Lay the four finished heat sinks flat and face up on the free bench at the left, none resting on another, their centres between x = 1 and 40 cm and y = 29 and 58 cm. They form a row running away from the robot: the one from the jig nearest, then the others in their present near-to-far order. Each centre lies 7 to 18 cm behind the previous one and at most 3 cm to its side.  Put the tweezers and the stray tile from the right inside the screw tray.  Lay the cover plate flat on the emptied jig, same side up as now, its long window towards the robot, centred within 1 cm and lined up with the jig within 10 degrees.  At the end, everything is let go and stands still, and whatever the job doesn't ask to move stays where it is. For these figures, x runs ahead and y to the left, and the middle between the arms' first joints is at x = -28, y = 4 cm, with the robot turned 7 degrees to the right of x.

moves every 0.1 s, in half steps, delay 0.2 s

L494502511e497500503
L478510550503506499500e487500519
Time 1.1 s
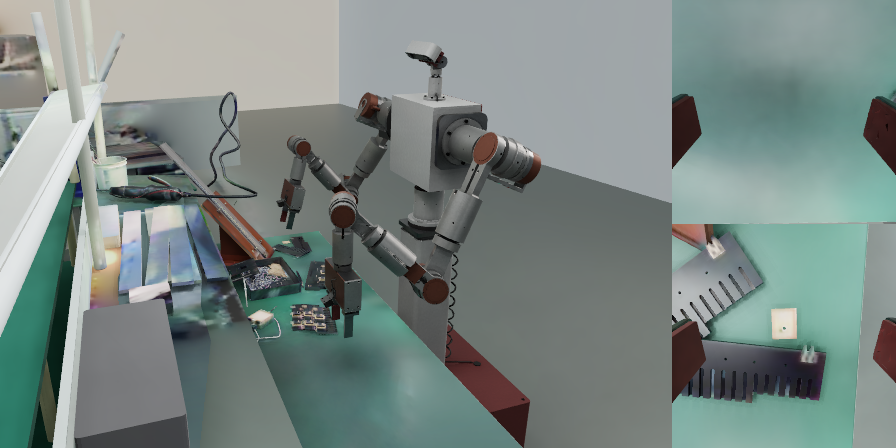C520 R452700793477597490468502595084e516686832 L504695586499600500467499595084e563673598

L459518594505512498500e475498536
L447524634505514498500e466496549
L445526669506518496500e459494562
L449524698504522495500e453490574
L460520717503524499500e452486583
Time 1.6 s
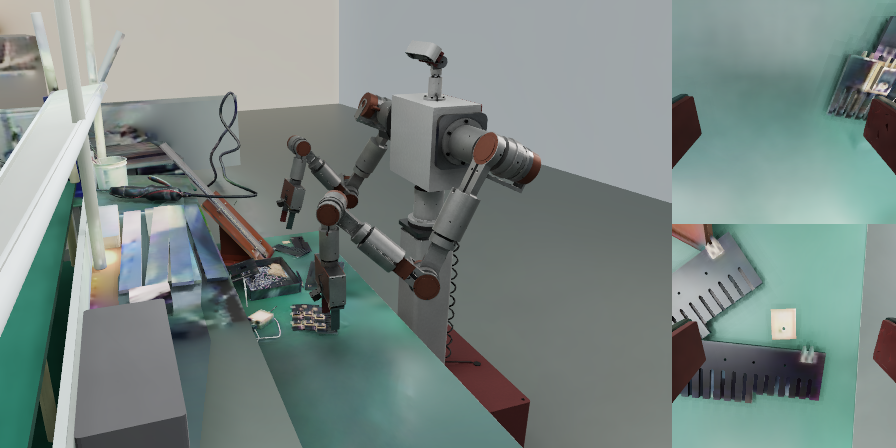C520 R452700793476597490468502595084e516686832 L495700607501600503475497597084e558673605

L475514727503524499500e454482588
L491508724500522500500e456476590
L506502712499520504500e460472590
L520498691497518503500e466472584
L525496664496516505500e473470577
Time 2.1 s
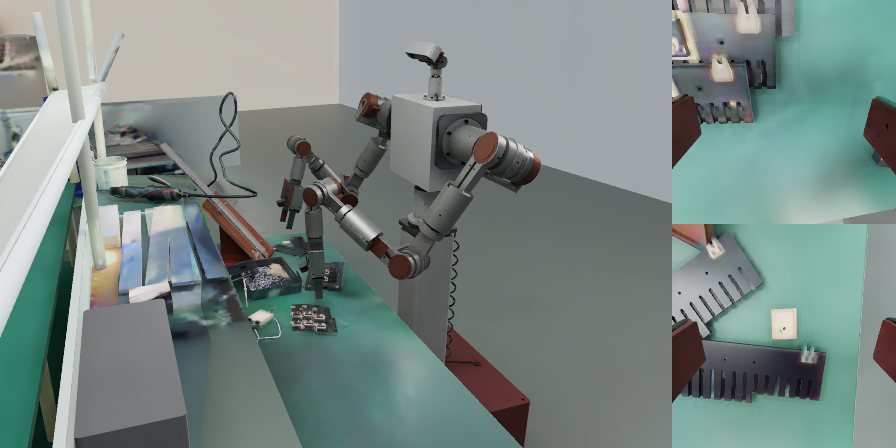C520 R452700793477597490468502595084e516686832 L487706664504600504495497600084e546668626

L524494631496512505500e479474565
L522494595499508504500e485478548
L514492558499506504500e492488529
L505494523e497494514
L502496507
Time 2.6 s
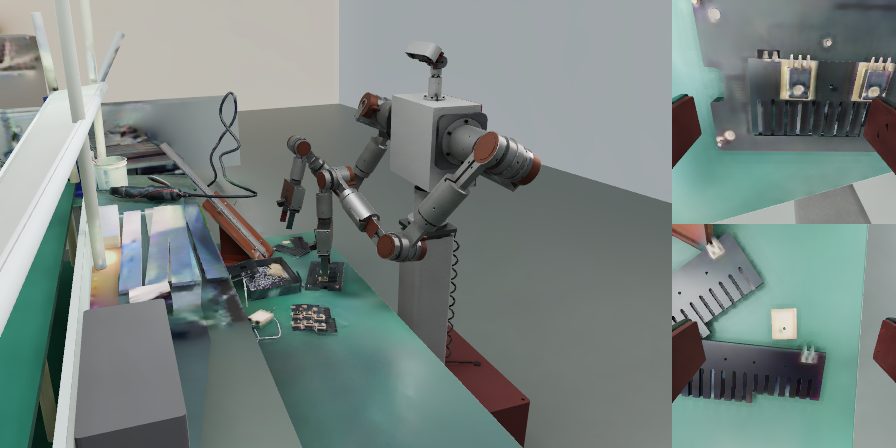C520 R452700793477597490468502595084e516686832 L493706699501600500506500600084e540662642

L502496505
L502496507
L500496506
L501496504
hold
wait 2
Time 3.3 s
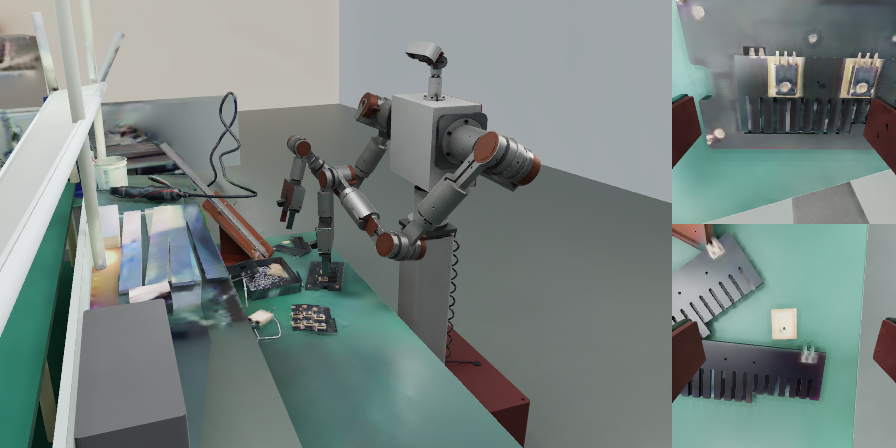C520 R452700793477597490468502595084e516686832 L493705701500600500507500600084e540661643

L496510501500500500476
L491522501500500500476
L489526500500502500491
L492524499
L496522499500500500480e513512507
L498520499500500500481e516514510
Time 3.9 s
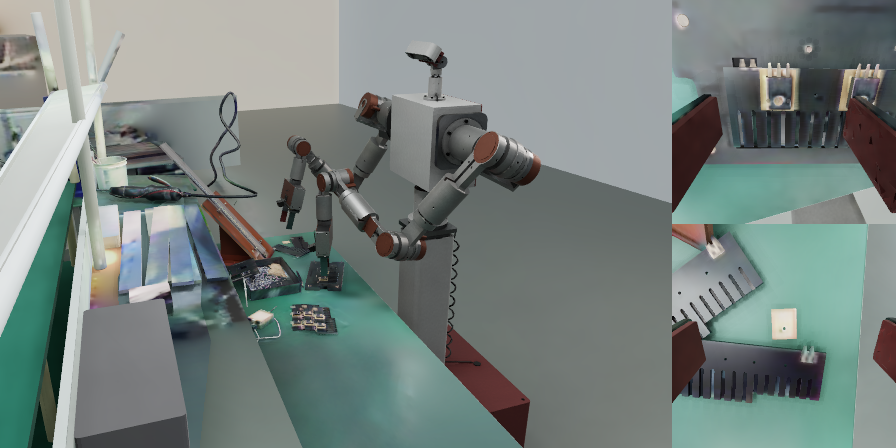C520 R452700793477597490468502595084e516686832 L492709702500600501508499600062e540662644

L500520500500500500487
L500520500500500500491
L500512500
L500508500
L500508500
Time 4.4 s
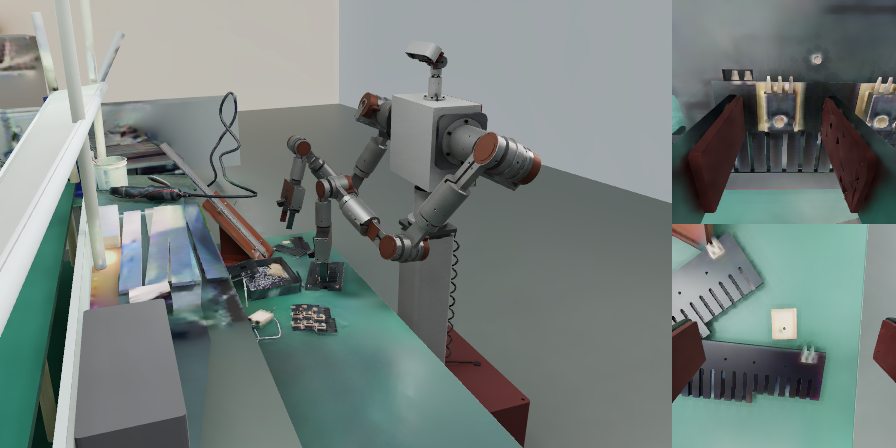C520 R452700793477597490468502595084e516686832 L491714702500600501508499600038e542664644

L501508498500500500495e511508506
L501506498500500500495e510508508
L502502501500500500465
L500500500500500500466
L501498504500500500486
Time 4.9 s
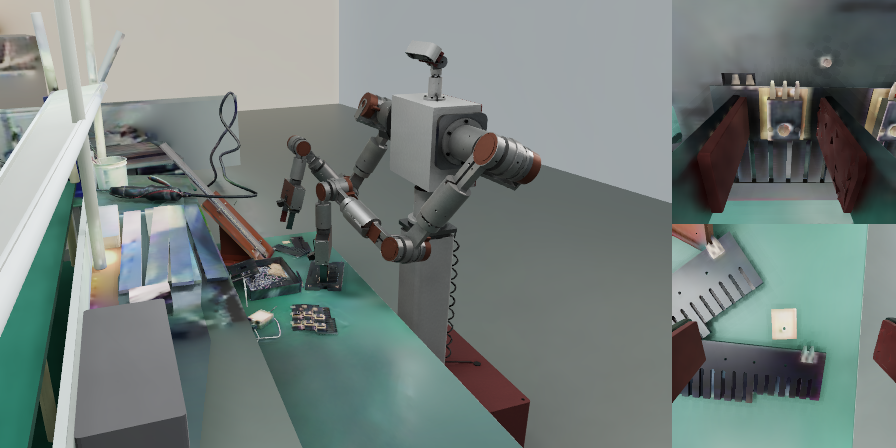C520 R452700793477597490468502595084e516686832 L491716701500600500508500600025e544665645

L501496503500500500486
L500498500500500500486
L500490500
L500480500
L498474499
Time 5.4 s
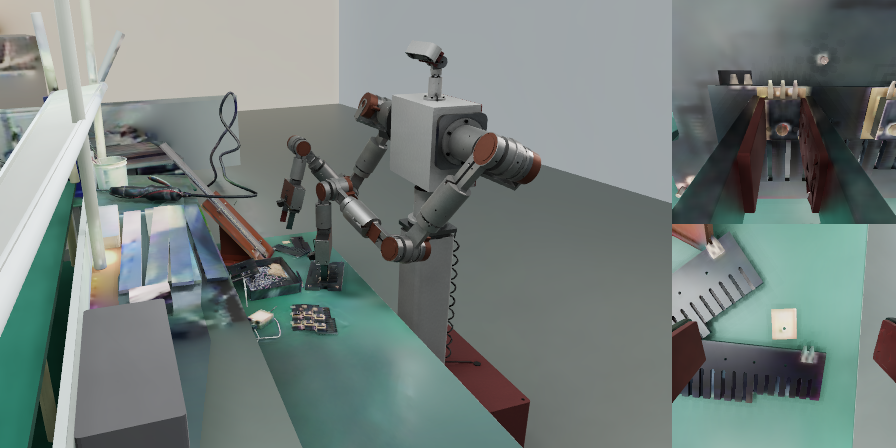C520 R452700793477597490468502595084e516686832 L491716701500600500507500600015e543665645

L498472499
L500472500
L500476500
L498488499
hold
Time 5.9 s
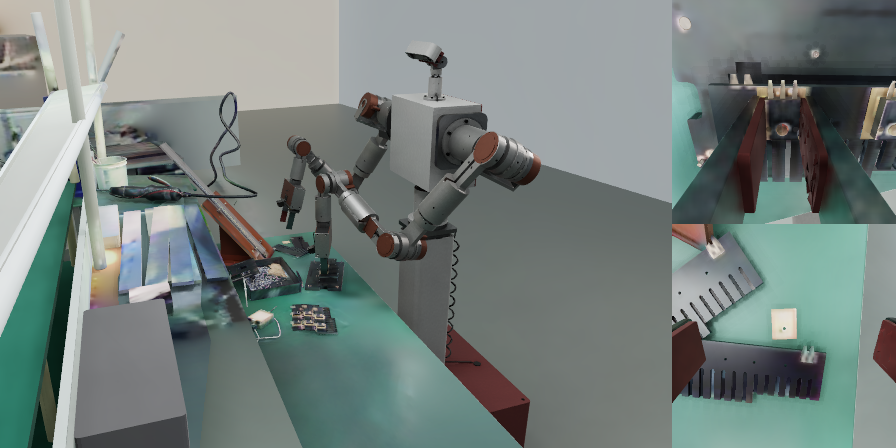C520 R452700793477597490468502595084e516686832 L491709701501600500507500600015e540662644

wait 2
L499500496e504504495
L495498479504500499490e508510488
L487496457507496498490e516520480
L485496433509492499490e524528474
L483496409508490501490e533536467
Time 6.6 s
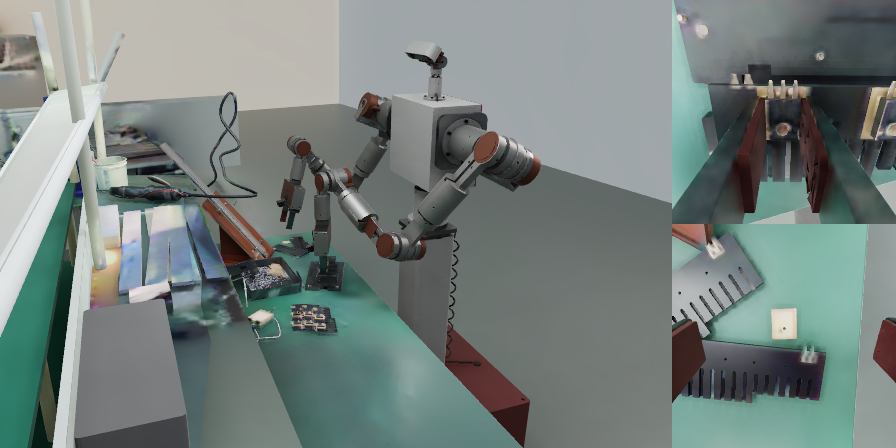C520 R452700793477597490468502595084e516686832 L490707698501600502507498600015e541663642

L485500385508488501490e539538463
L492504361508484501490e546542459
L504510338506480500490e553542457
L521514321503476499490e558542457
L541516311498474499490e561540458
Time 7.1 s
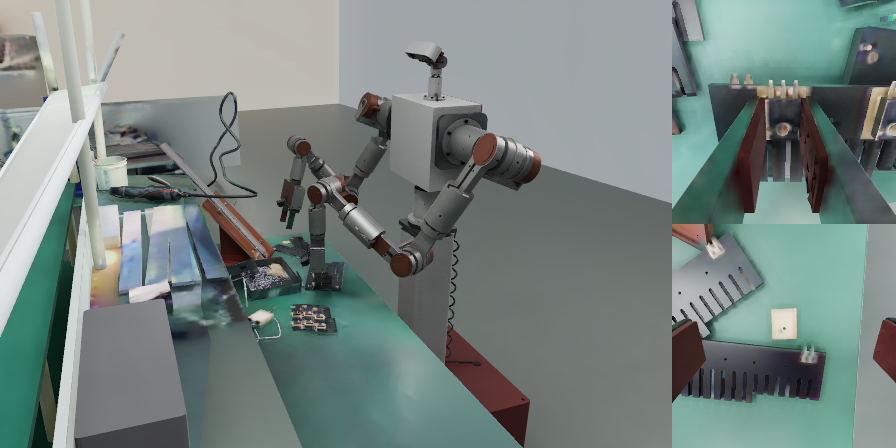C520 R452700793477597490468502595084e516686832 L487707668499599510496490599015e551672633

L561516307496474499490e565536461
L580516310494472498490e566532464
L591510326492474497490e563528467
L599506346491476497490e557522471
L598502373492478497490e551518476
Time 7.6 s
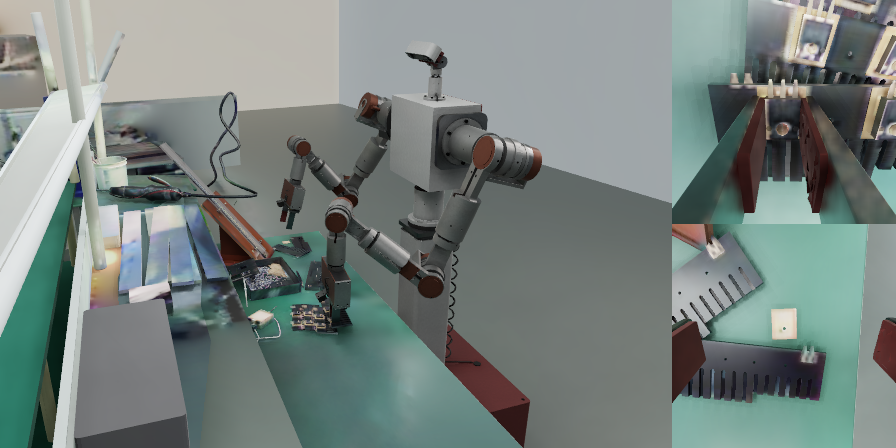C520 R452700793477597490468502595084e516686832 L502710617498600507473492596015e567682622

L586500401493482495490e543514481
L565498430493486495490e530508487
L539498461496492499490e517504493
L515500486e507502498
L503500497
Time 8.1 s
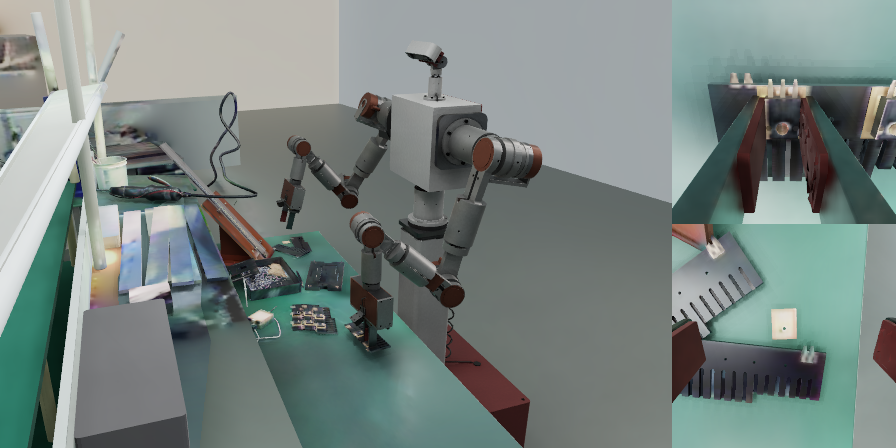C520 R452700793477597490468502595084e516686832 L523710589500600501457500590016e578686617

hold
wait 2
L500512500
L501522498
L503518499
L502518501
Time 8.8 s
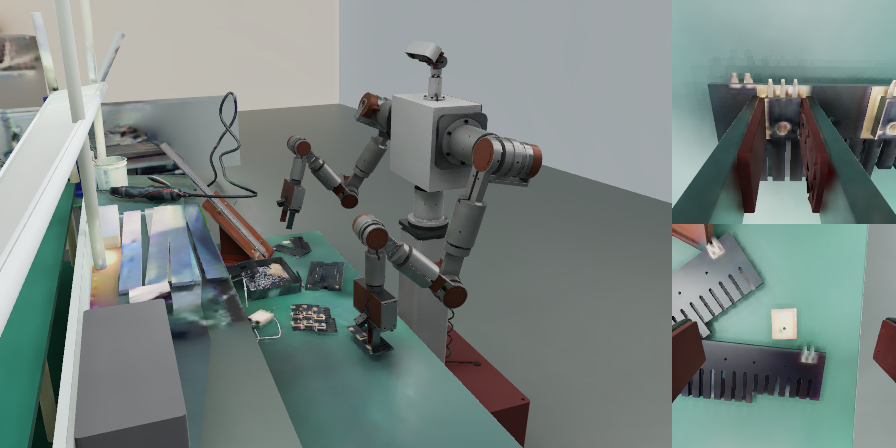C520 R452700793477597490468502595084e516686832 L524711588500600500457500590016e580686617

L500520500
L500514500
L500510500
L500510500
L500508500
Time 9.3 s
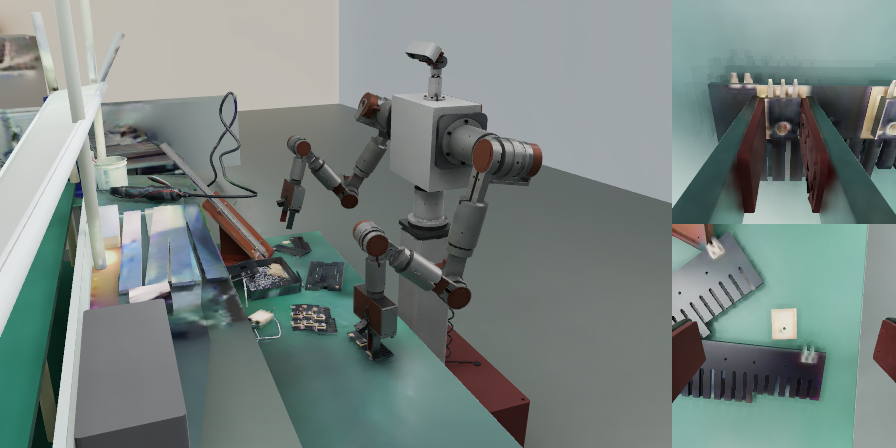C520 R452700793477597490468502595084e516686832 L524715588499600500457500590016e583687618

L500506500
L500504500500500500514
L500500500500500500514
L500500500500500500506
hold
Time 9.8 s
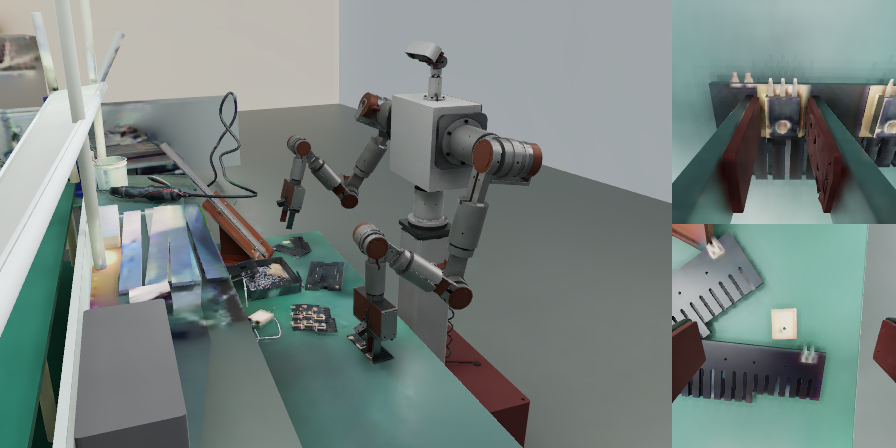C520 R452700793477597490468502595084e516686832 L524717588499600500457500590026e584688618

hold
hold
L501492498500500500507
L500484500500500500507
L500480500500500500527
L500476500500500500524
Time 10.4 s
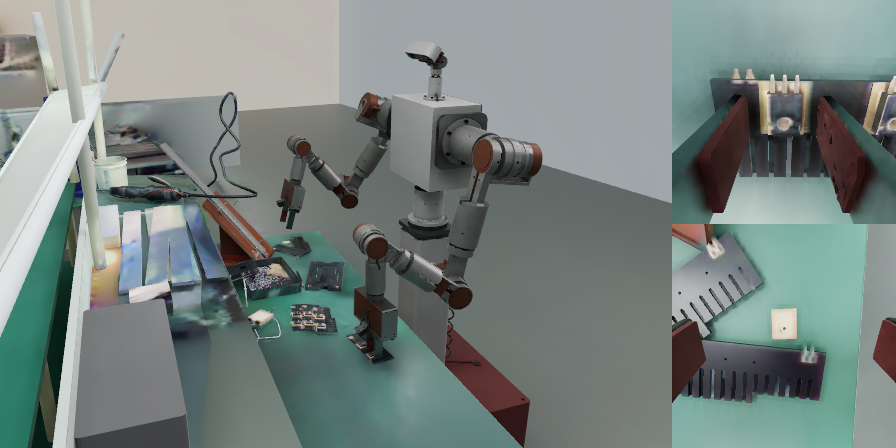C520 R452700793477597490468502595084e516686832 L525717588500600500457500590035e583687618

L500474500500500500531
L498474499500500500524
L498486499500500500507
hold
hold
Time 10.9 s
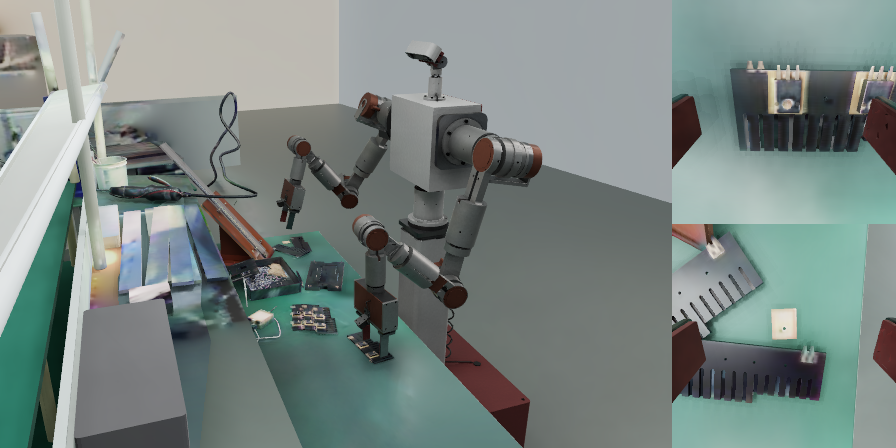C520 R452700793477597490468502595084e516686832 L525711588501600500456500590084e580686617

hold
L484502516499504502500e495500509
L441508560501516504500e477496528
L395512611500530506500e457490551
L370506647499538510500e445484566
L370496664497538514500e446480570
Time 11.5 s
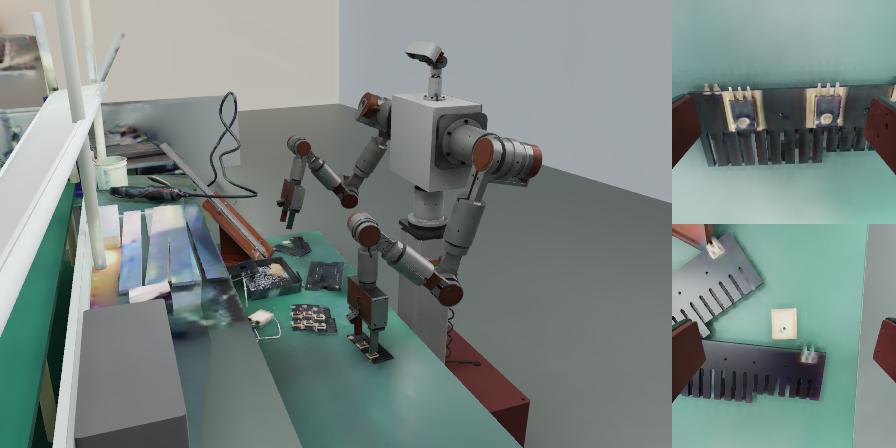C520 R452700793477597490468502595084e516686832 L516711597498600500465499594084e576685621

L396486646497532514500e455480563
L437486594497522509500e473486541
L476494538499508504500e490494516
L495500507
hold
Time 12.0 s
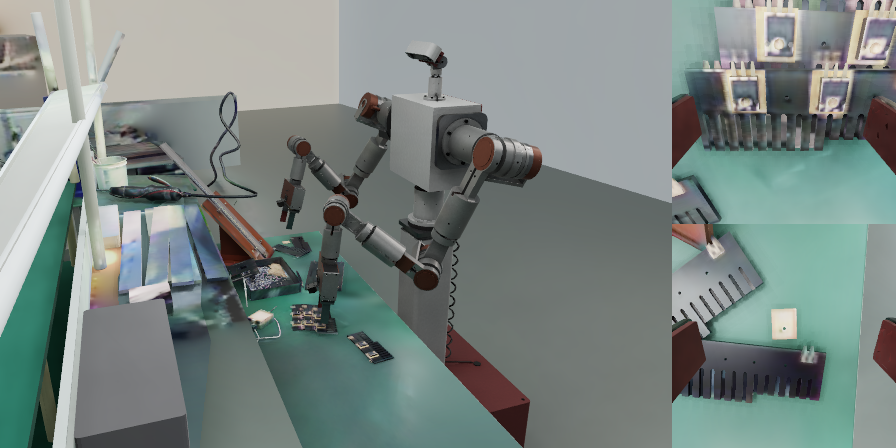C520 R452700793477597490468502595084e516686832 L490710630488599499492500600084e565681635

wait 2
L498512499
L494524498
L496518499e506504460
L500516500e508506448
L501520496
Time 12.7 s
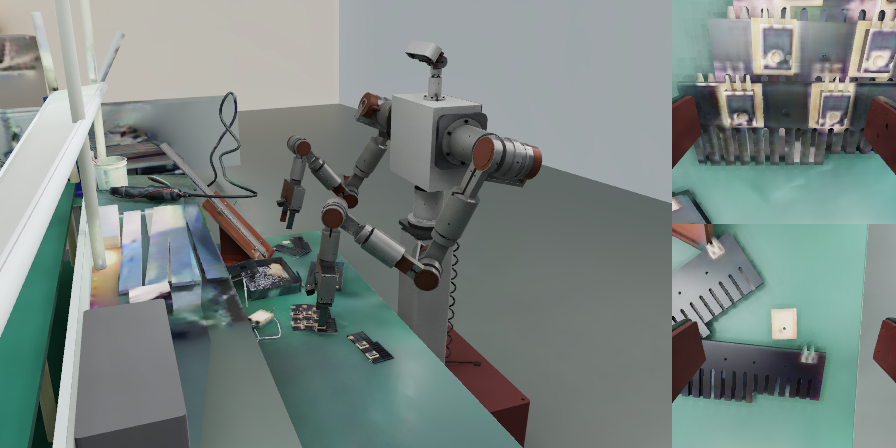C520 R452700793477597490468502595084e516686832 L489713630488599499491500600084e566681634

L501514498
L500508500e504500470
L500508500e503500463
L501508498
L500504500500500500473
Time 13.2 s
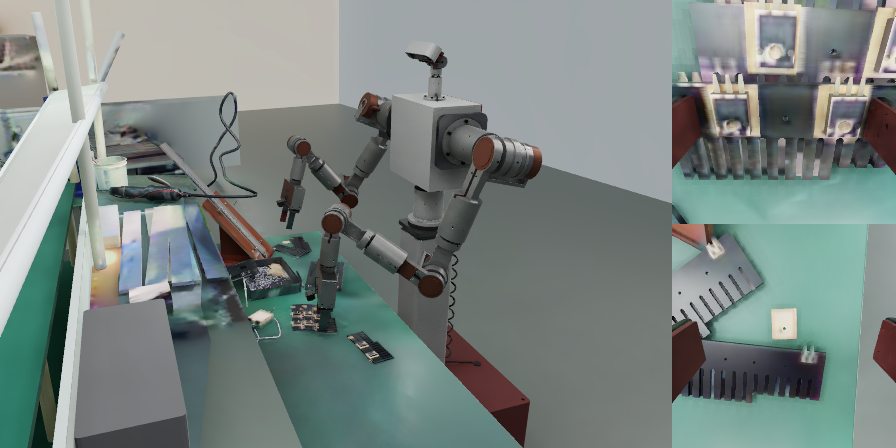C520 R452700793477597490468502595084e516686832 L489716630488599499491500600084e567682625

L498500499500500500473
L502502501500500500488
L502500501500500500490
L500502500500500500490
L502502501500500500490
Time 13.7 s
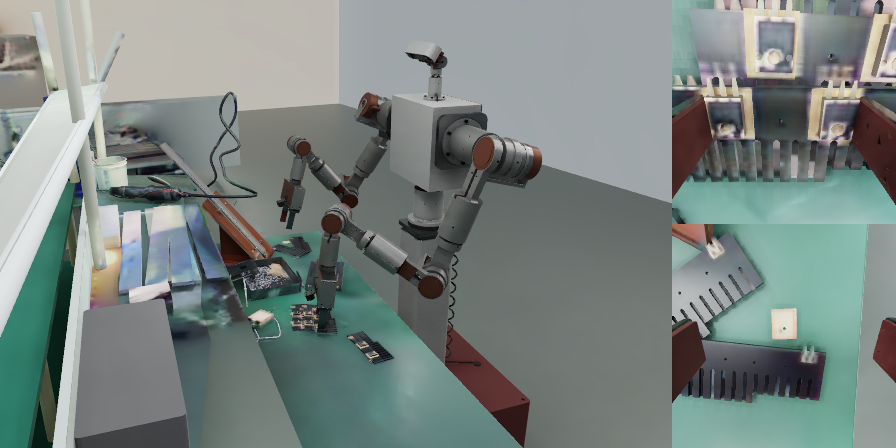C520 R452700793477597490468502595084e516686832 L489716630488599499491500600068e567682623

L502490501
L500480500
L500476500e485490471
L500474500e484488467
L499472497
L498472499
L500472500
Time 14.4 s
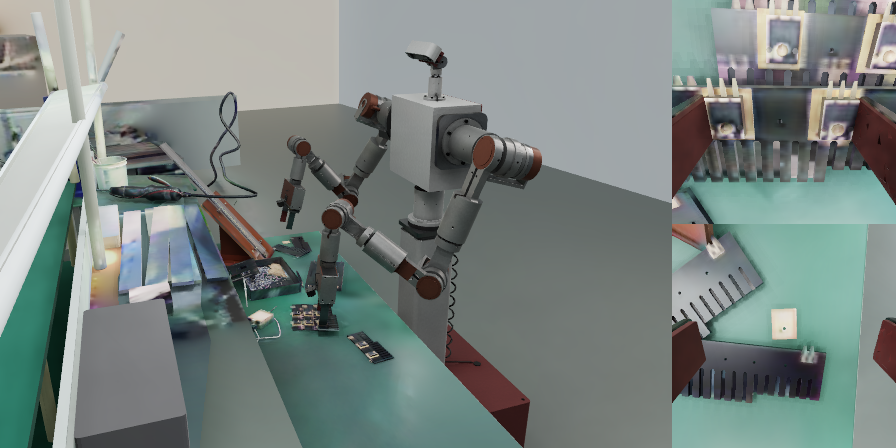C520 R452700793477597490468502595084e516686832 L490712629489599499491500600068e565681619

L500480500e488490481
L499492502e495494479
hold
hold
hold
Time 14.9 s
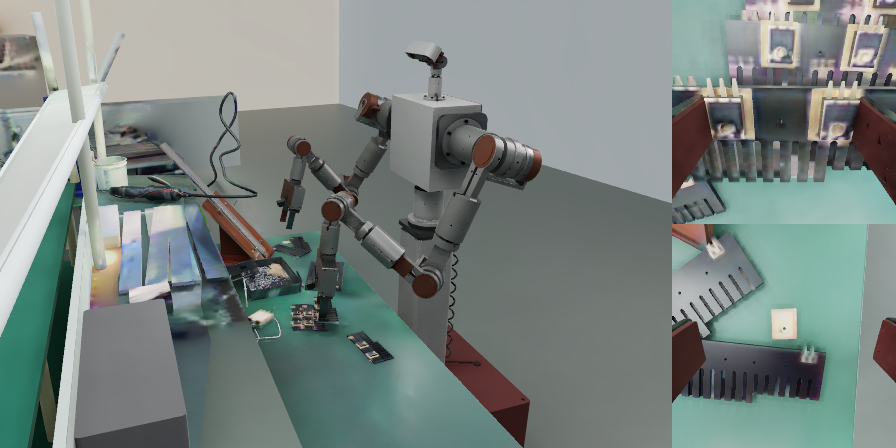C520 R452700793477597490468502595084e516686832 L490707629489599499491500600068e563679616

hold
L507506473501494496490e504500482
L525518405501480490490e517498445
L547524336501464485490e535494406
L561516307503456486490e545488391
L561502320502458488490e544484399
L543492384502472494490e530486434
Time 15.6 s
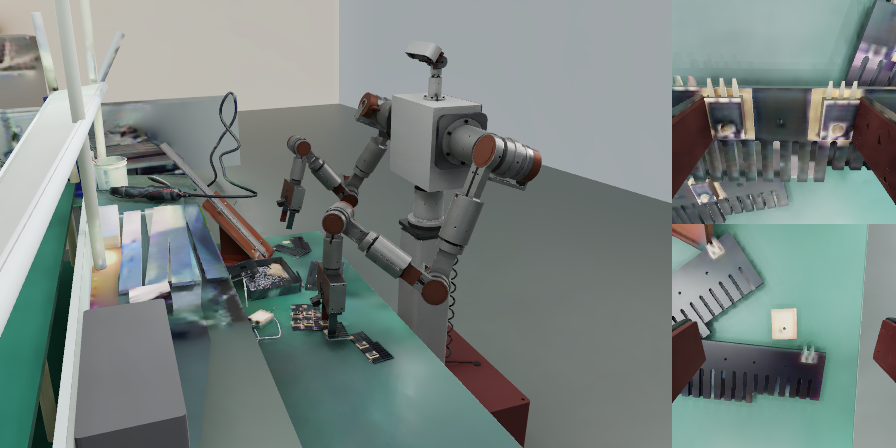C520 R452700793477597490468502595084e516686832 L497710605496600499472500596068e567678604

L517494453501490498490e514494473
L503500492
hold
hold
hold
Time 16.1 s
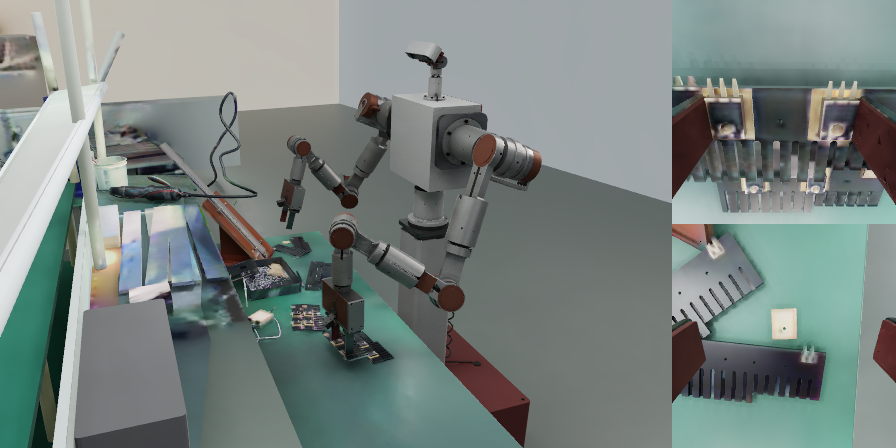C520 R452700793477597490468502595084e516686832 L504709585500600500456500590068e572676591

L500512500
L501524498
L503520499
L502518501
L500520500
L500518500
L500512500
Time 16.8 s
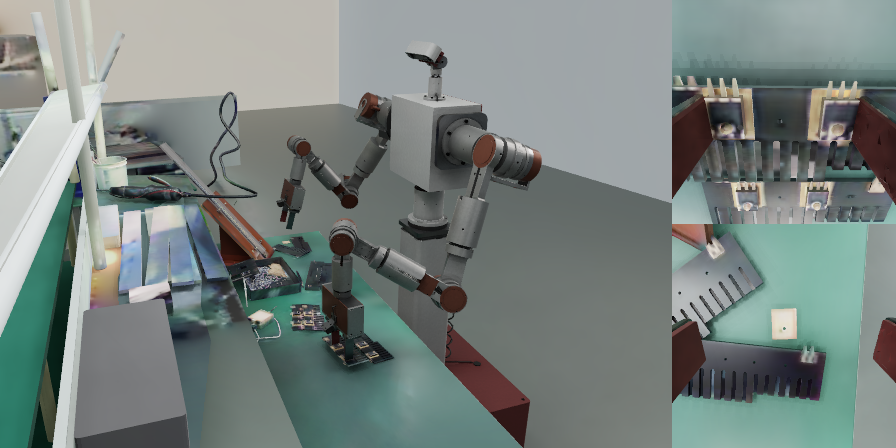C520 R452700793477597490468502595084e516686832 L504714585500600501456499590068e574677592

L501508498
L500506500
L500502500499500502517
L500500500499500502517
L500502500500500500506
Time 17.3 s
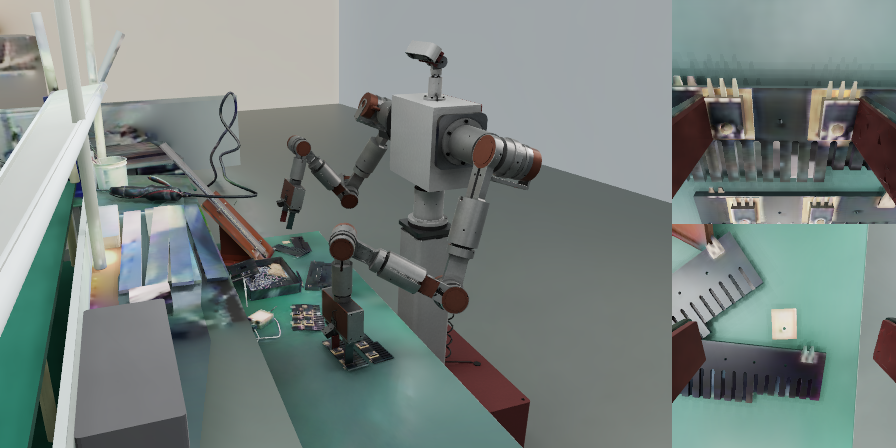C520 R452700793477597490468502595084e516686832 L504716585500600501456499590073e575677592

hold
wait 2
L500492500
L500486500
L502480501
L500472500
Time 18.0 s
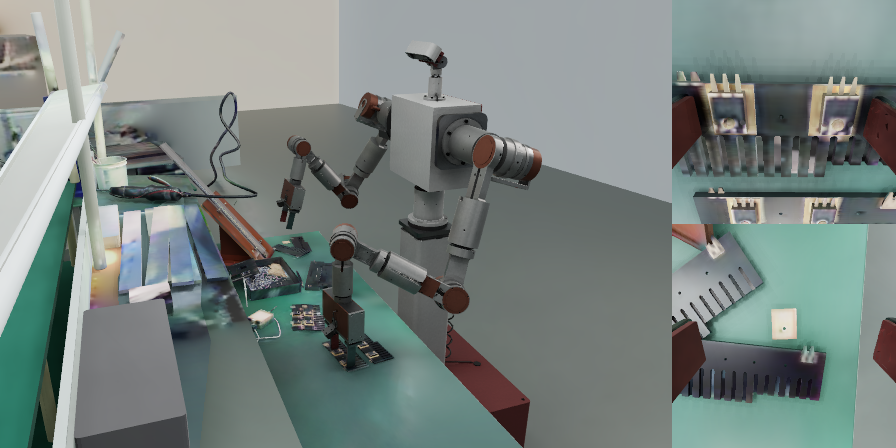C520 R452700793477597490468502595084e516686832 L504716585500600500456500590084e575677592

L498472499
L498472499
L500472500
L500480500
L500492500
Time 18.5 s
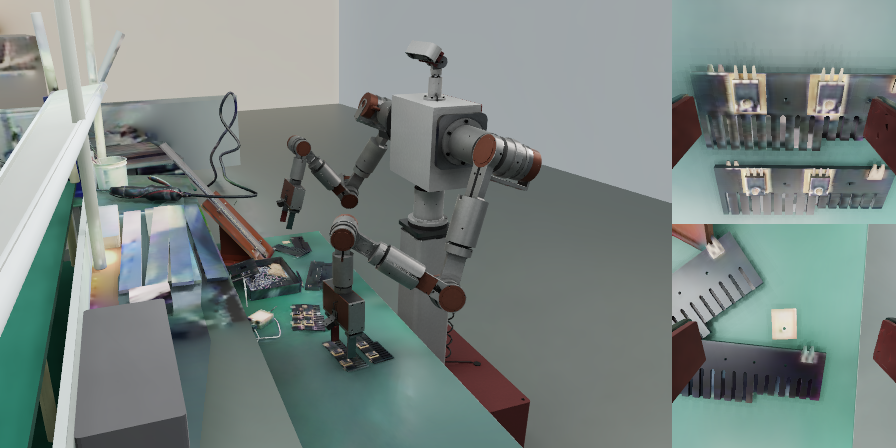C520 R452700793477597490468502595084e516686832 L504709584500600500456500590084e573676591

Le495502509
Le497502509
hold
hold
hold
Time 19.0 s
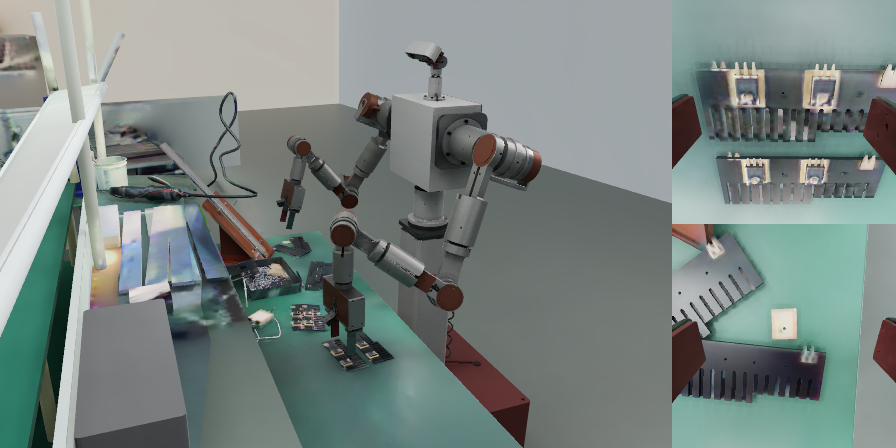C520 R452700793477597490468502595084e516686832 L504707585500600500456500590084e571676593

L484508526500506500500e490502516
L447520596499520504500e469508553
L414526673497536509500e449510592
L403516714497546514500e441504613
L416498704497542516500e447498609
L445490638498528512500e465494575
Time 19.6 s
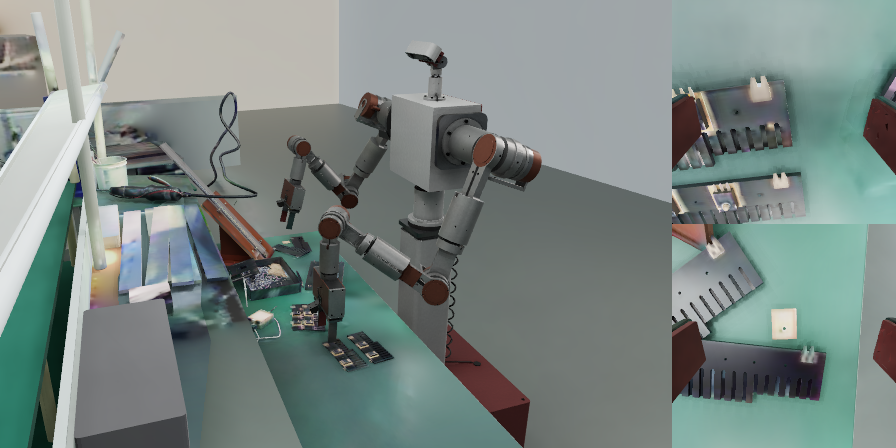C520 R452700793477597490468502595084e516686832 L491711611495600499475500597084e565677604

L480494557501512504500e486496529
L497498509
hold
hold
hold
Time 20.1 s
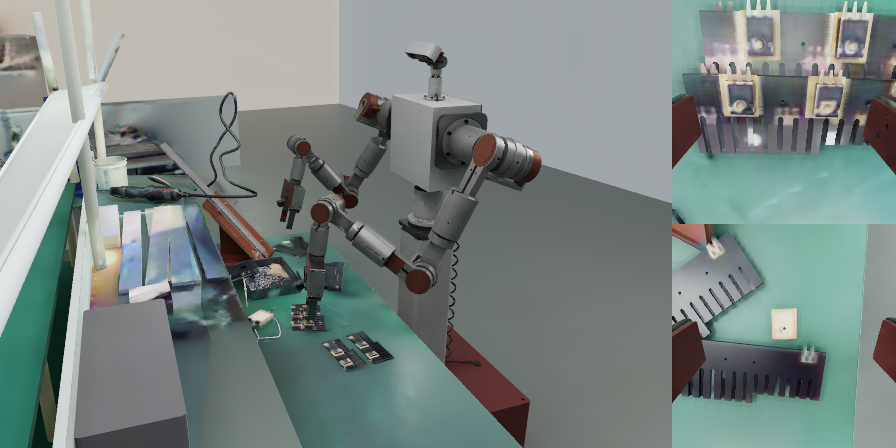C520 R452700793477597490468502595084e516686832 L482710635488599499492500600084e558676618

L500512500
L497524501500504500500
L498518499
L501516498e502498477
L500518500e503498473
L501514498
L500508500
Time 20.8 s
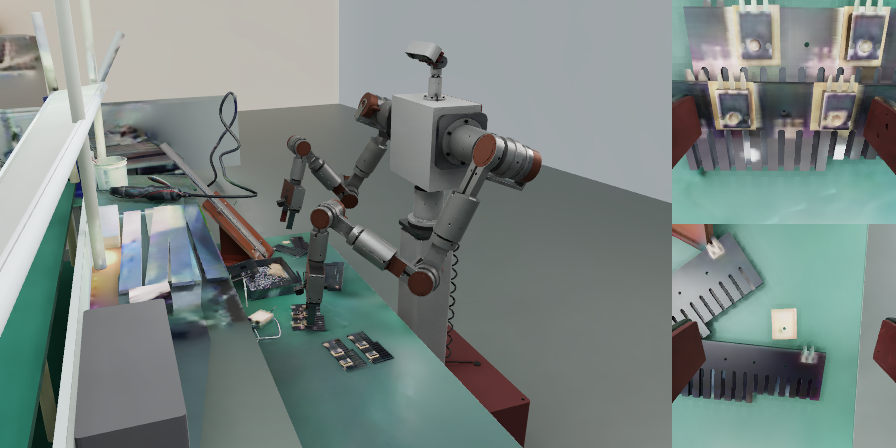C520 R452700793477597490468502595084e516686832 L481715634488599500493500600084e559677616

L500508500
L500508500
L500504500500500500473e498496487
L500500500500500500473e496496486
L500500500500500500486
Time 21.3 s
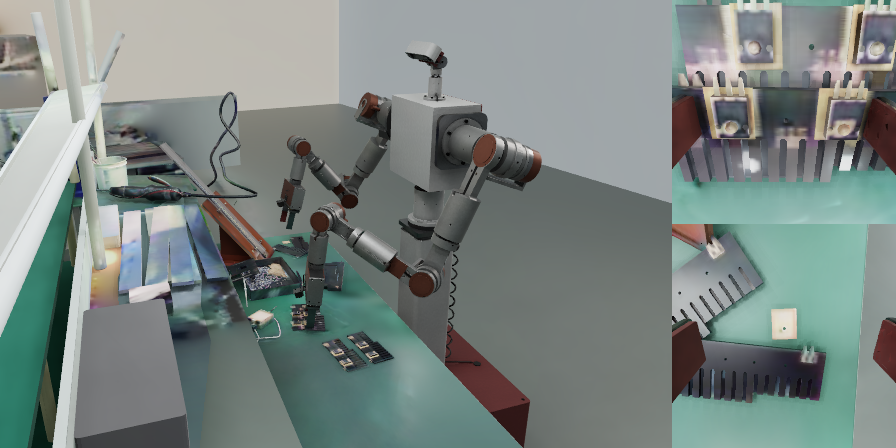C520 R452700793477597490468502595084e516686832 L481716634487599499493500600078e560677614

L502502505500500500489
L501498503500500500489
L502500501500500500489
L500490500
L500480500
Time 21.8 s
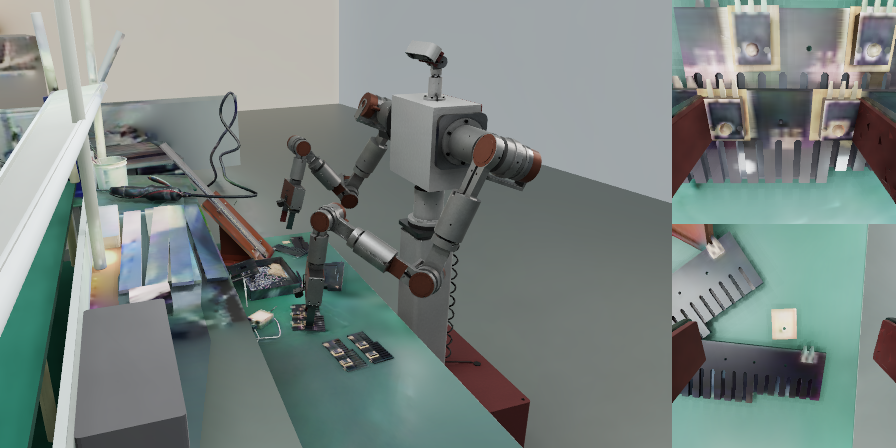C520 R452700793477597490468502595084e516686832 L480716634487599499493500600069e559676613

L500474500
L500472500e484486486
L499472502e483486483
L498472499
L500472500
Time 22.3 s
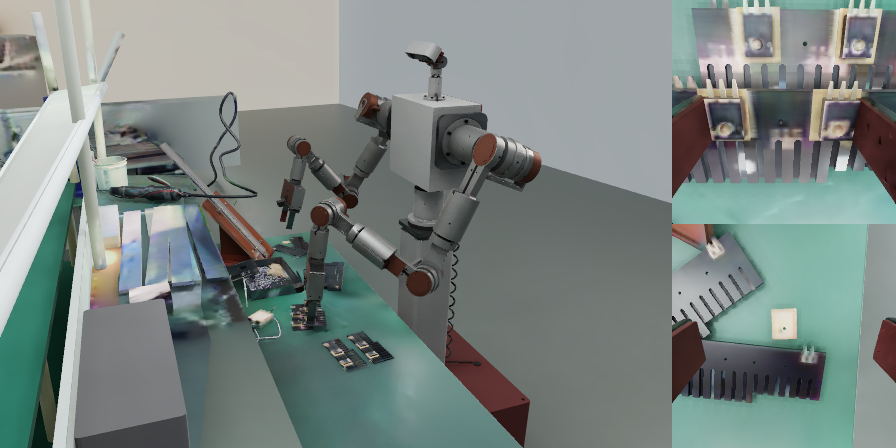C520 R452700793477597490468502595084e516686832 L481711634488599499493500600069e557675612

L500472500
L500472500
L498484499
L497496501e493492489
Le496494488
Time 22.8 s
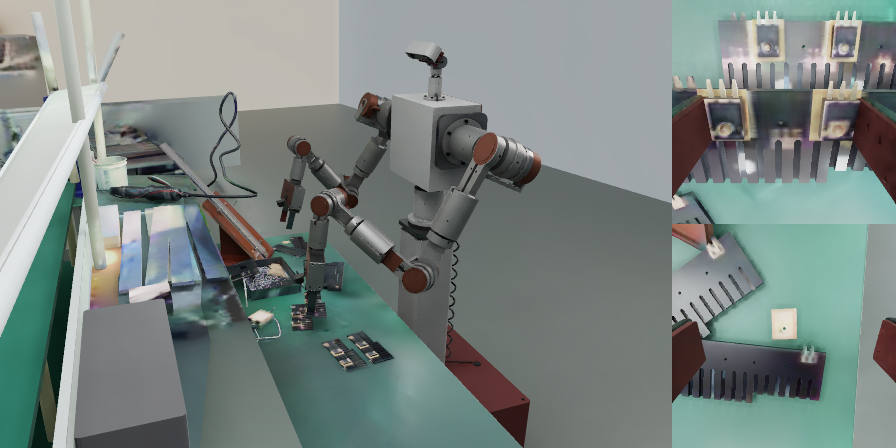C520 R452700793477597490468502595084e516686832 L481705634488599499493500600069e554673611

hold
hold
hold
L499508466499494496490e500494481
L502528380498480489490e510486436
L509538289500462483490e524474390
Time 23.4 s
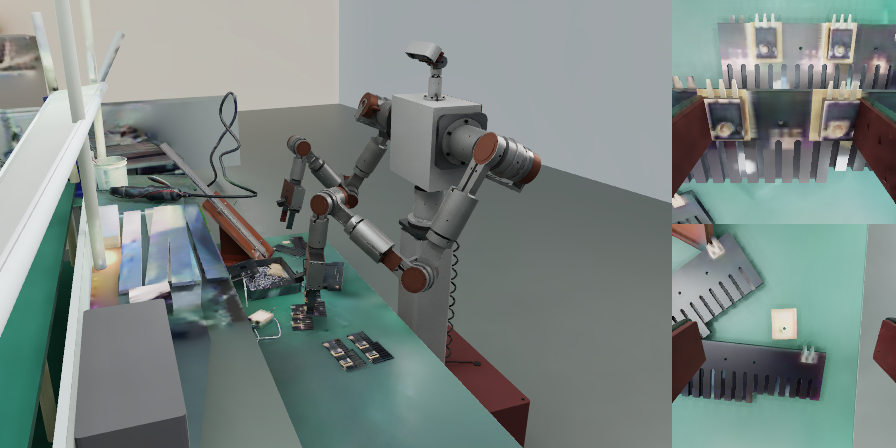C520 R452700793477597490468502595084e516686832 L481704633489599499492500600069e554671607

L519528248503452484490e533460370
L527506268505456491490e535458383
L521494344503470497490e527468425
L509496438500486500490e511486470
L501498490
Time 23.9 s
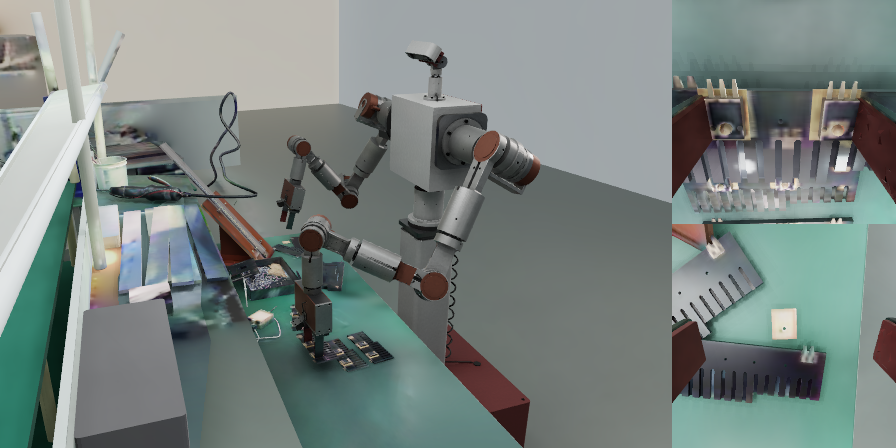C520 R452700793477597490468502595084e516686832 L485710580500600500459500591069e560664583

hold
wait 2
L500512500
L500524500501502498490
L502520501
L500518500
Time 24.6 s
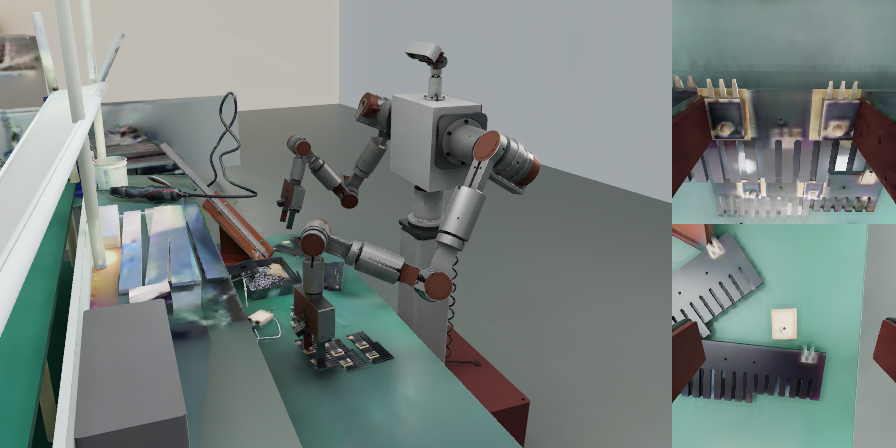C520 R452700793477597490468502595084e516686832 L486710576499600500456500590069e562663580

L500522500
L502518501
L500512500
L500508500
L500504500
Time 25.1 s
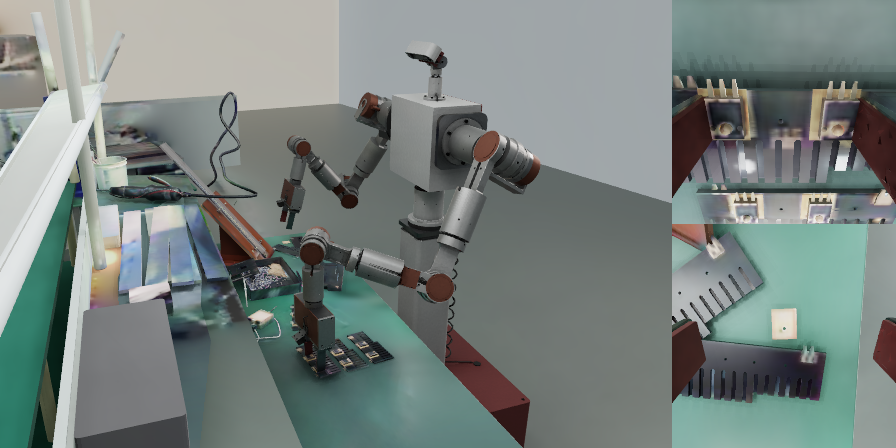C520 R452700793477597490468502595084e516686832 L486716576500600500456500590069e563664580

L499502502500500500517
L500502500500500500517
L500500500500500500506
hold
hold
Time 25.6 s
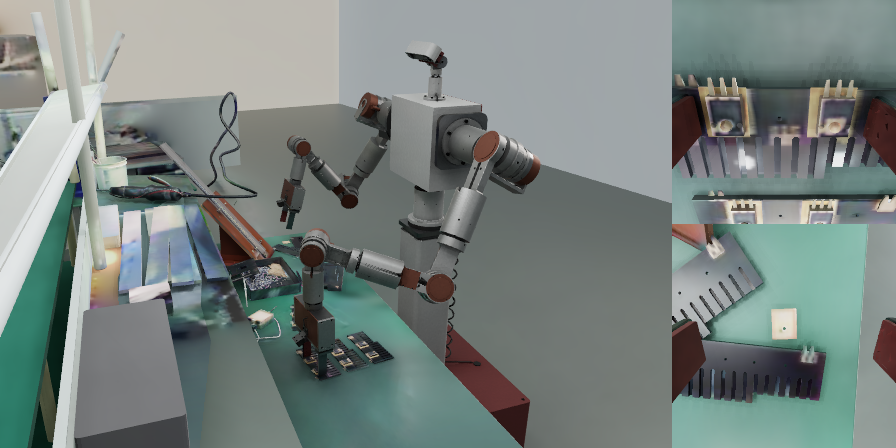C520 R452700793477597490468502595084e516686832 L486717576500600500456500590084e563664581

hold
L500492500
L500486500
L498478499
L498472499
L500472500
L500472500
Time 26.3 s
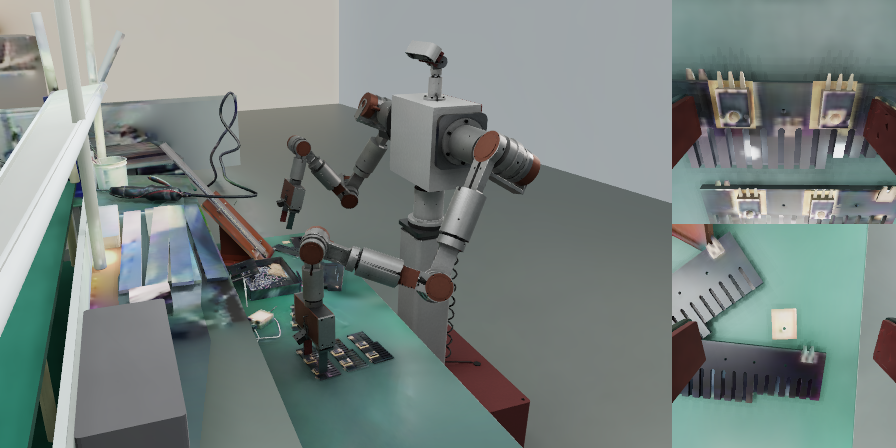C520 R452700793477597490468502595084e516686832 L486714576501600500456501590084e562663580

L498472499
L498480499
L500492500
hold
hold
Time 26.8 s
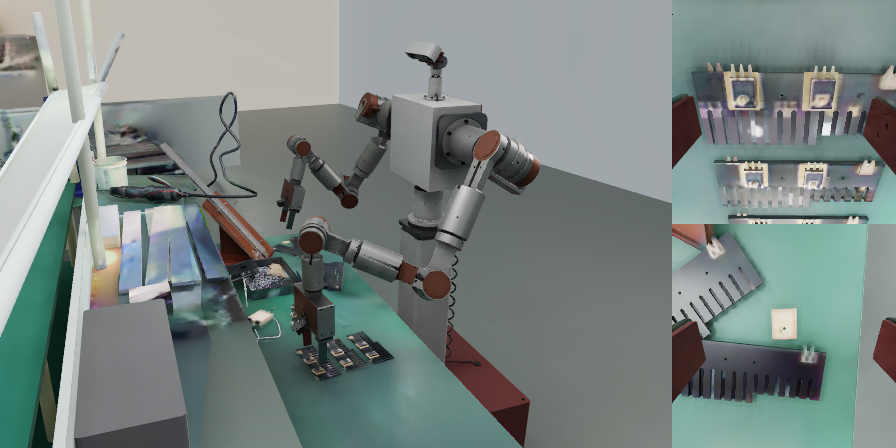C520 R452700793477597490468502595084e516686832 L486708576501600500457500590084e560662580

hold
L487506536502506501500e488502515
L459520623503524499500e460506554
L436526717503544497500e428504596
L437518762500552500500e420498618
L453502742499546504500e433492612
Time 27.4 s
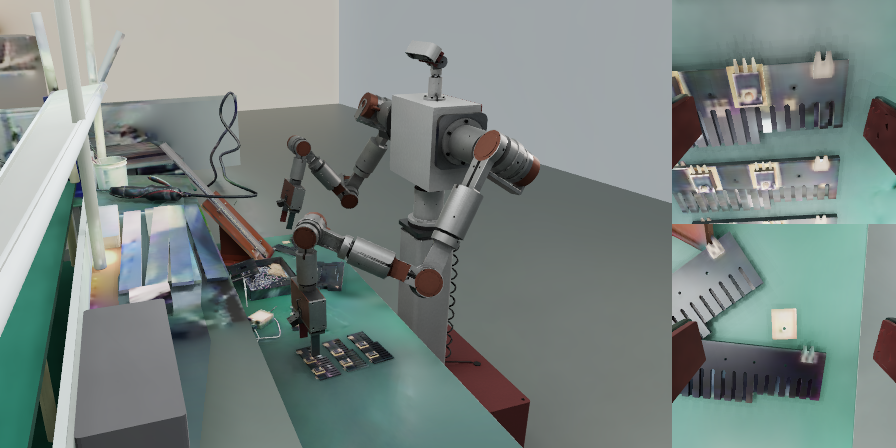C520 R452700793477597490468502595084e516686832 L480710594502600501468499595084e555662587

L473494660499530504500e456490576
L490496564499512502500e482496532
L499500510
hold
hold
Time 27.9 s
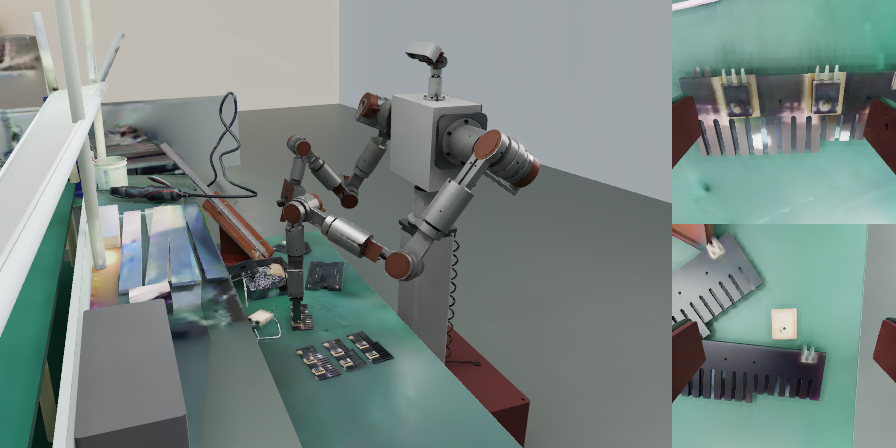C520 R452700793477597490468502595084e516686832 L472711637500600501497499600084e543661607

hold
L501512498500498500500
L501524496502494501500
L501516496
L503514499
L500518500
L500516500
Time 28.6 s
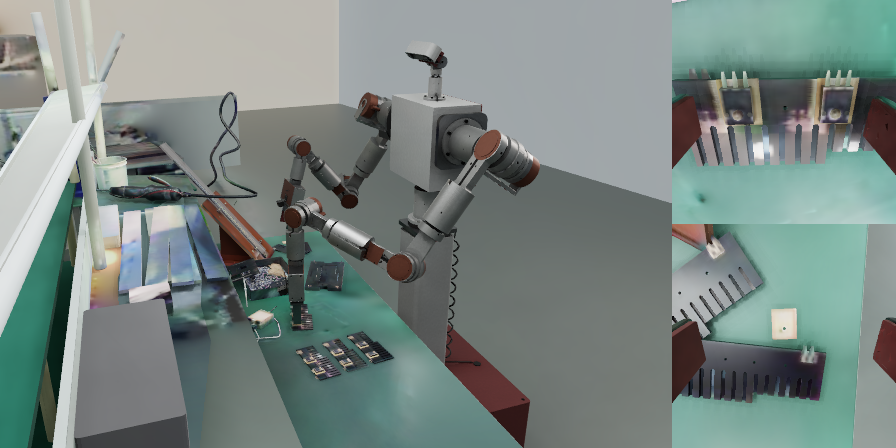C520 R452700793477597490468502595084e516686832 L472714636500600501494499600084e544662607

L500510500
L500508500e498496489
L500506500e498494487
L501504498498500499473
L501502498500500500473
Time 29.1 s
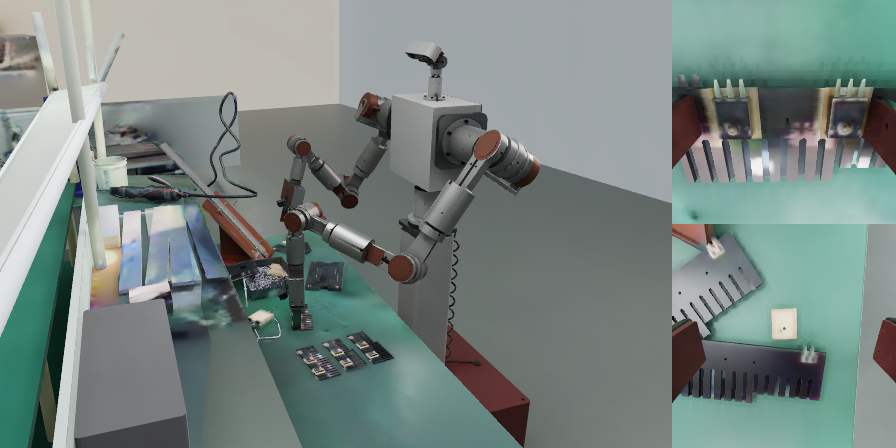C520 R452700793477597490468502595084e516686832 L471717636499600501493499600084e544663606

L501500504500502500488
L501496503500502500489
L502500501500500500489
L501500498500500500489
L500490500
L500480500
L500474500
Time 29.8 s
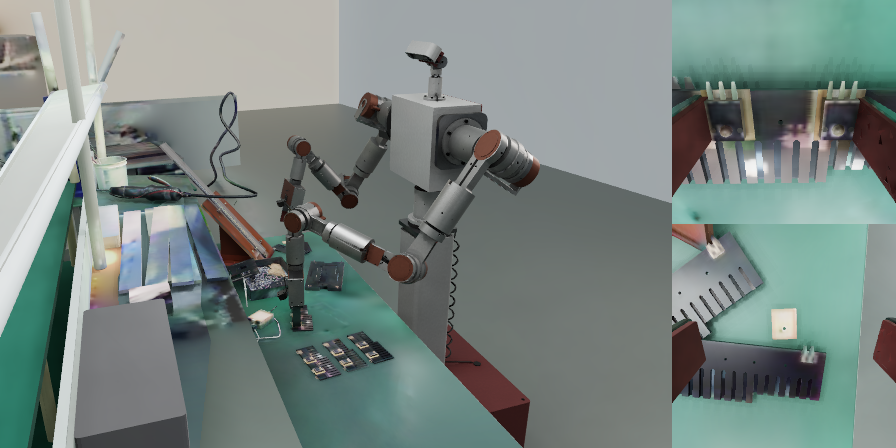C520 R452700793477597490468502595084e516686832 L472717636500600500493500600069e544662605

L500472500
L500472500
L500472500
L500472500
L500480500
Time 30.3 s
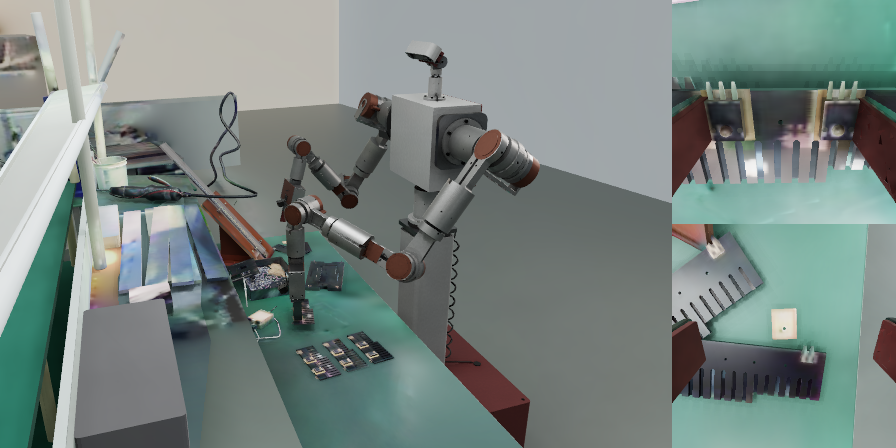C520 R452700793477597490468502595084e516686832 L472711635500600500493500600069e543661605

L497492501
Le496492492
Le497494490
hold
hold
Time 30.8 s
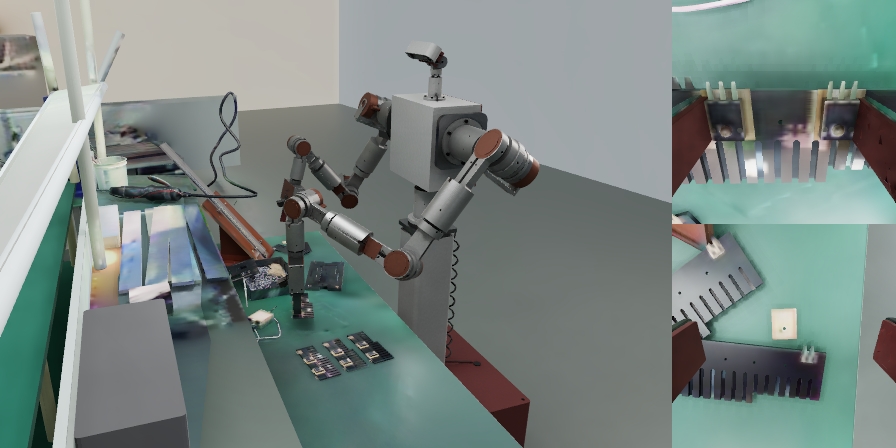C520 R452700793477597490468502595084e516686832 L472707636500600501494499600069e541659604

hold
L492508461498494499490e502494482
L476520362497478497490e507478437
L469522256498462495490e517458391
L480510202498452499490e527442374
L498492224501454504490e532442386
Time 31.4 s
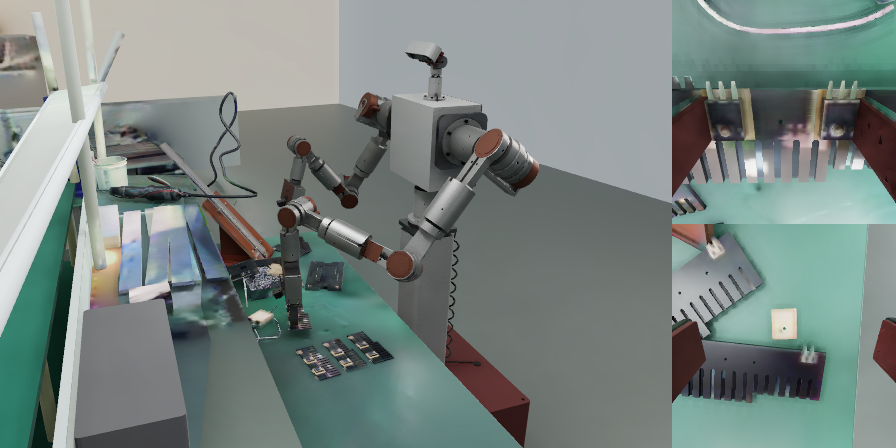C520 R452700793477597490468502595084e516686832 L469710616502600500483500598069e543656596

L506486314501468504490e524458426
L505492425499486502490e508482471
L500498489
hold
hold
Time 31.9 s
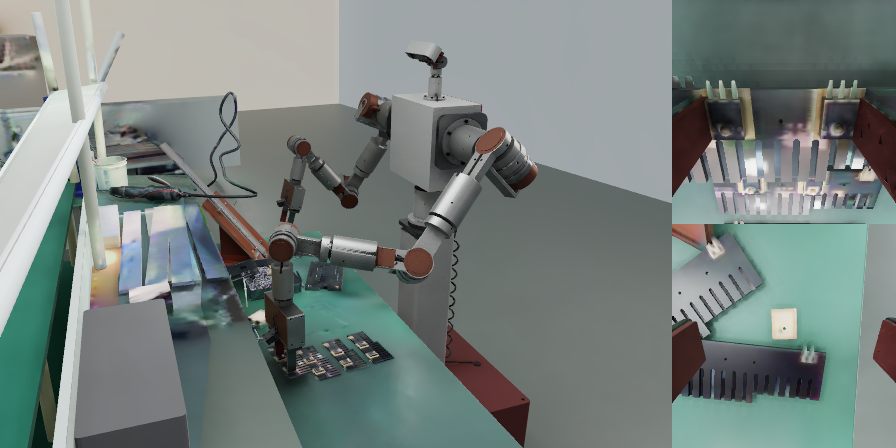C520 R452700793477597490468502595084e516686832 L468709567500600500455500590069e548646575

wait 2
L500512500
L500524500
L500516500500502500490
L500516500
L500522500
L500518500
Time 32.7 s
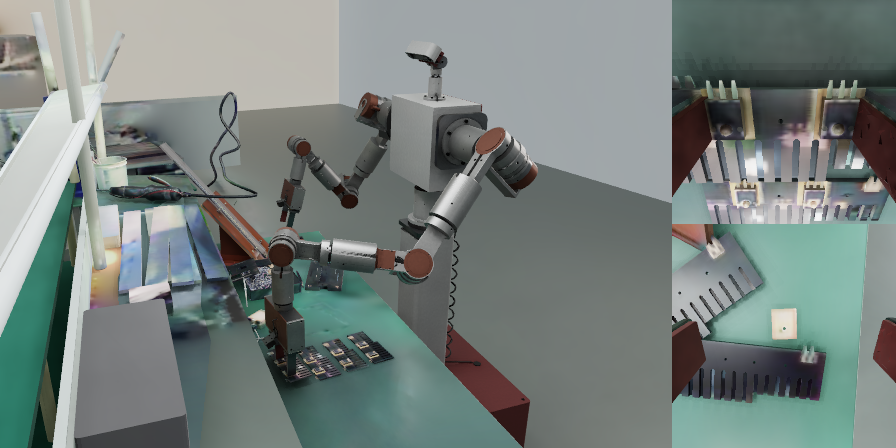C520 R452700793477597490468502595084e516686832 L468713567500600500456500590069e548646575

L500512500
L499506502
L499504502
L500502500500500500516
L500502500500500500516
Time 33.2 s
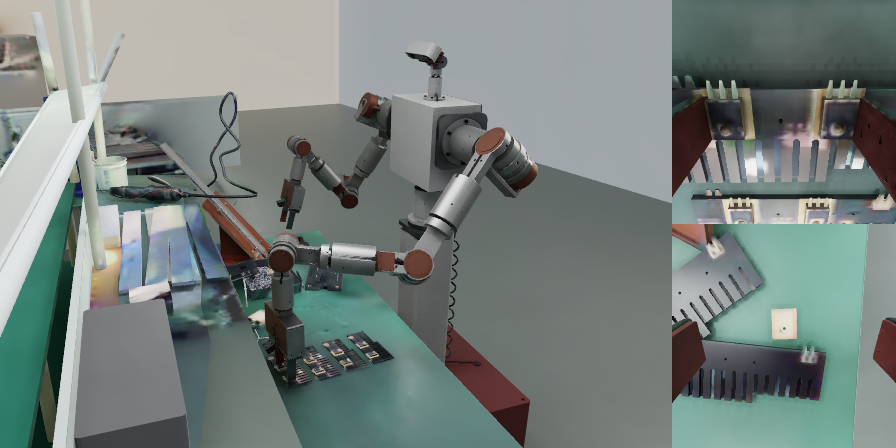C520 R452700793477597490468502595084e516686832 L468716568500600500456500590069e548647576

L500500500500500500506
hold
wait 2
L500492500
L500486500
L500478500
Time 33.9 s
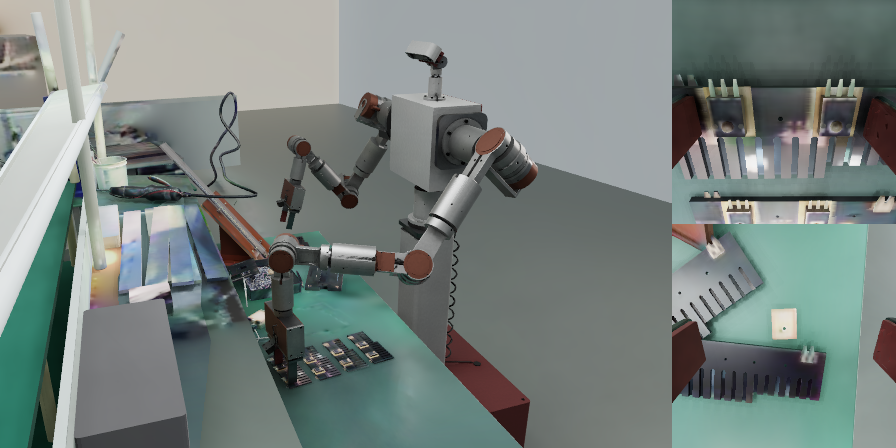C520 R452700793477597490468502595084e516686832 L468716568500600500456500590084e548647576

L501472498
L501472498
L500472500
L500472500
L498472499
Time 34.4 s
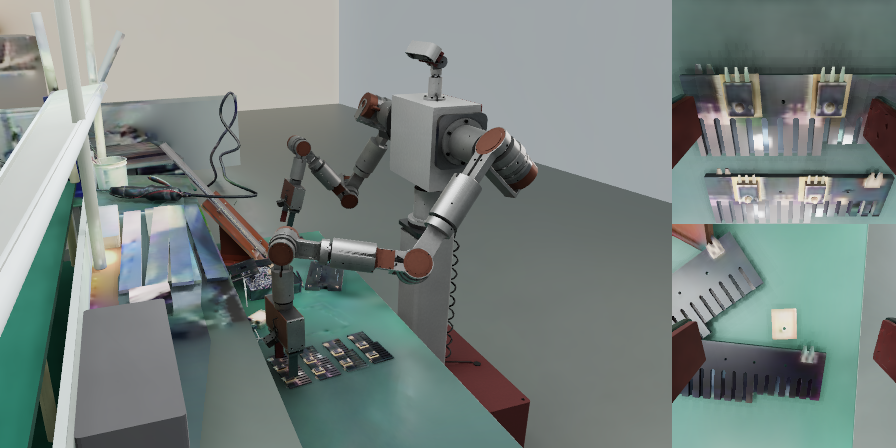C520 R452700793477597490468502595084e516686832 L468711568500600500456500590084e548646575

L498472499
L500472500
L500472500
L500472500
L498470499
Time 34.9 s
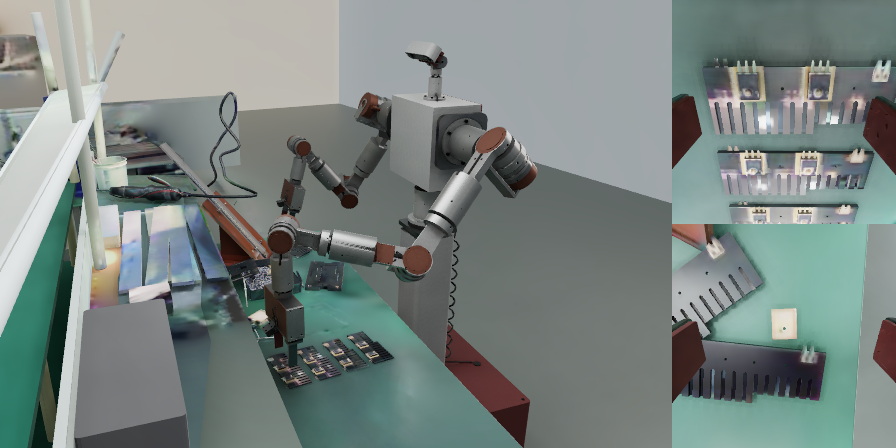C520 R452700793477597490468502595084e516686832 L468704568500600500456500590084e547643574

L498472499
L500484500
L500496500
hold
hold
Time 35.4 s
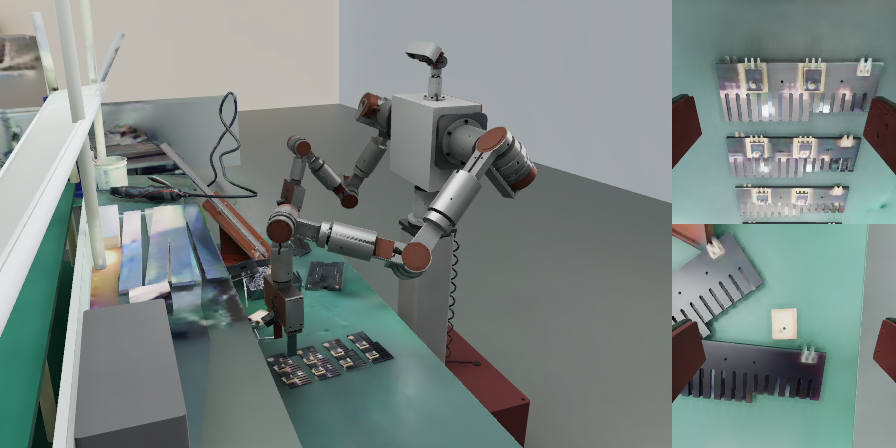C520 R452700793477597490468502595084e516686832 L468698568500600500456500590084e546641573

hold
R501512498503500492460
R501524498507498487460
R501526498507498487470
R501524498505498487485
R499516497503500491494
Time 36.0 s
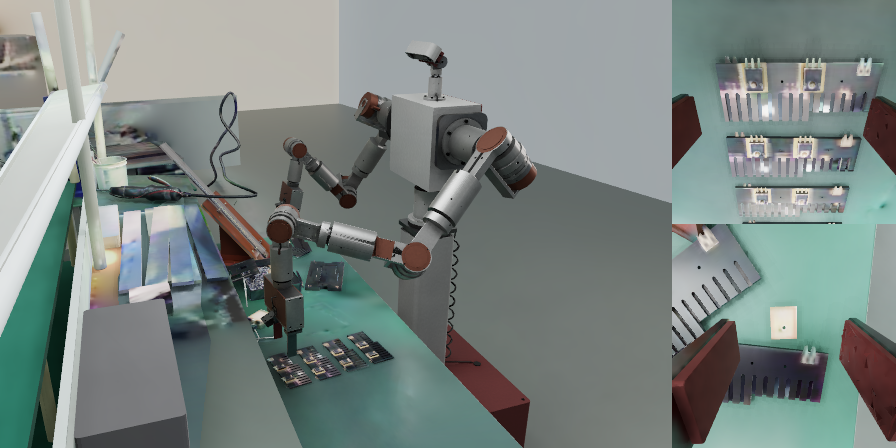C520 R452704792482598493468501595045e514685831 L468698568500600500456500590084e546641573

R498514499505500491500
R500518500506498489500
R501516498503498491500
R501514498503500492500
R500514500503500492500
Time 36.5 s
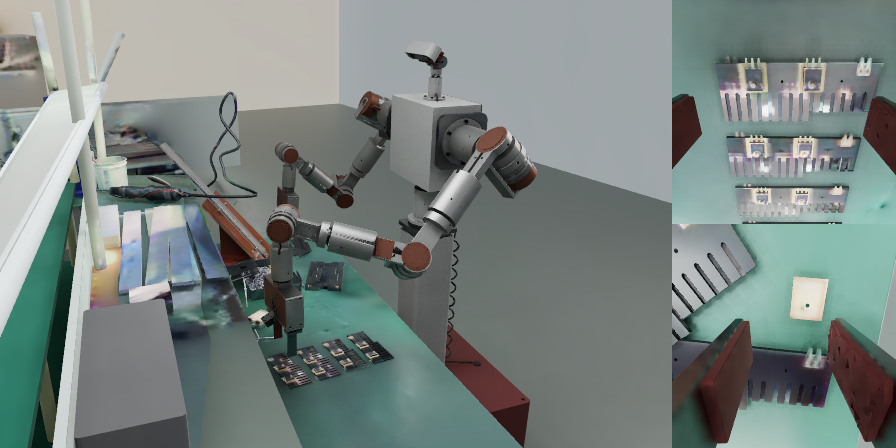C520 R452709792492600497467501594037e510684829 L468698568500600500456500590084e546641573

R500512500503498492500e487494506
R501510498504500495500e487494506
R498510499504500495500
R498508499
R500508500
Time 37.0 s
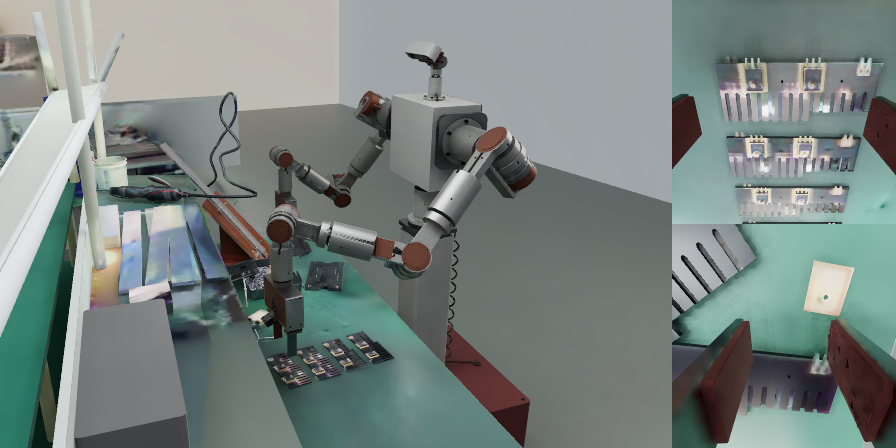C520 R453712792499600499466500594036e508684829 L468698568500600500456500590084e546641573

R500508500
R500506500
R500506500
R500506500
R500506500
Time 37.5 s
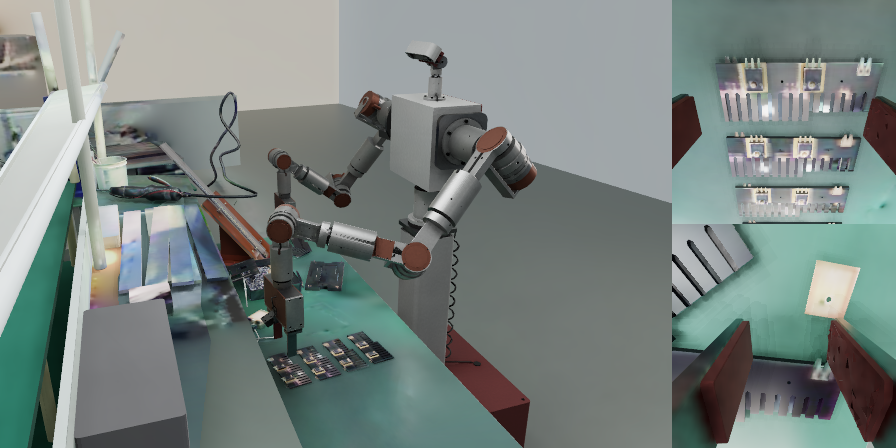C520 R452714792500600500466500594036e508683829 L468698568500600500456500590084e546641573

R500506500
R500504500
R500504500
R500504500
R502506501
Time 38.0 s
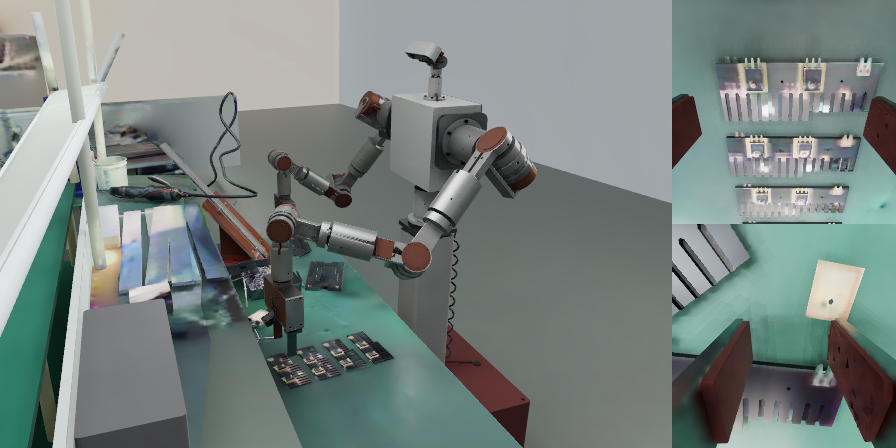C520 R452715792500600500466500594036e509684829 L468698568500600500456500590084e546641573

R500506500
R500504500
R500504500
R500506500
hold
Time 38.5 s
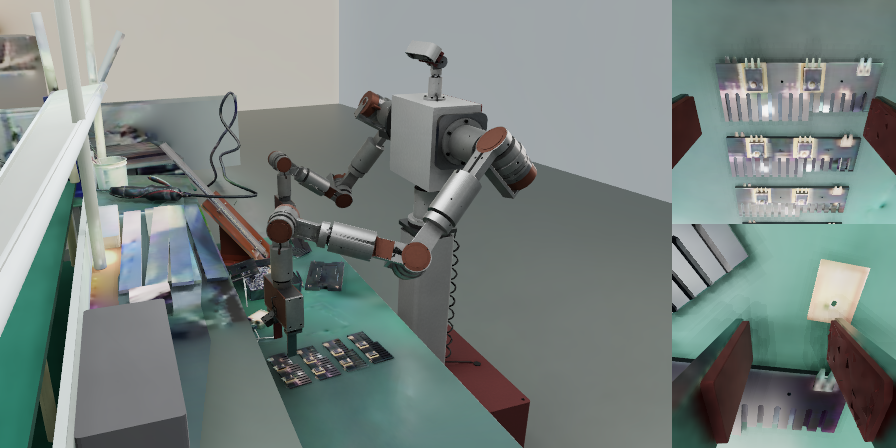C520 R452716792500600500466500594036e509684829 L468698568500600500456500590084e546641573

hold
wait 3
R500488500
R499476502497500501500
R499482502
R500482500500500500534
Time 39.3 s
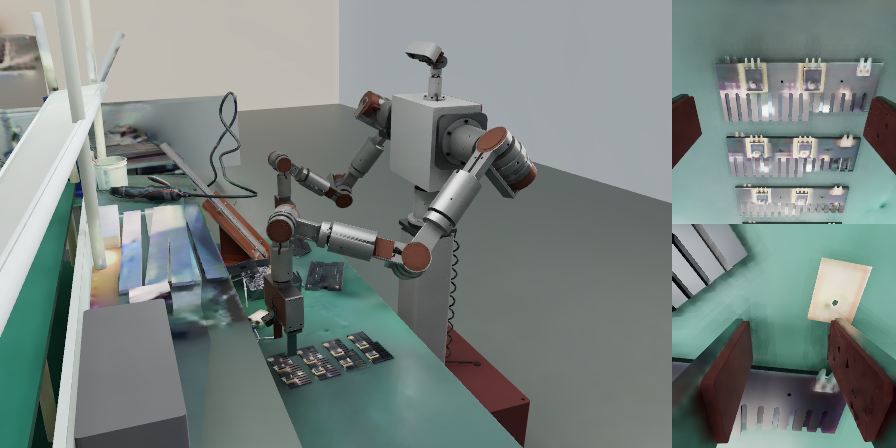C520 R453716792500600500466500594036e509684829 L468698568500600500456500590084e546641573

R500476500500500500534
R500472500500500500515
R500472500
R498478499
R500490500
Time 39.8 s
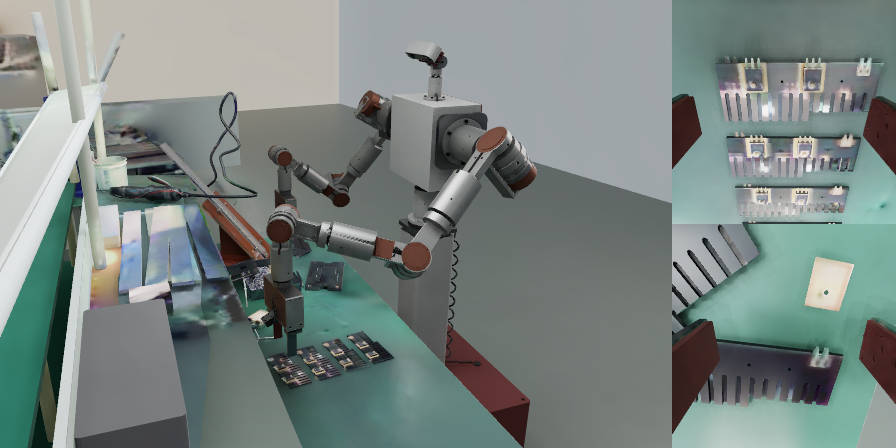C520 R453710792500600500465500594070e506683829 L468698568500600500456500590084e546641573

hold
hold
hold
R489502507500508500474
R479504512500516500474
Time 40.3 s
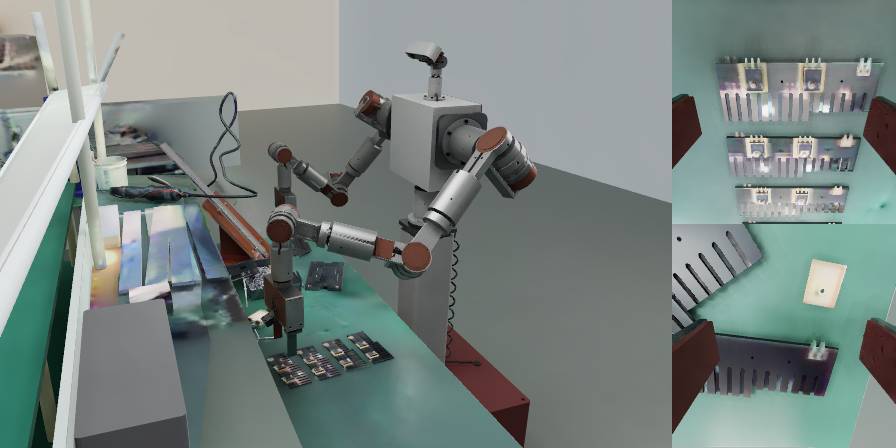C520 R453708791500600500465500594070e505682828 L468698568500600500456500590084e546641573

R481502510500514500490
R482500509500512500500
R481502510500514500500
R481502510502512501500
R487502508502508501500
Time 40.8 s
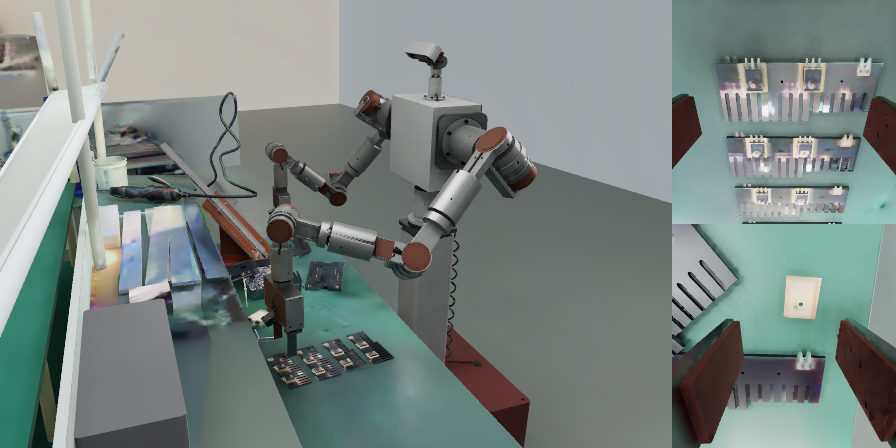C520 R449708794500600500477500597045e504682828 L468698568500600500456500590084e546641573

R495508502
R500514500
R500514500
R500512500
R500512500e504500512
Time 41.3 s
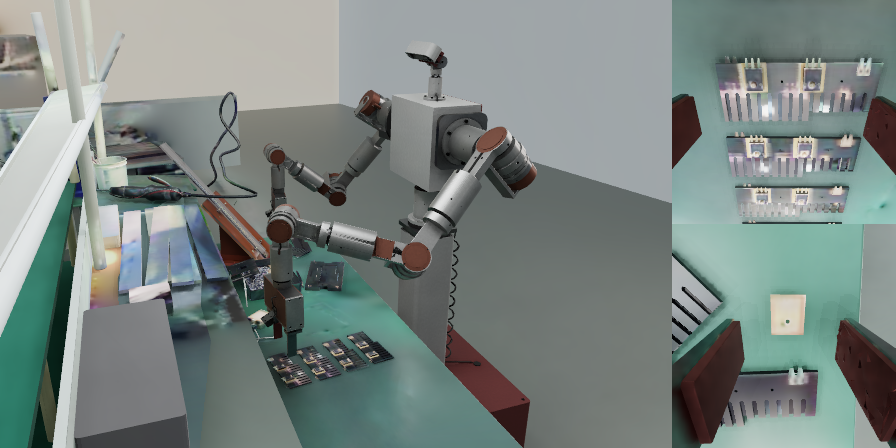C520 R446710795500600500482500598045e503681828 L468698568500600500456500590084e546641573

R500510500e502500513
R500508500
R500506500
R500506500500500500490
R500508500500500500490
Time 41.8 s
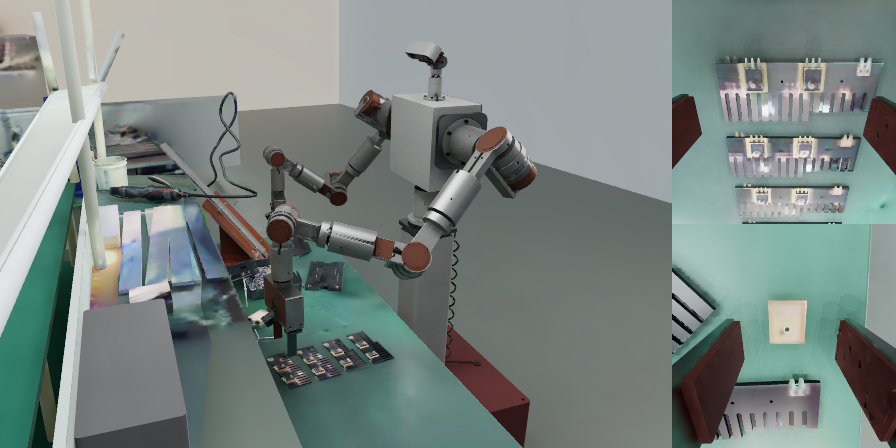C520 R446712795500600500482500598045e504682829 L468698568500600500456500590084e546641573

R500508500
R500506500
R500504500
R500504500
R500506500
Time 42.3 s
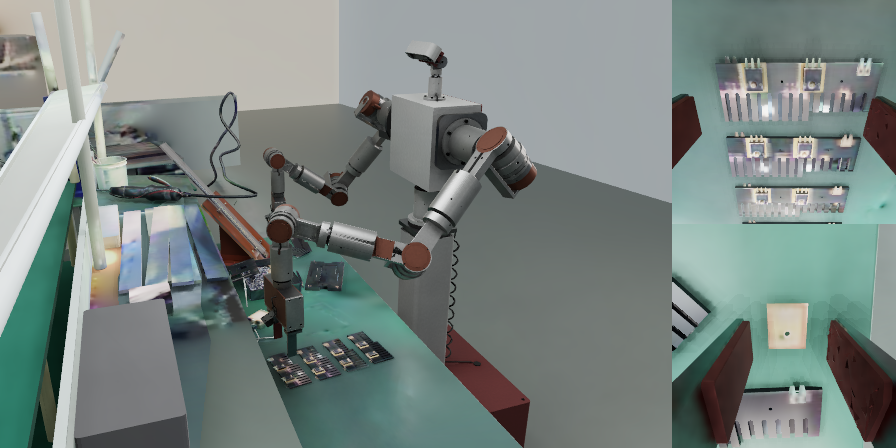C520 R446714796500600500482500598036e505682830 L468698568500600500456500590084e546641573

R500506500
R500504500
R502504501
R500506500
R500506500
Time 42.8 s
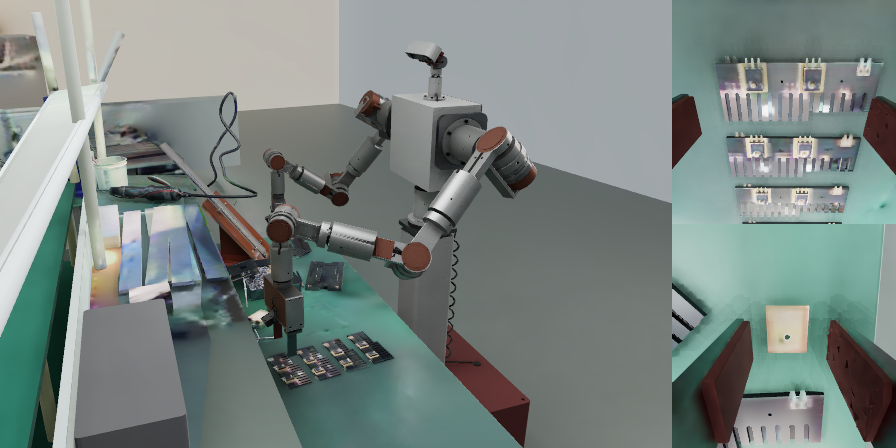C520 R446715796500600500482500598036e506682830 L468698568500600500456500590084e546641573

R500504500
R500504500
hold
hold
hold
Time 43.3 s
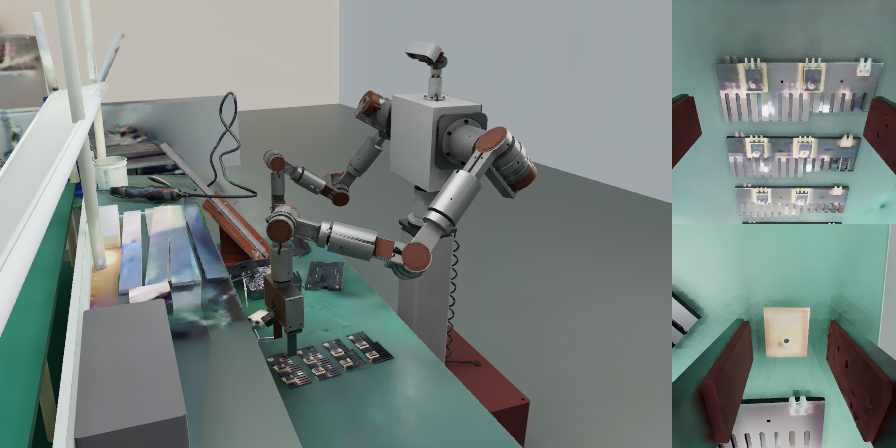C520 R446717796500600500483500598036e506683830 L468698568500600500456500590084e546641573

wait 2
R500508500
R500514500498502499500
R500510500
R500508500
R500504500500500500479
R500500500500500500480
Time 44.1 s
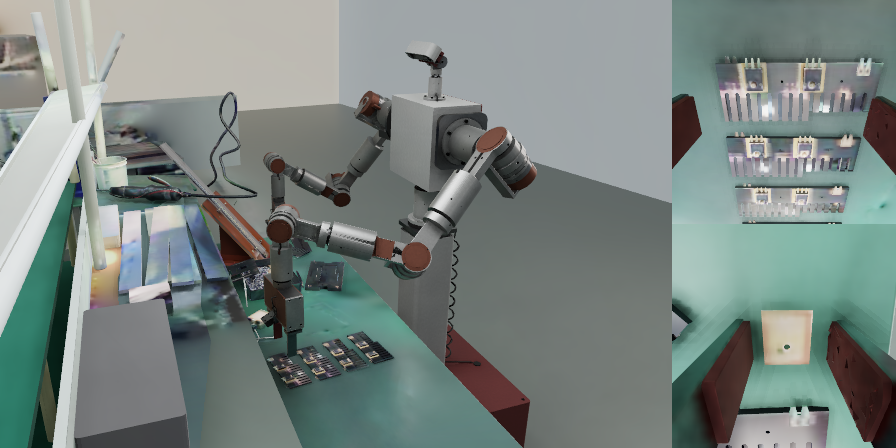C520 R446719796500600500483500599036e507683830 L468698568500600500456500590084e546641573

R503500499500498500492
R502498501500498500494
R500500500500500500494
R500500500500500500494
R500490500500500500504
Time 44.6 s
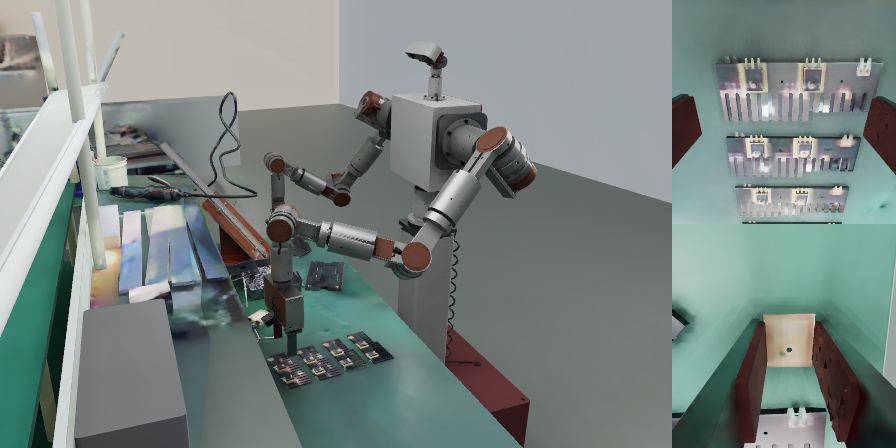C520 R446719796500600500483500599021e507683830 L468698568500600500456500590084e546641573

R500482500
R500476500
R500472500
R500472500
R500472500
R500472500
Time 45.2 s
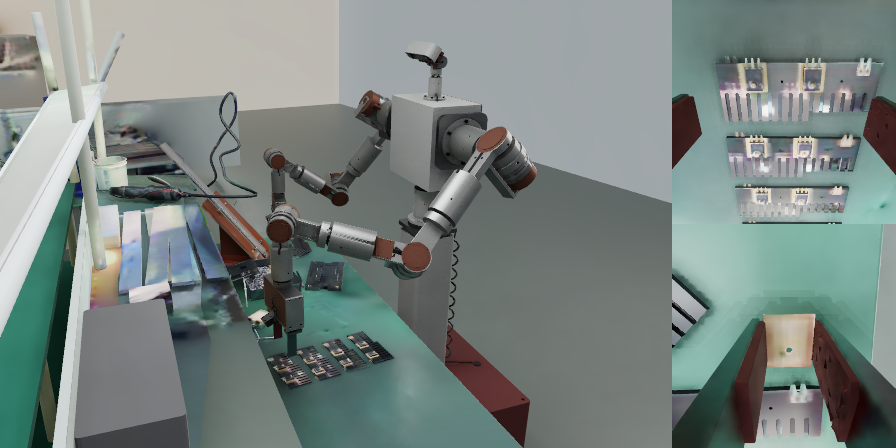C520 R447714796500600500482500598021e505682830 L468698568500600500456500590084e546641573

R498472499
R498472499
R500484500
R500484500
R500476500
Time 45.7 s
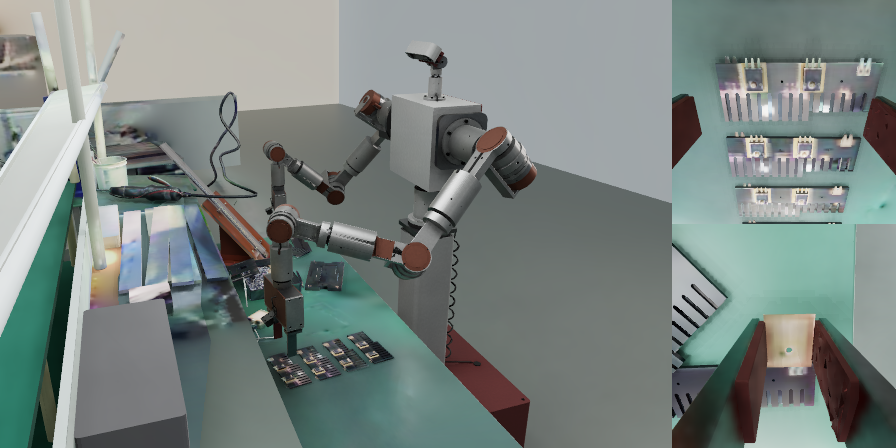C520 R446707795500600500482500598021e501680829 L468698568500600500456500590084e546641573

R498472499
R500472500
R500472500e479486512
R499472502e476484513
R499472504
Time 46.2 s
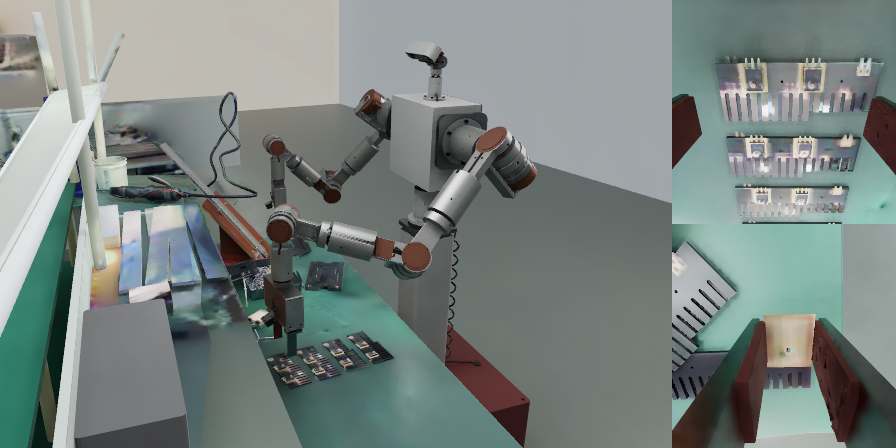C520 R446700795500600499483501598021e498678828 L468698568500600500456500590084e546641573

R498482499
R498482499
R500476500
R500472500
R500472500e477482511
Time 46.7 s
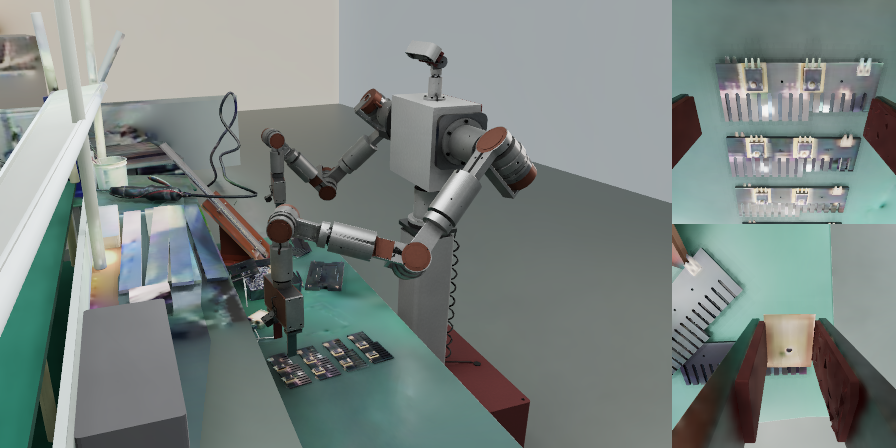C520 R446694796500600499483501598021e493675829 L468698568500600500456500590084e546641573

R500472500e476480515
R499472502
R498472499
R498482499
R500494500
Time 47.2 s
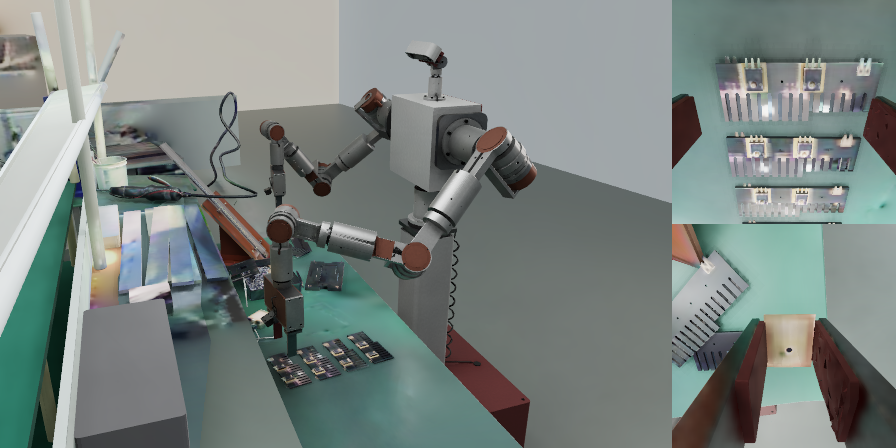C520 R446686796500600499483501599021e488671830 L468698568500600500456500590084e546641573

Re497496514
Re497496514
hold
hold
hold
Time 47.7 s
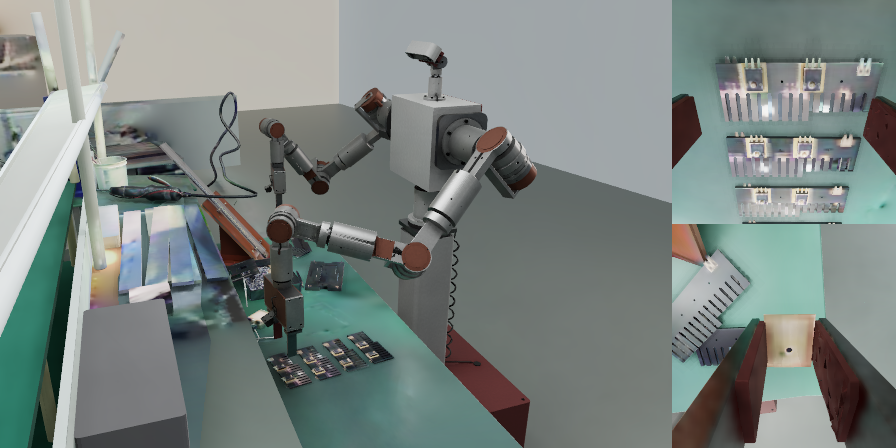C520 R447685796500600499483501599021e486670830 L468698568500600500456500590084e546641573

hold
R496506482498496499500e497500490
R488518430496482499500e492502461
R486532366492464497500e487500421
R489542309491450497500e487496387
R502546272492442497500e486486366
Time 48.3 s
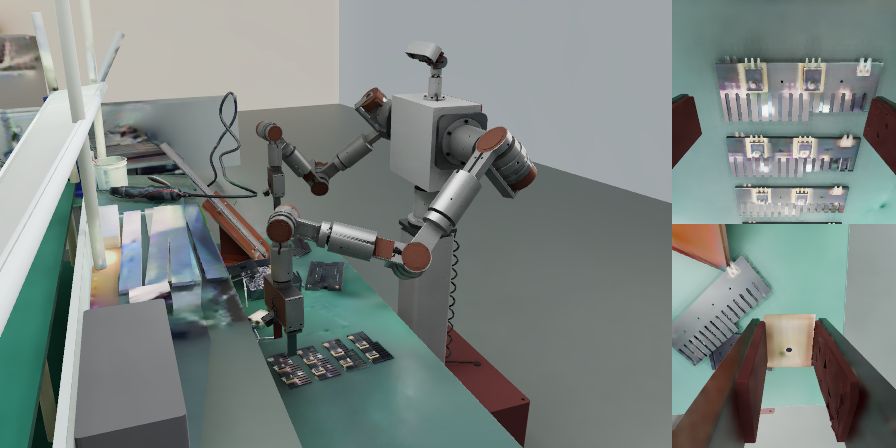C520 R445688785501600497473503596021e485670824 L468698568500600500456500590084e546641573

R521546247493434502500e491476351
R538542248495432507500e502468350
R551538266500436511500e509458355
R555530297503442516500e515456372
R551524338505450517500e518458394
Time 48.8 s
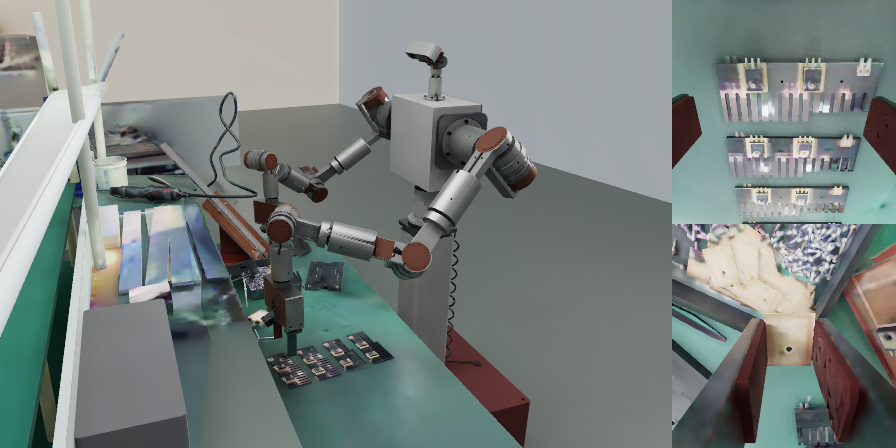C520 R449700723502600493424506565021e484665789 L468698568500600500456500590084e546641573

R541516383504462514500e520466420
R526508433503478510500e514480454
R508504477501492504500e503492484
R501500496
hold
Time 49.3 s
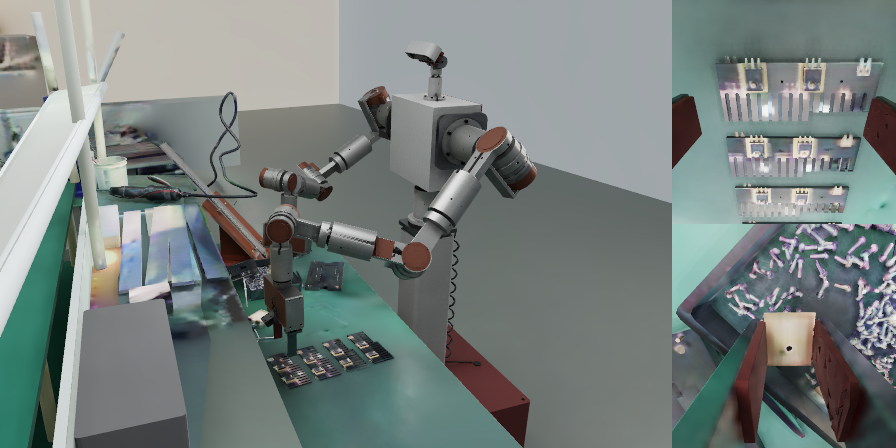C520 R459706690493600496406495534021e488656767 L468698568500600500456500590084e546641573

hold
hold
R500512500
R499524502502502501500
R499520502
R500520500
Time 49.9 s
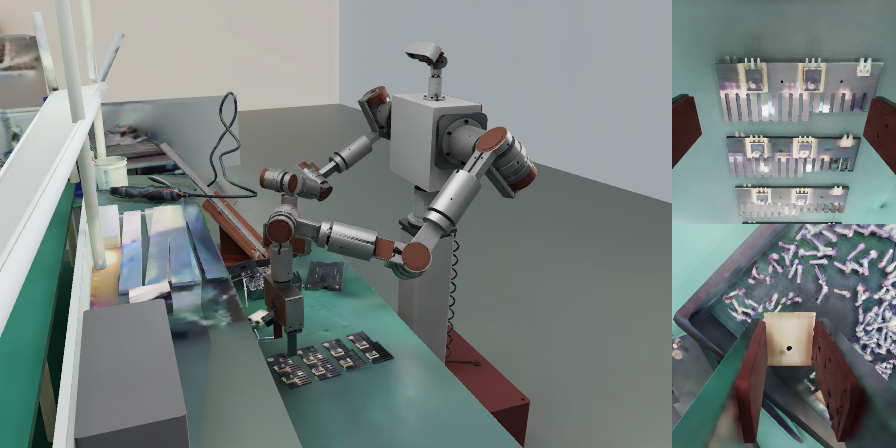C520 R459707690492600496406494534021e488657767 L468698568500600500456500590084e546641573

R500524500
R502516501
R500514500
R500518500
R502516501
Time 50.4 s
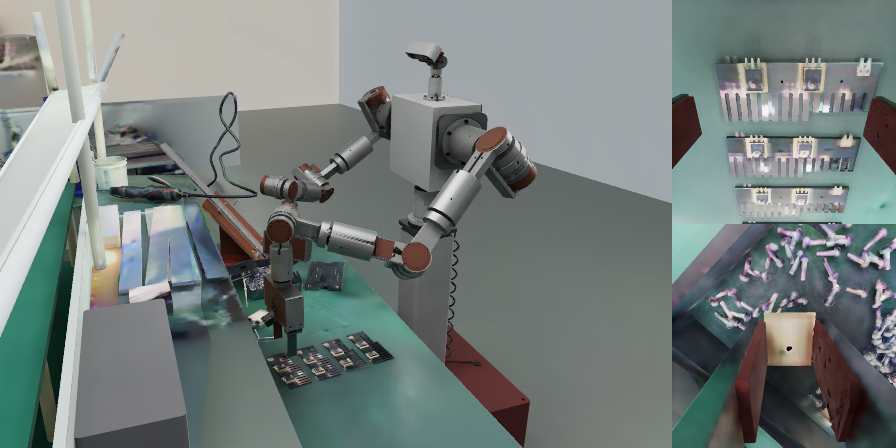C520 R459712690492600496406494535021e489658767 L468698568500600500456500590084e546641573

R500510500
R500504500500500500514
R500502500500500500509
hold
hold
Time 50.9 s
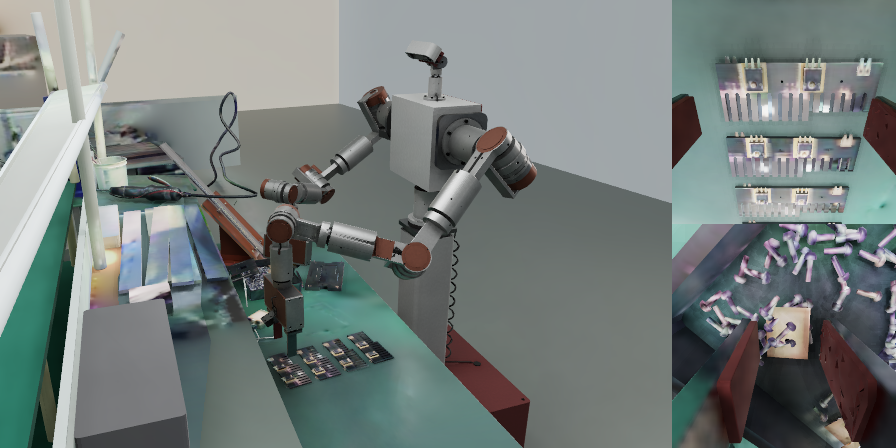C520 R459715690492600496406494535030e490659768 L468698568500600500456500590084e546641573

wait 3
R500492500
R500484500
R500478500
R500472500
R500472500e503496492
R500472500e503496491
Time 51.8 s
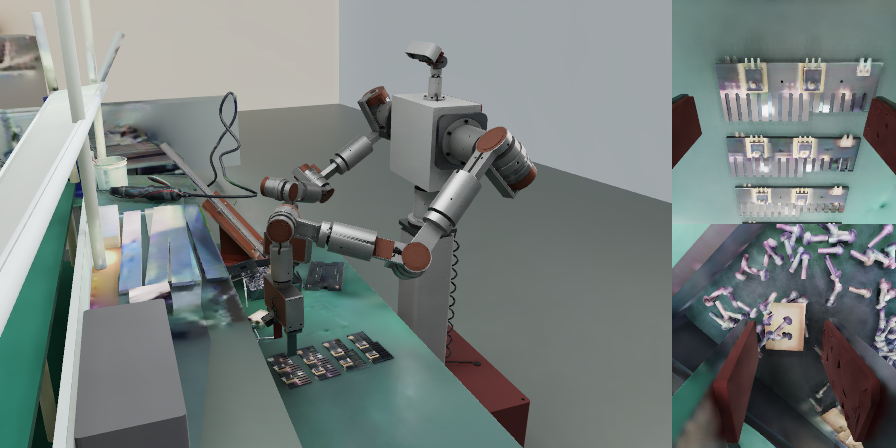C520 R459712690491600497406493534031e489659767 L468698568500600500456500590084e546641573

R501472498
R501480498
R498490499
hold
hold
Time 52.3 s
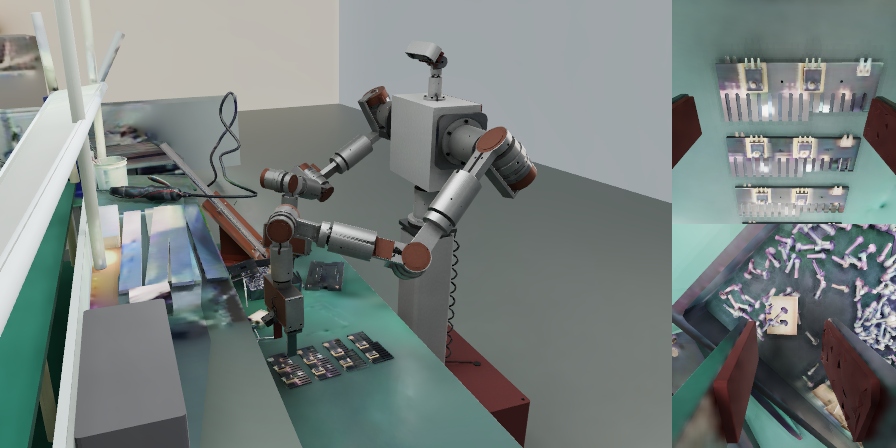C520 R459706690491600497406493534031e489657766 L468698568500600500456500590084e546641573

hold
R502500511501492498500e493504514
R510498544501468496500e475514546
R523500580502446494500e461522586
R538508609506434494500e457524606
R546514611509438493500e465518600
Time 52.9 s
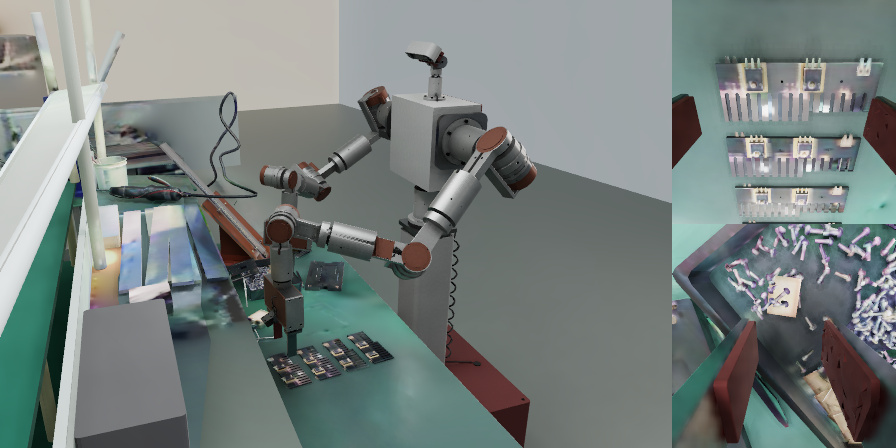C520 R461704696494600495402495517031e486658772 L468698568500600500456500590084e546641573

R533512580506460494500e479512567
R513506534503486497500e493504527
R502502507
hold
hold
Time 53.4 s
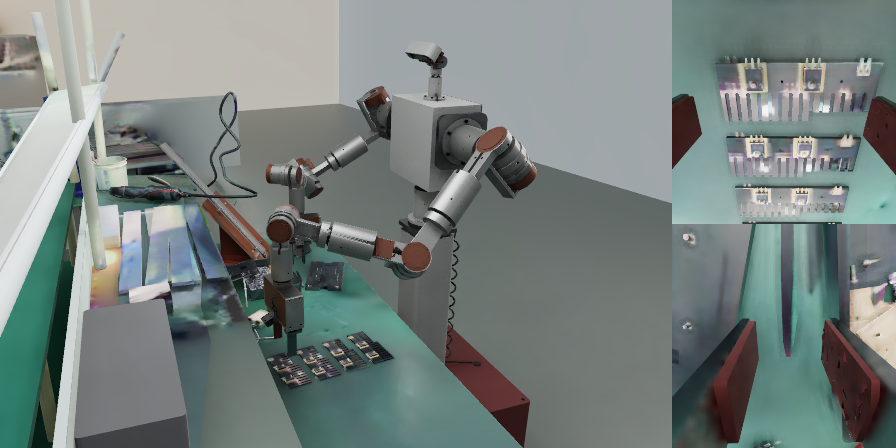C520 R468707715500600499402499479031e479662790 L468698568500600500456500590084e546641573

hold
R499512502500498500491
R499524502500498500491
R499526502
R499516502
R499516502e518516496
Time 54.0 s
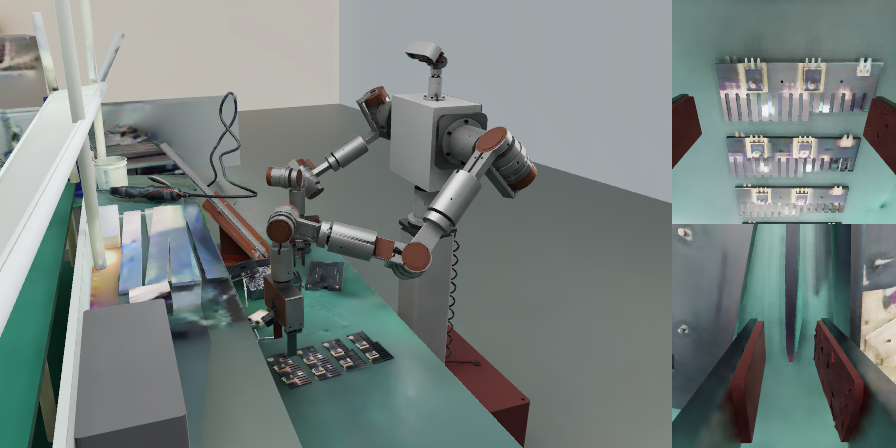C520 R469710715500600499402500478023e480663790 L468698568500600500456500590084e546641573

R500524500e523520495
R502528501
R500524500
R500516500
R500510500
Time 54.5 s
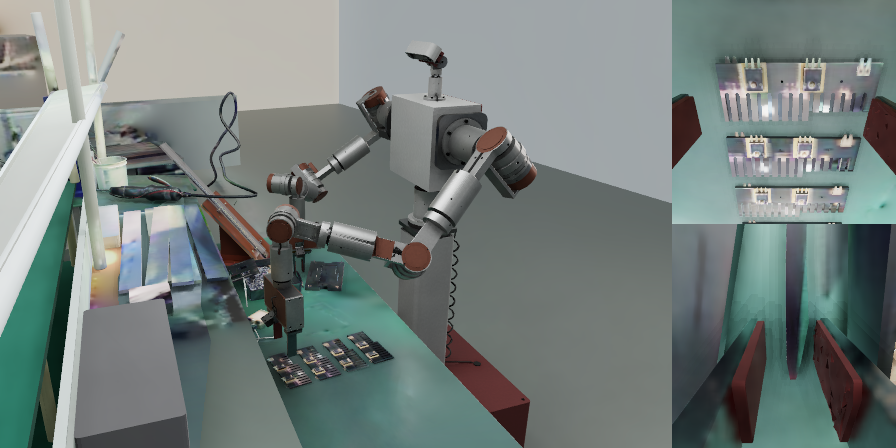C520 R469716715500600499402500478023e483666791 L468698568500600500456500590084e546641573

R500508500
R500508500
R500508500e512508496
R500506500e513510494
R502504501500500500478
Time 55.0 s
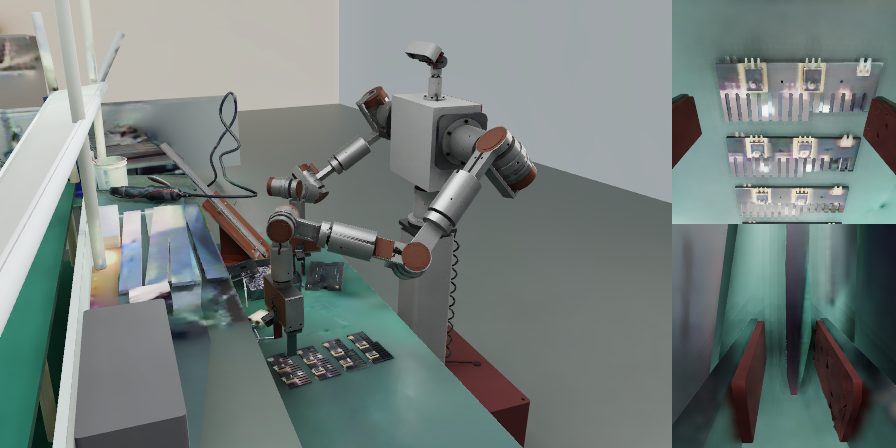C520 R469718715500600499402500478023e484667791 L468698568500600500456500590084e546641573

R500502500500500500478
R500502500500500500490
R500500500500500500490
R498500499500500500490
R500492500
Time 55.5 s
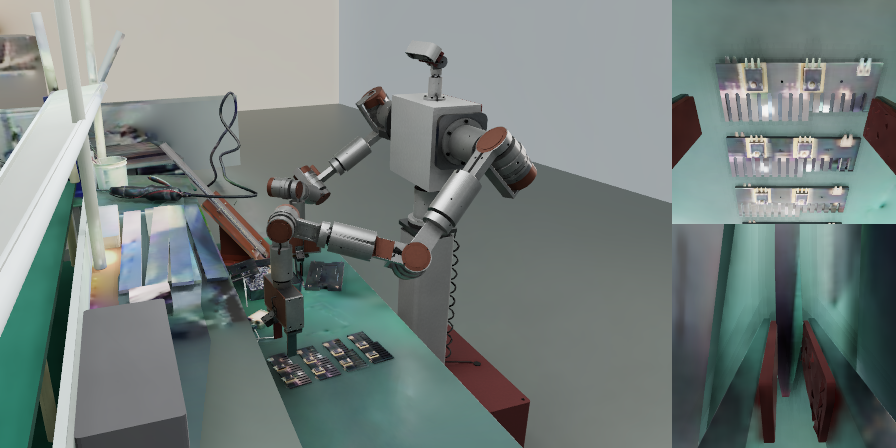C520 R469719715500600499402500478011e485668791 L468698568500600500456500590084e546641573

R500480500
R498474499
R498472499
R500472500
R500472500
R500472500
R500474500e503498484
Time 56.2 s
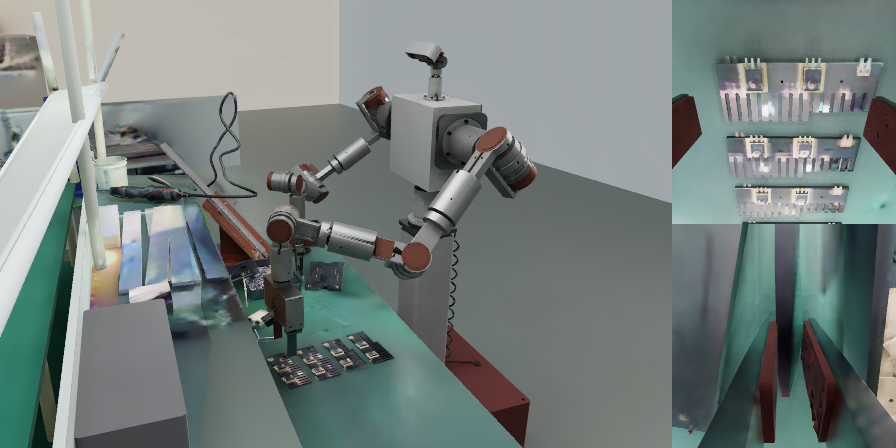C520 R469713716500600500402500478011e484667790 L468698568500600500456500590084e546641573

R498472499e506498483
R501484498
hold
hold
hold
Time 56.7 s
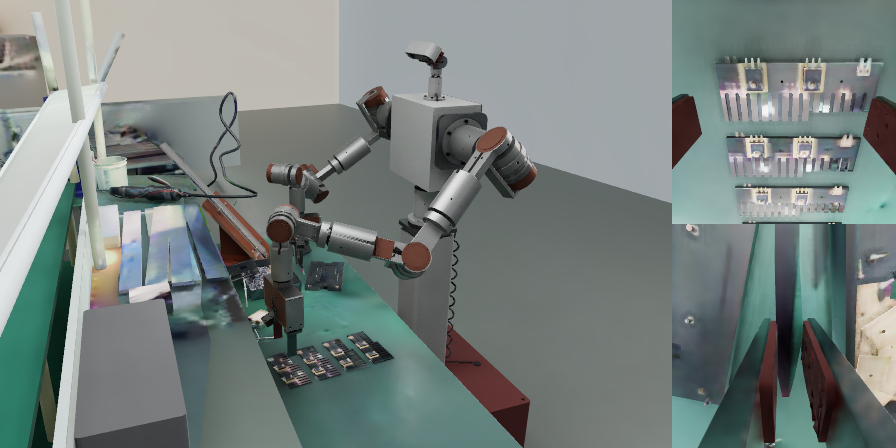C520 R469707716500600500402500478011e484665787 L468698568500600500456500590084e546641573

R492498493500508500490e501498490
R470492470497528501490e509494469
R451486447494552504490e517488445
R443486433493568502490e525482428
R449492435496574499490e530478420
R462500444499572497490e534476421
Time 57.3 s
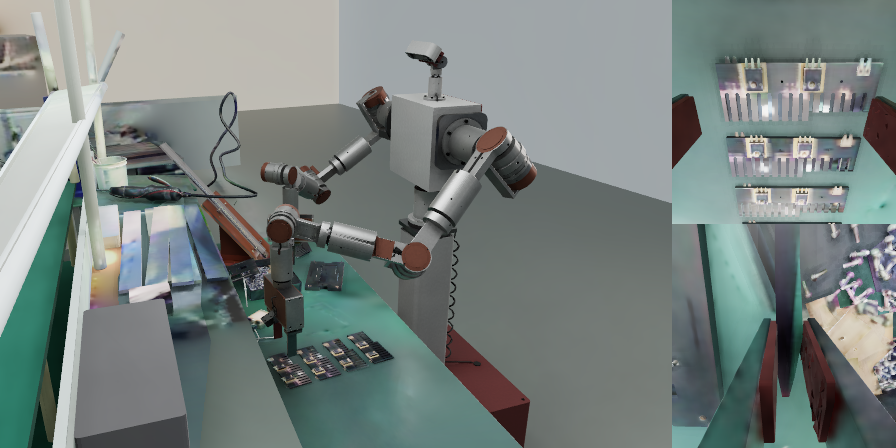C520 R461705708498600498400498508011e487664779 L468698568500600500456500590084e546641573

R482508455501562496490e535476430
R496514469504546495490e530480445
R502510482503526497490e518486466
R503502492503510499490e507492486
hold
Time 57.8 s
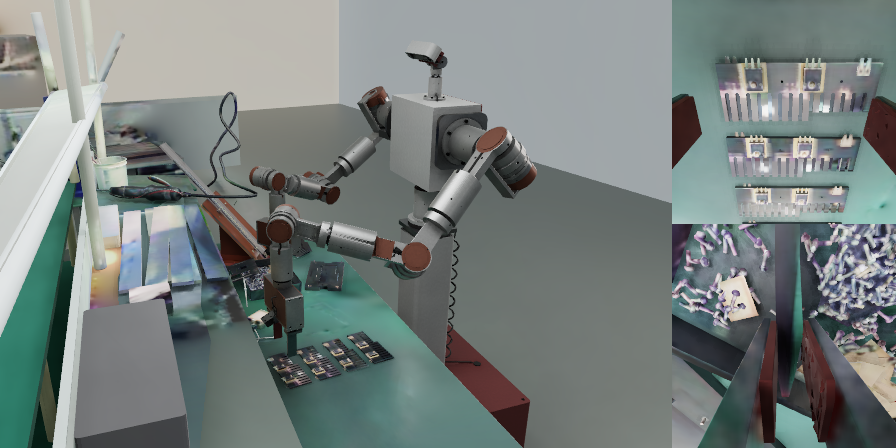C520 R454706697499600500420500560011e495658762 L468698568500600500456500590084e546641573

hold
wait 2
R497512501
R497524501
R499520502
R500520500
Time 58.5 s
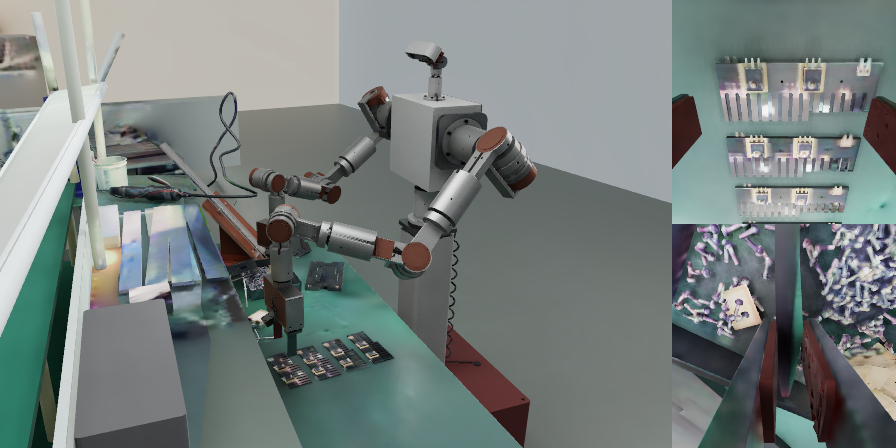C520 R454708696500600500422500563011e495658761 L468698568500600500456500590084e546641573

R500524500
R500522500e491506514
R500518500e489504513
R497512501
R499508502
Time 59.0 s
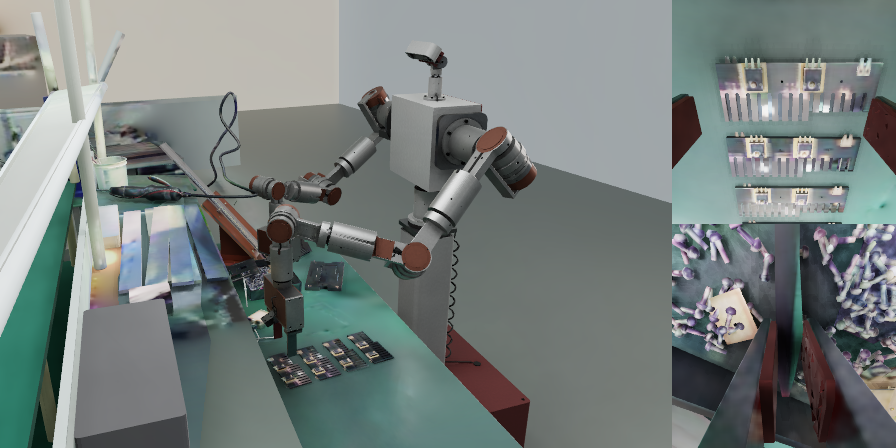C520 R454714696500600500422500563011e496659762 L468698568500600500456500590084e546641573

R502504501500500500514
R500502500500500500509
hold
hold
hold
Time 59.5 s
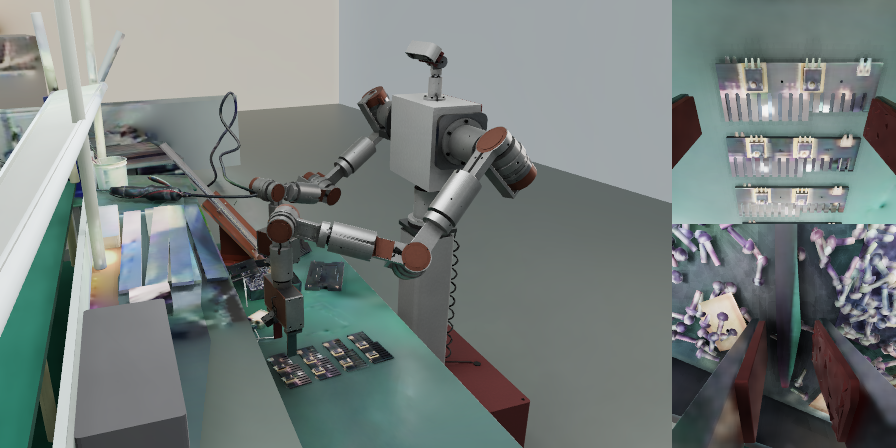C520 R453715696500600500422500563021e495659763 L468698568500600500456500590084e546641573

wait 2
R500488500
R500476500
R500472500498500499516
R500472500500500500516
R500472500500500500505
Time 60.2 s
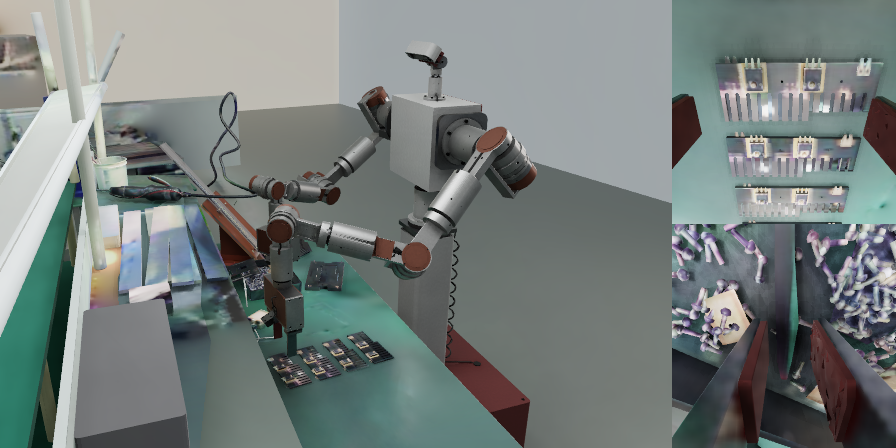C520 R453712696500600500422500563025e494659763 L468698568500600500456500590084e546641573

R500472500e482488504
R500478500e483490505
R497478501
R500474500
R498472499
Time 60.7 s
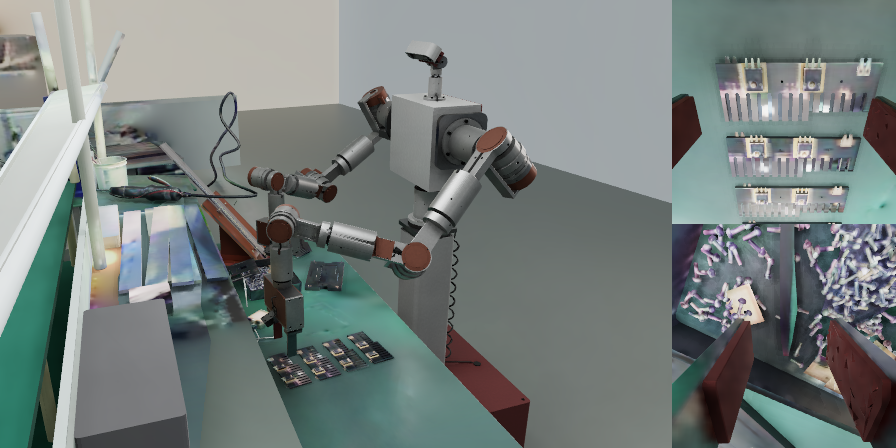C520 R454705696500600499422501563036e492656763 L468698568500600500456500590084e546641573

R498472499
R501472498
R500482500
R500494500
hold
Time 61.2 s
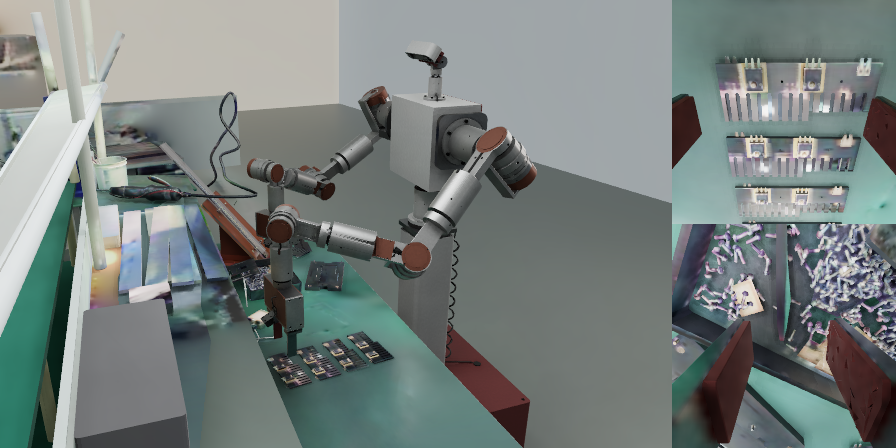C520 R453699696500600500422500563036e490654762 L468698568500600500456500590084e546641573

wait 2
R490502499499504504500e499502502
R468512495495518513500e503510510
R439522491491536526500e506522519
R419526490484544535500e507530528
R410520492478546539500e510534533
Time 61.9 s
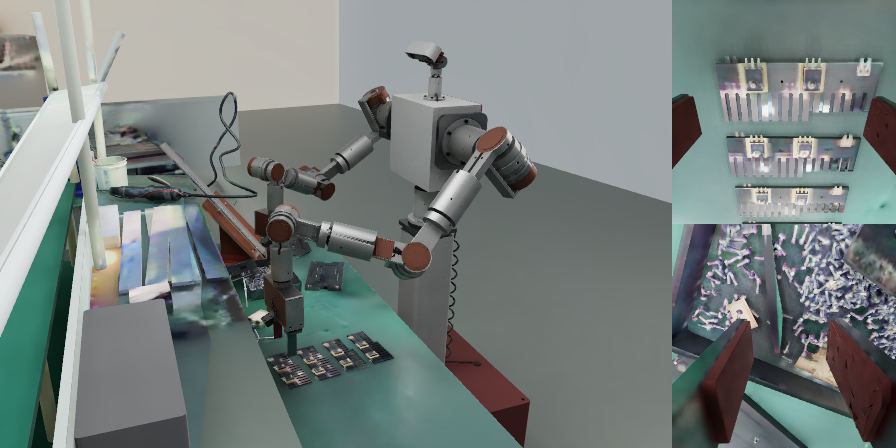C520 R448699695492600497430497571036e490655763 L468698568500600500456500590084e546641573

R413512493476546538500e511534534
R424502492474538533500e511530529
R444496495478528526500e508524524
R467498497486516514500e505514515
R488500498496504505500e502504505
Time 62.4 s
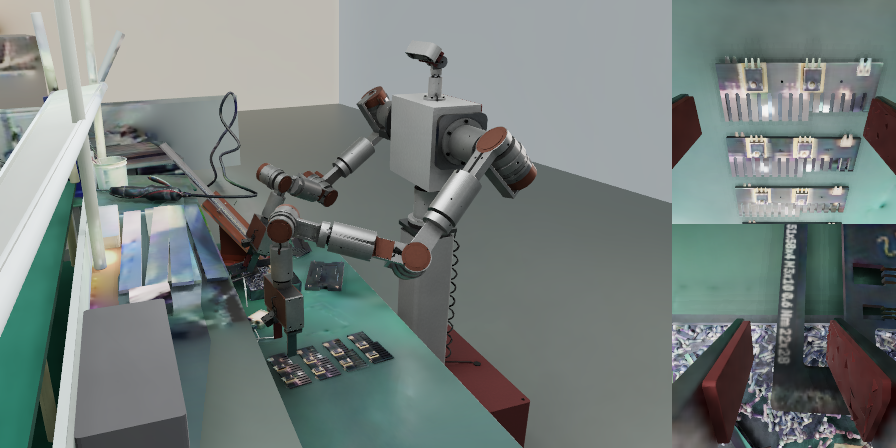C520 R426702693457589486466498594036e493663770 L468698568500600500456500590084e546641573

hold
hold
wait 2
R493508495
R486516491
R490514492
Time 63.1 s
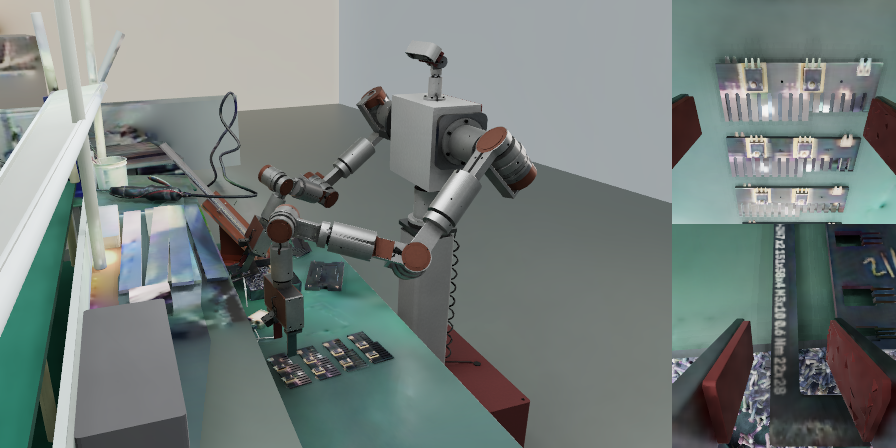C520 R423702692453587485470500596036e493665772 L468698568500600500456500590084e546641573

R489516494
R487522495
R492514497
R492512497
R491518497
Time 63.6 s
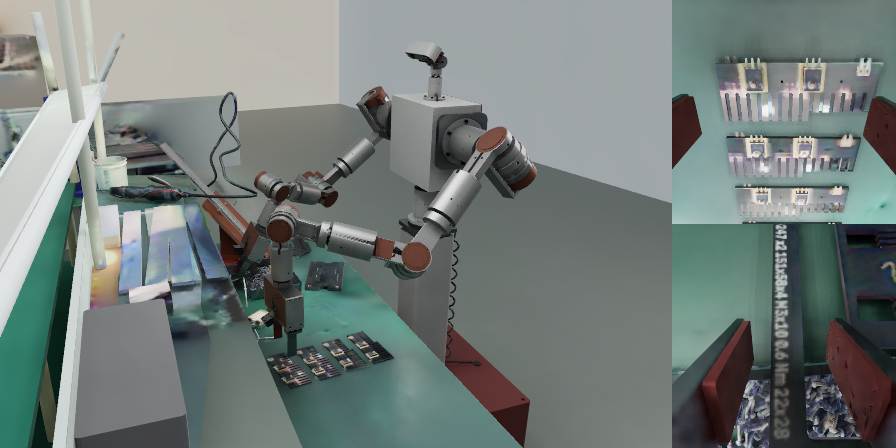C520 R420707691452587485471500596036e493664771 L468698568500600500456500590084e546641573

R492514497
R497506497
R499502497500502500465e492498506
R500500500500502500465e491498507
R500498500499500502484
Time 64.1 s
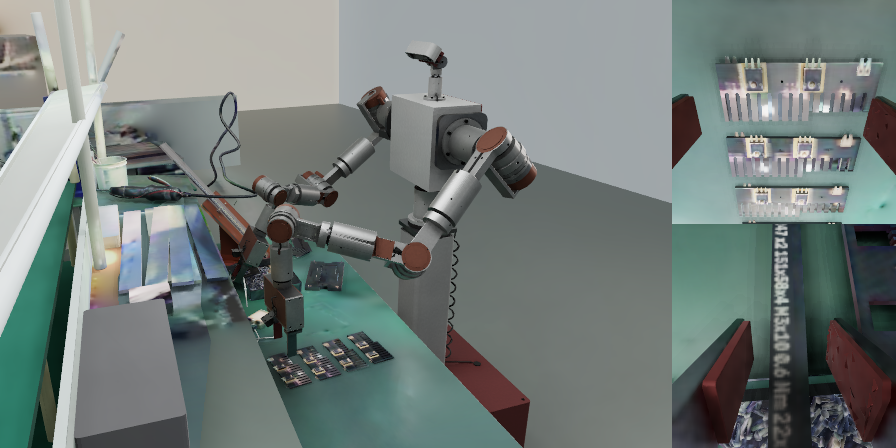C520 R418710690452587485471500596027e493664771 L468698568500600500456500590084e546641573

R500500500500500500484
R500500500500500500484
R504494501
R509490503
R518488504
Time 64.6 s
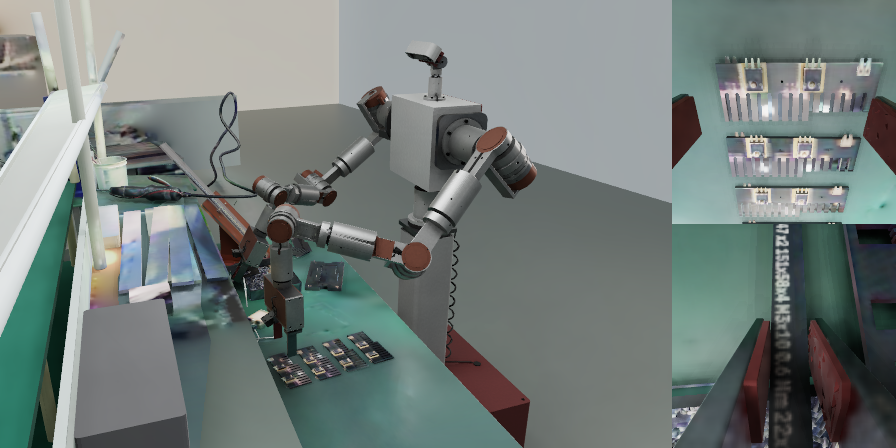C520 R418710690452586485471500596018e492663771 L468698568500600500456500590084e546641573

R521486507
R521488507
R521488507499500502490
R521486507498500506490
R521486507497500508490
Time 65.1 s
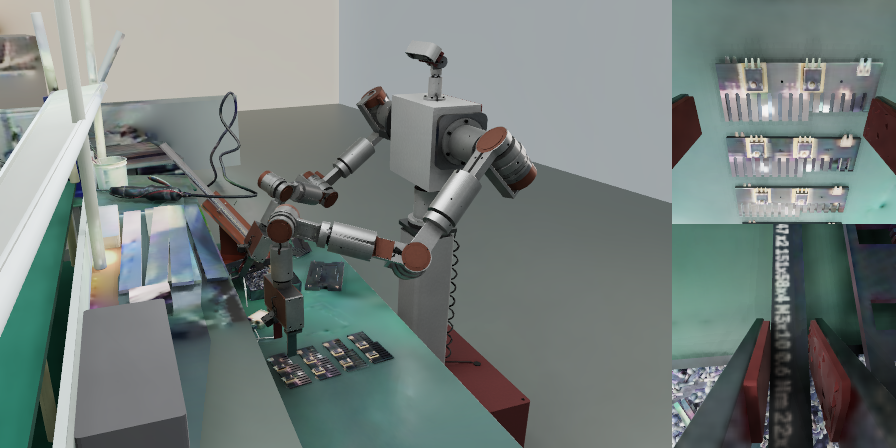C520 R423706691452586485471501596018e493665773 L468698568500600500456500590084e546641573

R523486508498500506490
R513494505e495504515
R509490503498500506490e491504518
R511478504496500511490
R513476505495500513490
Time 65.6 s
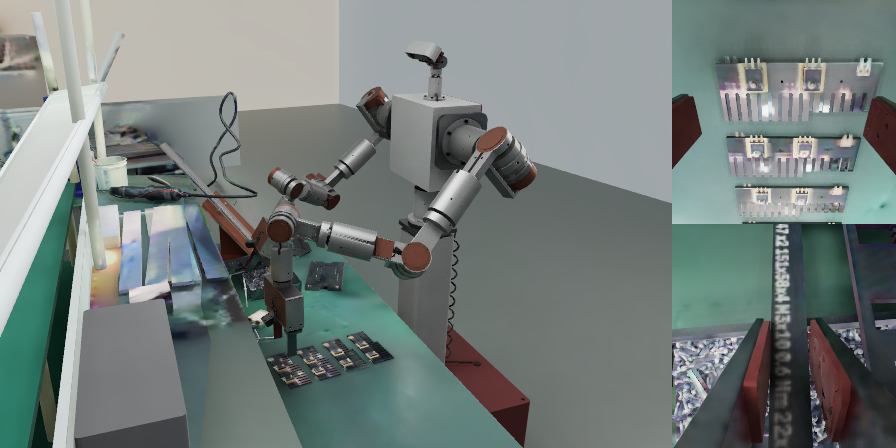C520 R428702693447583483471501596018e495669776 L468698568500600500456500590084e546641573

R516480503498500512490
R511486504499500508490
R506494502
hold
hold
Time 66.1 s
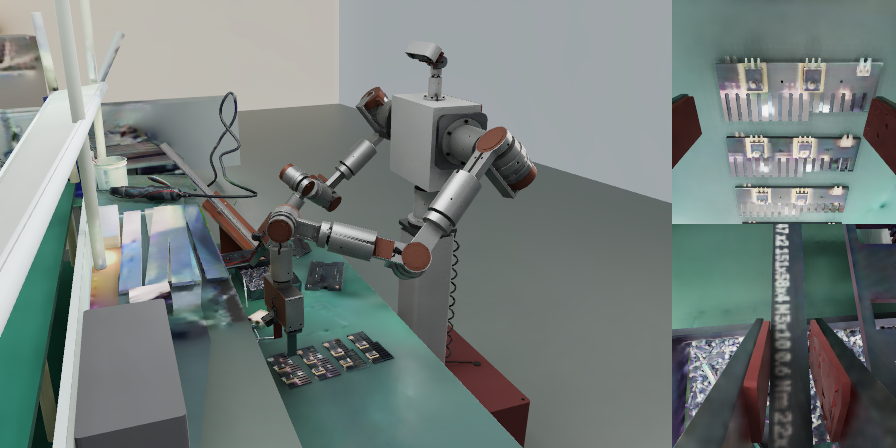C520 R431697693440578481471501596017e496671780 L468698568500600500456500590084e546641573

hold
R504502501500496500490e499504510
R516506503500484500490e497512533
R532514507499468502490e497524563
R554520515499454502490e498530590
R581526522499444502490e501532611
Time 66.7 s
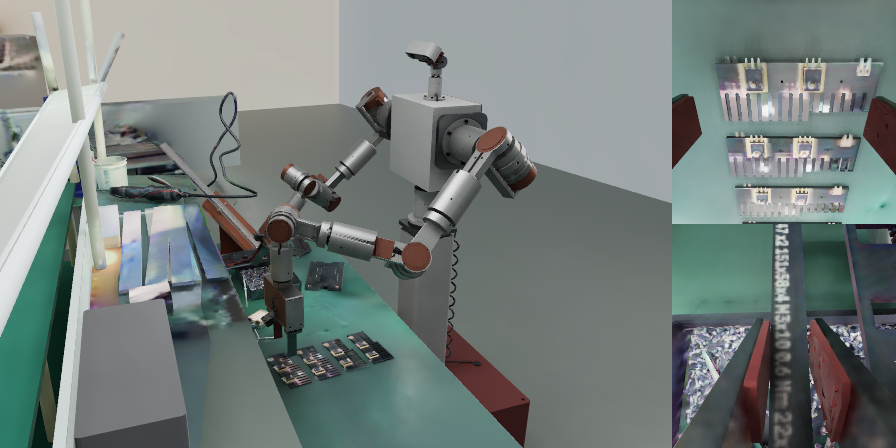C520 R433698694441577476462500593017e496673785 L468698568500600500456500590084e546641573

R610526530499436504490e507530625
R640526541501432504490e512524634
R662524553499430502490e518516636
R677518562498432499490e523508633
R673510567498440499490e526498619
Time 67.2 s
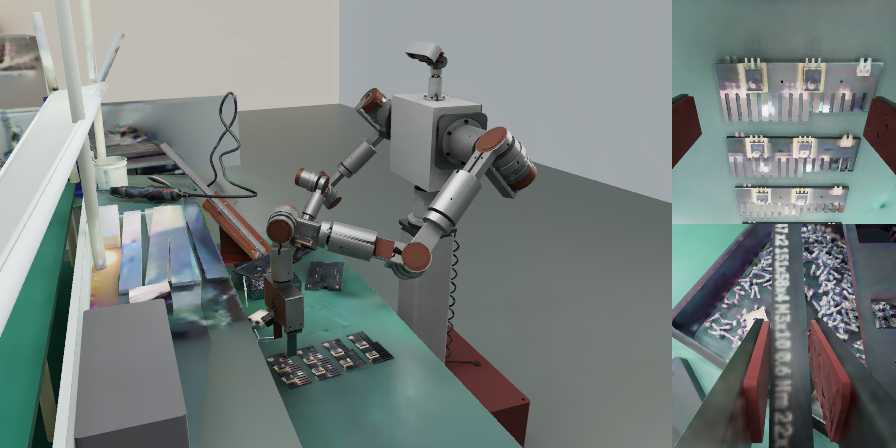C520 R463703701462575446417498555017e497680815 L468698568500600500456500590084e546641573

R658504564496448499490e524494600
R623500554497462497490e520492577
R573500534499478497490e513494543
R525502513501492498490e505498517
R506500502
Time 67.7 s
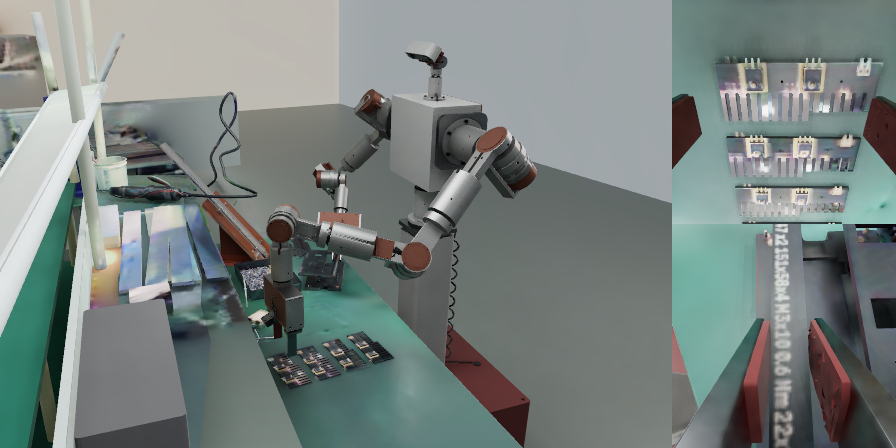C520 R503705716493574433400499510017e503680842 L468698568500600500456500590084e546641573

hold
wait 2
R499512502
R497524501498502499490
R497528501
R499518502
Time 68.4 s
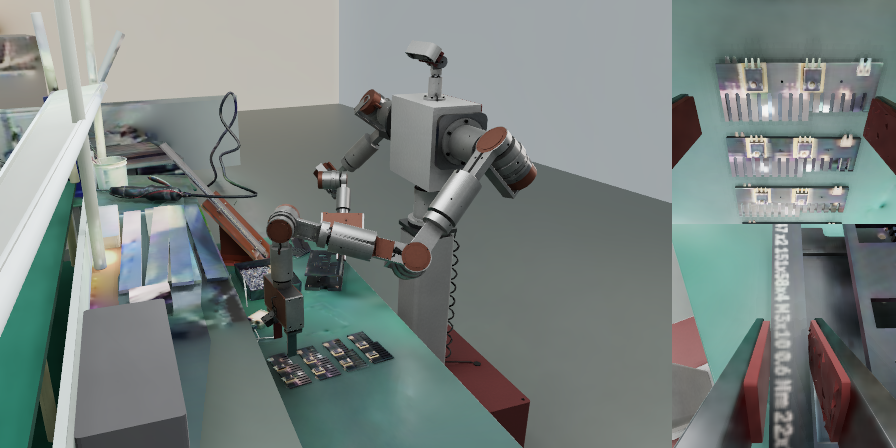C520 R505706716495573432400500508017e504680844 L468698568500600500456500590084e546641573

R499518502e528512504
R502526501e534514506
R504520499
R500508500
R500508500
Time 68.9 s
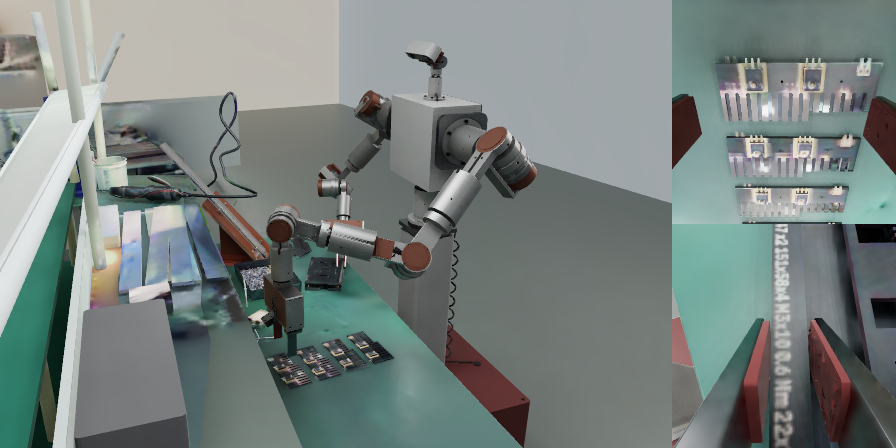C520 R505713717495573432400500508017e510682846 L468698568500600500456500590084e546641573

R500508500
R502506501e519508500
R500502500499500502516e518508498
R502502501500502500516
R500500500500500500508
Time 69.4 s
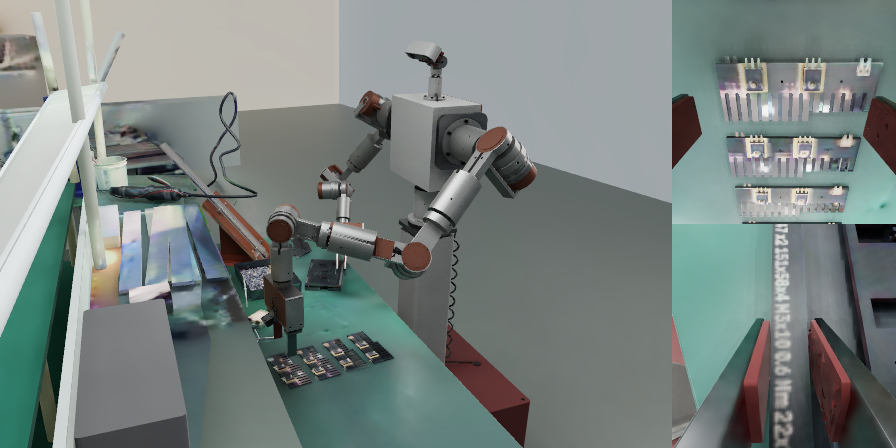C520 R505714717495573432400500508021e512682847 L468698568500600500456500590084e546641573

hold
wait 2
R500492500
R500482500
R500478494500500500517
R498476487500500500517
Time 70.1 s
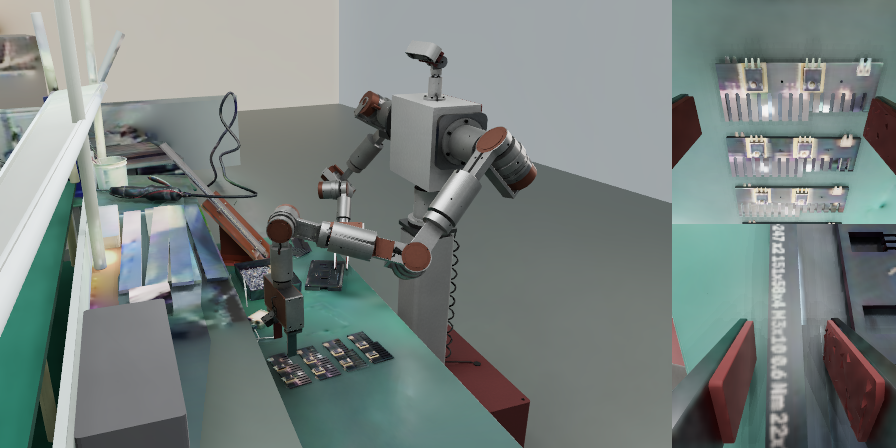C520 R505713717494573432400500508033e513683846 L468698568500600500456500590084e546641573

R499474485500500500505e504510472
R499476485e506510470
R501478485
R498478487500500500535
R498476487500500500535
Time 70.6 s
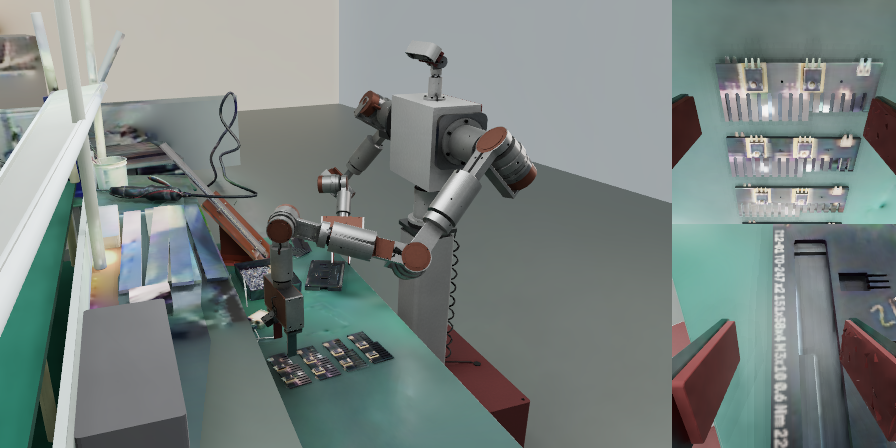C520 R505707714494573432400500508050e512684840 L468698568500600500456500590084e546641573

R499474485500500500515
R499476485e502506469
R499476485e506508470
R501484490
R501494496
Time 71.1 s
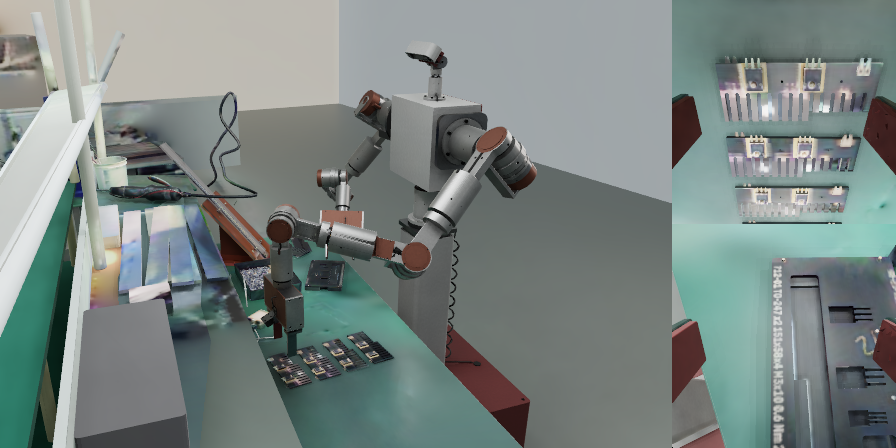C520 R504700710494573432400500509084e510685833 L468698568500600500456500590084e546641573

hold
hold
hold
hold
hold
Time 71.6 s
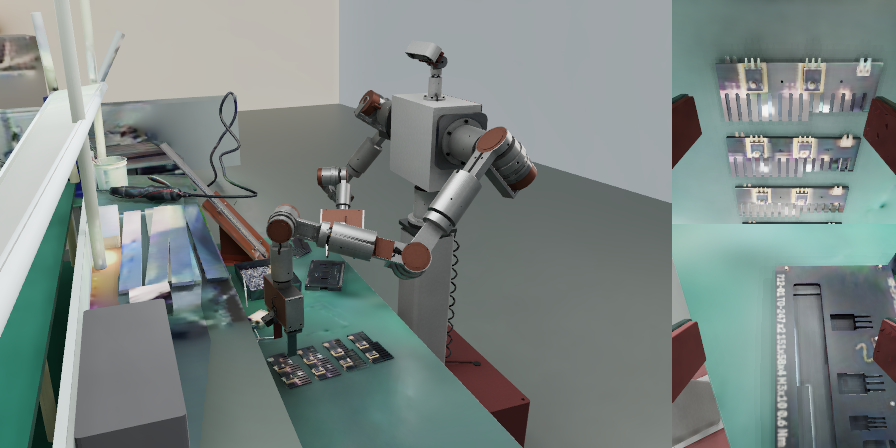C520 R505699709494573432400500509084e510685831 L468698568500600500456500590084e546641573

hold
hold
hold
hold
hold
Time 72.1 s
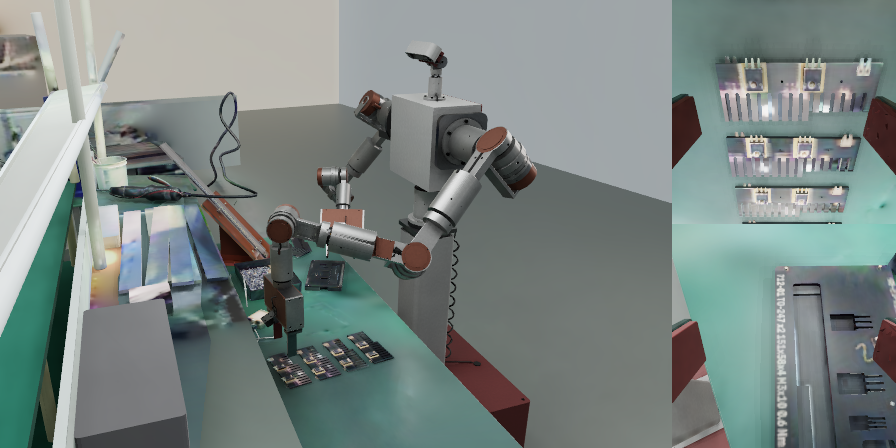C520 R505699709494573432400500509084e510685831 L468698568500600500456500590084e546641573

hold
hold
hold
hold
hold
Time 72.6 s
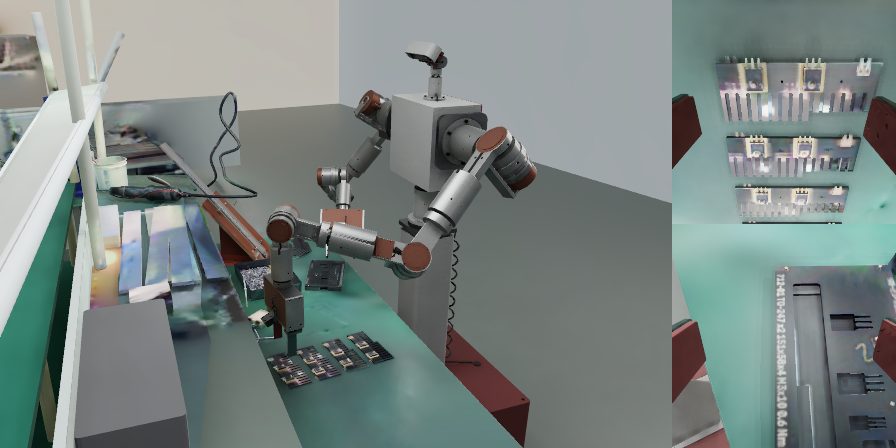C520 R505699709494573432400500509084e510685831 L468698568500600500456500590084e546641573

done
